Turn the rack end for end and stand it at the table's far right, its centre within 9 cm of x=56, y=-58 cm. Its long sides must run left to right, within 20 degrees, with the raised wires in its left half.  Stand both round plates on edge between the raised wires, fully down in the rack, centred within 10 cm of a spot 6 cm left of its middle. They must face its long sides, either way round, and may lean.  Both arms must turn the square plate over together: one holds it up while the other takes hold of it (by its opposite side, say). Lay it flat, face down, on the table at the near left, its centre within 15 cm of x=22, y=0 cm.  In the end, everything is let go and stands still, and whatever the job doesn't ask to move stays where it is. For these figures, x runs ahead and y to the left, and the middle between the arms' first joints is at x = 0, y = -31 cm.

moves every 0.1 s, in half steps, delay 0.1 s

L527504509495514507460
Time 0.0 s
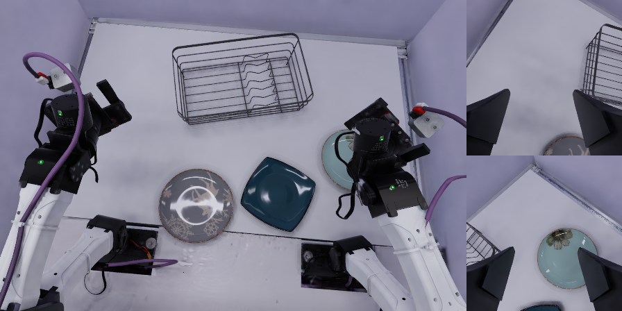C570 R589661325562537569567522429090 L422663339479550584592482534089

L555508515490528513460
L579510522486542518460
L584502526488548520481
L585494527490548520486
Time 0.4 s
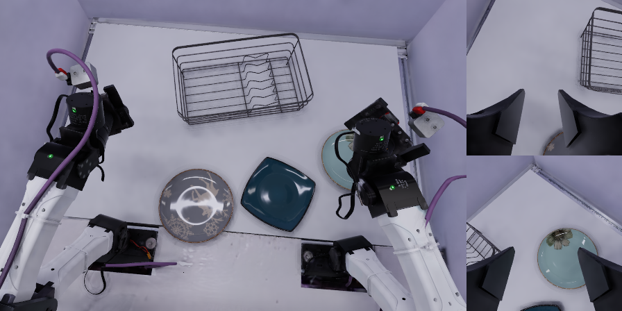C570 R589661325562537569567522429090 L430666340488554583597488522042

L588490527492550522495
L592484527495552522500
L591488528495552522500
L591494525492552522500
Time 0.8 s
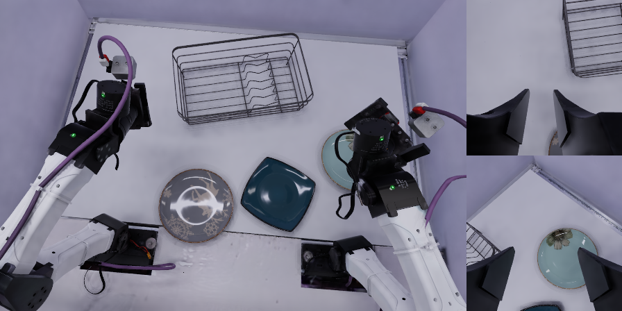C570 R589661325562537569567522429090 L446669344503561579600501495033

L593494524493552521500
L594494522493552521500
L596496521493552521500
L596500521493554521500
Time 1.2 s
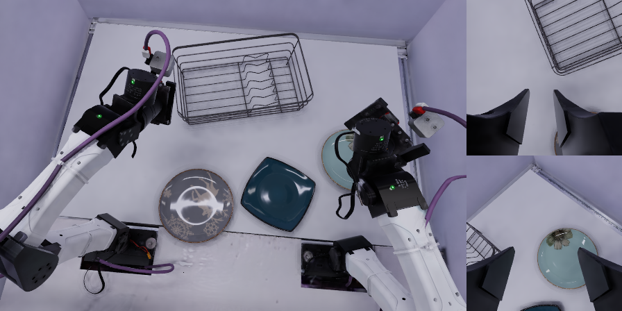C570 R589661325562537569567522429090 L460672347515568572595510470033

L595502520493554521500
L595504517493554521500
L596504516493554521500
L598506514493556521500
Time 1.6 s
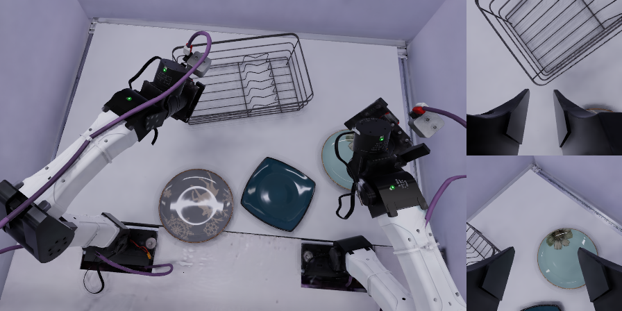C570 R589661325562537569567522429090 L472675350523573564585517450033

L597510513493556521500
L594514510493556521500
L593514508493556521500
L593516505492558519500
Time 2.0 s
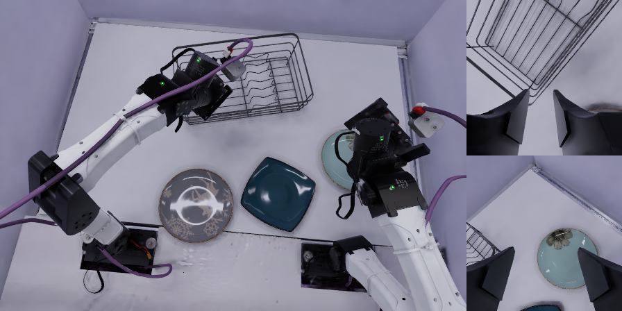C570 R589661325562537569567522429090 L488679353531580552565523427033

L592518504492558519500
L563510499493544513500
L556512494494540512500
L549510492494538512500
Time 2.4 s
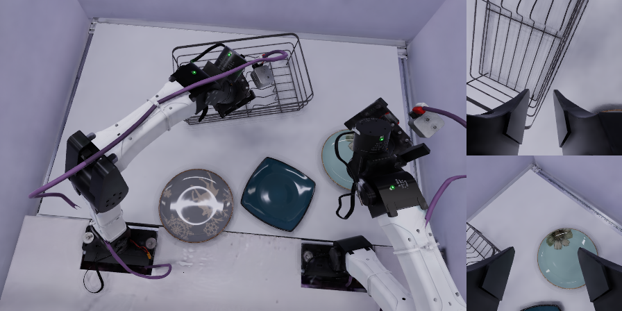C570 R589661325562537569567522429090 L499683354534584542547524415033

L556506497497536510500
L545506495496530508500
L535510493495526507500
L529504495497524505500
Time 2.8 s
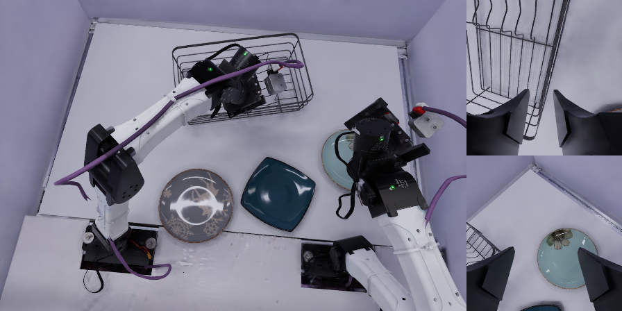C570 R589661325562537569567522429090 L506686354535587535532524408033

L530500496498522504500
L531502494498520504500
L529502492497518502500
L528500493497518502500
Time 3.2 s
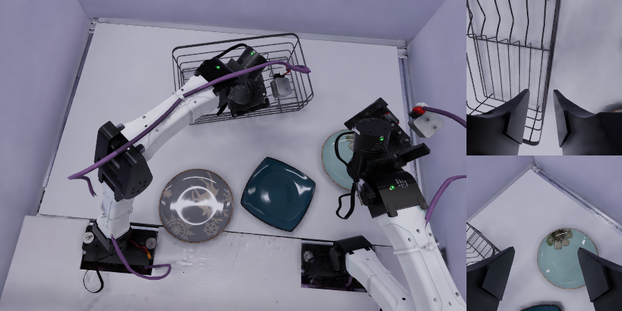C570 R589661325562537569567522429090 L509688355535588532524524406033

L526500495497516502500
L525500496497516502500
L519500492498514501500
L514498492497512500500
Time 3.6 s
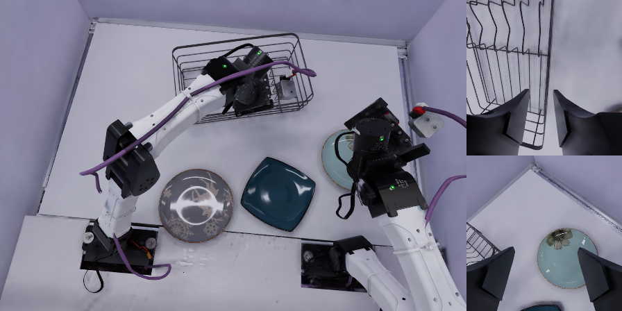C570 R589661325562537569567522429090 L511688355535589530519524405033

L511494491497508500500
L509494493499506498500
L511494494499506498500
L511494494498506497500
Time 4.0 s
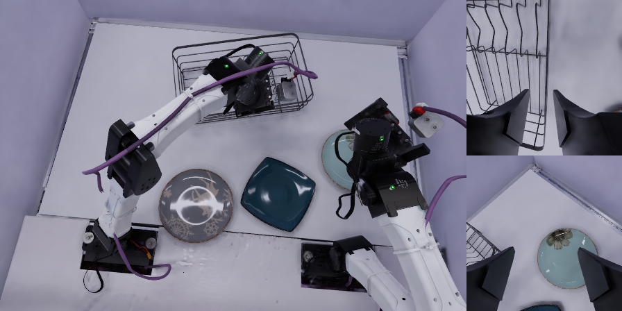C570 R589661325562537569567522429090 L512689355535589529517524404033

L509494495
L506494498
hold
hold
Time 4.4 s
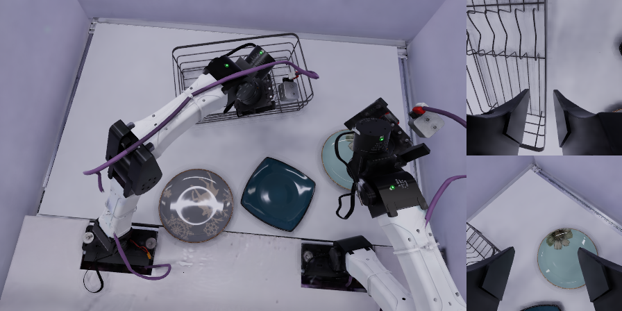C570 R589661325562537569567522429090 L513688354537589527515523404033

hold
hold
hold
hold
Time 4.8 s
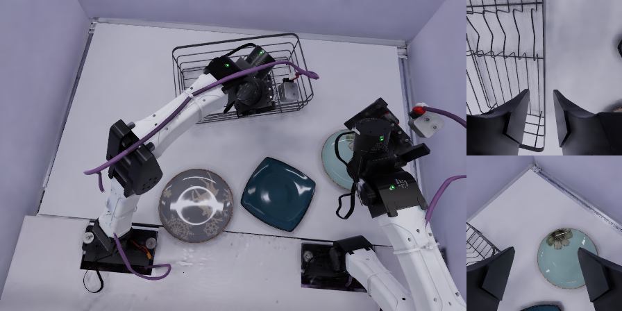C570 R589661325562537569567522429090 L513688354537589527515523404033

hold
L501528507
L501558512
L501576514
L502592519502498499500
L509590524505498496500
L510568525505498493500
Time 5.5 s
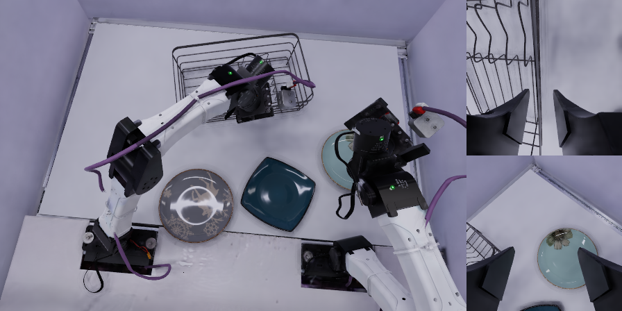C570 R589661325562537569567522429090 L513698354535590525514521403033

L507552525505498493490
L504538525505498493490
L500524520506498495470
L498520514503498498476
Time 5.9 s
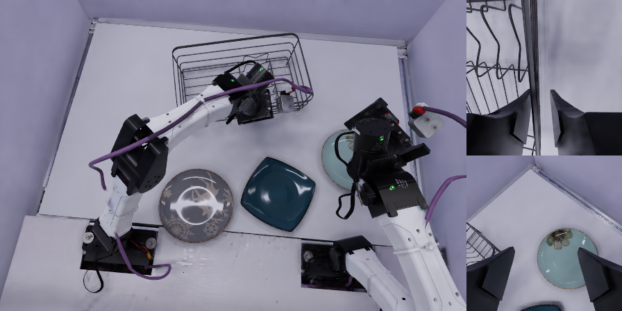C570 R589661325562537569567522429090 L514705356537589526514522404019

L495518509502498499487
L494520502
L494520502
L494520502
R489494506494492499460 L496490508503498498497
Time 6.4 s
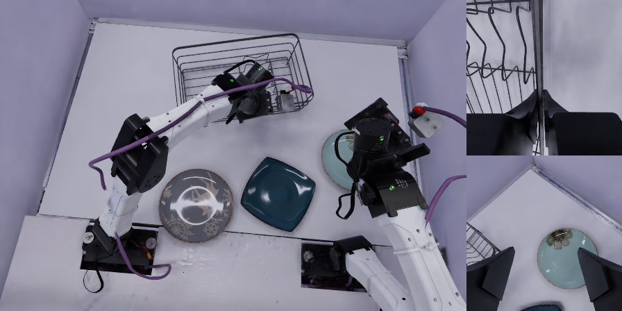C570 R589661325562537569567522429090 L514705357538588528515524404004

R479490512488482501460 L498460514510498497497
R471482518483474501460 L501430517513498494497
R475474517488478501480 L499432518513496494497
R474464518490476500485 L503402523519496492497
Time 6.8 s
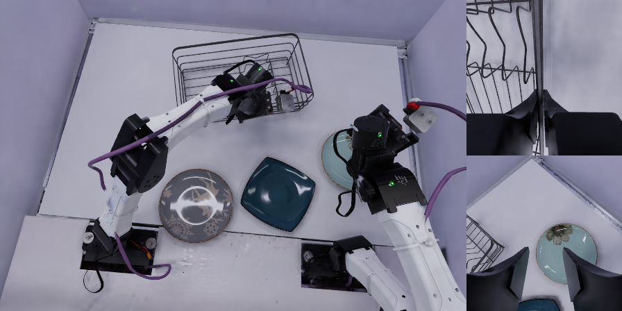C570 R586662326556543571572517433038 L514705357538588528515524404004

R474466518488474501495 L505376529525496490497
R469464522486470501500 L507348535530496489497
R476466519490478500500 L509358537531496488497
R483474511494484499500 L513368543534496486497
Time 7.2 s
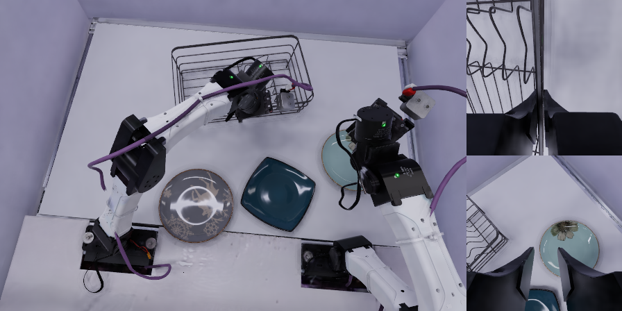C570 R583659329548548573579513440033 L513700355536590524514521403004

R479474512490480500500 L517354548542500482497
R481472512493482501500 L517358548542500482497
R486468514498486501500 L520358551544500481497
R493474508503492500500 L523362555545500480497
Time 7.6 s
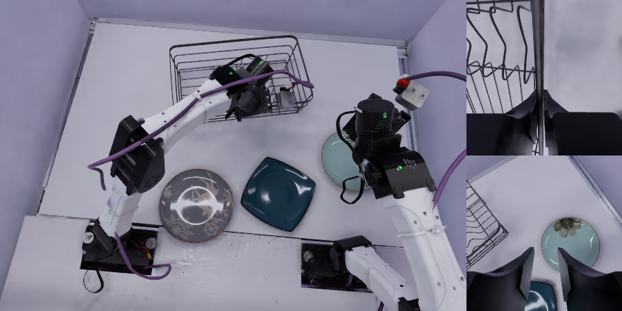C570 R580659330543553574583510445033 L512699354535591523514520403004

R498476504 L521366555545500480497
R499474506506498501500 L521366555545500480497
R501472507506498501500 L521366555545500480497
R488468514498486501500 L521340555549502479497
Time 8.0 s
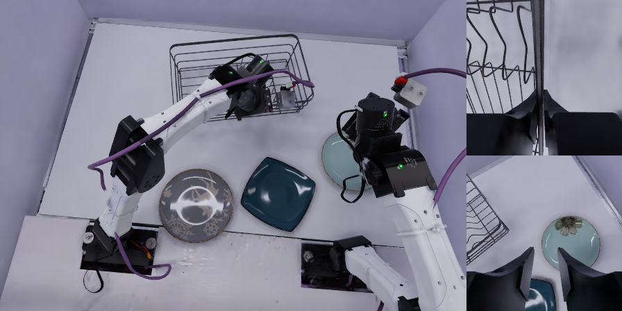C570 R580659330541554574584509447033 L513698355535590524513521403004

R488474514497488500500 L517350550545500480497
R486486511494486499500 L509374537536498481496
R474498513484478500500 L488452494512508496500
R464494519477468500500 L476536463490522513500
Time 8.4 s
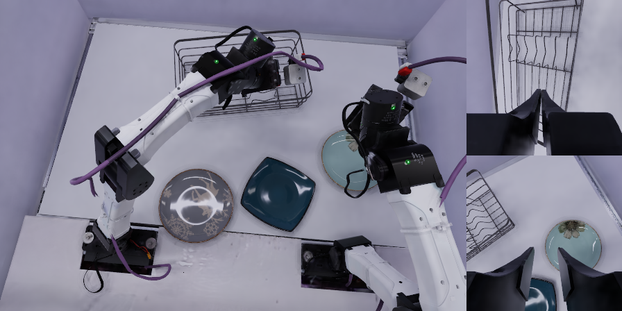C570 R578655332537554576587510451033 L517668365549571549517548414000

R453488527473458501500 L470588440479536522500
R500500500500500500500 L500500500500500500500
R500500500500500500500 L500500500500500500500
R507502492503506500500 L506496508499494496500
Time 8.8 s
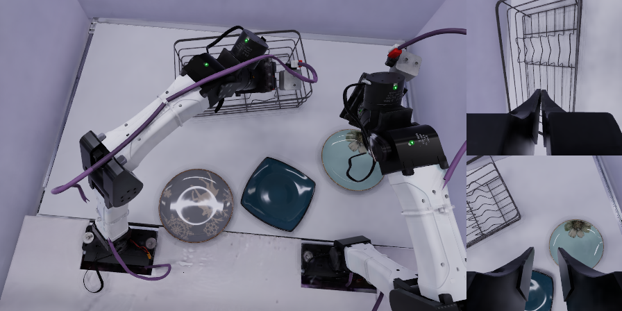C570 R575654334528560575592506461033 L516658365554565554511558419000

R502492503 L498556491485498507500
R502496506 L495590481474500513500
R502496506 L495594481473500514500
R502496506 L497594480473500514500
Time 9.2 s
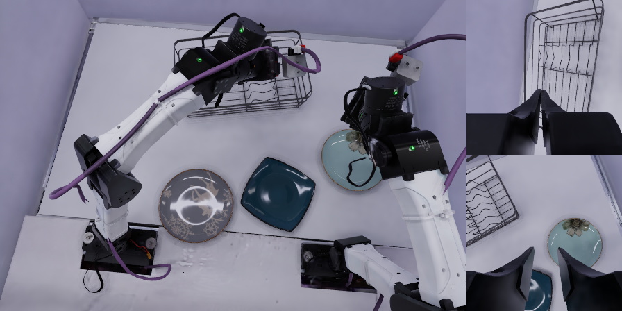C570 R575653334528560575592506461033 L517653366555561557513561422000

R502496506 L497594480473500514500
R501496504 L497590480474500513500
R502496503 L496578482476500511500
R502496503 L499558486481500508500
R502496503 L503536490488500504500
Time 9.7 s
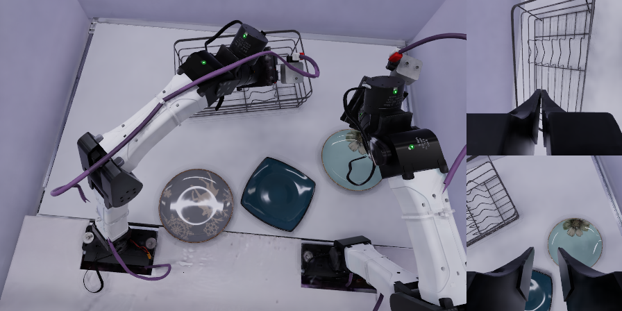C570 R575653334528560575592506461033 L516661365552567553511556418000

R502496503 L501514494493500501500
R501496502
L502494499
L501492502
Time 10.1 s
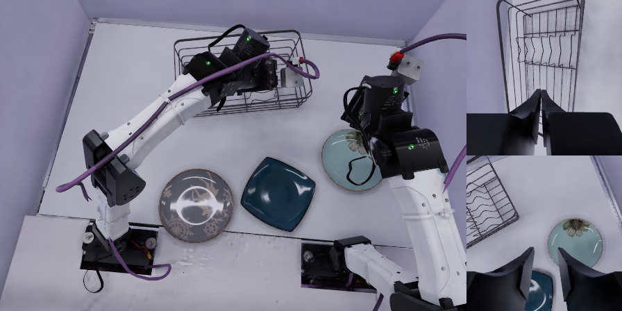C570 R575653334529559575591507459033 L516666363551571549510552415000

L501492504
L501492504
L496522495492498503532
L492550486481498508532
L489558483477496510527
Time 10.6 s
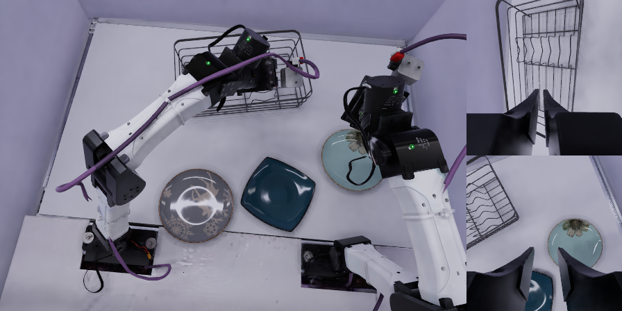C570 R575653335529559575591507459033 L516666363551571548510551415018

L485578478470496514500
L482586474467494516500
L481570476471496512500
L480572475470496514500
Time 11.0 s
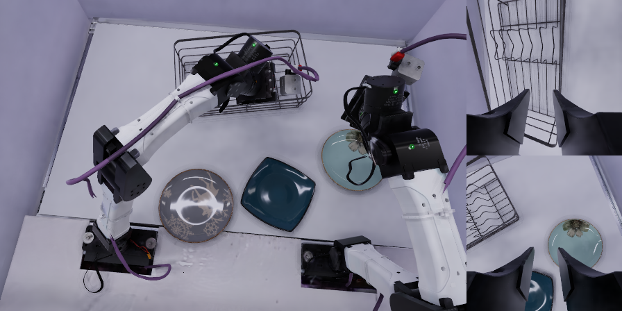C570 R575653335529559575591507459033 L515677360545580539508540409032

L480568475471496512500
L480568475471494512500
L484552480477496510500
L485544481481496508500
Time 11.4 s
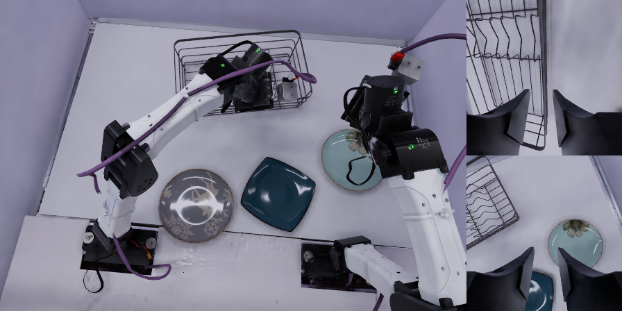C570 R575653335529559575591507459033 L513688356539588528508527404032

L486536483482498506500
L486534486483498508500
L486536486483498508500
L487534487486498508500
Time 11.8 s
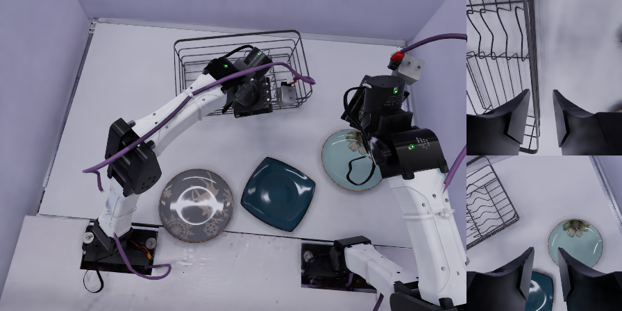C570 R575653335529559575591507459033 L511693354536591522508520402032

L490522490488498504500
L491518492490498503500
L490518490490498503500
L488520491489498506500
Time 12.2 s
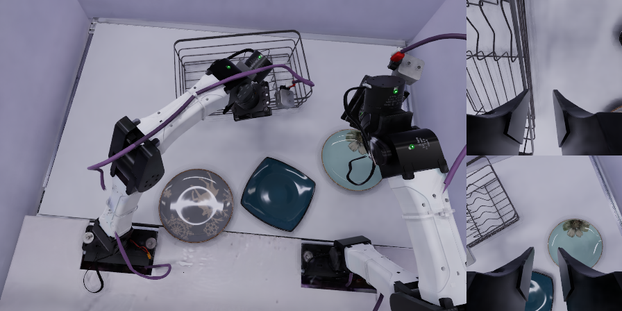C570 R575653335529559575591507459033 L511695353535592519509517402032

L489518493491498505500
L491514495494498505500
L493506498
L493502498
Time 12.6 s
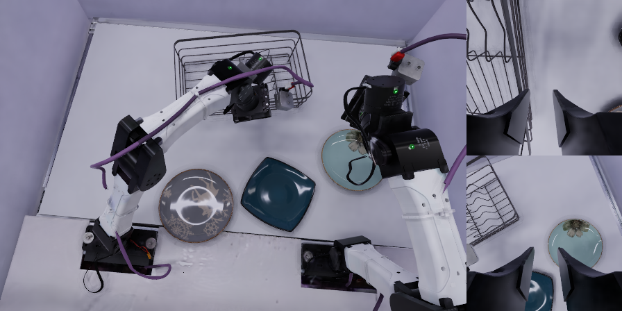C570 R575653335529559575591507459033 L510697352533593517509515401032

L493502498
L493502498
L493500498
L494500499
hold
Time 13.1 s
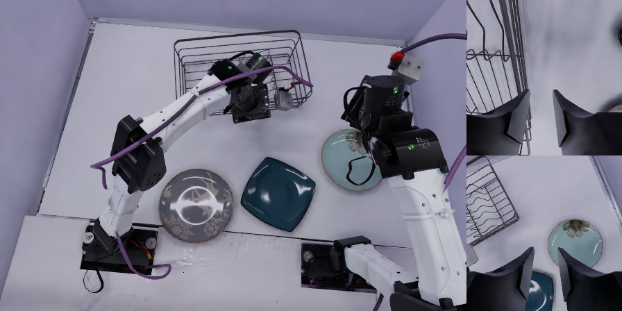C570 R575653335529559575591507459033 L510698352533593516509514401032

hold
hold
hold
hold
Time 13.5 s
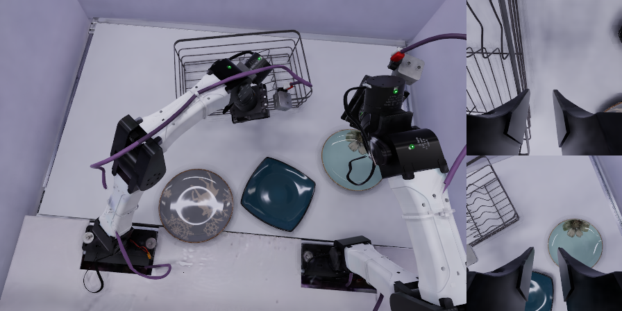C570 R575653335529559575591507459033 L509698352532593516510513401032

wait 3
L502474503506500495500
L504448505513500490500
L508444514515500490500
L510444520519500488500
L514442524519498488500
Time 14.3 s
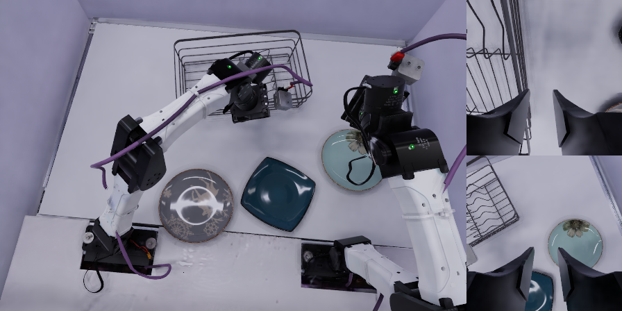C570 R575653335529559575591507459033 L510697352533593516510514401032

L513448526519498488500
L512448529519498488500
L511454530518498491500
L511456530518498491500
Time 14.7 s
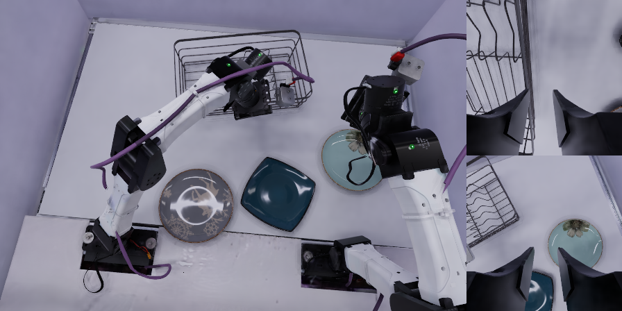C570 R575653335529559575591507459033 L511694354535592519510516402032

L509458531518498491500
L506468523515498493500
L502474519512498496500
L502474516512500496500
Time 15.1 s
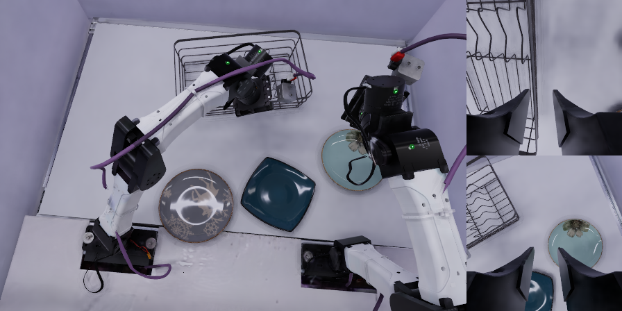C570 R575653335529559575591507459033 L512692356537590522511519402032

L502474516512500496500
L502476516512500496500
L503478513510500497500
L500478510508500497500
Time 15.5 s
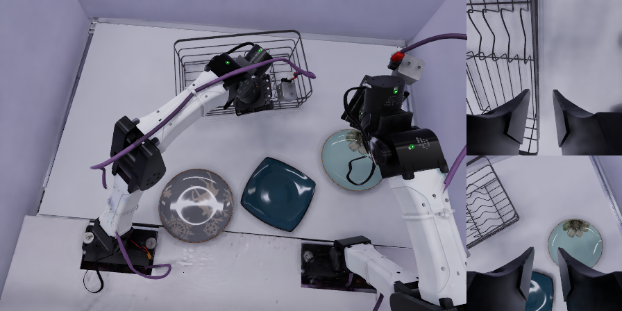C570 R575653335529559575591507459033 L513692357538589524512521403032

L499480506506500498500
L500482503
L501484502
L502486499
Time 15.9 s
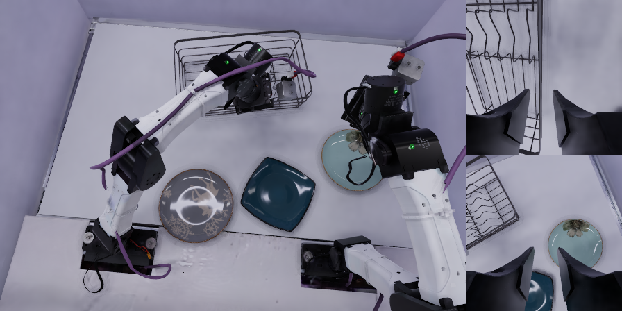C570 R575653335529559575591507459033 L513691358538589526512523403032

L502492499
hold
hold
hold
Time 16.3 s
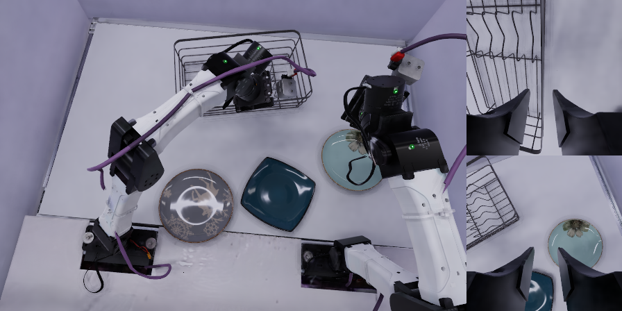C570 R575653335529559575591507459033 L513689358539588527512524404032

L502504499
L502504499
L502504499
L500506497
L500506497
L499506498
L499536506
L500564513
L497578515
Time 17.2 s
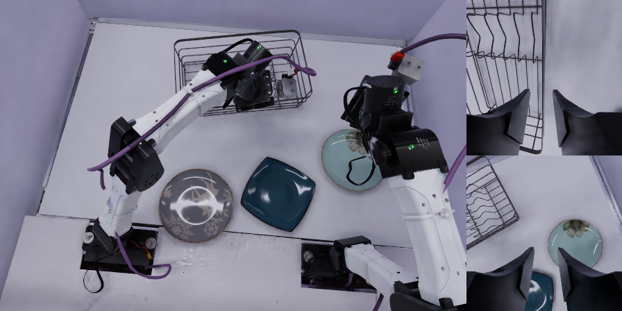C570 R575652335529559575591507459033 L513690359539588528512525404032

L495594519496502501500
L498598527
L502582522
L504576515494502499491
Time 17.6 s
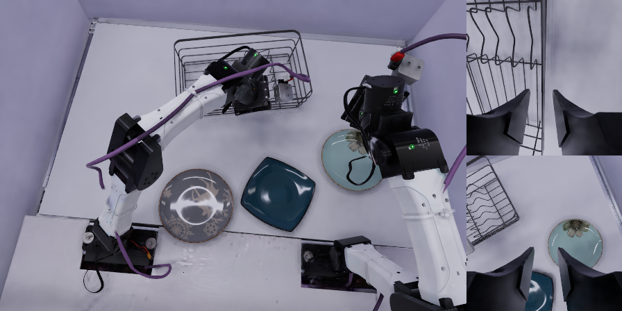C570 R575652335529559575591507459033 L512698361539588528513525404032

L503574508493502501491
L501566502491502502470
L496562498491502505476
L494556499491500505486
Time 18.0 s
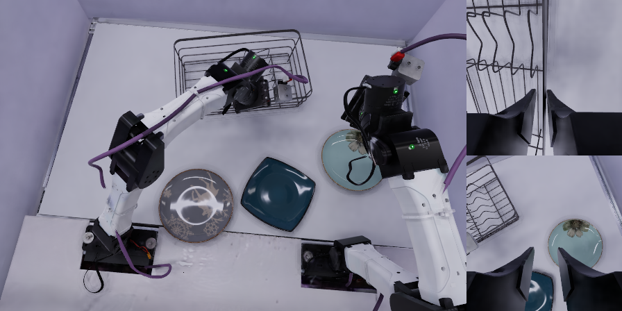C570 R575652335529559575591507459033 L514701362542587528512525404004

L491552502494500505500
L493552501494500505500
L493552501494500505500
R491500507494490499500 L494522505498500504497
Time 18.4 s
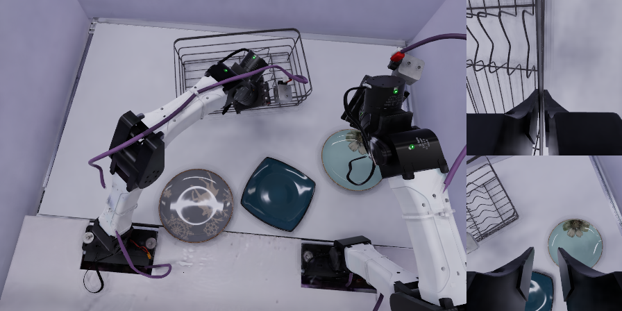C570 R575652335529559575591507459033 L514701362542586528512525404004

R480496513487482500500 L495492509504500502497
R469496519483474501500 L496464514510498503497
R465500523477468500500 L498436520514498502497
R462514517472464500500 L500406523519498498497
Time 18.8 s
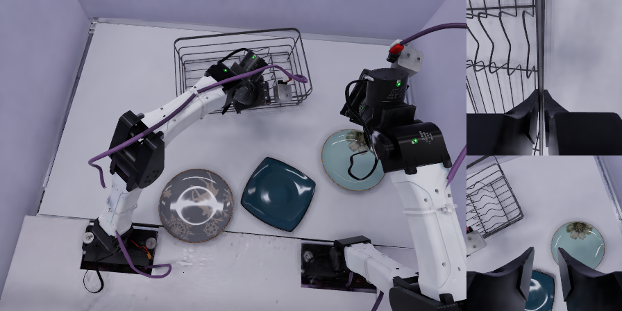C570 R573649337524560576593508465033 L514701363542586528512525404004

R464518513469462499500 L502380529525498496497
R461516513466458499500 L505356529532502492497
R459516512464456500500 L509338534537504489496
R468518505472464500500 L510358533537504489496
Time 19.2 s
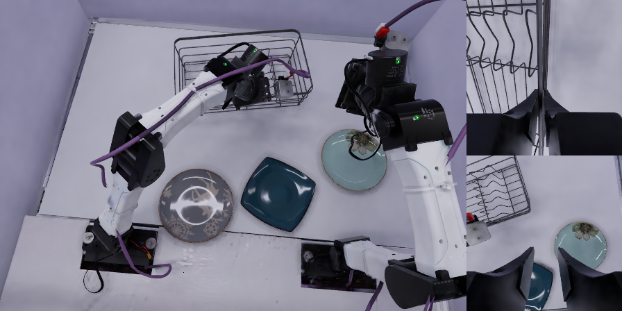C570 R567648342510568572598505481033 L513695363540587528512526404006

R475522497474472500500 L511366530536504487496
R472524497472468500500 L507376515536514487495
R462514507470460501500 L502368503537524486495
R454518516466450502500 L495372481534538486495
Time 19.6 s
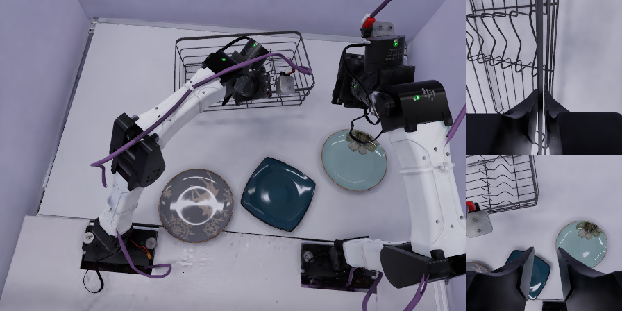C570 R564648344503574568600504492033 L513691364541587529509528404006

R450528511461446503500 L490380462533550484495
R450532504458444502500 L492388451532556482495
R449532497458442502500 L497398451531560481495
R448534492460440504500 L504404453531564478494
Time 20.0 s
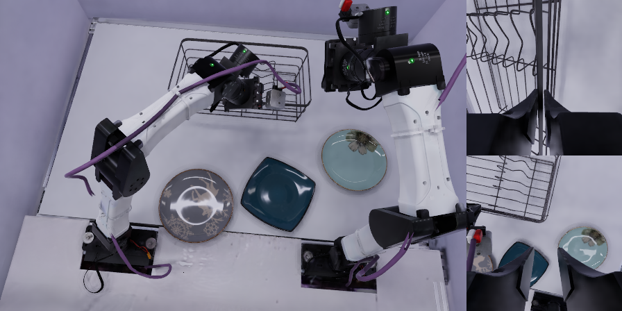C570 R557648350488581557599504514033 L507689355543588521490528405007

R448538485460440504500 L508412455530566476494
R461536477465454504500 L509418450527566476494
R475530469472470504500 L511422446525568477494
R484524464477480503500 L511426440523568477494
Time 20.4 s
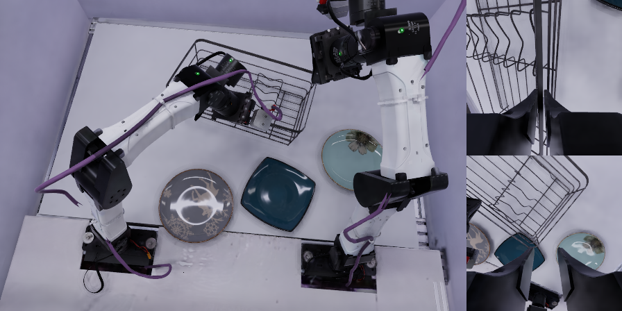C570 R552652353476587542593508535033 L502689346548587509463529412007

R488514469485488504500 L509432434520570477494
R488510479488490504500 L505436429517570479494
R489514483490492503500 L502440425515570480494
R490514485490494503500 L502444425512568480494
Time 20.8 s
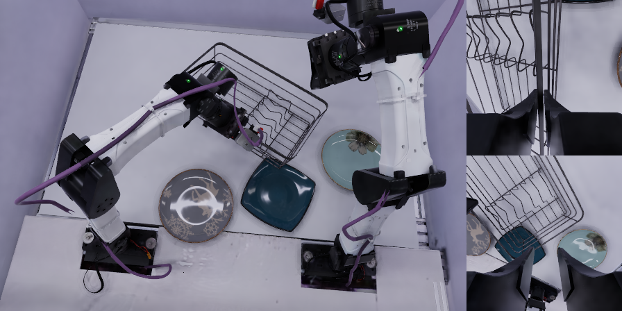C570 R552652351475588539592510538033 L500689338549587498443530424007

R493512491493496501500 L503446429511562481494
R495510494493498501500 L504448433508554481494
R496510498 L509448450508540481494
R498508501 L510450454507536479494
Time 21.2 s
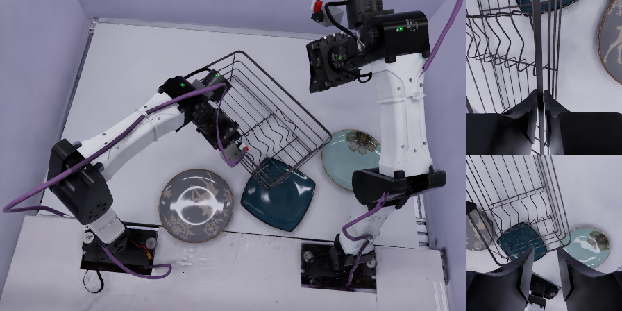C570 R551653349473589536591512539033 L497689331548587487427531439007

R498502504 L511450456505532481494
R500496503 L511452456504530482494
R500492503 L510452454504528482494
R500492503 L510452454502528483494
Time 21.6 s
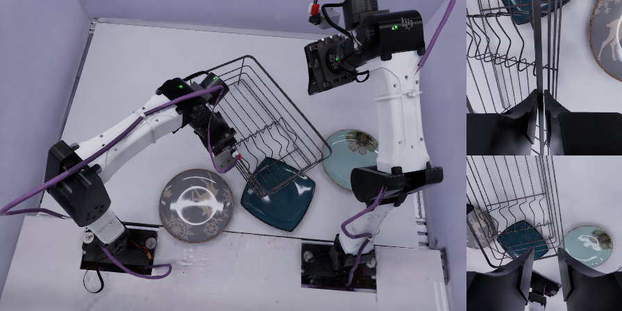C570 R551654349473590533591513539033 L496690328546587483421532448007

R501492502 L507454454502526483494
R501494502 L507454454502526483494
R501496502 L511454459502522483494
R501496502 L510454461500520484494
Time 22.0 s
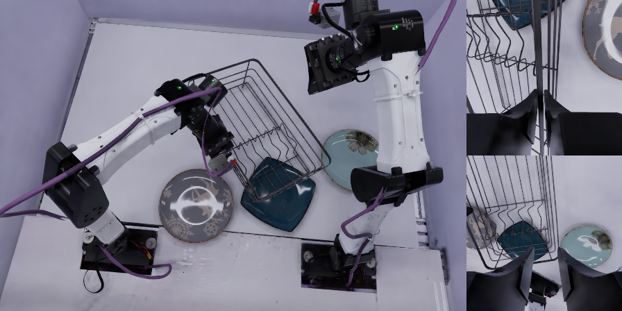C570 R550654349473590534591513539033 L495690326545587481418532452007

R501496502 L513452464500518484494
R501496502 L511454466500516484494
R501496502 L511452466500514484494
R501496502 L511452466500514484494
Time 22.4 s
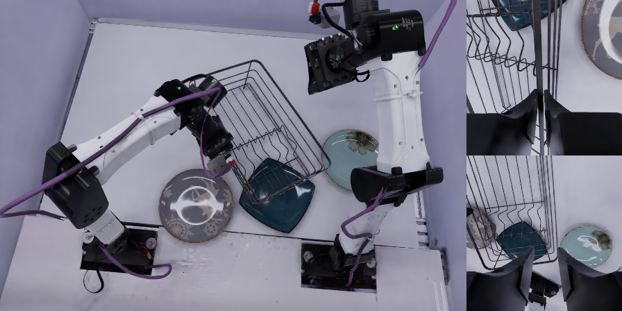C570 R550654349473590534591513539033 L495690326545587480417532454007

L512454467500514484494
L516460475500512484494
L516472485499508486494
L513486494498504491493
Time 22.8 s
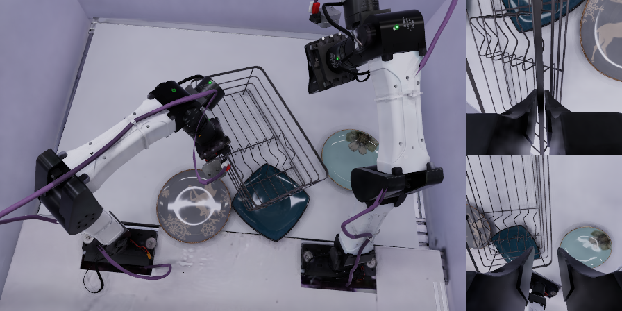C570 R550654350473590534591512539033 L496685321548585477416536459008

L510494503498500494493
L508496507
L508496507
L506498508
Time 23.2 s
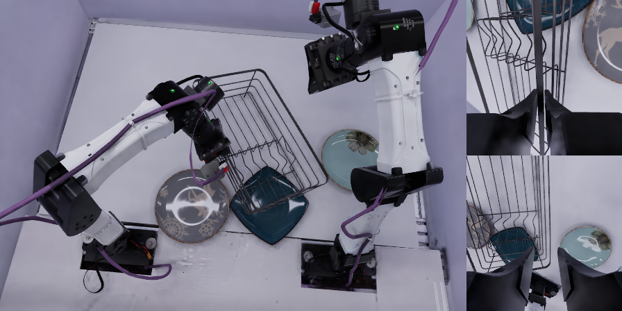C570 R550654350473590534591512539033 L496684321549584476416537460008

L506498508
L505498506
L505498506
L505500506
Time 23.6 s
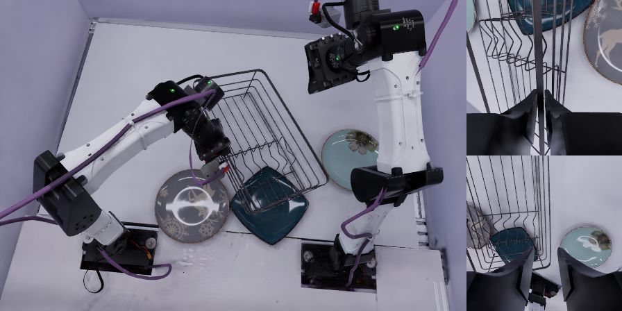C570 R550653350473590534591512539033 L497684321549584476416538460008

L503502508
L502504506
L501504504
L501506504
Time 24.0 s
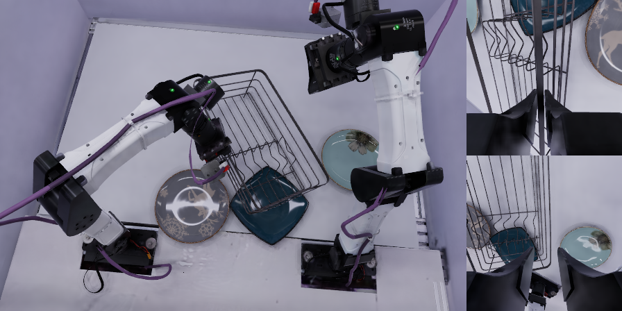C570 R550653350473590534591512539033 L497683321550583476417539460008

L501506504
L499506506
R500530503497498510500 L499506506
R502558506495498519500 L499506506
R500560503493498521500 L500506503
R499562511495498527500 L500506503
R493562521499494531500 L500504503
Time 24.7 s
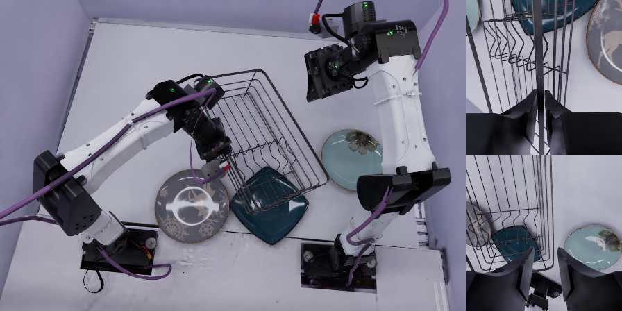C570 R551662349469590530591519537033 L497683321551583476417539460008

R489556511500492528500 L497504502
R490562510498492530500 L497504502
R486566511499492534500 L497504502
R487552506498492530500 L497504500
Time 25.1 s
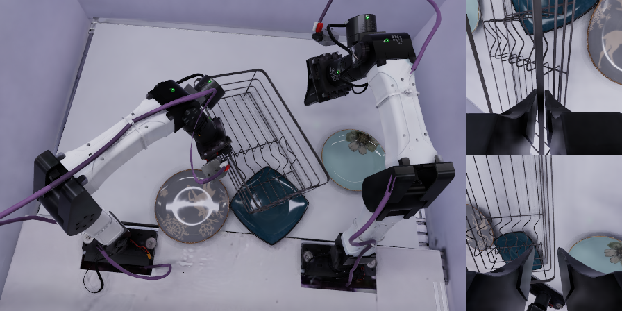C570 R552672351459587527588530536033 L498683321551583476417539460008

R489556506496494531500 L498504501
R488552507498492530500 L497504500
R488564501494492531500 L497504502
R490552497493492523500 L497504502
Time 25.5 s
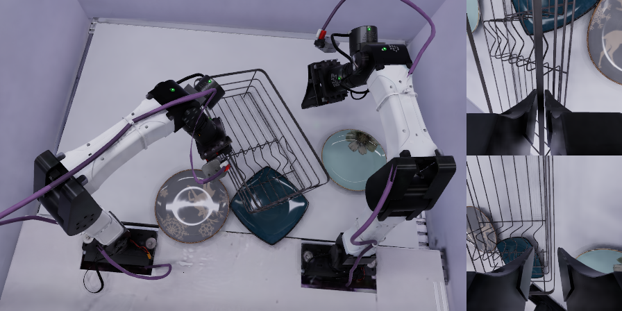C570 R552679352450583526584540536033 L498683321551583476417539460008

R490550500495494522500 L496504501
R489552499492494522500 L497504500
R489558493489494521500 L497504500
R492556493489494519500 L497504500
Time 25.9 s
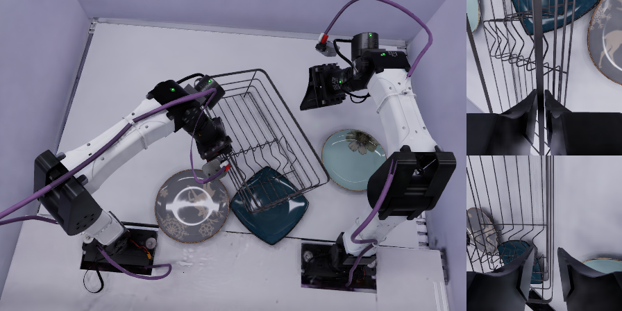C570 R552683353444579526581546537033 L498683321551583476417539460008

R493552491488494517500 L496504501
R491546489490494516500 L496504501
R491544489490494516500 L497504500
R492546486488494517500 L497504500
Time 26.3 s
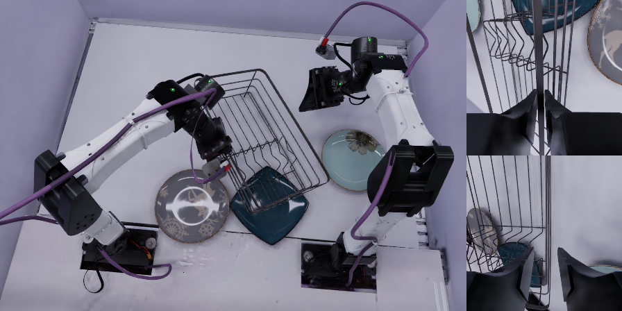C570 R552687354441576525579549537033 L498683321551583476417539460008

R494544487488496514500 L497504500
R493540485487496513500 L496504501
R492534483489496511500 L497504500
R492528483490496510500 L497504500
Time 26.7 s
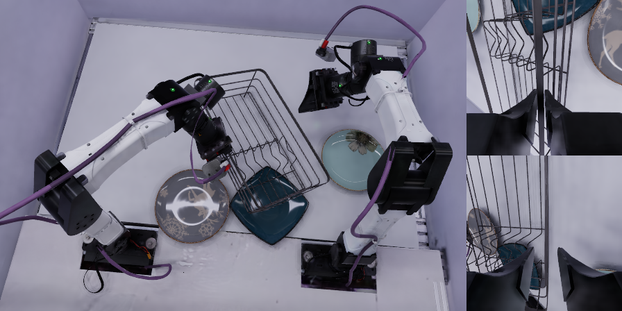C570 R552690355439575524578551537033 L498683321551583476417539460008

R492528483490496510500 L497504500
R494528482489496509500 L497504500
R492528481487496510500 L497504500
R495526484489496509500 L497504500
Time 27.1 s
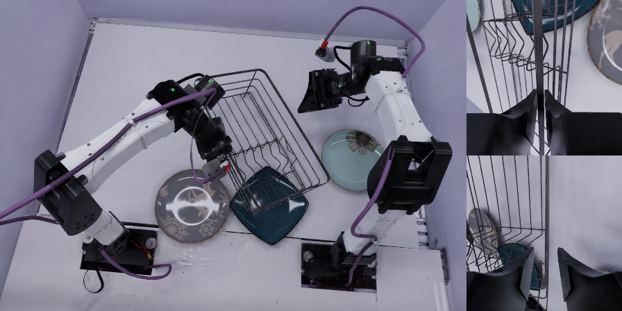C570 R551690354438574523577553537033 L498683321551583476417539460008

R497518487492498506500 L497504500
R498506491 L497504500
R499498496 L497502500
R499494498 L497502500
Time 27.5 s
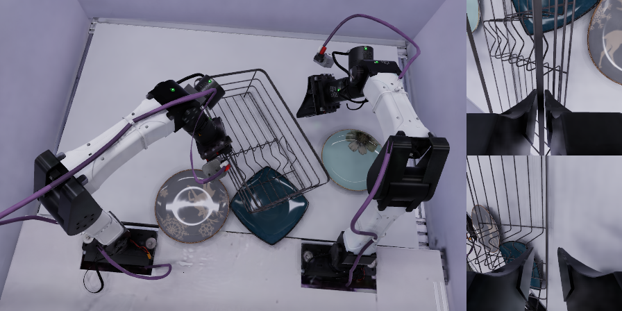C570 R551694353435573520574557535033 L498683321551583476417539460008

R499496498 L496502501
R500496500 L497502500
R502496499 L497502500
R500496500
hold
L497502500
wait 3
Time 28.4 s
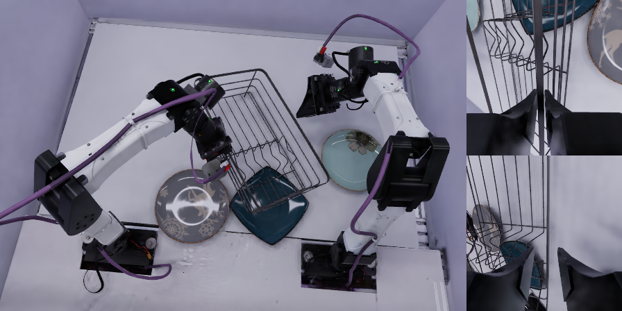C570 R551694352435573519574557535033 L498683321551583476417539460008

hold
R486520496
R473544491
R462566484
R453572486
R453558499507502499500
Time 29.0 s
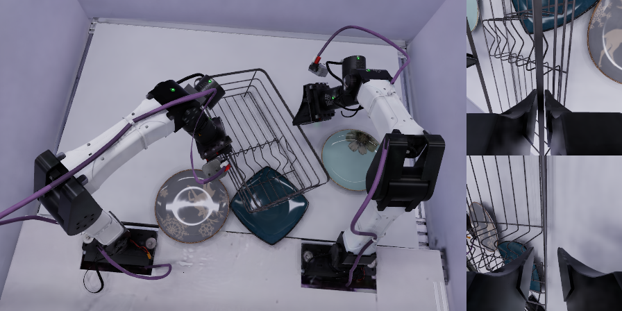C570 R547704348434574515573559533033 L497683322550583477417539460008

R461546508512504499500
R475530517513506497492
R482522516510506497492
R492510516508506497469
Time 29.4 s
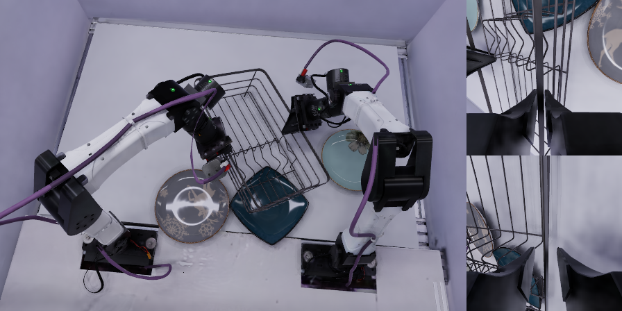C570 R542710346433573516573559534026 L497683322550583477417539460008

R497504515508506497474
R497504510505504496485
R498502507503504498500
R498502507503504498500
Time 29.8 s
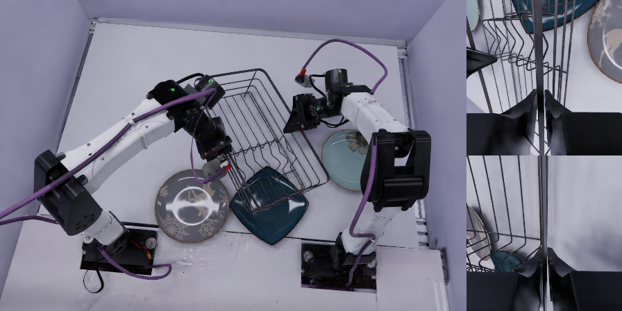C570 R542710347434573517573558535004 L498683322550583477417539460008

R498502507503504498500
R498484517509504498497 L500506503
R498466530514504499497 L501510507
R505452539516502495497 L503520513498500504493
R512440551520502490497 L504528518
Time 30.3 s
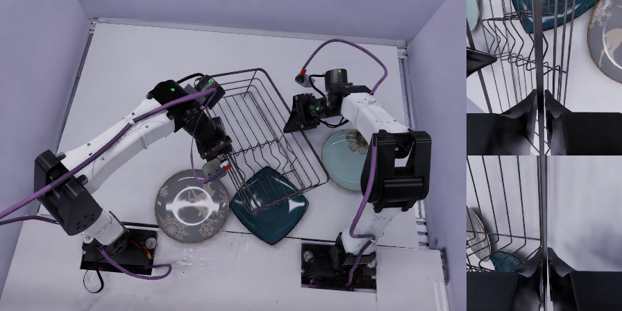C570 R542710348435574518575557534004 L497684322550584477417539460008

R517426560523502484497 L507536525498500504493
R518414562523500484497 L508538527497500502493
R511410555520500490497 L509534524495500504493
R503408546516500495497 L508534519494502502494
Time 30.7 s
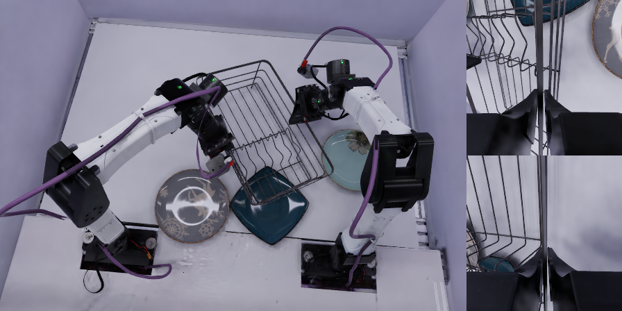C570 R547707355446580525582543538004 L498689326548585478417537459007

R492416535512500503497 L504530512494502505494
R484422525507500509497 L502528506494502505494
R476430519505498516497 L497516500494502505527
R470436514503498520497 L493508495494500505527
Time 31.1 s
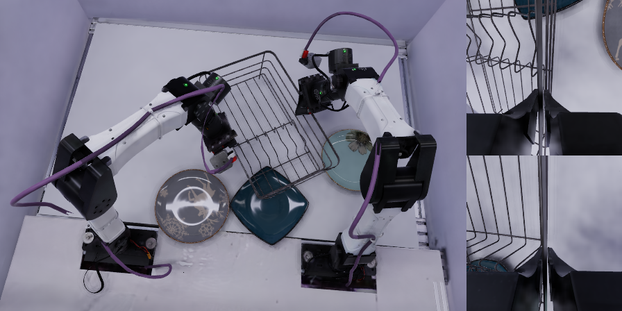C570 R551702359456584530586531541004 L500693330548585478417537459008

R467440510503498523497 L478478502494496505524
R468448508501498524497 L468452508495490507500
R468450508501498524497 L460436514497486505500
R468448508501498524497 L457436511498486507500
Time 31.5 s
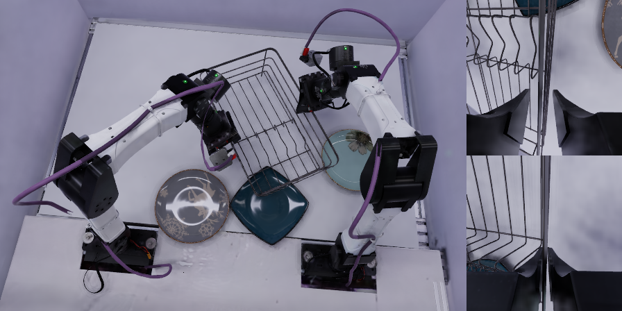C570 R551701359456584530586531541004 L498689332548585480417537457032

R468452508503498523497 L457446501496488508500
R468460505502496522497 L461448495495488507500
R470472498500494520497 L466450496497488505500
R475480494499494518497 L468454495495488504500
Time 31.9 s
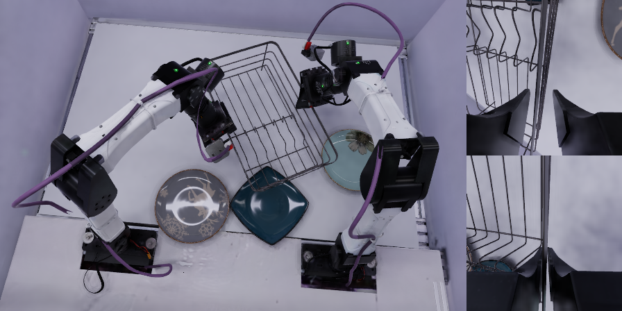C570 R549696361453582532586533540004 L495684334547586481418535454032

R479488493500494516497 L471456495497490502500
R485490497500494510497 L472458494497490502500
R489494499501496507497 L473460495498492504500
R494496499 L475460494498492504500
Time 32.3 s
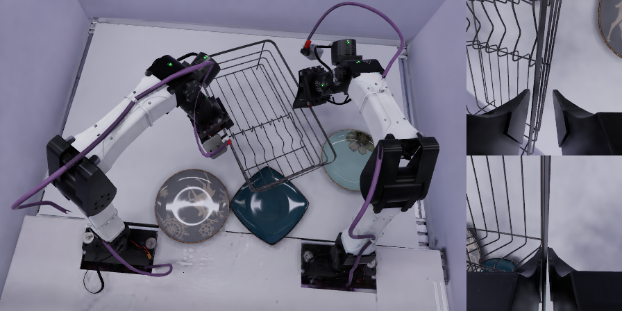C570 R547695361448580531583538541004 L493681335547586482419534452032

L475460494498492501500
L477470493497492502500
L480476490497492502500
L483476491498494501500
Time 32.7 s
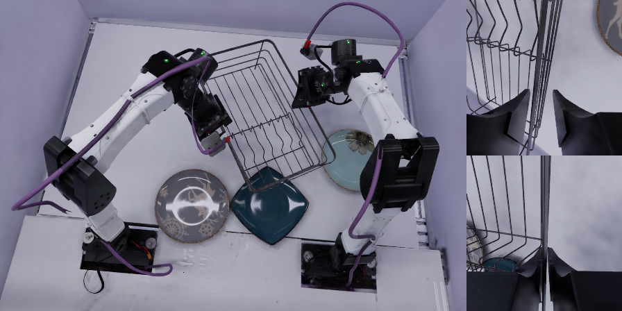C570 R546695360447579530582539541004 L492679336546587483420533451032

L485476491
L485476491
L485476491
L488478491
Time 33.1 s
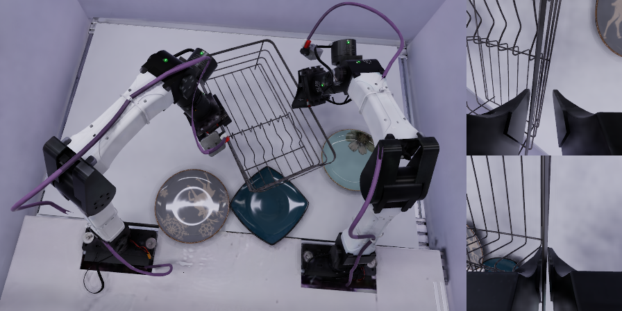C570 R546695360447579530582539541004 L491678335546587483420533450032

L491484495
L495496497
L497504500
L500506500
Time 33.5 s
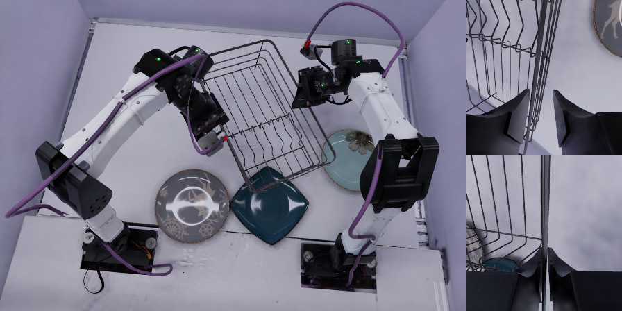C570 R546695360447579530582540541004 L490675334547587484421534449032

L500506500
L500506500
L500506500
L500506500
L498506501
L500506500
L500506500
R507500505502502493497 L488478504498496501500
R512502509503504488497 L478450507500492503500
R517502512503504485497 L472432509501490502500
R525502519503508478497 L461448505495480497500
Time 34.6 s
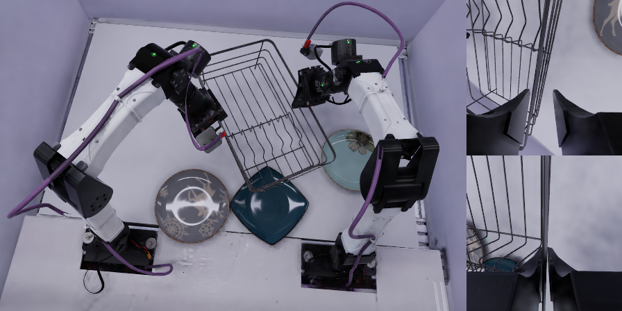C570 R547694361448579531583538541004 L488668336548587488423535447032

R528504519502510473497 L453476499485470494500
R537512521499518473497 L446494497479462489500
R543524522495524474497 L449486494480458481500
R555532528494534479497 L459482489481456476500
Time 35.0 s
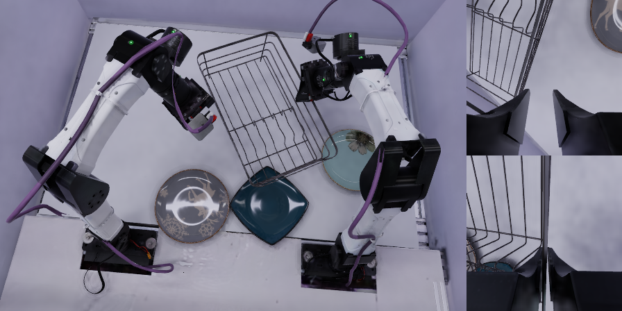C570 R550692365455582537587530540004 L478667338550586490435529430032

R564532536495546484497 L469480494483456472500
R570526544497554490497 L480488498485456471500
R576520555502562493497 L485494504485456471500
R580520556505566493497 L488496507486456470500
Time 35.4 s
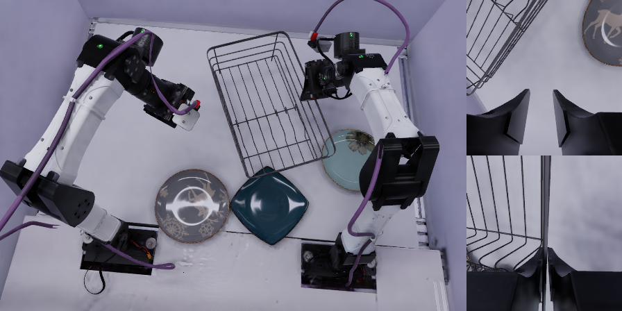C570 R555694367464584540593528525004 L469666336557582495457525413032

R579518552508568494497 L487494510488456469500
R571520538509568495497 L487492513489456470500
R567522526508568497497 L487490513491456469500
R563516512509570495497 L488492514491456469500
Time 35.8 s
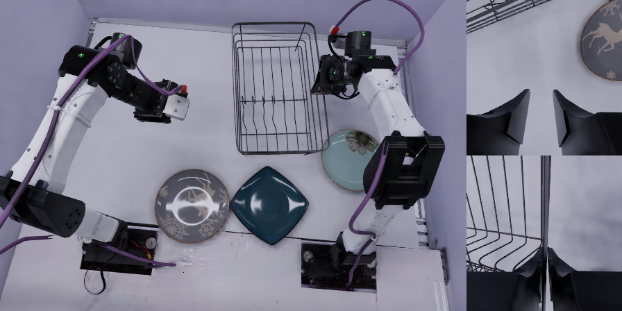C570 R564697372476584548596528499004 L463667337564577503482519403032

R563494509513570494497 L487494513491454469500
R561474513523572494497 L487492516492454471500
R562456517528574493497 L486490518492456471500
R560448524533576494497 L485490520492456471500
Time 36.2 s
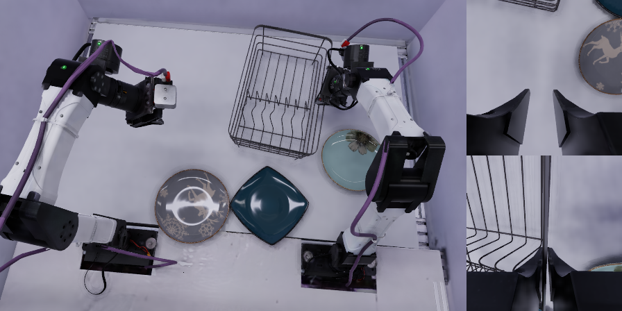C570 R568703367489587547592527473004 L457668337568572514509510401032

R559450527533576494497 L482492519492456471500
R558456528532578492497 L484494518492456473500
R558460528531578491497 L484492518493456472500
R556460529533578490497 L482492519495456474500
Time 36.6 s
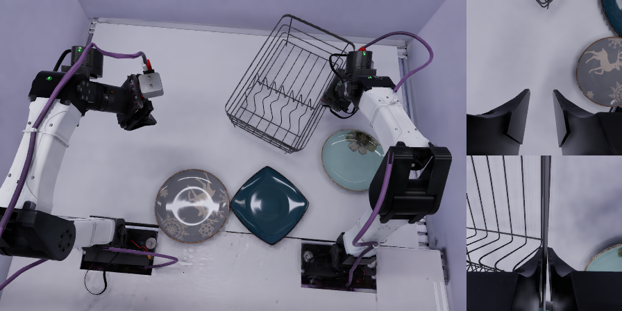C570 R573702365503587550581528448004 L451669338568568525535500406032

R555456531534578488497 L479494519495456474500
R550452534537578489497 L478492520495456474500
R545446538539576487497 L479492522495456474500
R545446538539578487497 L477492523495456474500
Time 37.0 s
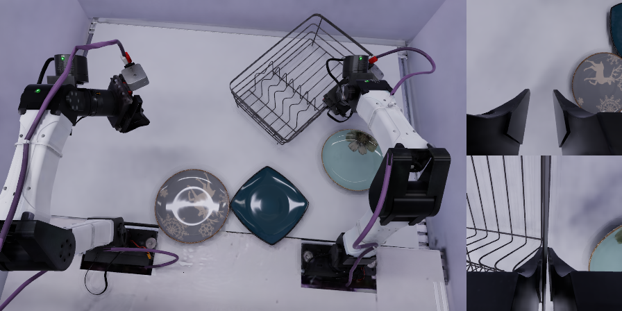C570 R575703364516586548565527429004 L446670338566566536555489417032

R548448536536578487497 L477494523496458475500
R550450537534580486497 L475494523494456477500
R552448540533580484497 L473494521495456478500
R552448550535580480497 L483492521500470484500
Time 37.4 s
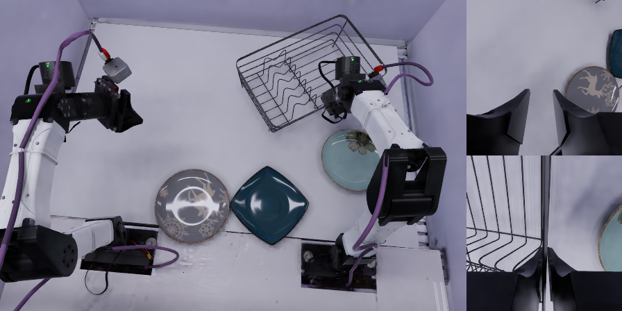C570 R575703362528587541540529413004 L440671339562563547574474438032

R554448562535580477497 L493492521507484489500
R556456565534580476497 L500492520512494496500
R558462561532578472497 L504494518514500499500
R558486544524566469497 L502496516513502500500
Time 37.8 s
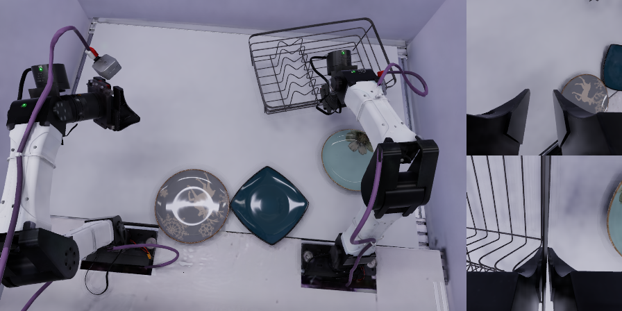C570 R575702365535587535517531406004 L439671339560562550577469445032

R557506527517554466497 L502494516514502502500
R554524501503536465497 L502494516514502502500
R553532483493522462497 L503494513511502501500
R550526486493516465497 L503494510508502501500
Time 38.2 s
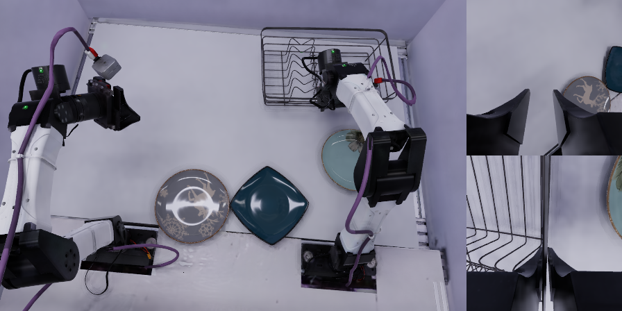C570 R575707365542587524500527404004 L439671341560561552578472444032

R546518494497512467529 L502496506
R546516497498512468529
R548516496497510467525
R548524483491506466500
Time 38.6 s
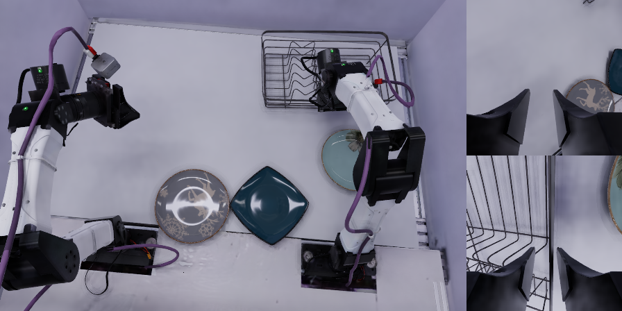C570 R575705367542587526496530405031 L439670342560559554578473443032

R548530477487504464500
R549530474486504466500
R549530474486504466500
R545498467485504468500
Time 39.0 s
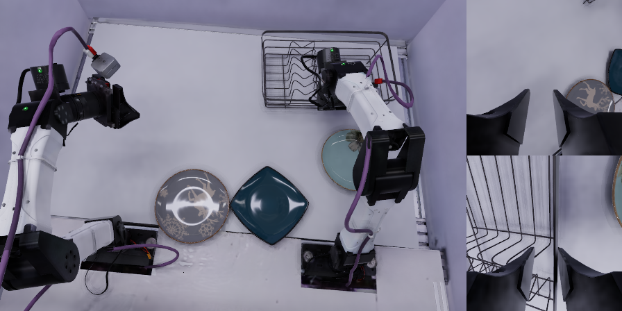C570 R575706367543586526496531405031 L439670342560559554578473443032

R541460462488502471500
R536428462490502475500
R533424474497502477500
R530408484504502479500
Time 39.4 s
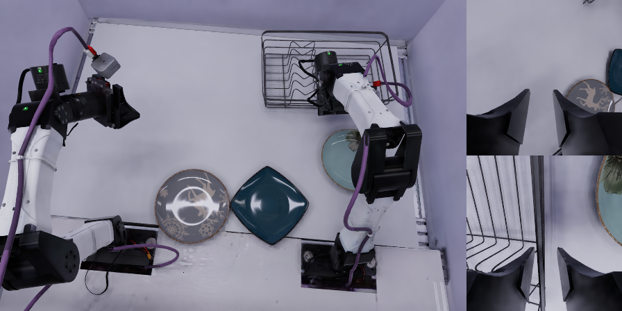C570 R576707363546587519497523403031 L439670342560559554578473443032

R529404488508502481500
R529402488508504481500
R525406490509504483500
R525416490508504484500
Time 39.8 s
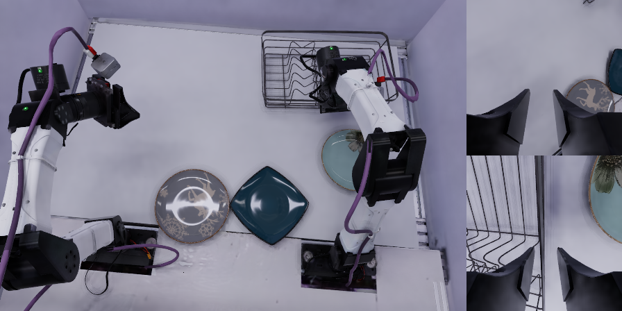C570 R575700362546587519497523403031 L439670342560559554578473443032

R527424489508504484500
R527428489508504484500
R527430492509504485500
R525428493510504487500
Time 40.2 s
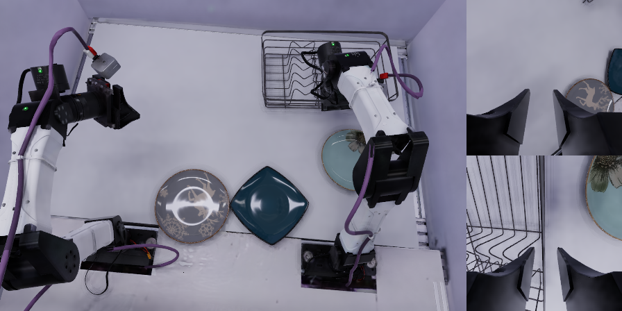C570 R575697361546587518497522403031 L439670342560560554578473443032

R523428494512504486500
R523434494512504486500
R525440496510504487500
R523444497510504487500
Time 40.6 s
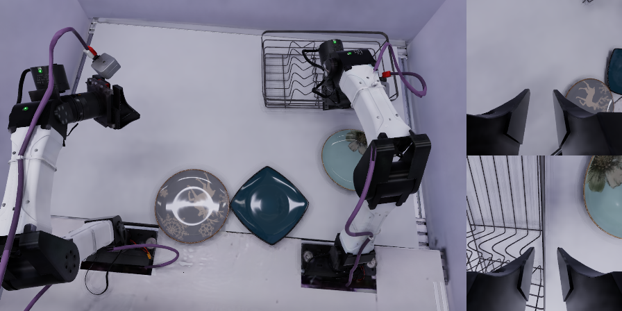C570 R575694361546587519497523403032 L439670342560560554578473443032

R524448499510504487500
R524450499510504487500
R524450499510504487500
R524454499510504487500
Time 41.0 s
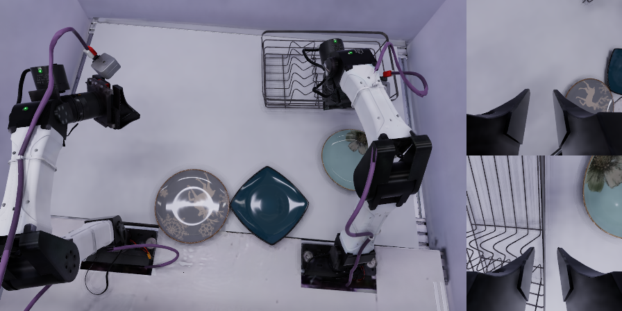C570 R575693360546587519497523403032 L439670342560560554578473443032

R523464500507504487500
R520482500503504488500
R516498500500502490500
R508508501498502494500
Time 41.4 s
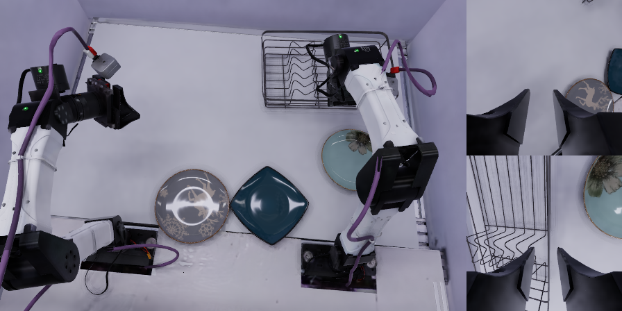C570 R577687360550584522497528404032 L439670341560560554578473443032

R503510500
R500512500
R498512501
R497512500
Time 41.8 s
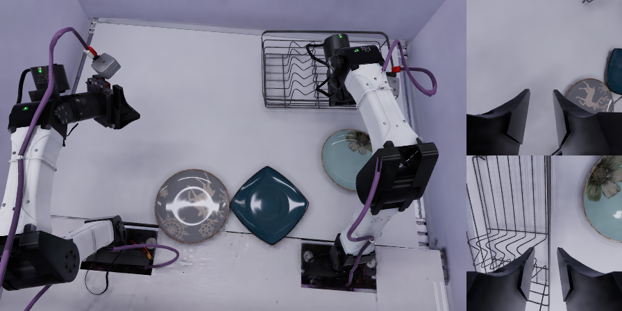C570 R578686360552583522497528404032 L439670341560560554578473443032

R497512500
R497512500
R497512500
R497512500
R497510500
R497506500
R497504500
hold
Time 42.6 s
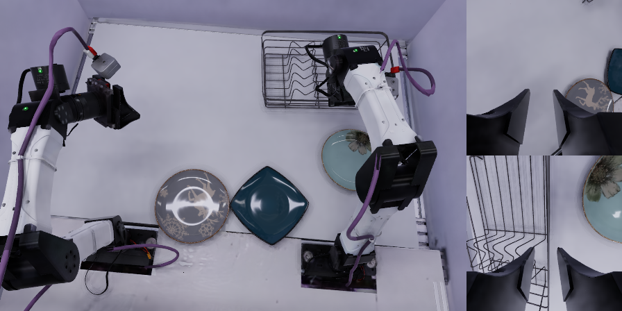C570 R578687360552583521497527404032 L439670341560560554578473443032

hold
R496500485489488496500
R494498469477478490500
R491498453466468486500
R493498442460460481500
R496498437457458478500
R501498433457456475500
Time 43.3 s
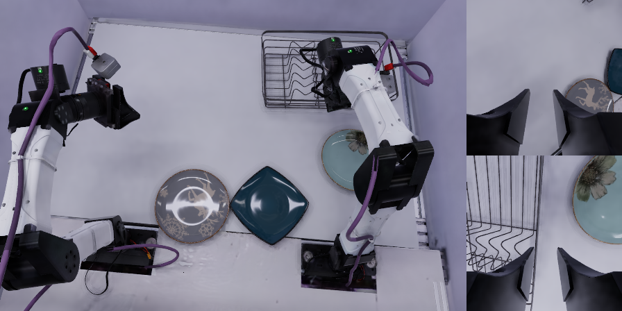C570 R576688356552583518510515402032 L439670341560560554578473443032

R501502428455456475500
R505504422455458475500
R505500422456458473500
R505498422459458474500
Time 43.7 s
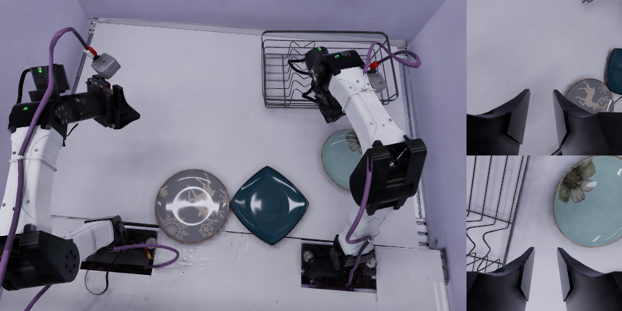C570 R573691348557581512529494405032 L439670341560560554578473443032

R505496425460458475500
R504492428460458475500
R505492432463458476500
R505496432460458475500
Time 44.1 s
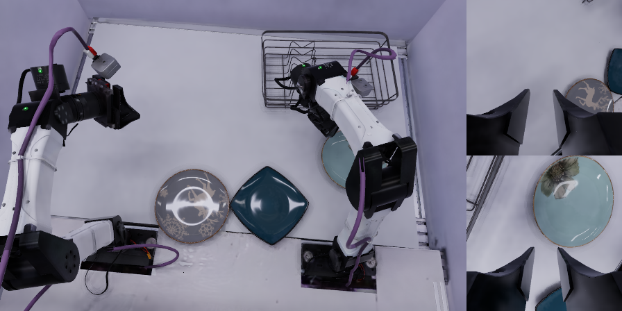C570 R571695338563578507545472415032 L439670341560560554578473443032

R505500435460458475500
R507500441460458475500
R508502445460460475500
R509504450460460475500
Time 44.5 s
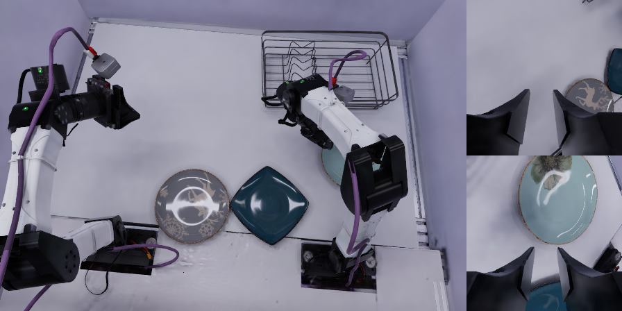C570 R569699330568573506556453432032 L439670341560560554578473443032

R507508457457460475500
R507514461455460475500
R508520468453460473500
R509524470452460474500
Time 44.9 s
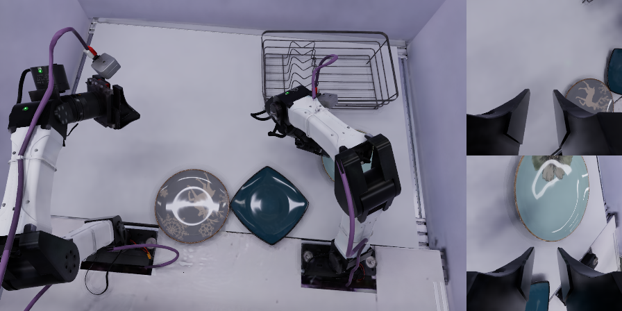C570 R567703325574567507562436455032 L439670341560560554578473443032

R513512477463470479500
R511510489467472480500
R512508496471474482500
R510510497468474482500
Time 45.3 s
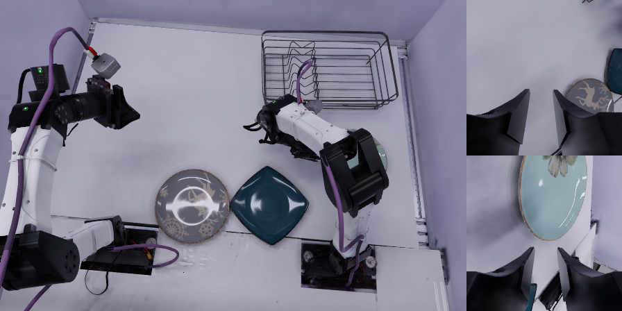C570 R567706322578562506562426474032 L439670341560560554578473443032

R508510501469474484500
R507508505472474484500
R507506509474476487500
R506504513476476486500
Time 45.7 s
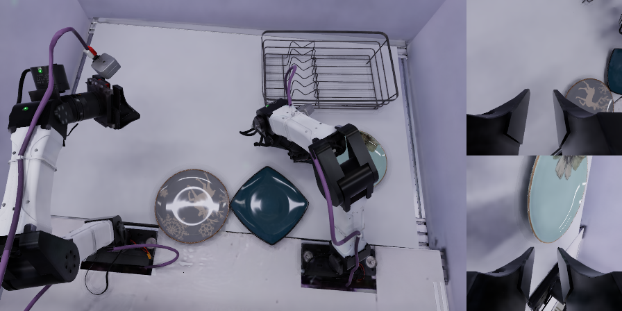C570 R567709322581559506559420491032 L439670341560560554578473443032

R506498511483482491500
R504494512489486493500
R503488510495492497500
R503488510498494497500
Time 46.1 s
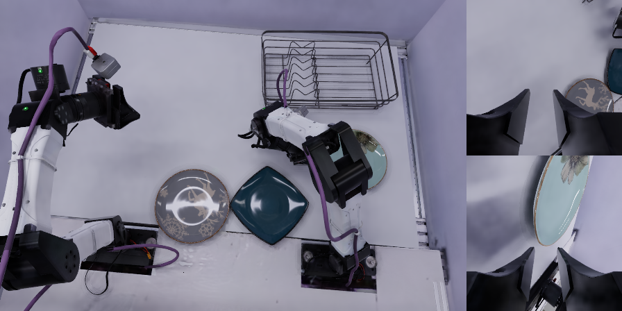C570 R567711323582557507557418500032 L439670341560560554578473443032

R503488510498494497500
R503488510498494497500
R502488509
R501490507
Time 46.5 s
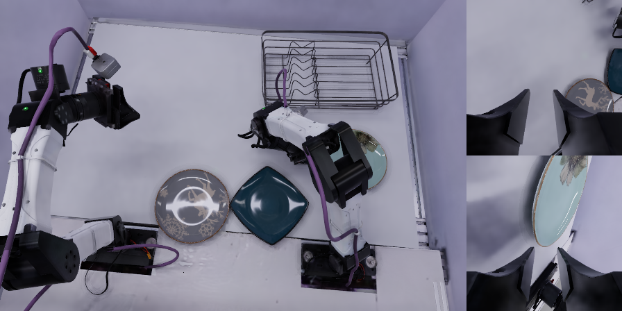C570 R567710323582557508557418502032 L439670341560560554578473443032

R502492503
R502496499
R503496498
R502498496
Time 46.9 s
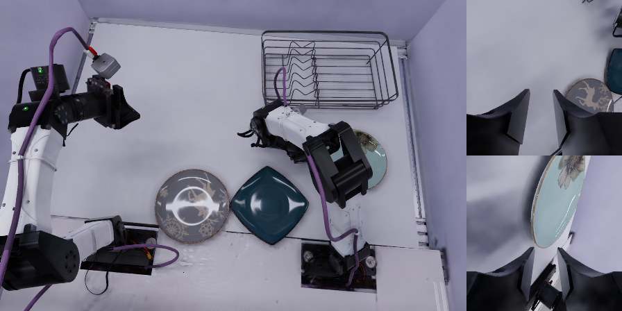C570 R567710324582556509556417502032 L439670341560560553578473443032

R502498496
R502498496
hold
R508526501500502497500
R514552504
R525562506
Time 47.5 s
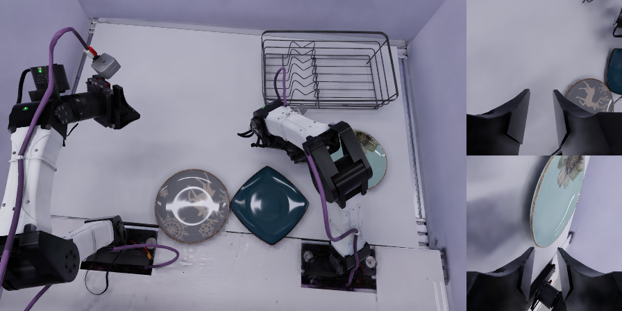C570 R567710324582556509556417503032 L439670341560560553578473443032

R532568505
R551550503500502497500
R560536509
R552524508
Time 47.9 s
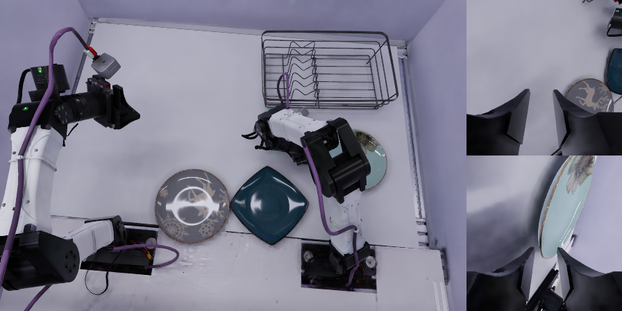C570 R572716324583555508555416503032 L439670341560560553578473443032

R542516508
R522508508506496501468
R511504507507496502468
R507500505506498501479
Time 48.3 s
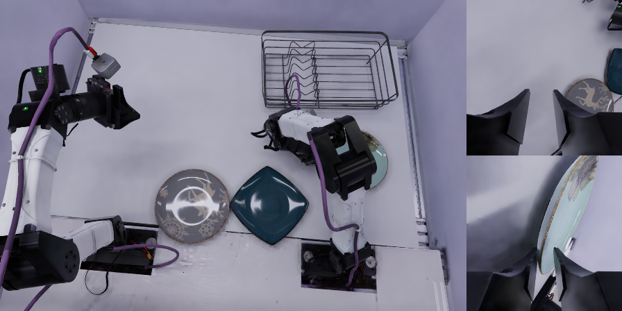C570 R577719325584554507554416504014 L439670341560560553578473443032

R507496502506498501494
R505496503506500501494
R505496503506500501494
R498458501
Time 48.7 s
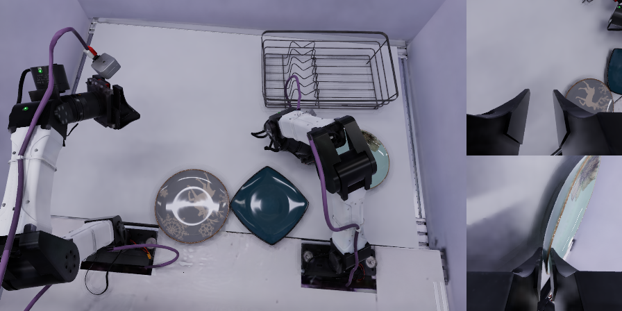C570 R578720325584554507554416504007 L439670341560560553578473443032

R493422501
R488388497
R484364492
R490390490495500497494
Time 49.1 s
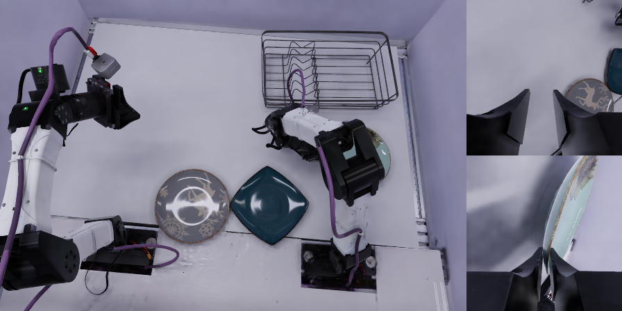C570 R577710327582556510557418499007 L439670341560560553578473443032

R493426485492500493494
R500460480489500493494
R499476483489500493494
R499480488492500493494
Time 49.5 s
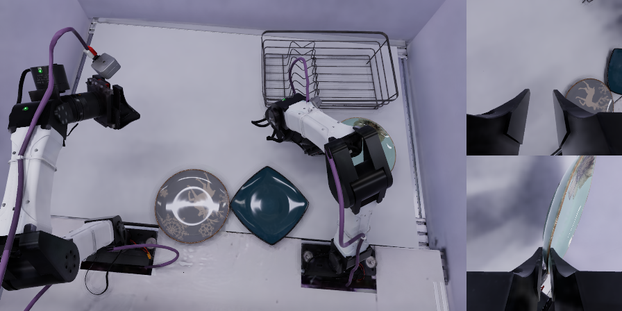C570 R576703326582556510556417500007 L439670341560560553578473443032

R498482491493500495494
R498482491493500495494
R499486496495500497494
R501492494
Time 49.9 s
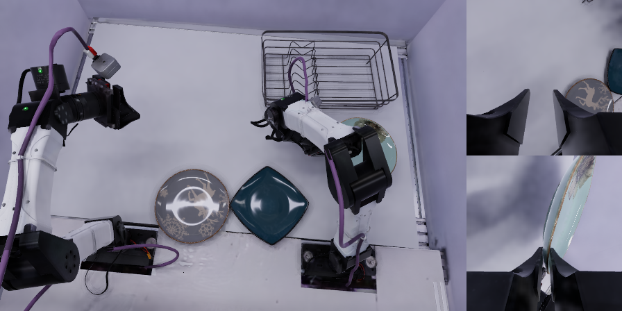C570 R576701326583555509556417501007 L439670341560560553578473443032

R502498496
hold
hold
R500504500
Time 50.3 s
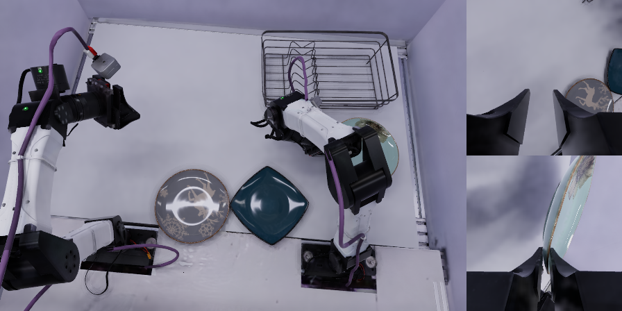C570 R576700325583555508555416502007 L439670341560560553578473443032

R501504502
R500504500
R500504500
R500504500
R500504500
R501504502
R491484512512504509494
R483462521523510520494
R474442531534514530494
R472424535541518536494
R474412528543520538494
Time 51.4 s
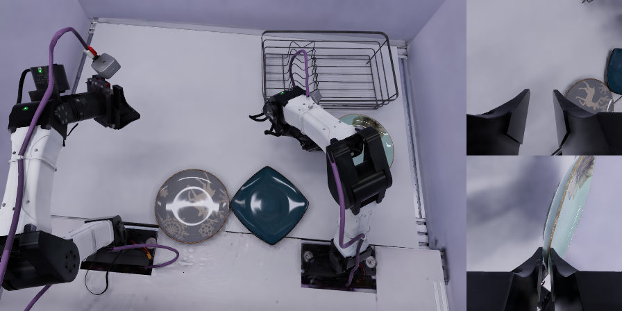C570 R573698329579560510560421494007 L439670341560560553578473443032

R479408525544522539494
R483412521541522539494
R485414520541522542494
R482414519541522542494
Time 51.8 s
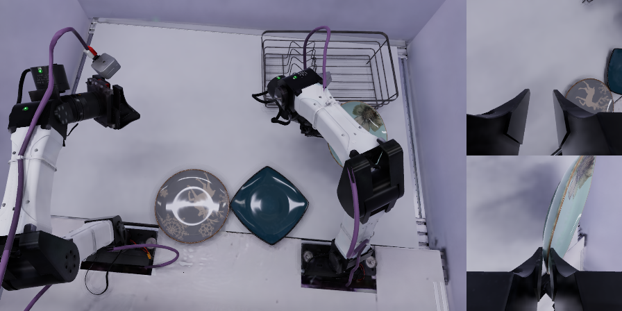C570 R568685334568571517572437473007 L439670341560560553578473443032

R481412520542522546494
R482410522543520548494
R483412521544520549494
R486410521544520549494
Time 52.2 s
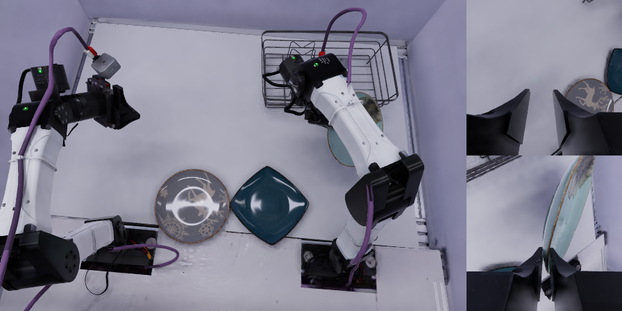C570 R566675336557579523579456457007 L439670341560560553578473443032

R485408522544520552494
R484408525545518554494
R483408526543518555494
R484408525545516557494
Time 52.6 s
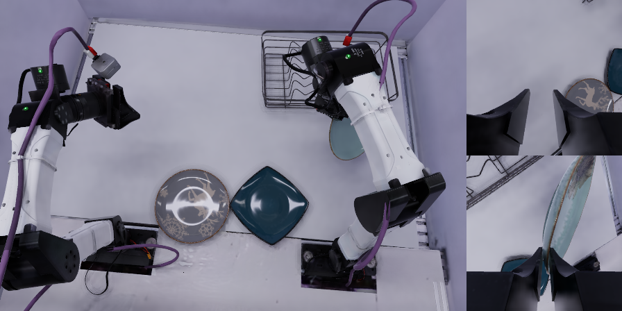C570 R566665338543586529580478444007 L439670341560560553578473443032

R484404528546516558494
R485404530546516561494
R485402532546516561494
R486404537545516564494
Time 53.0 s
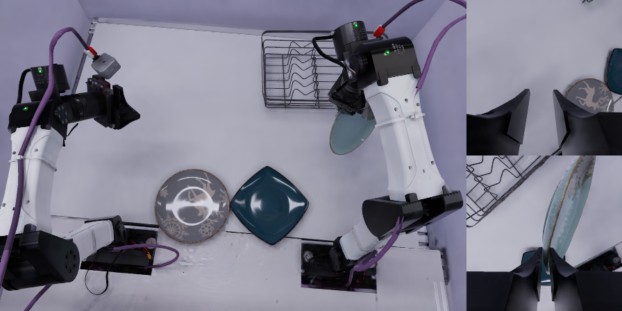C570 R568656338528590534576501435007 L439670341560560553578473443032

R484406538545514564494
R484408541545514564494
R485404545546514565494
R482404552546514565494
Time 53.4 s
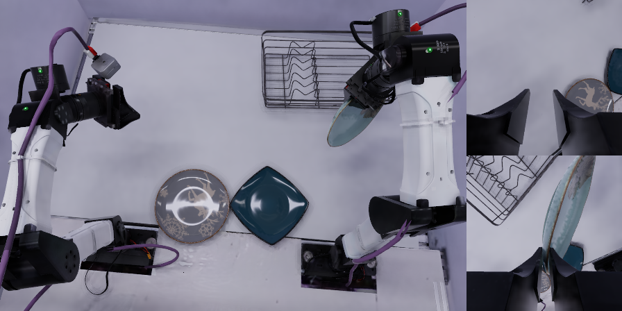C570 R571651340512592538564522427007 L439670341560560553578473443032

R483406556546514565494
R484414566546514565494
R483422575544514565494
R482428590545514567494
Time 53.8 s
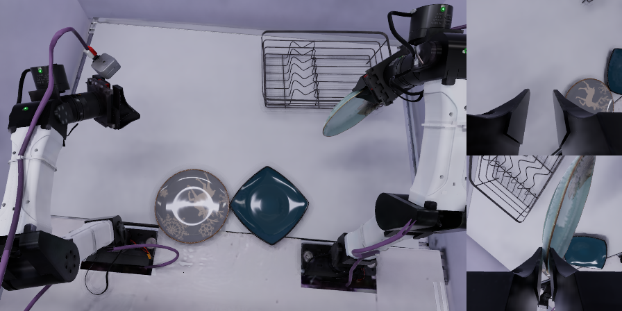C570 R573646342497590543546539421007 L439670341560560553578473443032

R482432606546514565494
R481438625548514567494
R482444632548516567494
R479452639546516565494
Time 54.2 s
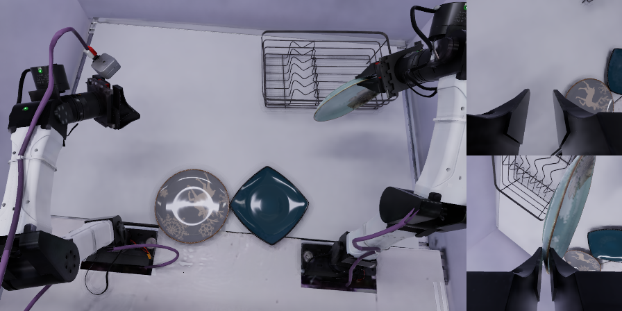C570 R574645349485586548527551418007 L439670341560560553578473443032

R478458643545514567494
R477452620544508552494
R477450620545506551494
R478446617546506548494
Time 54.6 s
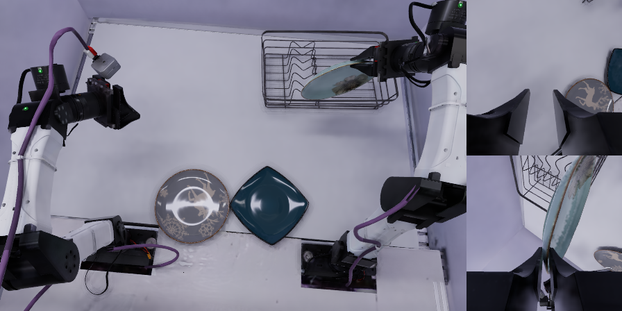C570 R574649362475580554505557418007 L439670341560560553578473443032

R478444614547506550494
R477444610544504547494
R477442597543500542494
R477434584544498537494
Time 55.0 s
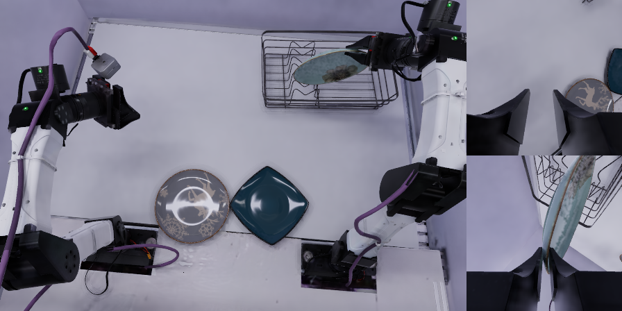C570 R574653373470575559489559420007 L439670341560560553578473443032

R476430573543494532494
R476428563544492529494
R476428557542490528494
R475428553541490526494
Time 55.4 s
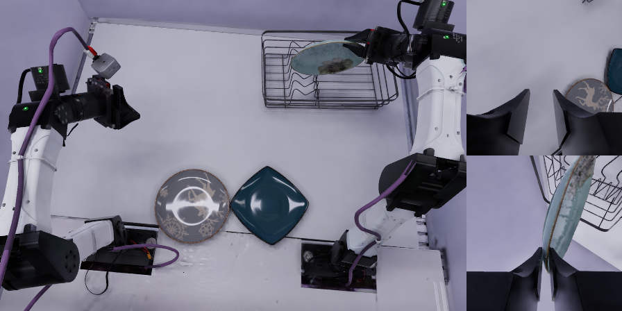C570 R574655380469571563480560422007 L439670341560560553578473443032

R476428550540490525494
R474430548540488525494
R475430545540486522494
R473428539539486520494
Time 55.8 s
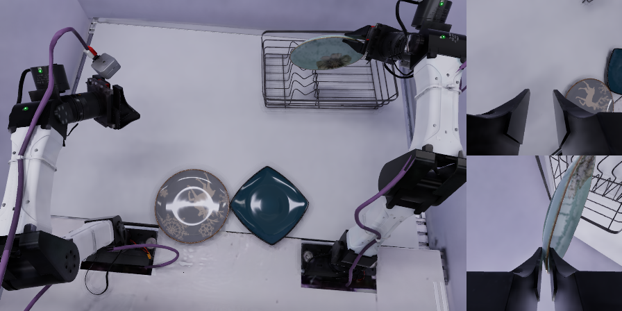C570 R575656384468569565474560424007 L439670341560560553578473443032

R472426532539484517494
R471424528539484517494
R471422525539482517494
R471422525538482516494
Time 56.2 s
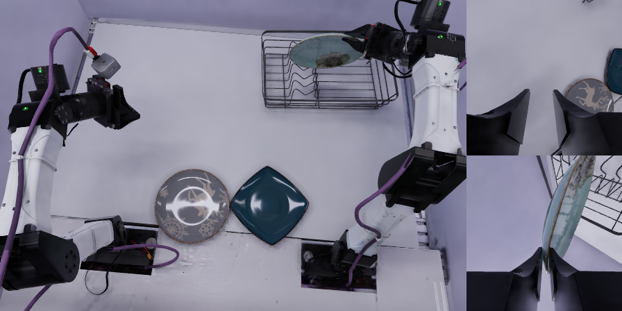C570 R575656385468569565473560424007 L439670341560560553578473443032

R471420525540482515494
R473422524540482515494
R476428521537484511494
R479434519533486510494
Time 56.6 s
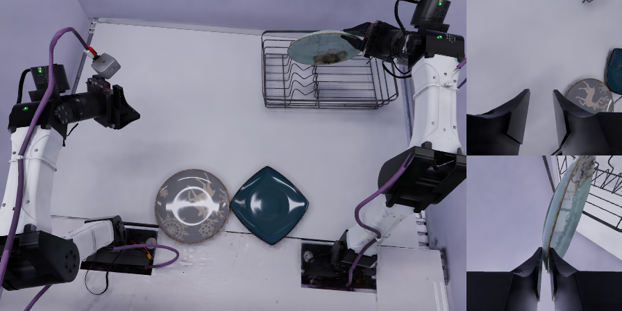C570 R573655386465565567472561426007 L439670341560560553578473443032

R484440515528488506494
R489446511525490503494
R493454508521494501494
R498462507517496499494
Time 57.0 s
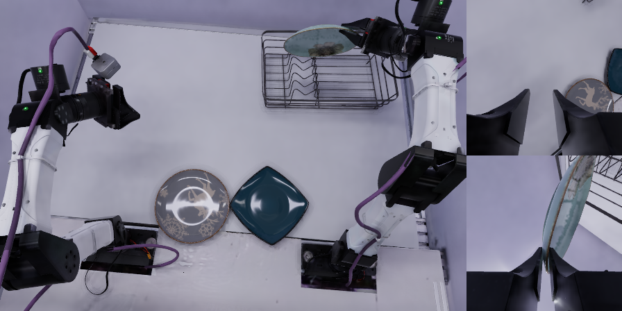C570 R571651387459559570473565429007 L439670341560560553578473443032

R501472504512500499494
R503480500509500498494
R503484498
R502488496
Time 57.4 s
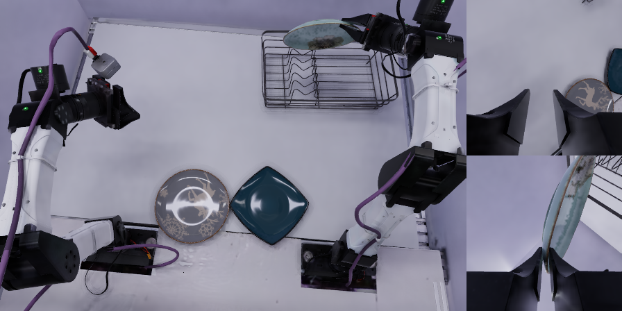C570 R571648389458554573474570433007 L439670341560560553578473443032

R500498497
R502506499
R501512502
R501512502
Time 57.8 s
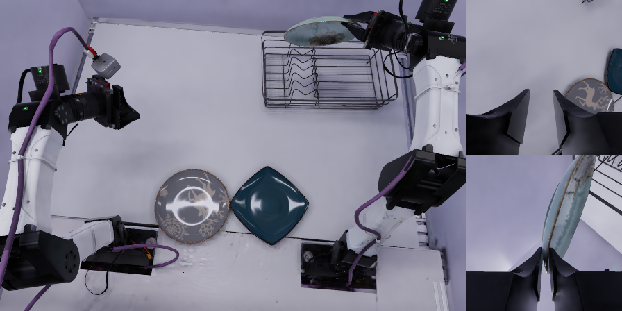C570 R571646388458553574474571435007 L439670341560560553578473443032

R501512502
R501512502
R501512502
R501510502
R502508503
R502506503
R501504502
R499530508493502501494
R498554514490502500494
R498576520487504503494
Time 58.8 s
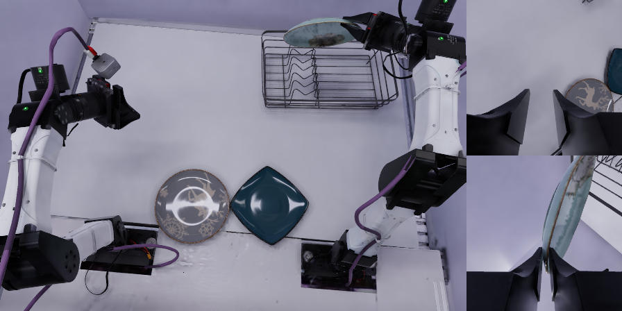C570 R571647388458553573474570434007 L439670341560560553578473443032

R496592524484504502494
R497590528486504501494
R498586530487504500494
R498584530487502500494
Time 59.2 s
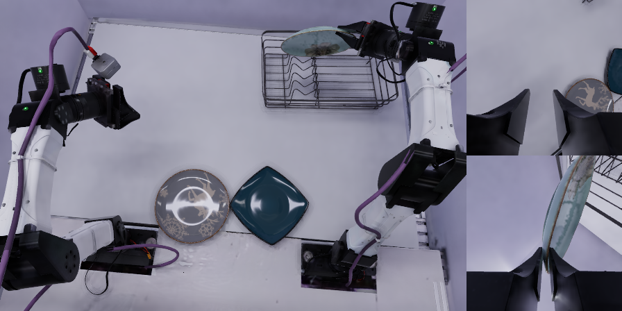C570 R570657389457557570473566430007 L439670341560560553578473443032

R501584527487502500494
R500584526487502500494
R499586521486502498494
R498584514484502500494
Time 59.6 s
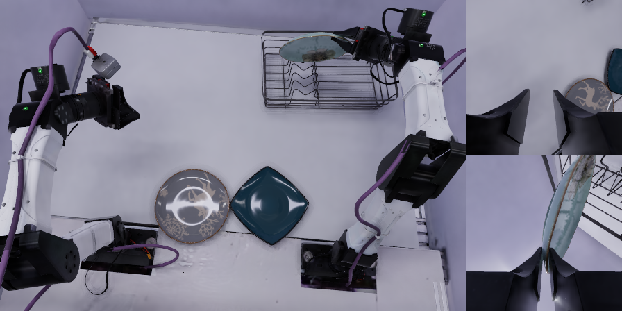C570 R571665392457560568472563427007 L439670341560560553578473443032

R497578512486502498494
R497570510486502498494
R496558508489502499494
R496552508490502497494
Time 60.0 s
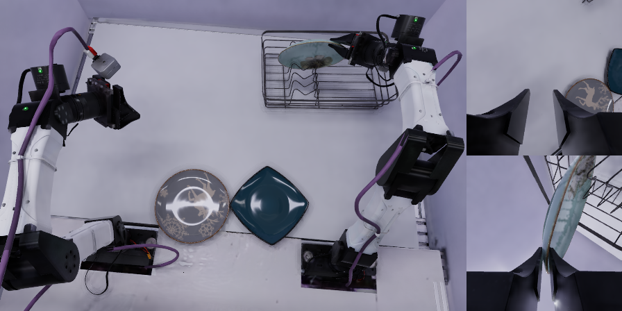C570 R571672392458562566472560425007 L439670341560560553578473443032

R495552507492502499494
R495554507489500499494
R495556507489500499494
R495556507489500499494
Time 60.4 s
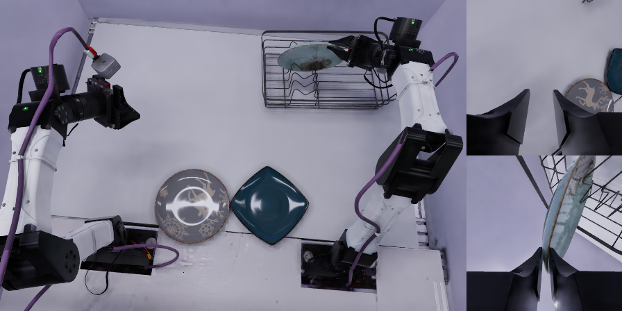C570 R571674392458563565472559424007 L439670341560560553578473443032

R495552507489500499494
R495546504492500499494
R495542504492500499494
R495538504492500499494
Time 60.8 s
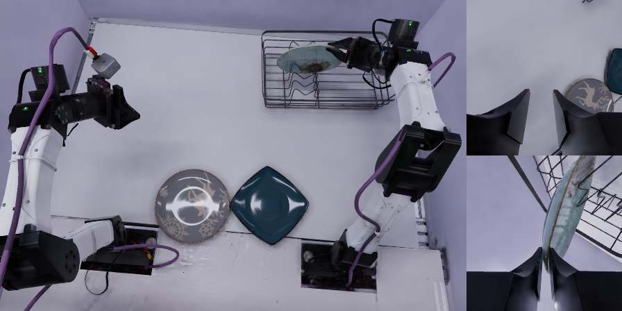C570 R571676393458564564472558424007 L439670341560560553578473443032

R495536504492500499494
R495536504492500499494
R495536504492500499494
R495532504493500498494
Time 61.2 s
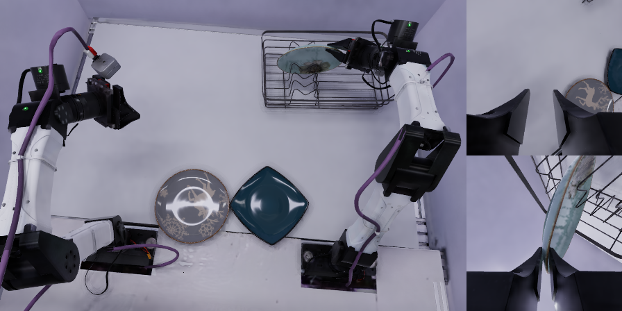C570 R571677393458564564472558423007 L439670341560560553578473443032

R496522501
R498510497
R499504496
R502504496
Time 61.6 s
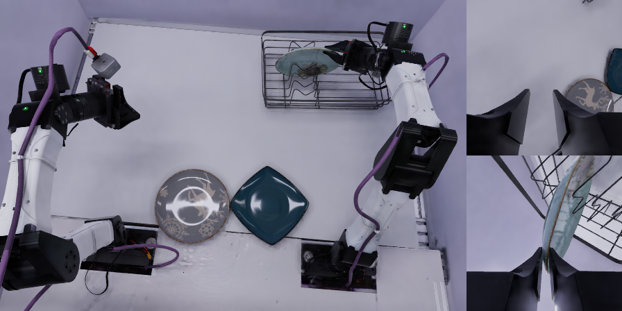C570 R570680394458565563472556422007 L439670341560560553578473443032

R501504494
R502502496
R499504496
R500502497
R500502497
R502504496
R500502497
R500502497
R500502510497500500514
R501502524497500500509
R500502546497500500514
R501506563
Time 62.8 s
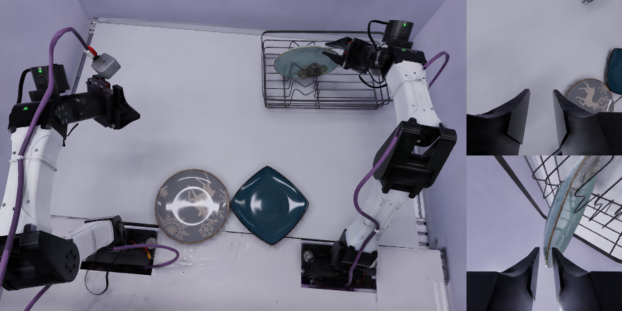C570 R570679395458565563472557423017 L439670341560560553578473443032

R509488541496502501509
R520464512497506502506
R526438487497506502509
R532416482500508503506
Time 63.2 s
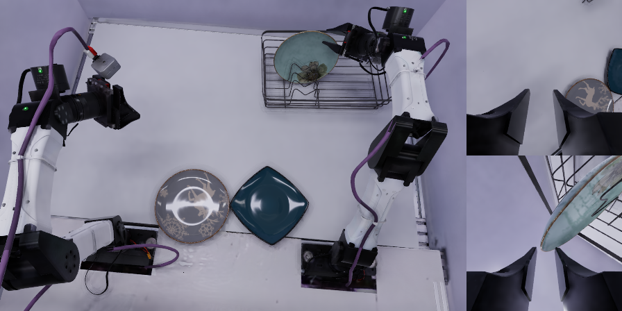C570 R570676402458564564473558423026 L439670341560560553578473443032

R507414461500500500505
R487430442499494498500
R473454430494490499500
R457466419496484498500
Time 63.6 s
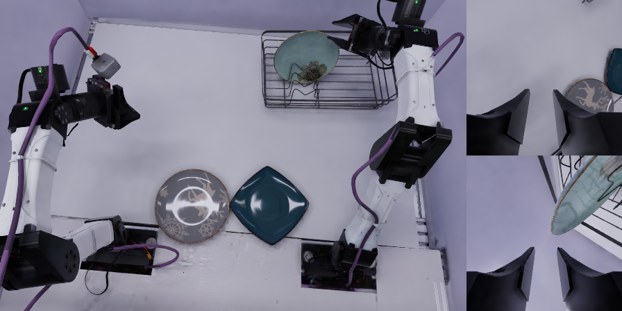C570 R571667398458564564473559424031 L439670341560560553578473443032

R447476420499480498500
R433488415498474501500
R444488435501478502500
R446486438507474505500
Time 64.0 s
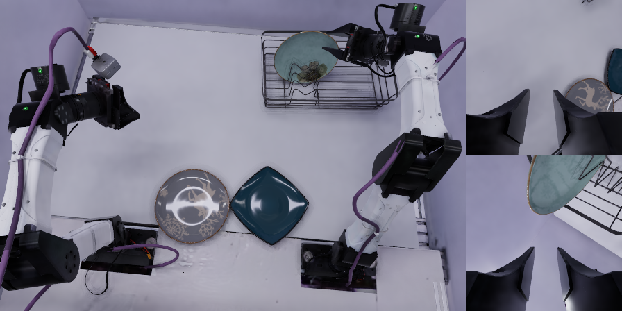C570 R564664387453566559480557420031 L439670341560560553578473443032

R446488435511472504500
R441490429513468507500
R432488426519462508500
R430482428524458511500
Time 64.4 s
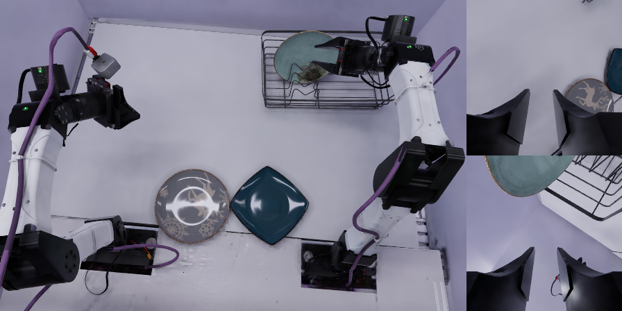C570 R556666378445564553489557419031 L439670341560560553578473443032

R444484442524464511500
R443488441526460513500
R440492437528458513500
R450492450524466511500
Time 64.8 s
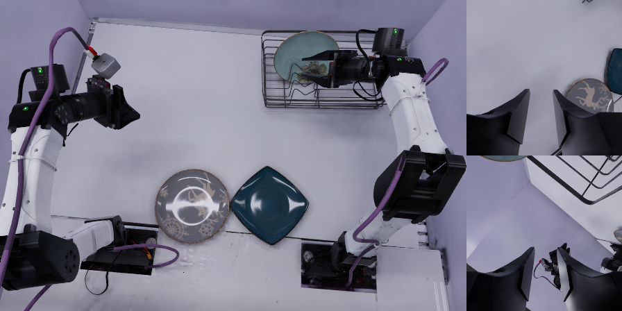C570 R547666368431556546501564423031 L439670341560560553578473443032

R448492447527462512500
R447492445531458514500
R442500433535452516500
R437506427536450517500
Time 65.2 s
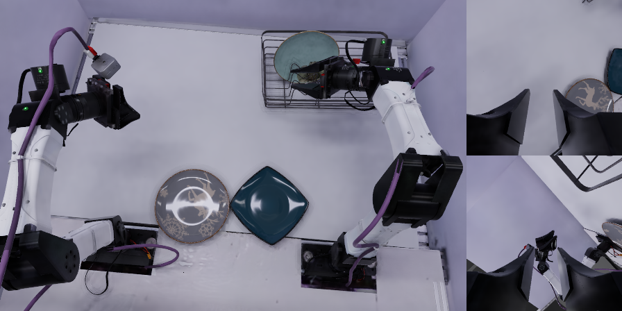C570 R540668361422549539509571430031 L439670341560560553578473443032

R439506429539448517500
R441504432541448516500
R442506433542448515500
R445514434541448516500
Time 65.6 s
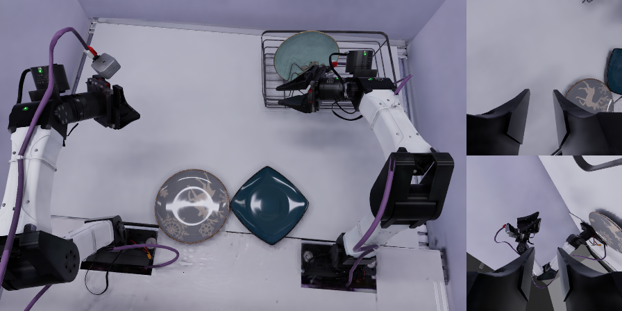C570 R531671352412539526520581445031 L439670341560560553578473443032

R447526432537448514500
R449536436534448514500
R450548437530448512500
R452556436526448510500
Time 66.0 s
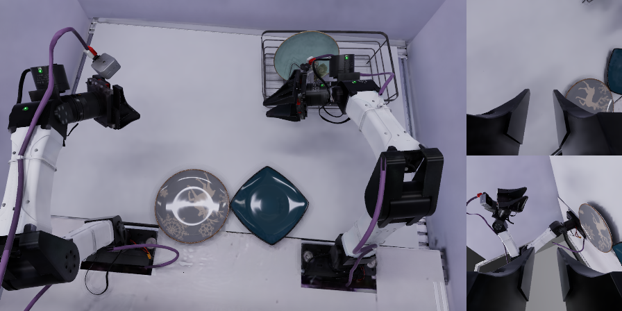C570 R522673344406531511527591469031 L439670341560560553578473443032

R453552438525448509500
R453544440527448509500
R453540440529448508500
R455546436528448506500
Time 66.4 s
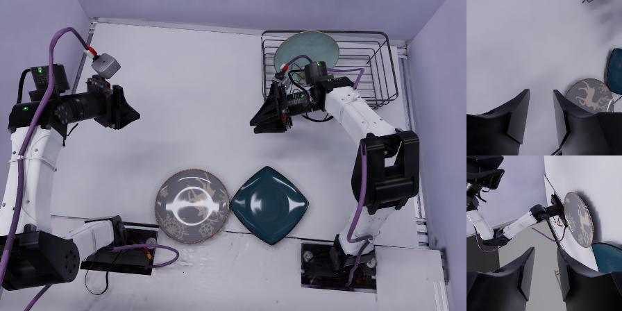C570 R512683335406531488532595493031 L439670341560560553578473443032

R456552435522448503500
R458556437520450500500
R459562438516450495500
R460568440517452489500
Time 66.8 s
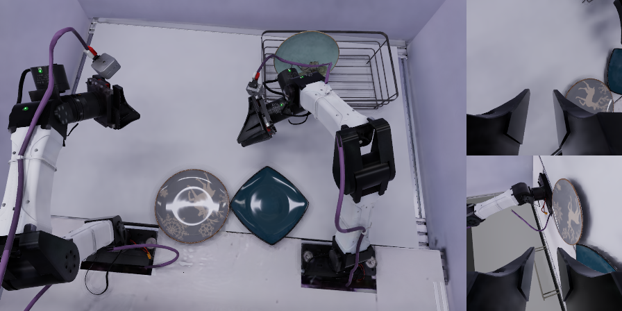C570 R505689328410532470530595512031 L439670341560560553578473443032

R475554456510464490500
R481556459506466485500
R486554463502470483500
R483554465504470482500
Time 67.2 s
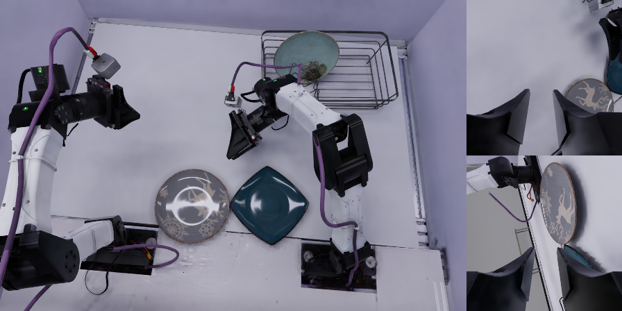C570 R498697321419538456529592526031 L439670341560560553578473443032

R491542469498478484500
R494536469496480485500
R498530478496484485500
R498530481493486485500
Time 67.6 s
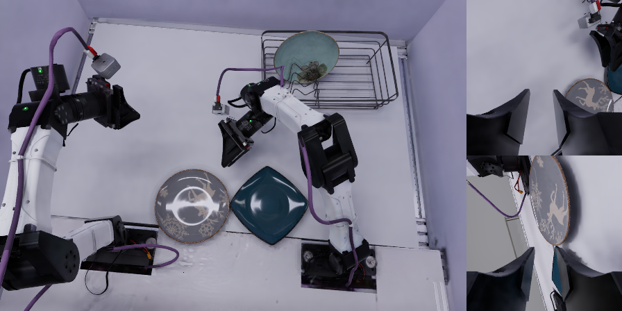C570 R494703317426543448530590533031 L439670341560560553578473443032

R497530480493486485500
R498526478492488486500
R501524479492490486500
R501522482492490486500
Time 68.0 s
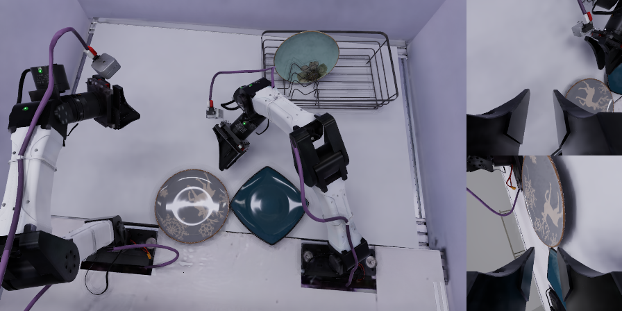C570 R493707316431546444530588536031 L439670341560560553578473443032

R502522483492490486500
R500520484492490486500
R505516483491494489500
R509510485491496489500
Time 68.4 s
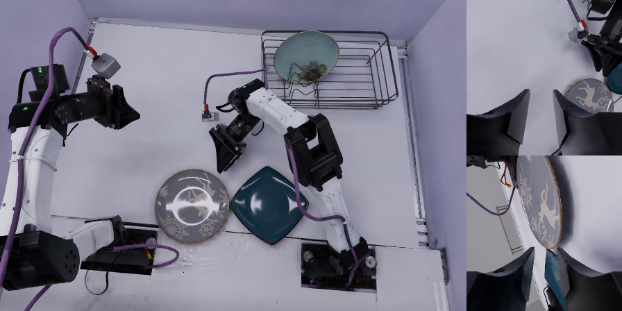C570 R491709315435549442531587538031 L439670341560560553578473443032

R510506487491498492500
R510506490491498492500
R510506490491498492500
R510504490491498492500
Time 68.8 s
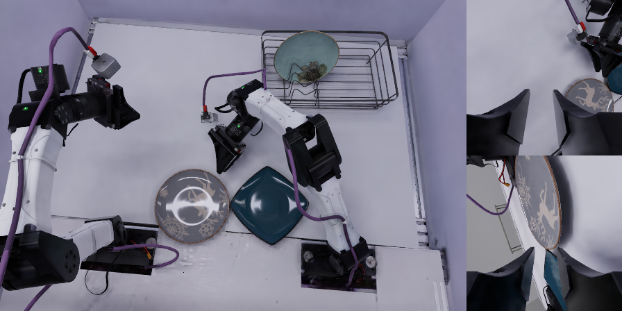C570 R491709314436549441531587538031 L439670341560560553578473443032

R508504491491500492500
R505504493493500495500
R503502498
hold
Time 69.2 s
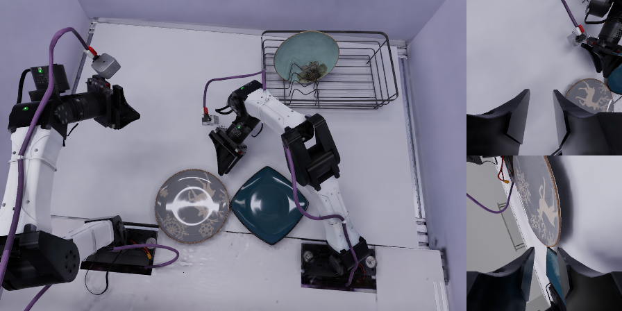C570 R492710313437549439534587535031 L439670341560560553578473443032

hold
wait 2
R488524504
R479548506500500500500
R470558498
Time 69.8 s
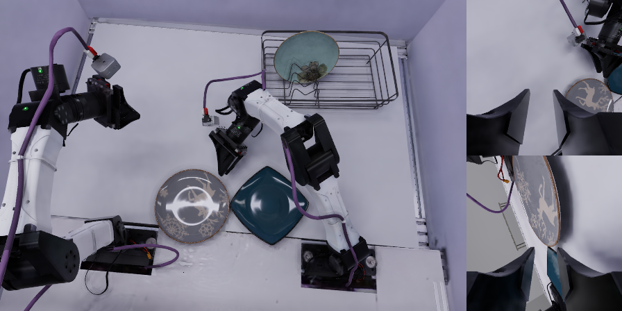C570 R492711313438549439534587534031 L439670341560560553578473443032

R464556487
R459532474
R456518463
R463508466
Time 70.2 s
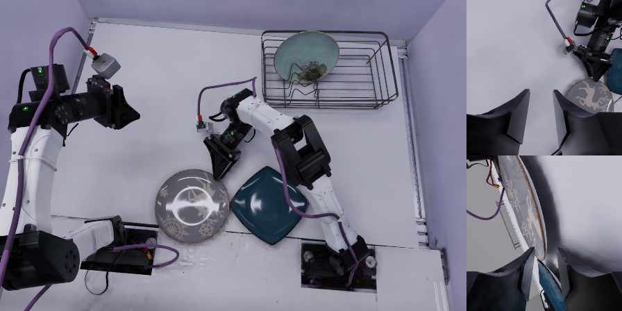C570 R487720310440549437535587534031 L439670341560560553578473443032

R467494478500506503500
R475492494507504505469
R484492500507504505469
R491490502505504503480
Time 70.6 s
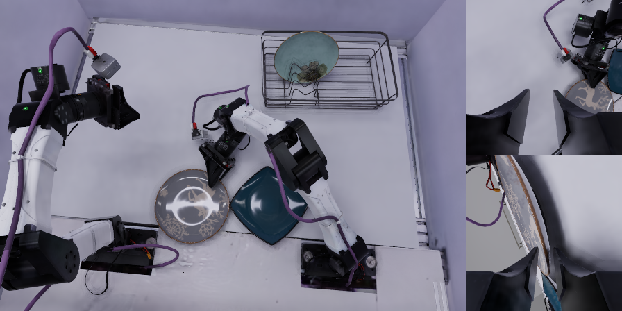C570 R484721307439548437535588533014 L439670341560560553578473443032

R496490501504504502494
R496488501504502502494
R497488500503502500494
R502452506
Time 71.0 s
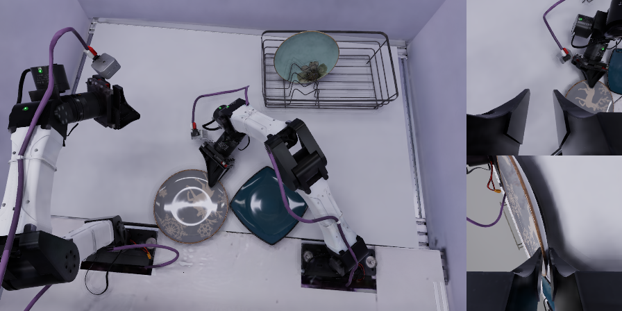C570 R483721307438547437534588533007 L439670341560560553578473443032

R509414511
R519388521508502501494
R530372532513502500495
R542378541522500503495
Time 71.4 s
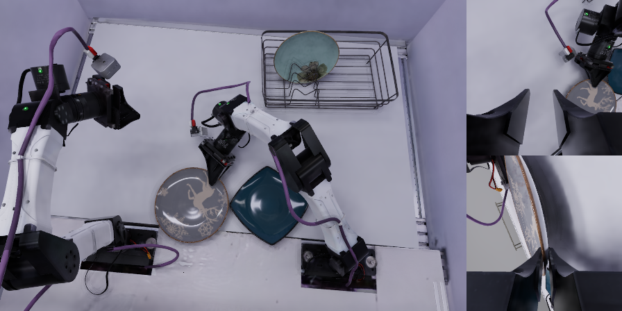C570 R485716308441552439537585537006 L439670341560560553578473443032

R555384551528500506495
R551404542523500507495
R557406539529498508495
R560402537535496508495
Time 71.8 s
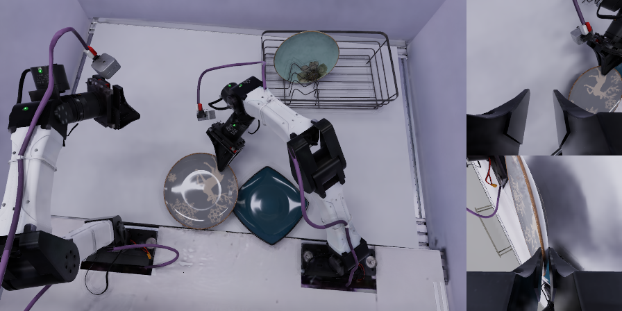C570 R492706316442564449539577551006 L439670341560560553578473443032

R567390539542494508495
R572376540546494510495
R577372539549494510495
R576374535549492510495
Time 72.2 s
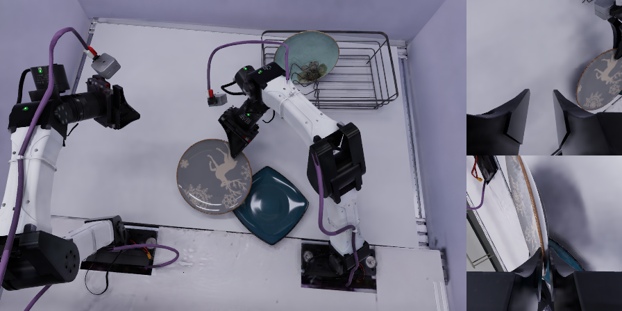C570 R502696324444574464540563567006 L439670341560560553578473443032

R573374531550490509495
R572372533552490508495
R572372533555490508495
R573372531555490508495
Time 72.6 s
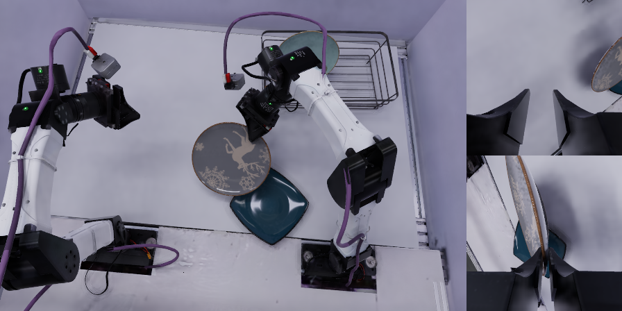C570 R515679331445582485538540583006 L439670341560560553578473443032

R574374533556490507495
R576374535558488505495
R575378540559488504495
R575380543561488503495
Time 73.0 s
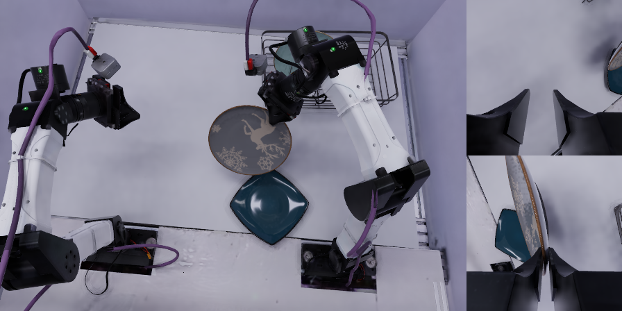C570 R527664336446584505537518591006 L439670341560560553578473443032

R577386549562488502495
R579390552564486500495
R575400556563486499495
R569406558562486497495
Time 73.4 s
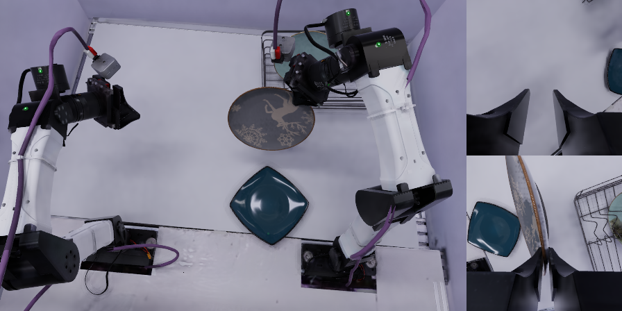C570 R538654342448582522536498593006 L439670341560560553578473443032

R552416553556486497495
R550422563556486497495
R553422573560486496495
R552422579562486494495
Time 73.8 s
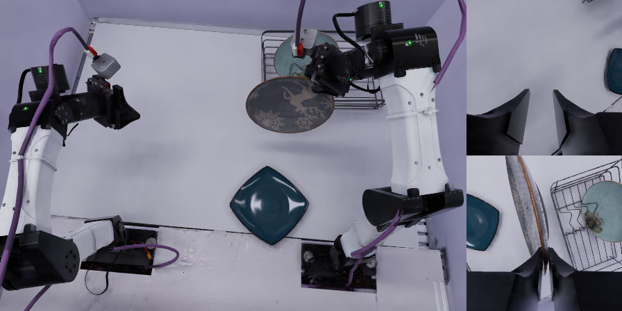C570 R548650348451581532534483593006 L439670341560560553578473443032

R557426588565486495495
R553430593565484492495
R552436594564484490495
R535444577553484493495
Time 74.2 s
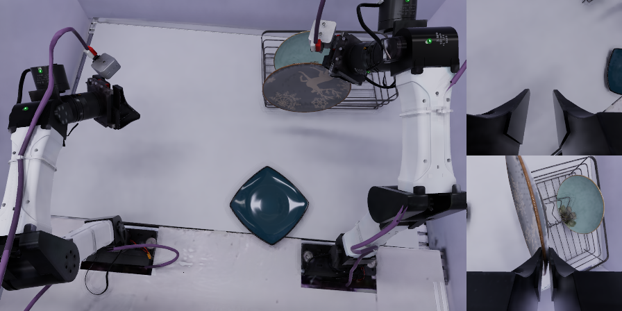C570 R559647358454576547531464588006 L439670341560560553578473443032

R526452571549484494495
R519454566545484495495
R518456565542486495495
R518454562540486496495
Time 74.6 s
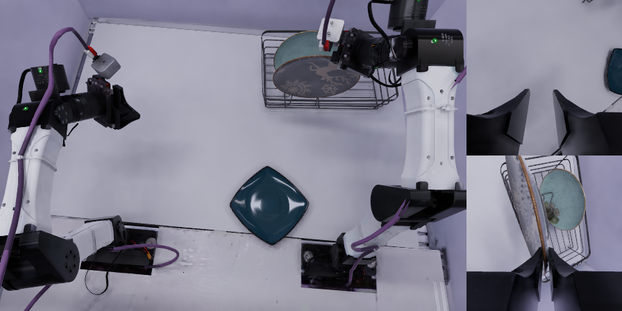C570 R564648363456574552527456586006 L439670341560560553578473443032

R514456560539486497495
R509460557536486500495
R508464555533488500495
R504464553533488500495
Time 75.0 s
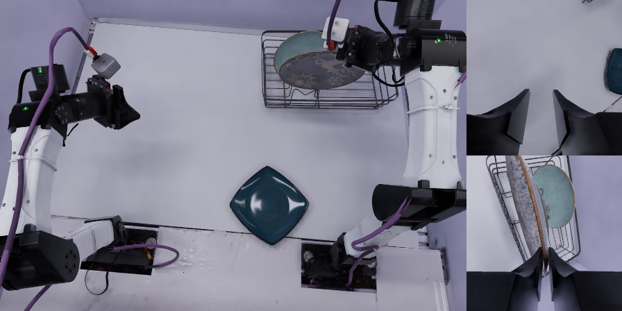C570 R567647366458572556525450583006 L439670341560560553578473443032

R504464553533488500495
R507466553531488501495
R506460549531488501495
R503458546530488502495
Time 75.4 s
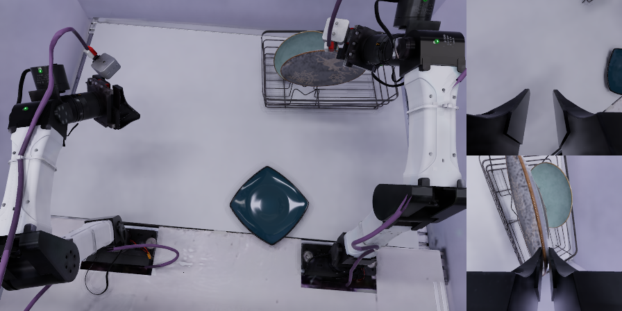C570 R569648368459571558524447582006 L439670341560560553578473443032

R498460542527488502495
R494462541525488503495
R494462541525488503495
R494462541525488503495
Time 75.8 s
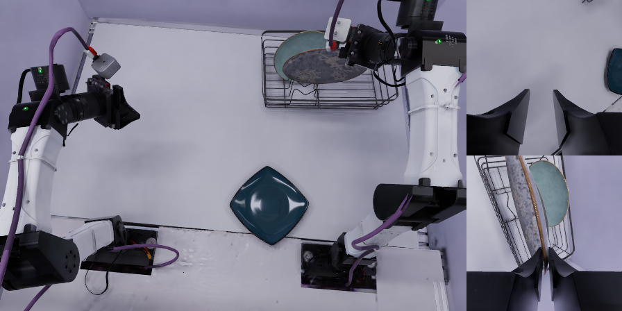C570 R569647369459570558523446581006 L439670341560560553578473443032

R494464538524490504495
R495466532521492501495
R496468524518494501495
R497470515513498500495
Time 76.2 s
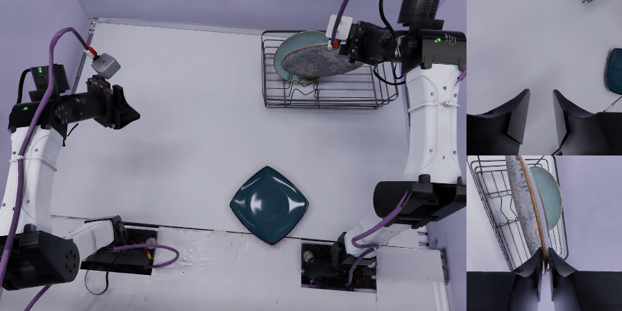C570 R568646372455566560521442579006 L439670341560560553578473443032

R499478508508500501495
R501486502
hold
R502504496
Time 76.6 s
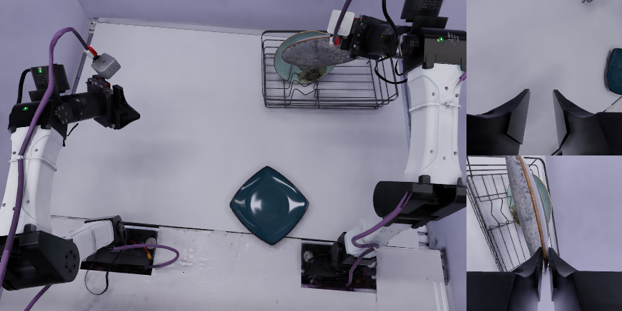C570 R568642374454562564520437575006 L439670341560560553578473443032

R502504496
R502504496
R502504496
R502504496
R502504496
R502504496
R502504496
R502504496
R500528497
R497552500500500500495
R496572501
R495566504
R496538511507500499495
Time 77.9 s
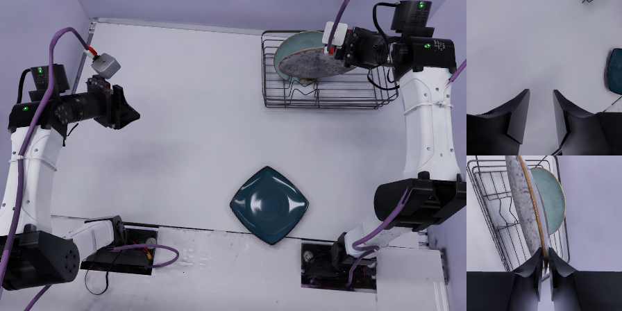C570 R568657373454567558520444580006 L439670341560560553578473443032

R496516518512500499495
R498510520512500499495
R497522522509500498495
R500534523508500497495
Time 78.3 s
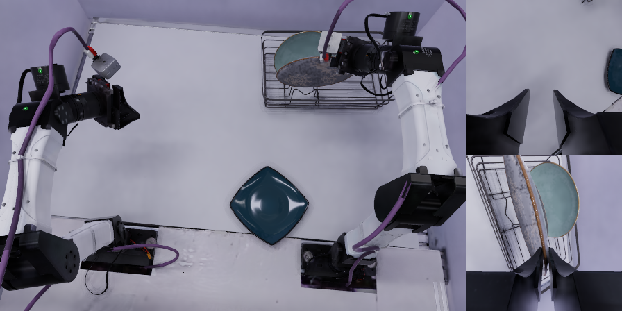C570 R568661374454567558521445581006 L439670341560560553578473443032

R500540523505500496495
R500546523503500498495
R502546522502500496495
R503546523
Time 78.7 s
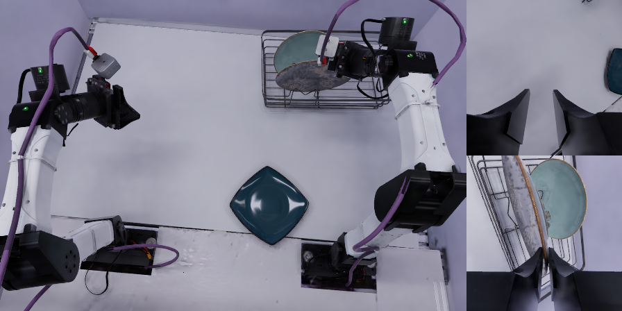C570 R568666374454568557522446582006 L439670341560560553578473443032

R503540523
R502538522502498496495
R503536520
R502542519
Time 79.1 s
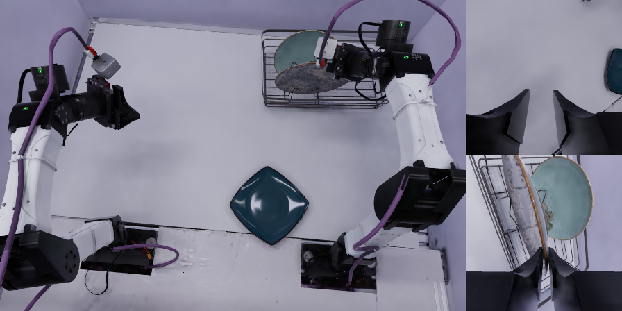C570 R568668375453568557522447582006 L439670341560560553578473443032

R500548520499498496495
R500554520
R502556516496500495495
R506554513496500495495
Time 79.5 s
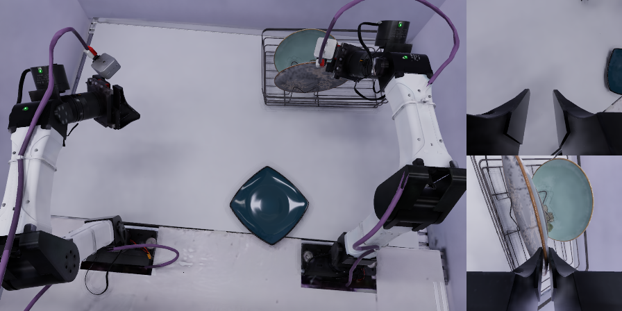C570 R567669376452567557522447582006 L439670341560560553578473443032

R507550512495500494495
R507550512495502494495
R506548511495500494495
R507548509497502492495
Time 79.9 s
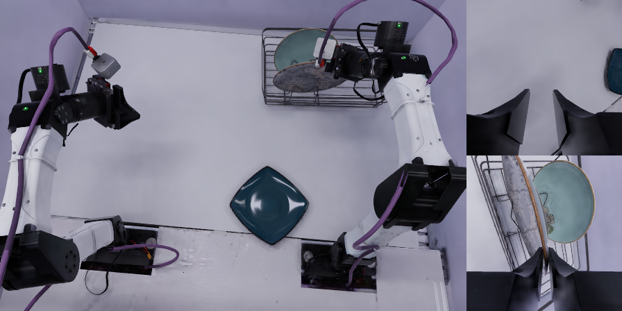C570 R567669376452566557522446581006 L439670341560560553578473443032

R509546508494502492495
R509542505494502492495
R510530500494502492495
R503502495
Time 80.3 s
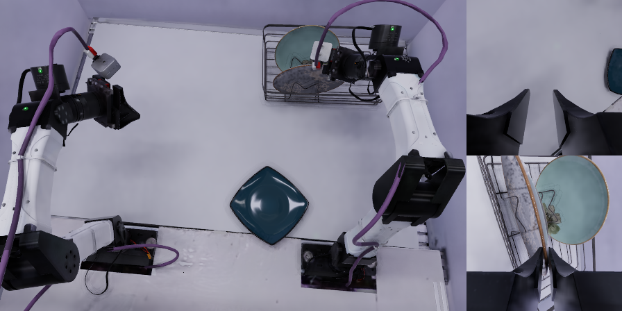C570 R567675378453568556522447582006 L439670341560560553578473443032

R503502490
R503502490
R503502490
R501502492
R501502492
R502502493
R502502493
R502502493
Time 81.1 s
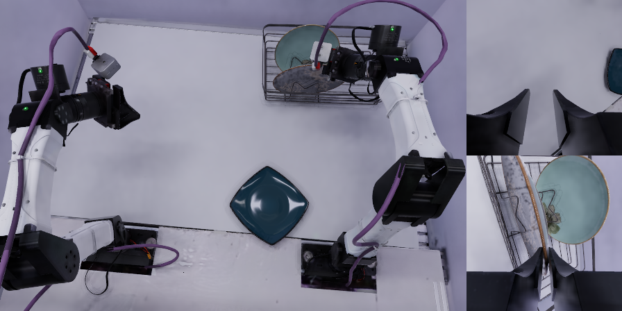C570 R567675378453568556521447582006 L439670341560560553578473443032

R502502493
R502502496
R502502496
R502502496
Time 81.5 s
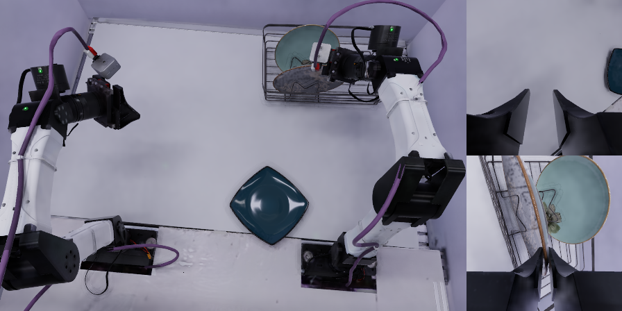C570 R567675378454569556520446582006 L439670341560560553578473443032

R502502509498500501514 L527514492489508499500
R503502520498502501510 L552530485478516495500
R501500524497502502508 L556534481473518495500
R493496539497500510505 L563538476468520495500
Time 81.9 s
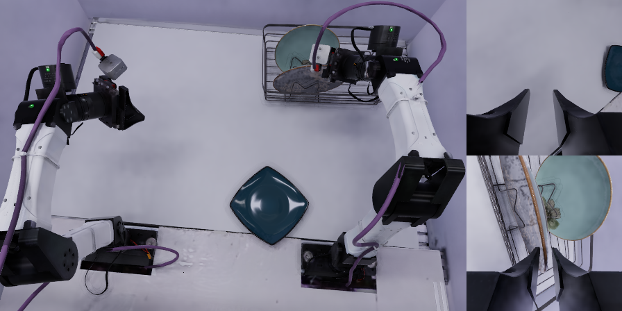C570 R570676378458571557518445582016 L443673341563561548574470440032

R487488551497498512505 L566534471467520493500
R484486548498498514505 L561524474469516494500
R491462530497498515506 L566526471468518492500
R498440507497498515505 L570526470465518492500
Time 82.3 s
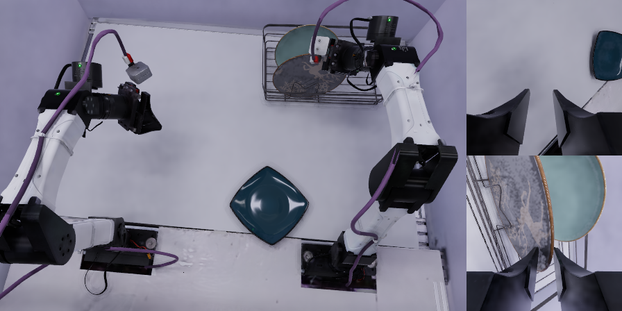C570 R571677386460572557517445581021 L453680337568567530567460438032

R498432494496498518500 L565520472468518492500
R497428487495498519506 L569524468465518492500
R502436483490498520506 L571524467465518492500
R500442484490498520500 L565518469468516492500
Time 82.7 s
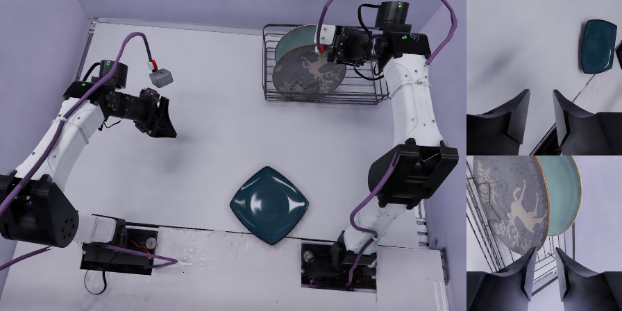C570 R574665387461571559517442580030 L463687333571569511560448439032

R483460475485498530509 L571520464465520492500
R466482460477500539509 L571520464464520490500
R455492459475502540506 L565518466467518490500
R445494457472506548500 L570522460464518490500
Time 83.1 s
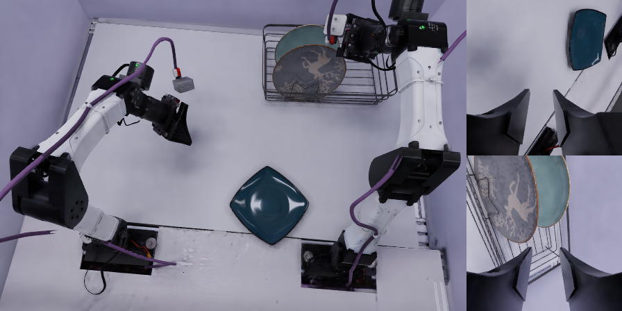C570 R575660384460572557519446582039 L474693329573568492552438441032

R440492456471510554500 L572520459463518491500
R437488456472510555500 L570516463465518492500
R434484455472510555500 L573518460463518491500
R430480451471512556500 L571520457461518493500
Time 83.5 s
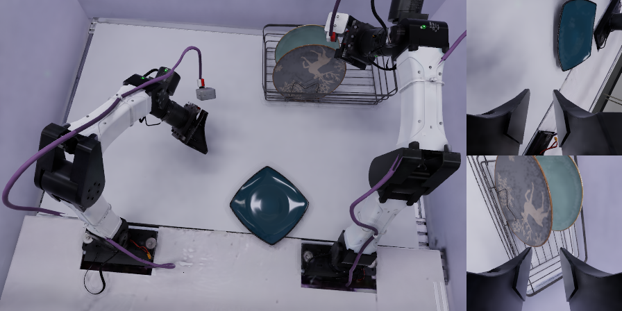C570 R573662381456573553528455585039 L483698325573565477545430444032

R431478448471512556500 L568516457463516491500
R430476443469512558500 L571518454461518493500
R426468441469510558500 L571518451461518493500
R426462441471510556500 L572516453461516493500
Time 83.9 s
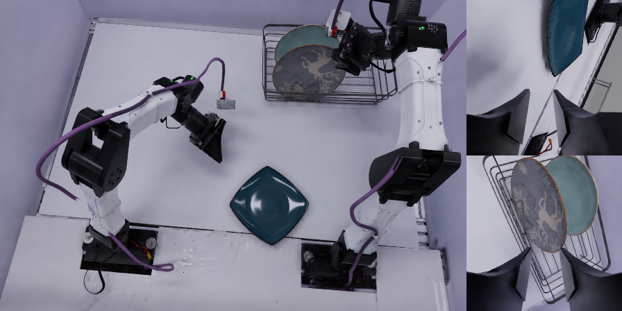C570 R569664377450572548539470587039 L493704320571559461538422451032

R423460441471510556500 L572518449458516492500
R422460440469510558500 L569518445457516493500
R420460441469508558500 L573516447458516492500
R418456438464510561500 L549504459466510496500
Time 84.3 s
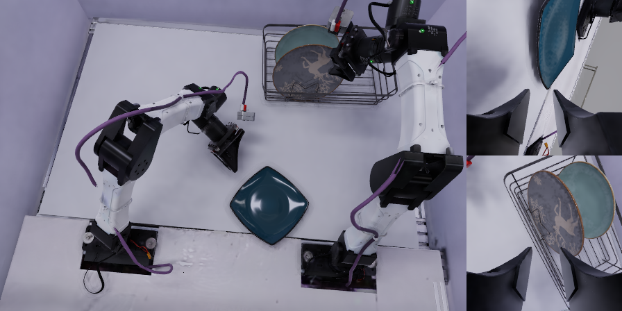C570 R564663371442569544550487586039 L506711313566549444531413461032

R414454433460512565500 L528490471475504497500
R411452430456512567500 L508476484483498498500
R409448427455512569500 L503474495486496498500
R410444428455512569500 L500476497489496499500
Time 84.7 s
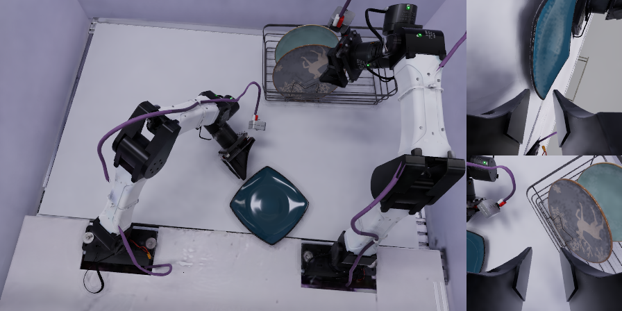C570 R557663364433564538557510582039 L510713309565545438529411465032

R413442431455512569500 L500478497489498499500
R417438433455510569500 L500480497492498499500
R421436435455510569500 L499486498493498501500
R425436434455508569500 L497494500
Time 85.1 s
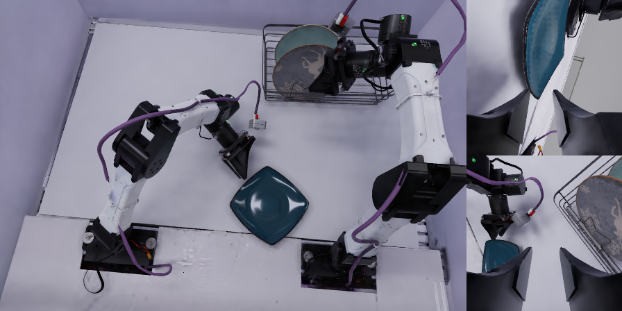C570 R551663357425558533559534573039 L510711309565542437529410468032

R427434433455508569500
R431432435458504566500
R439430442461502561500
R446432448468500556500
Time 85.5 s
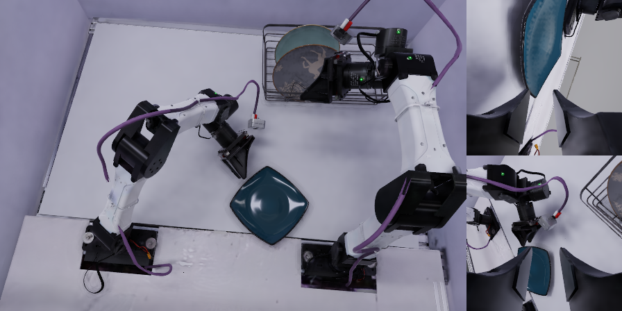C570 R545662350418548530555558560039 L510710309566542437529409471032

R456438461475498545500
R460440463478496543500
R464440464481494540500
R465444462480494539500
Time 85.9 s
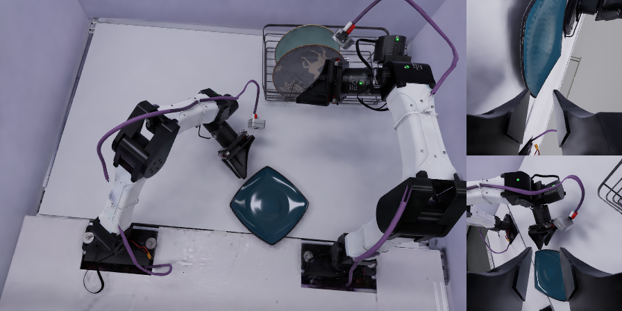C570 R542660347414541529550569551039 L510710309566542437529409471032

R466444460480492539500
R469444461480492539500
R468446459480492539500
R471448464483492534500
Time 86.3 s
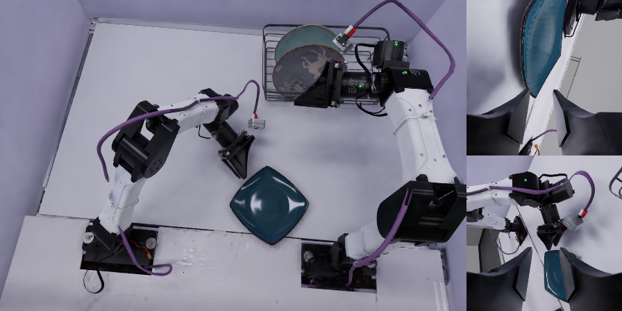C570 R540660344411537527546577545039 L510710309566542437529409471032

R474446470488492530500
R477444475491490527500
R477448475493490526500
R477450475493490526500
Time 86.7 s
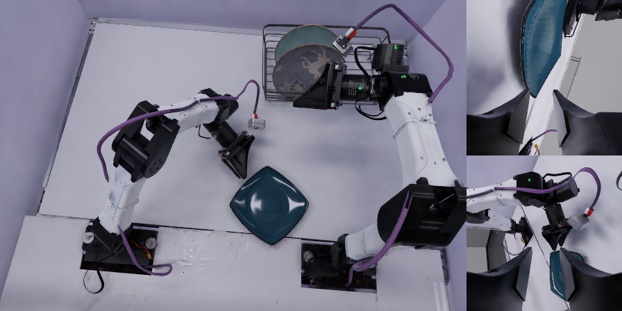C570 R540659343411535528544579543039 L510710309566542437529409471032

R479452476493490526500
R480454478493490523500
R485464481495490519500
R489474486497492515500
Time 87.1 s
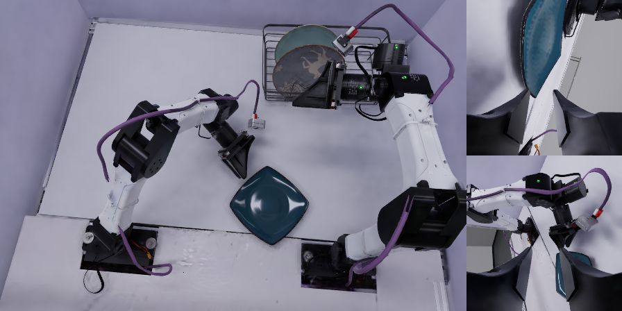C570 R538656341408531526539582542039 L510710309566542437529409471032

R493480491499494511500
R495486494499496508500
R498492497
hold
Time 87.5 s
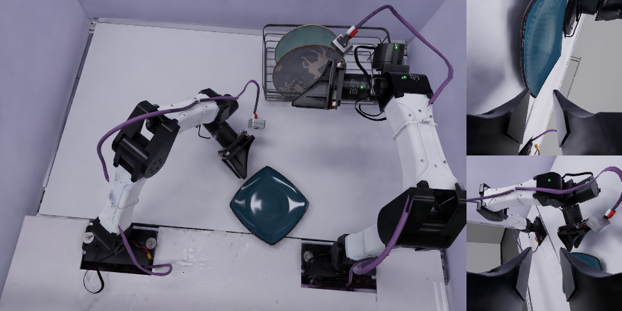C570 R537653340406525522533585541039 L510710309566542437529409471032

hold
hold
hold
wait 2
L501526494500498500500
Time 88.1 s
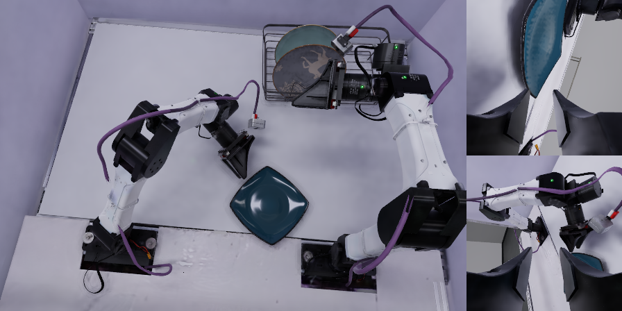C570 R537653340406525522532585542039 L510710309566542437529409471032

L503552490500496500500
L511560481
L516560472
L531540462
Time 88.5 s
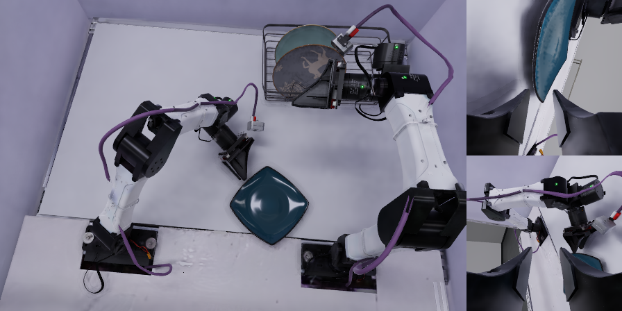C570 R537653340406525522532585542039 L510717308567542439530409471032

L544522452
L541510458
L532502470
L517504486507498499468
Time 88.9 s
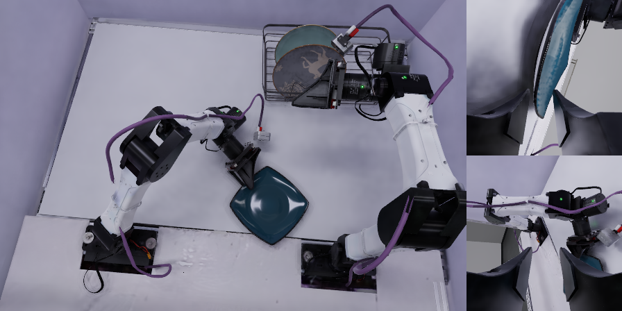C570 R537653340406525522532585542039 L516719302567539437531408475032

L505504493508498501468
L502500496507498499480
L501492494506500501494
L499492496506500501494
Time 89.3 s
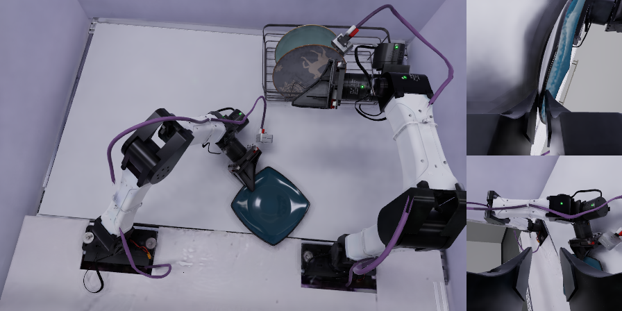C570 R537653340406525522532585542039 L517720302567540438530408474007

L499492496506500501494
L494464499
L490436503
L488410507
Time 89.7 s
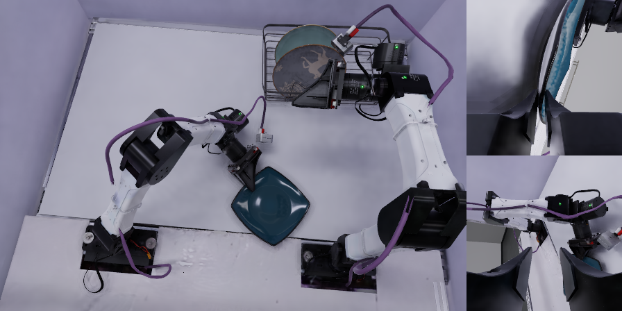C570 R537653340406525523532585542039 L517719301567541439531409472007

L483392511
L474368515503498490494
L461346525504492482495
L469360519500492477495
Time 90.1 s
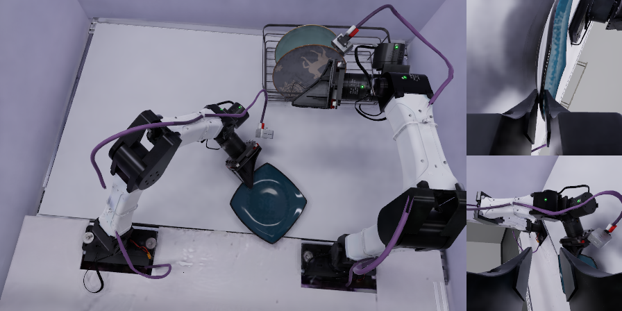C570 R537653340406525523533585542039 L514710304565550443536414465006

L459346522502488470495
L445348521504486469495
L421348526508480468495
L406344539512476467495
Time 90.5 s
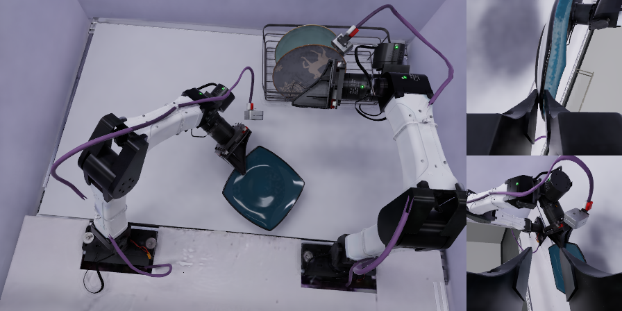C570 R537653340406525523533585542039 L506693310573550454533415459006

L433376525508484471495
L438392528510484471495
L436404535510480471495
L440406547512476470495
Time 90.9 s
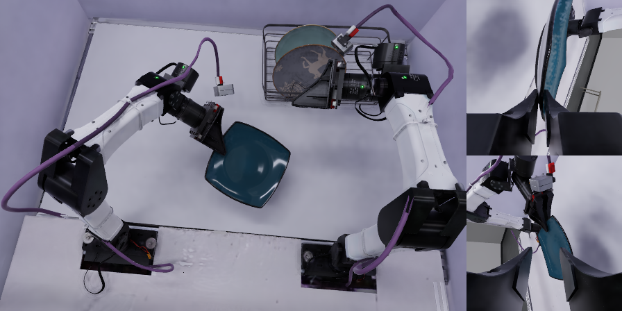C570 R537653340406525523533585542039 L496681318581550469533418454006

L443400560515474468495
L461406557517478466495
L485412555513482464495
L502412557511484463495
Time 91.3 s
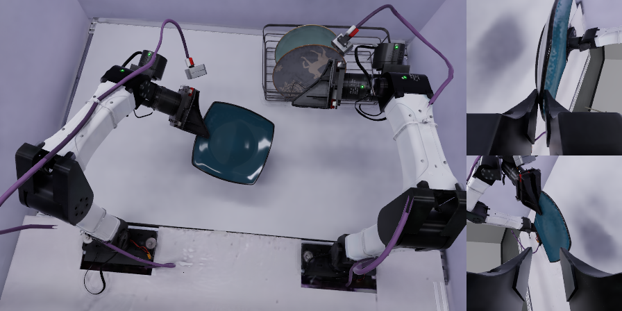C570 R537653340406525523533585542039 L485674329587548489538420453006

L509410557512486460495
L509414544511490463495
L517404550511490459495
L523394558511488456495
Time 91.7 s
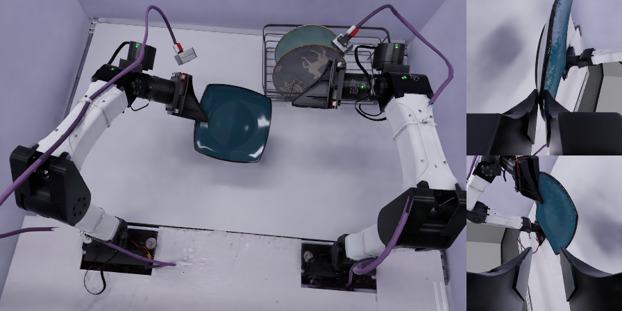C570 R537653340406525523533585542039 L485671338590544501540420455006

L523400545512494457495
L515412526513502464495
L509424505512508470495
L505432493513512474495
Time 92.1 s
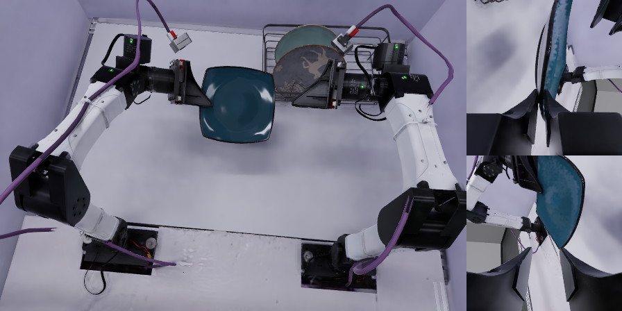C570 R537653340406525523533585542039 L488666345592537511538417459006

L505436491513514477495
L504436489514516476495
L503438488514516479495
L504442486512516480495
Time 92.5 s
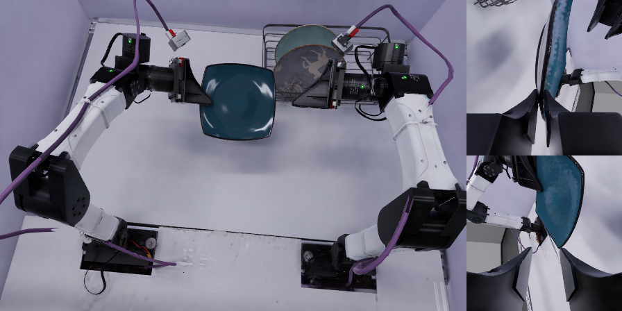C570 R537653340406525523533585542039 L488665346593535512536416459006

L505454483510516484495
L507466487506514488495
L505478491504510492495
L503490495502506496495
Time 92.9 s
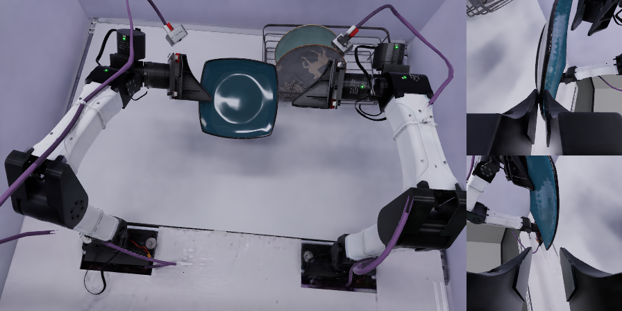C570 R537653340406525523533585542039 L488659345596527509528416453006

hold
L500506500
L501508502
L500508503
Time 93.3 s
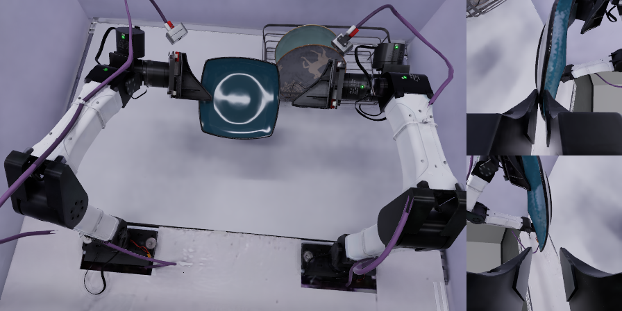C570 R537653340406525523533585542039 L488657344597525506525416452006

L500508503
L500508503
L500508503
L498508501
L500508500
L500506500
R473508508497500500500 L500506503
R444514516493498501500 L500506503
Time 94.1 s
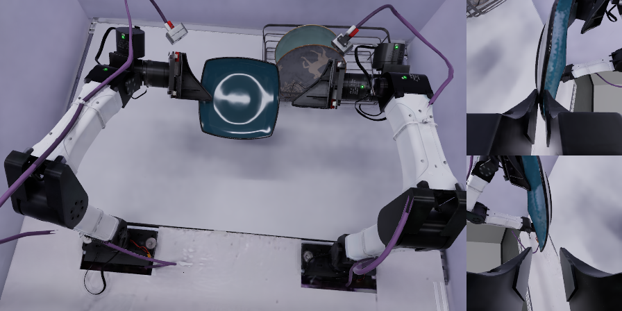C570 R537653340406525523533585542039 L488657344597525506525416452006

R447512517493500501500 L500506503
R442508523 L500504503
R446510532494506502500 L500504503
R454510532496506501488 L500504503
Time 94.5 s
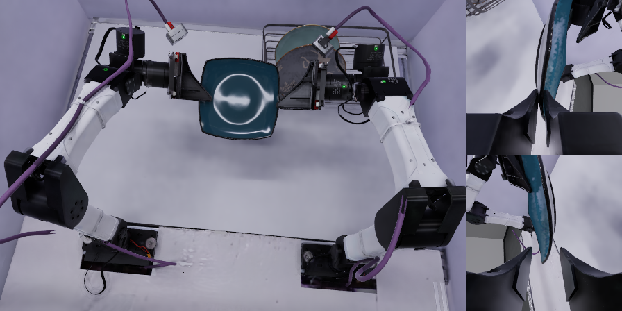C570 R528656340405526519531586540039 L488657344596526506525416452006

R458506528496504501488 L500504503
R477504526496506501464 L500504503
R491508525496506501472 L501504502
R492506516497502502483 L501506502
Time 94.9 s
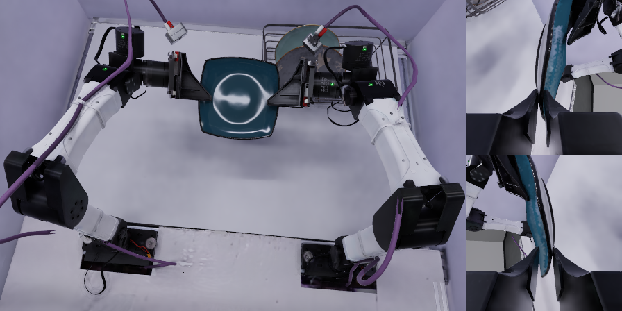C570 R523657343406527521534586538006 L488657344597525506525416451006

R491500512498500504495 L500510503
R493500511498498504495 L500510503
R493500511498498504495 L500510503
R493492511515498503495 L500504503513498500495
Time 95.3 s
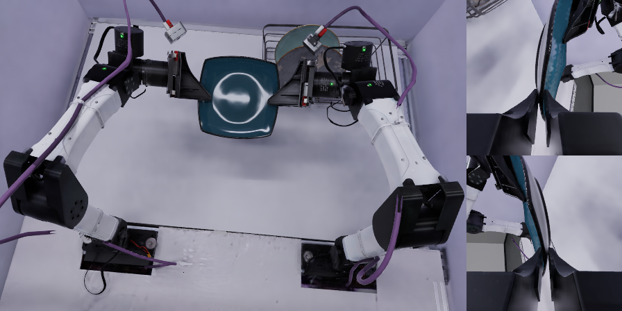C570 R523657343406527521533586538006 L488657345596525507525416451006

R493482508531498501495 L500496503530498499495
R494474505547500498495 L501488502546500497495
R496466501559500497495 L502480499556500497495
R496454498568500495495 L503470498566502494495
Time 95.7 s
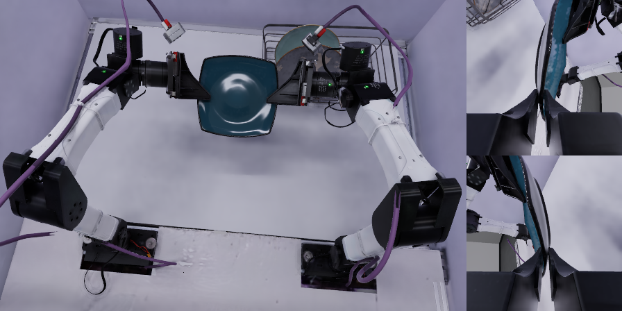C570 R522659345406524523533582547006 L487658346596525511526422443006

R497446500572500494495 L504464499571502493495
R498448501573500493495 L506464501572502494495
R500450500573500493495 L506466501572502494495
R500452500573500493495 L508468501572502494495
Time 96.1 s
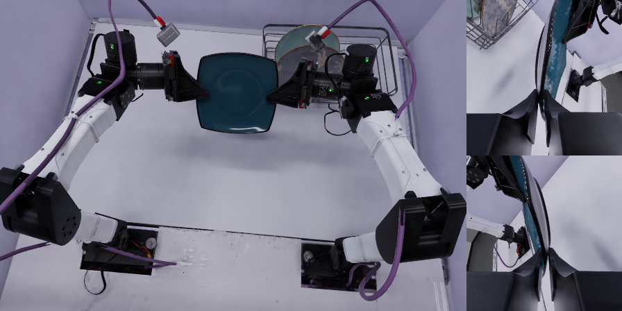C570 R522654345406519530535565568006 L487654346597518517525440424006

R500452500575500495495 L507468499573502493495
R500452500576500493495 L506468501575502495495
R500450500576500493495 L506466501575502495495
R499446498579500494495 L506464501577502495495
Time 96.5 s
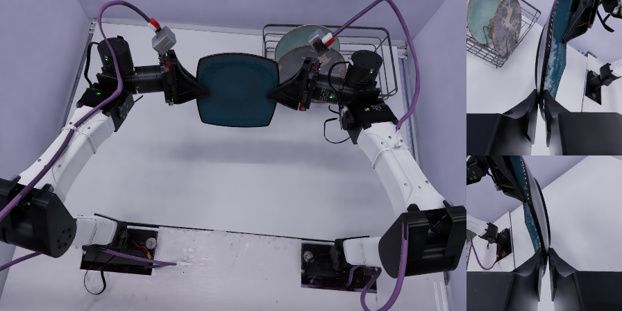C570 R522651345407512534536543583006 L487651346597511521523463410006

R500446497579502494495 L507462499577502495495
R500446497579502494495 L507462499577500495495
R500444497579502494495 L507462499577500495495
R500444497579500494495 L506460498579500494495
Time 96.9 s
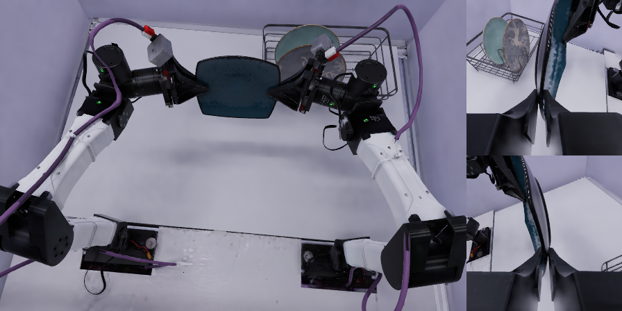C570 R522648345407505537537521591006 L487648346598504522522486404006

R499444496579500494495 L506460498579500494495
R499444493579502494495 L505462496579500494495
R498442491579502494495 L505460493579500494495
R499442488581502492495 L504458492579500494495
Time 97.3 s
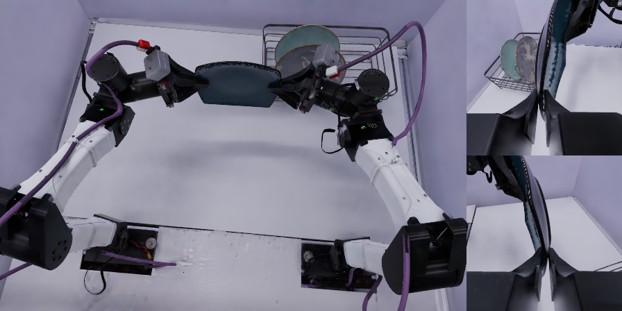C570 R522645345407497537537493593006 L487645347598496521522513403006

R499440488581502492495 L504458492579500494495
R497442487579502494495 L503458490579500494495
R497446487579502494495 L504460489577500495495
R499448486578502492495 L504464489577500495495
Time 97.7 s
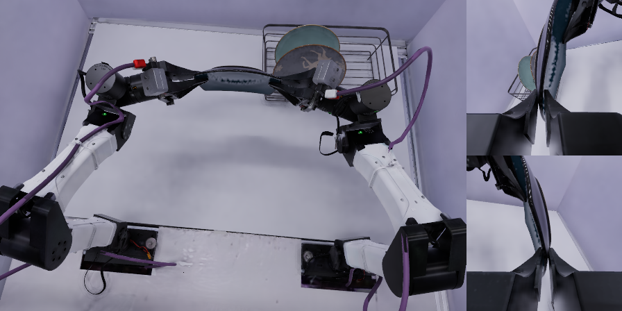C570 R522640345407488535537465586006 L487641347597487518522541412006

R499452486576502493495 L504468489576500493495
R499458486575502492495 L504474492573500493495
R499464488572502491495 L505480493572498494495
R497466490571500493495 L504482492569498494495
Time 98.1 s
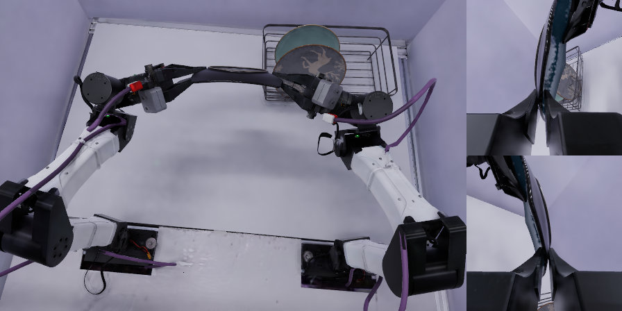C570 R522635344407480531536439570006 L487635346597480512523566429006

R497470490571500493495 L502484493569498494495
R498480491552500495495 L503494495550498496536
R498488491535500496495 L505502496533498497536
R498490491520500497495 L505504496516496498531
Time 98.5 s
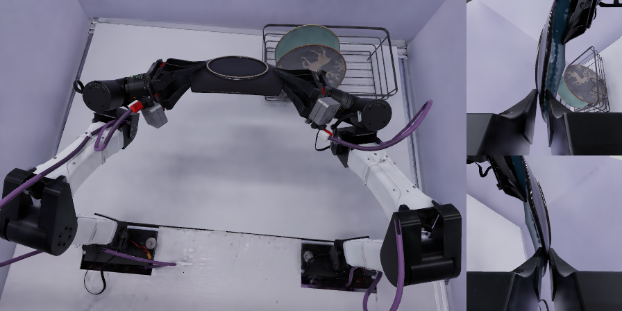C570 R521633342406477523532422553006 L487632345597476503523584451025

R506472501521508501495 L502512509503494498500
R507472502518508504495 L500514516498492497500
R508472504517508505495 L499514518496490495500
R508474504514508504495 L499514518495490497500
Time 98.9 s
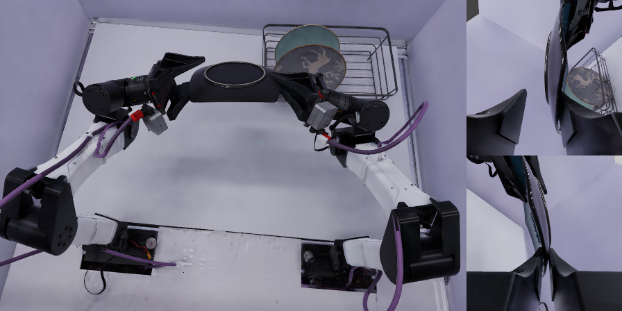C570 R521634341405478520530419551006 L488631343597476500522588458041

R508476504511508504495 L479518519493486501500
R507478505511508504495 L464522516489484506500
R507478505508508504495 L455520510490486510500
R507478505507506505495 L461510505492490509500
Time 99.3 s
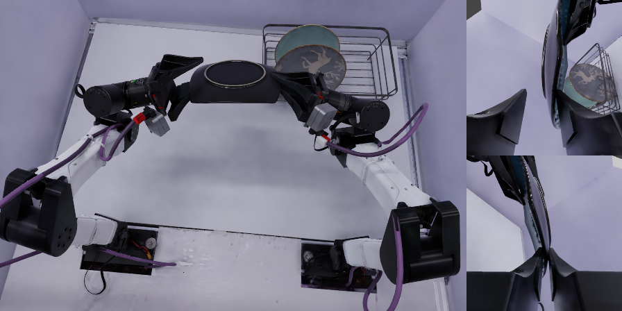C570 R521633341405478520529417548006 L485633344597476506524588459041

R505480503504506505495 L468510502493492511500
R505482503501504504495 L473516501493494511500
R505486503 L470518501490494510500
R505486503 L473516498492496509500
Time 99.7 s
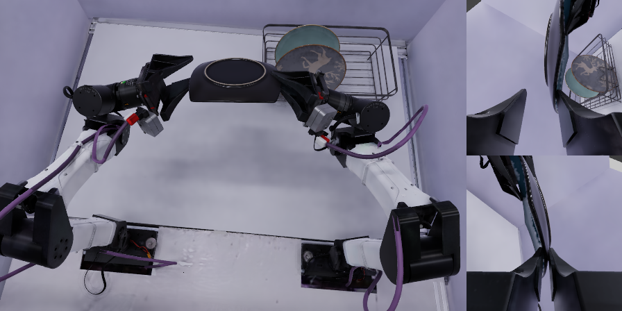C570 R521633341405477521531417547006 L481632345597478510524589460042

R504488502 L475516497492498509500
R504488502 L476518496492498509500
R503490500 L478518495491498512500
R503492500 L484518492490500510500
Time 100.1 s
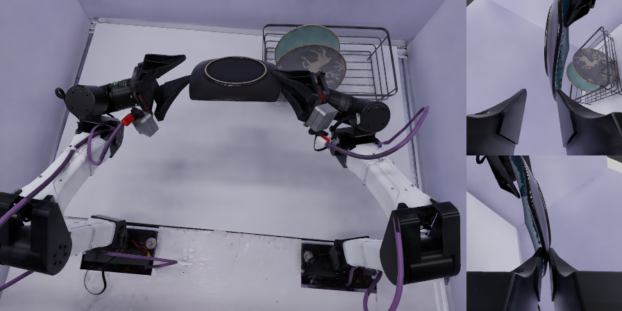C570 R521632341405476521532417546006 L477633345597480514524589462042

R501494502 L491518492491502507500
R501494502 L495518494489504506500
R500494503 L496520495489504506500
R498496501 L496518495489504506500
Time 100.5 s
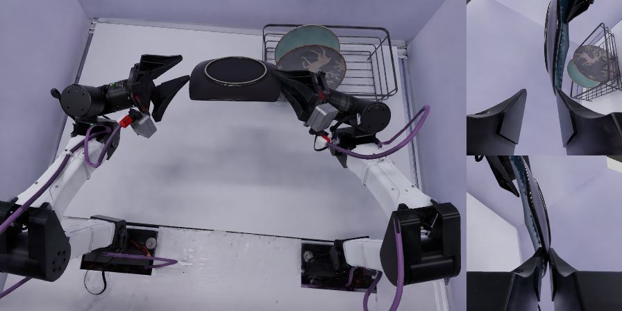C570 R521631341405476521532417546006 L477632345597482515523590462042

L496518495489506506500
L496514495492504503500
L498508494494504502500
L501504494
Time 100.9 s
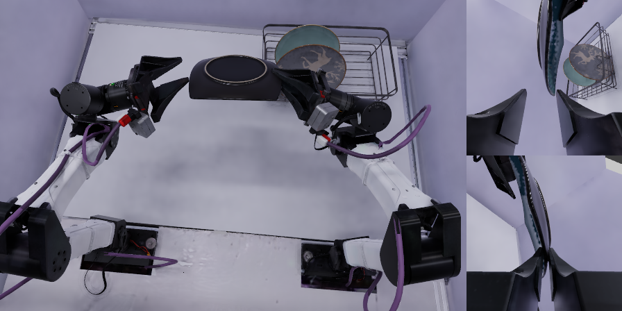C570 R521631341405475521532417546006 L476635345598484515520589459042

hold
hold
hold
hold
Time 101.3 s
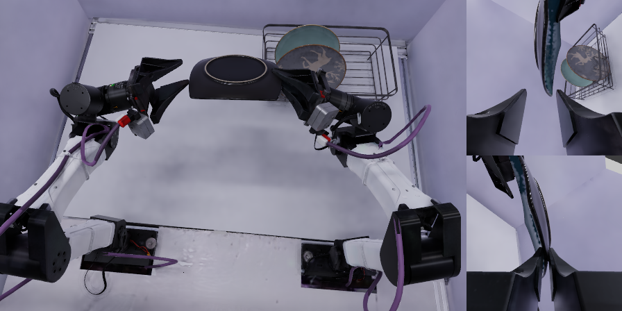C570 R521631341405475521532417546006 L476635344598485514520589458042

hold
L473496514500490500500
L443492527500480500500
L424490537498474501500
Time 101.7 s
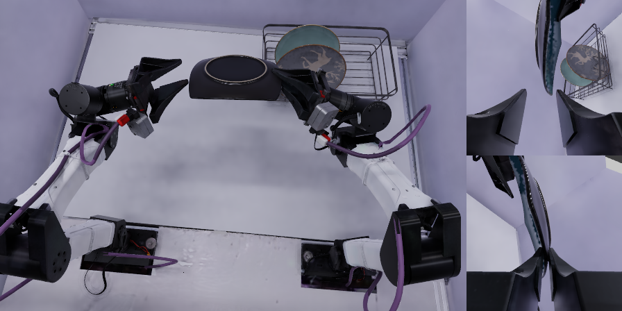C570 R521631342405475522532417546006 L474635345598485516521588458042

R476518496505502496495 L423490535497474500500
R453536492511502494495 L431492532497476500500
R432552488514502492495 L432490530497478500500
R440552486511500491495 L451490521498484501500
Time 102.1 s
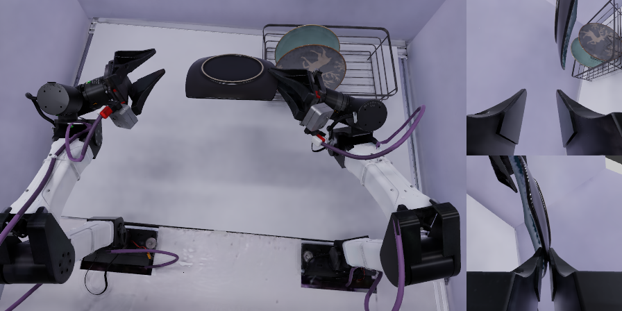C570 R518631341406475522532416544006 L461634351594485531527588460042

R442566487510504487495 L454488519498484501508
R441572493512506486495 L452484517500484500508
R430578492513508484495 L442478520503482500506
R440570489512502486495 L454476516506484501500
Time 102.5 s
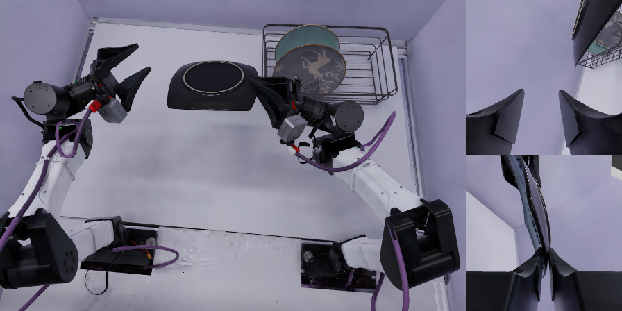C570 R508636339405477522530413539006 L452635354590486541531586460049

R439576487512502486495 L457476513504486502514
R436580490512504483495 L459474509504486502514
R425584485514504482495 L447472511504484502510
R434572481513500484495 L461472508507488502500
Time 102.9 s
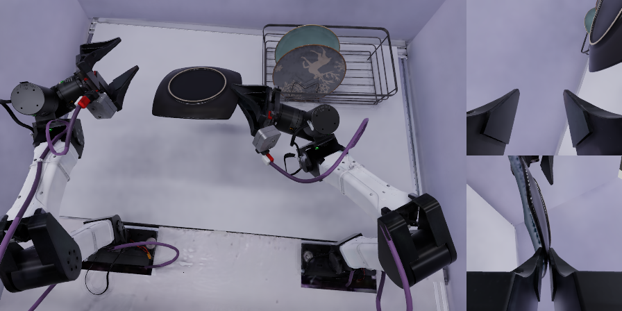C570 R497644338405482525526409534006 L443634357586487550536585461062

R435570475515498483495 L461474508507488502513
R435564475518498484495 L461474508505488503514
R426564471520500484495 L451474508504484502510
R434552468520494487495 L462472507505488503500
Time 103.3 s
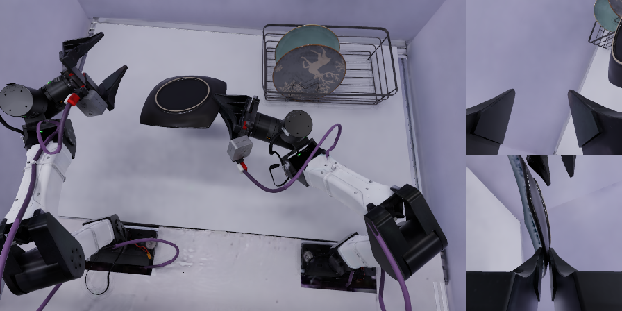C570 R488652338405489529521407531006 L437634358582487555538585463075

R432548465520492487495 L464472506505488503514
R431538468524494489495 L461472508505488503514
R422532465527496489495 L449472510505484503510
R429518465526490495495 L459474507508486504500
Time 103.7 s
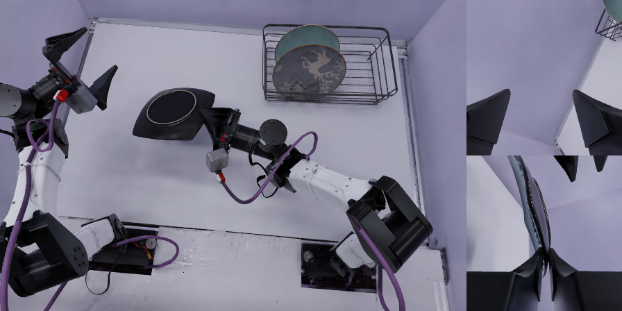C570 R478665335406500533510405529006 L429633359577487562542584465088

R424510465526490495495 L478476505508492504500
R421496468529490498495 L494478505508498504500
R411490468532492498495 L498478504508498504500
R422480465530488502495 L498478504508498504500
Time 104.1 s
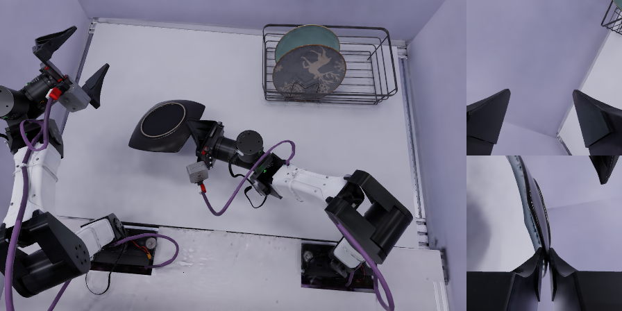C570 R470674333407508536502404527006 L427633359575487564543584466088

R421490461528488500495 L498478504508498504500
R419496462527488499495 L498480504508498504500
R409502465527490499495 L498486504505498503500
R419494465525488503495 L498494504
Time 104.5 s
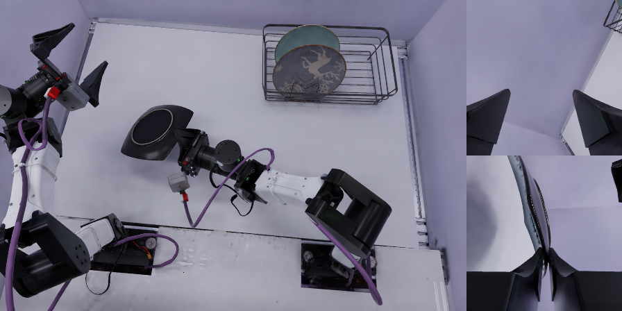C570 R460681329409515539493402520006 L427630359576487564542585469088

R419496462524488501495
R418496460524488501495
R408498461526490500495
R417490463524488504495
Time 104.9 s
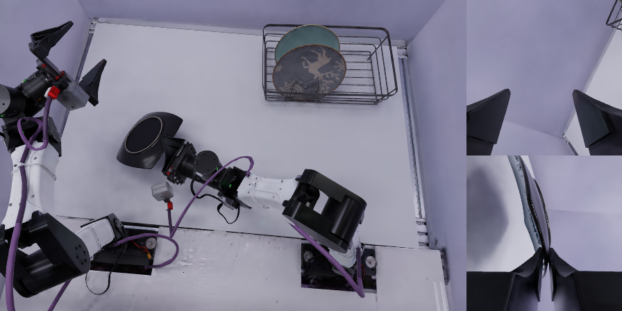C570 R452687327412520542485402516006 L426630360575487565541586470088

R441502467520484510495
R460512475516484513495
R469510484514484517495
R471502482513482520495
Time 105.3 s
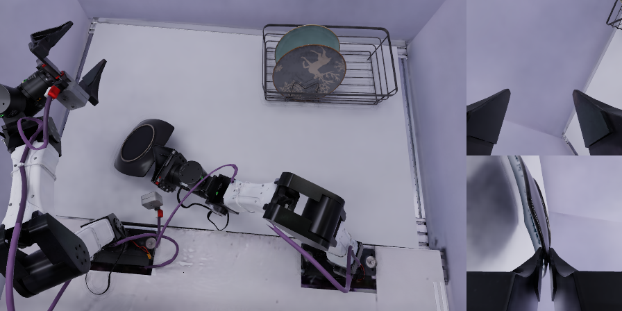C570 R446698324414526544478404514006 L426630360575487565542586470088

R471482482514480524495
R474482480513480523495
R476498476510480515495
R479514473506480511495
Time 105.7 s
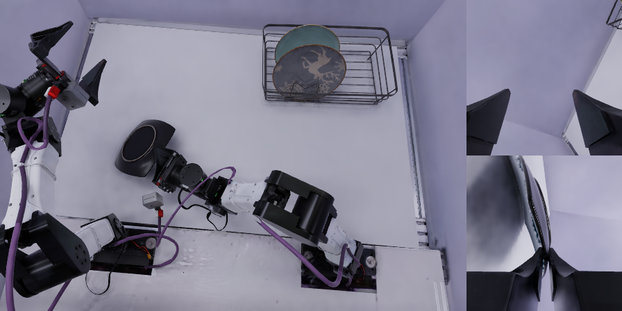C570 R446699325414522545481402512006 L426630360575487565542586470088

R485526471500480500514
R492542468495480494507
R498554466490480485515
R503570462487478477506
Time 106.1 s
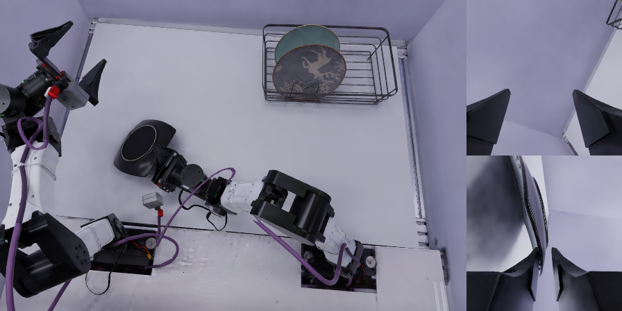C570 R446700325414521546482402511016 L426630360575487565542586470088

R505582461484478470516
R506586459481478466511
R503584459480478468517
R499578460480478468510
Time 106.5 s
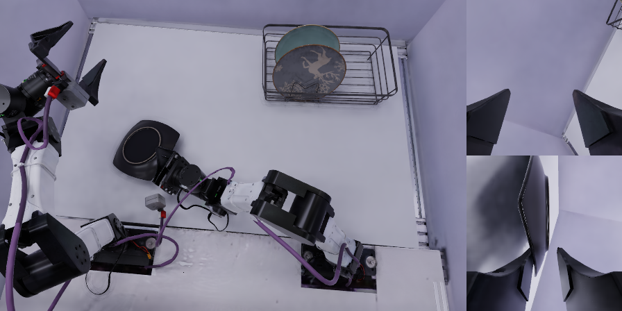C570 R448708324417534545470406517034 L426630360575487565542586469088

R494566464481478472514
R490558465481478476507
R503550459481478479505
R520546451481478479500
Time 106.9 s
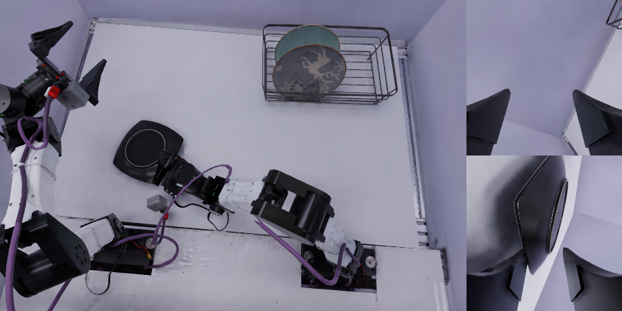C570 R449713324421544543461410521048 L426630360575487565542586469088

R532544444481480479500
R541536439480480481500
R549530436480480481500
R553530438478480479500
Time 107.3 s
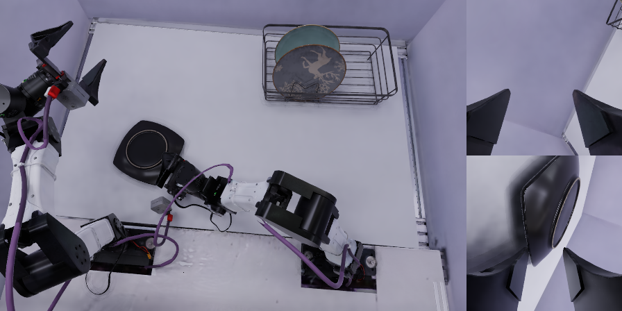C570 R453714322425552541454414524048 L426630360575487565542586469088

R553506441482482484519
R555500441482482484519
R554514439481484482514
R548522444481484482523
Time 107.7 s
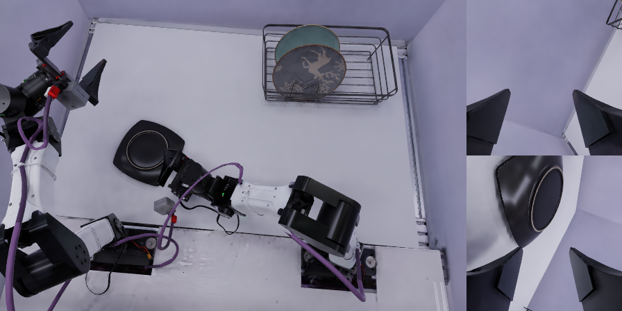C570 R457703320424549542456413522066 L426630360575487565542586469088

R543538445480484481522
R540552448480482478516
R538560447480482478500
R532562450480482481500
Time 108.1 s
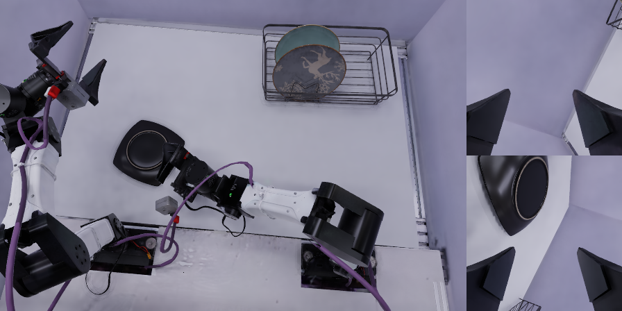C570 R460694319424548544457412521088 L426630360575487565542586469088

R530566451480482481500
R528568452480482481500
R526568452480482481500
R524568453480482481500
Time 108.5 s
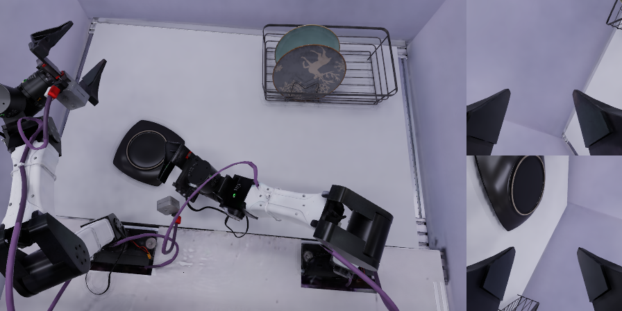C570 R462690319424547544458412521088 L426630360575487565542586469088

R525566455480482481500
R522572454480482481500
R520576454480482481500
R518580455480482481500
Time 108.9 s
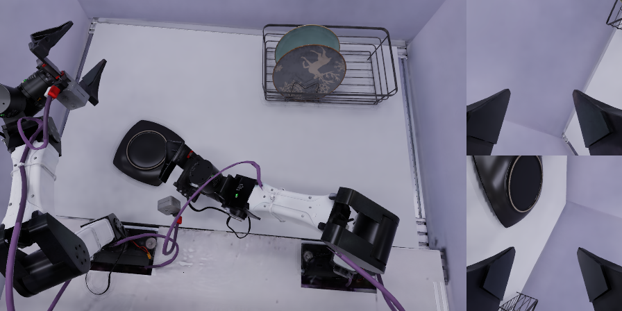C570 R463688318424547545458412521088 L426630360575487565542586469088

R517584456480482481500
R515584455478480482500
R515582455478480482500
R512574457479482483500
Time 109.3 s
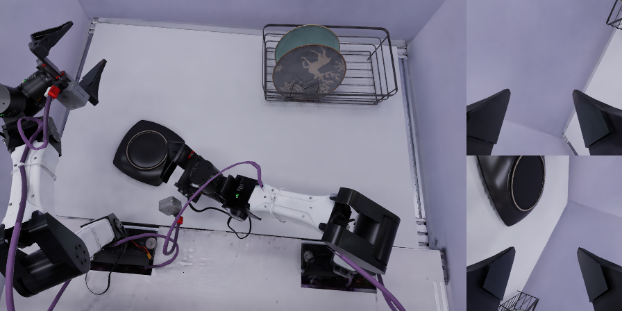C570 R465692317426551544454414522088 L426630360575487565542586469088

R503552465484482490500
R493528475488486497500
R490516480493488501500
R490510487494492502500
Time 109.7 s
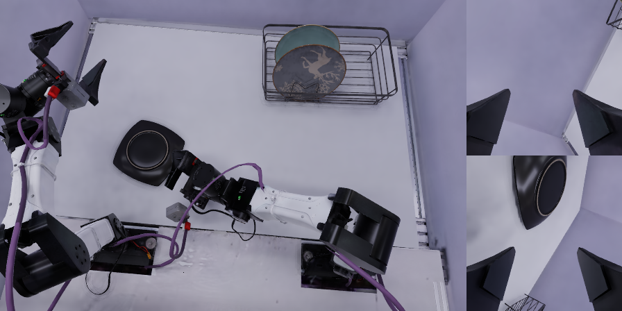C570 R466697314427557538449418525088 L426630360575487565542586469088

R492508493496494501500
R496506498
R498504501
R498504504
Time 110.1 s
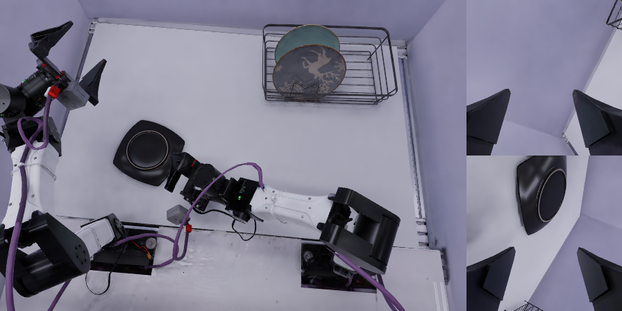C570 R466697313425557534449418525088 L426630360575487565542586469088

R500504503
R500504503
hold
R500496503
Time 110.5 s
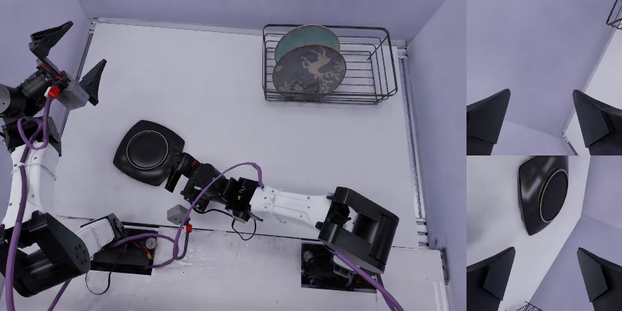C570 R466698313425558533448418525088 L426630360575487565542586469088

R500496503
R500496503
R498496504
R500496503
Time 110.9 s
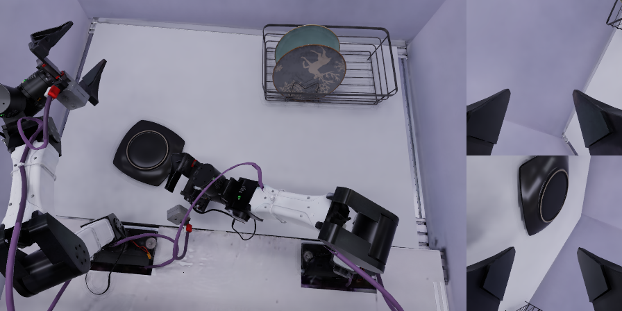C570 R466698313425558533448418525088 L426630360575487565542586469088

R500496503
R500496503
R500496503
R500496503
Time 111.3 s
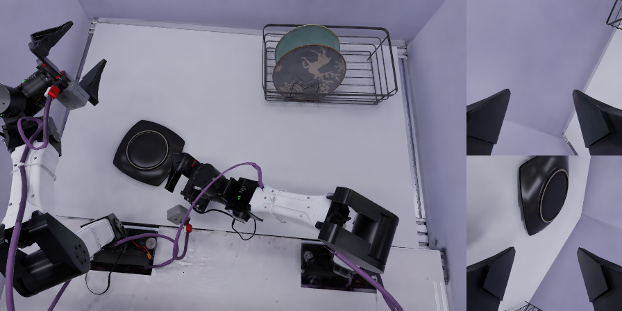C570 R466698313425558533448418525088 L426630360575487565542586469088

R498496501
R498496501
R498496501
R498496501
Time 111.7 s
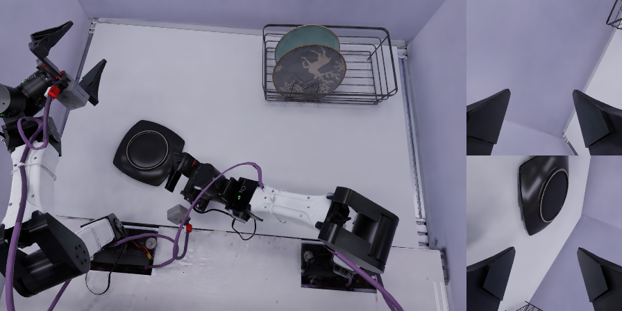C570 R466698313425558533448418525088 L426630360575487565542586469088

R498496501
R497496500
done
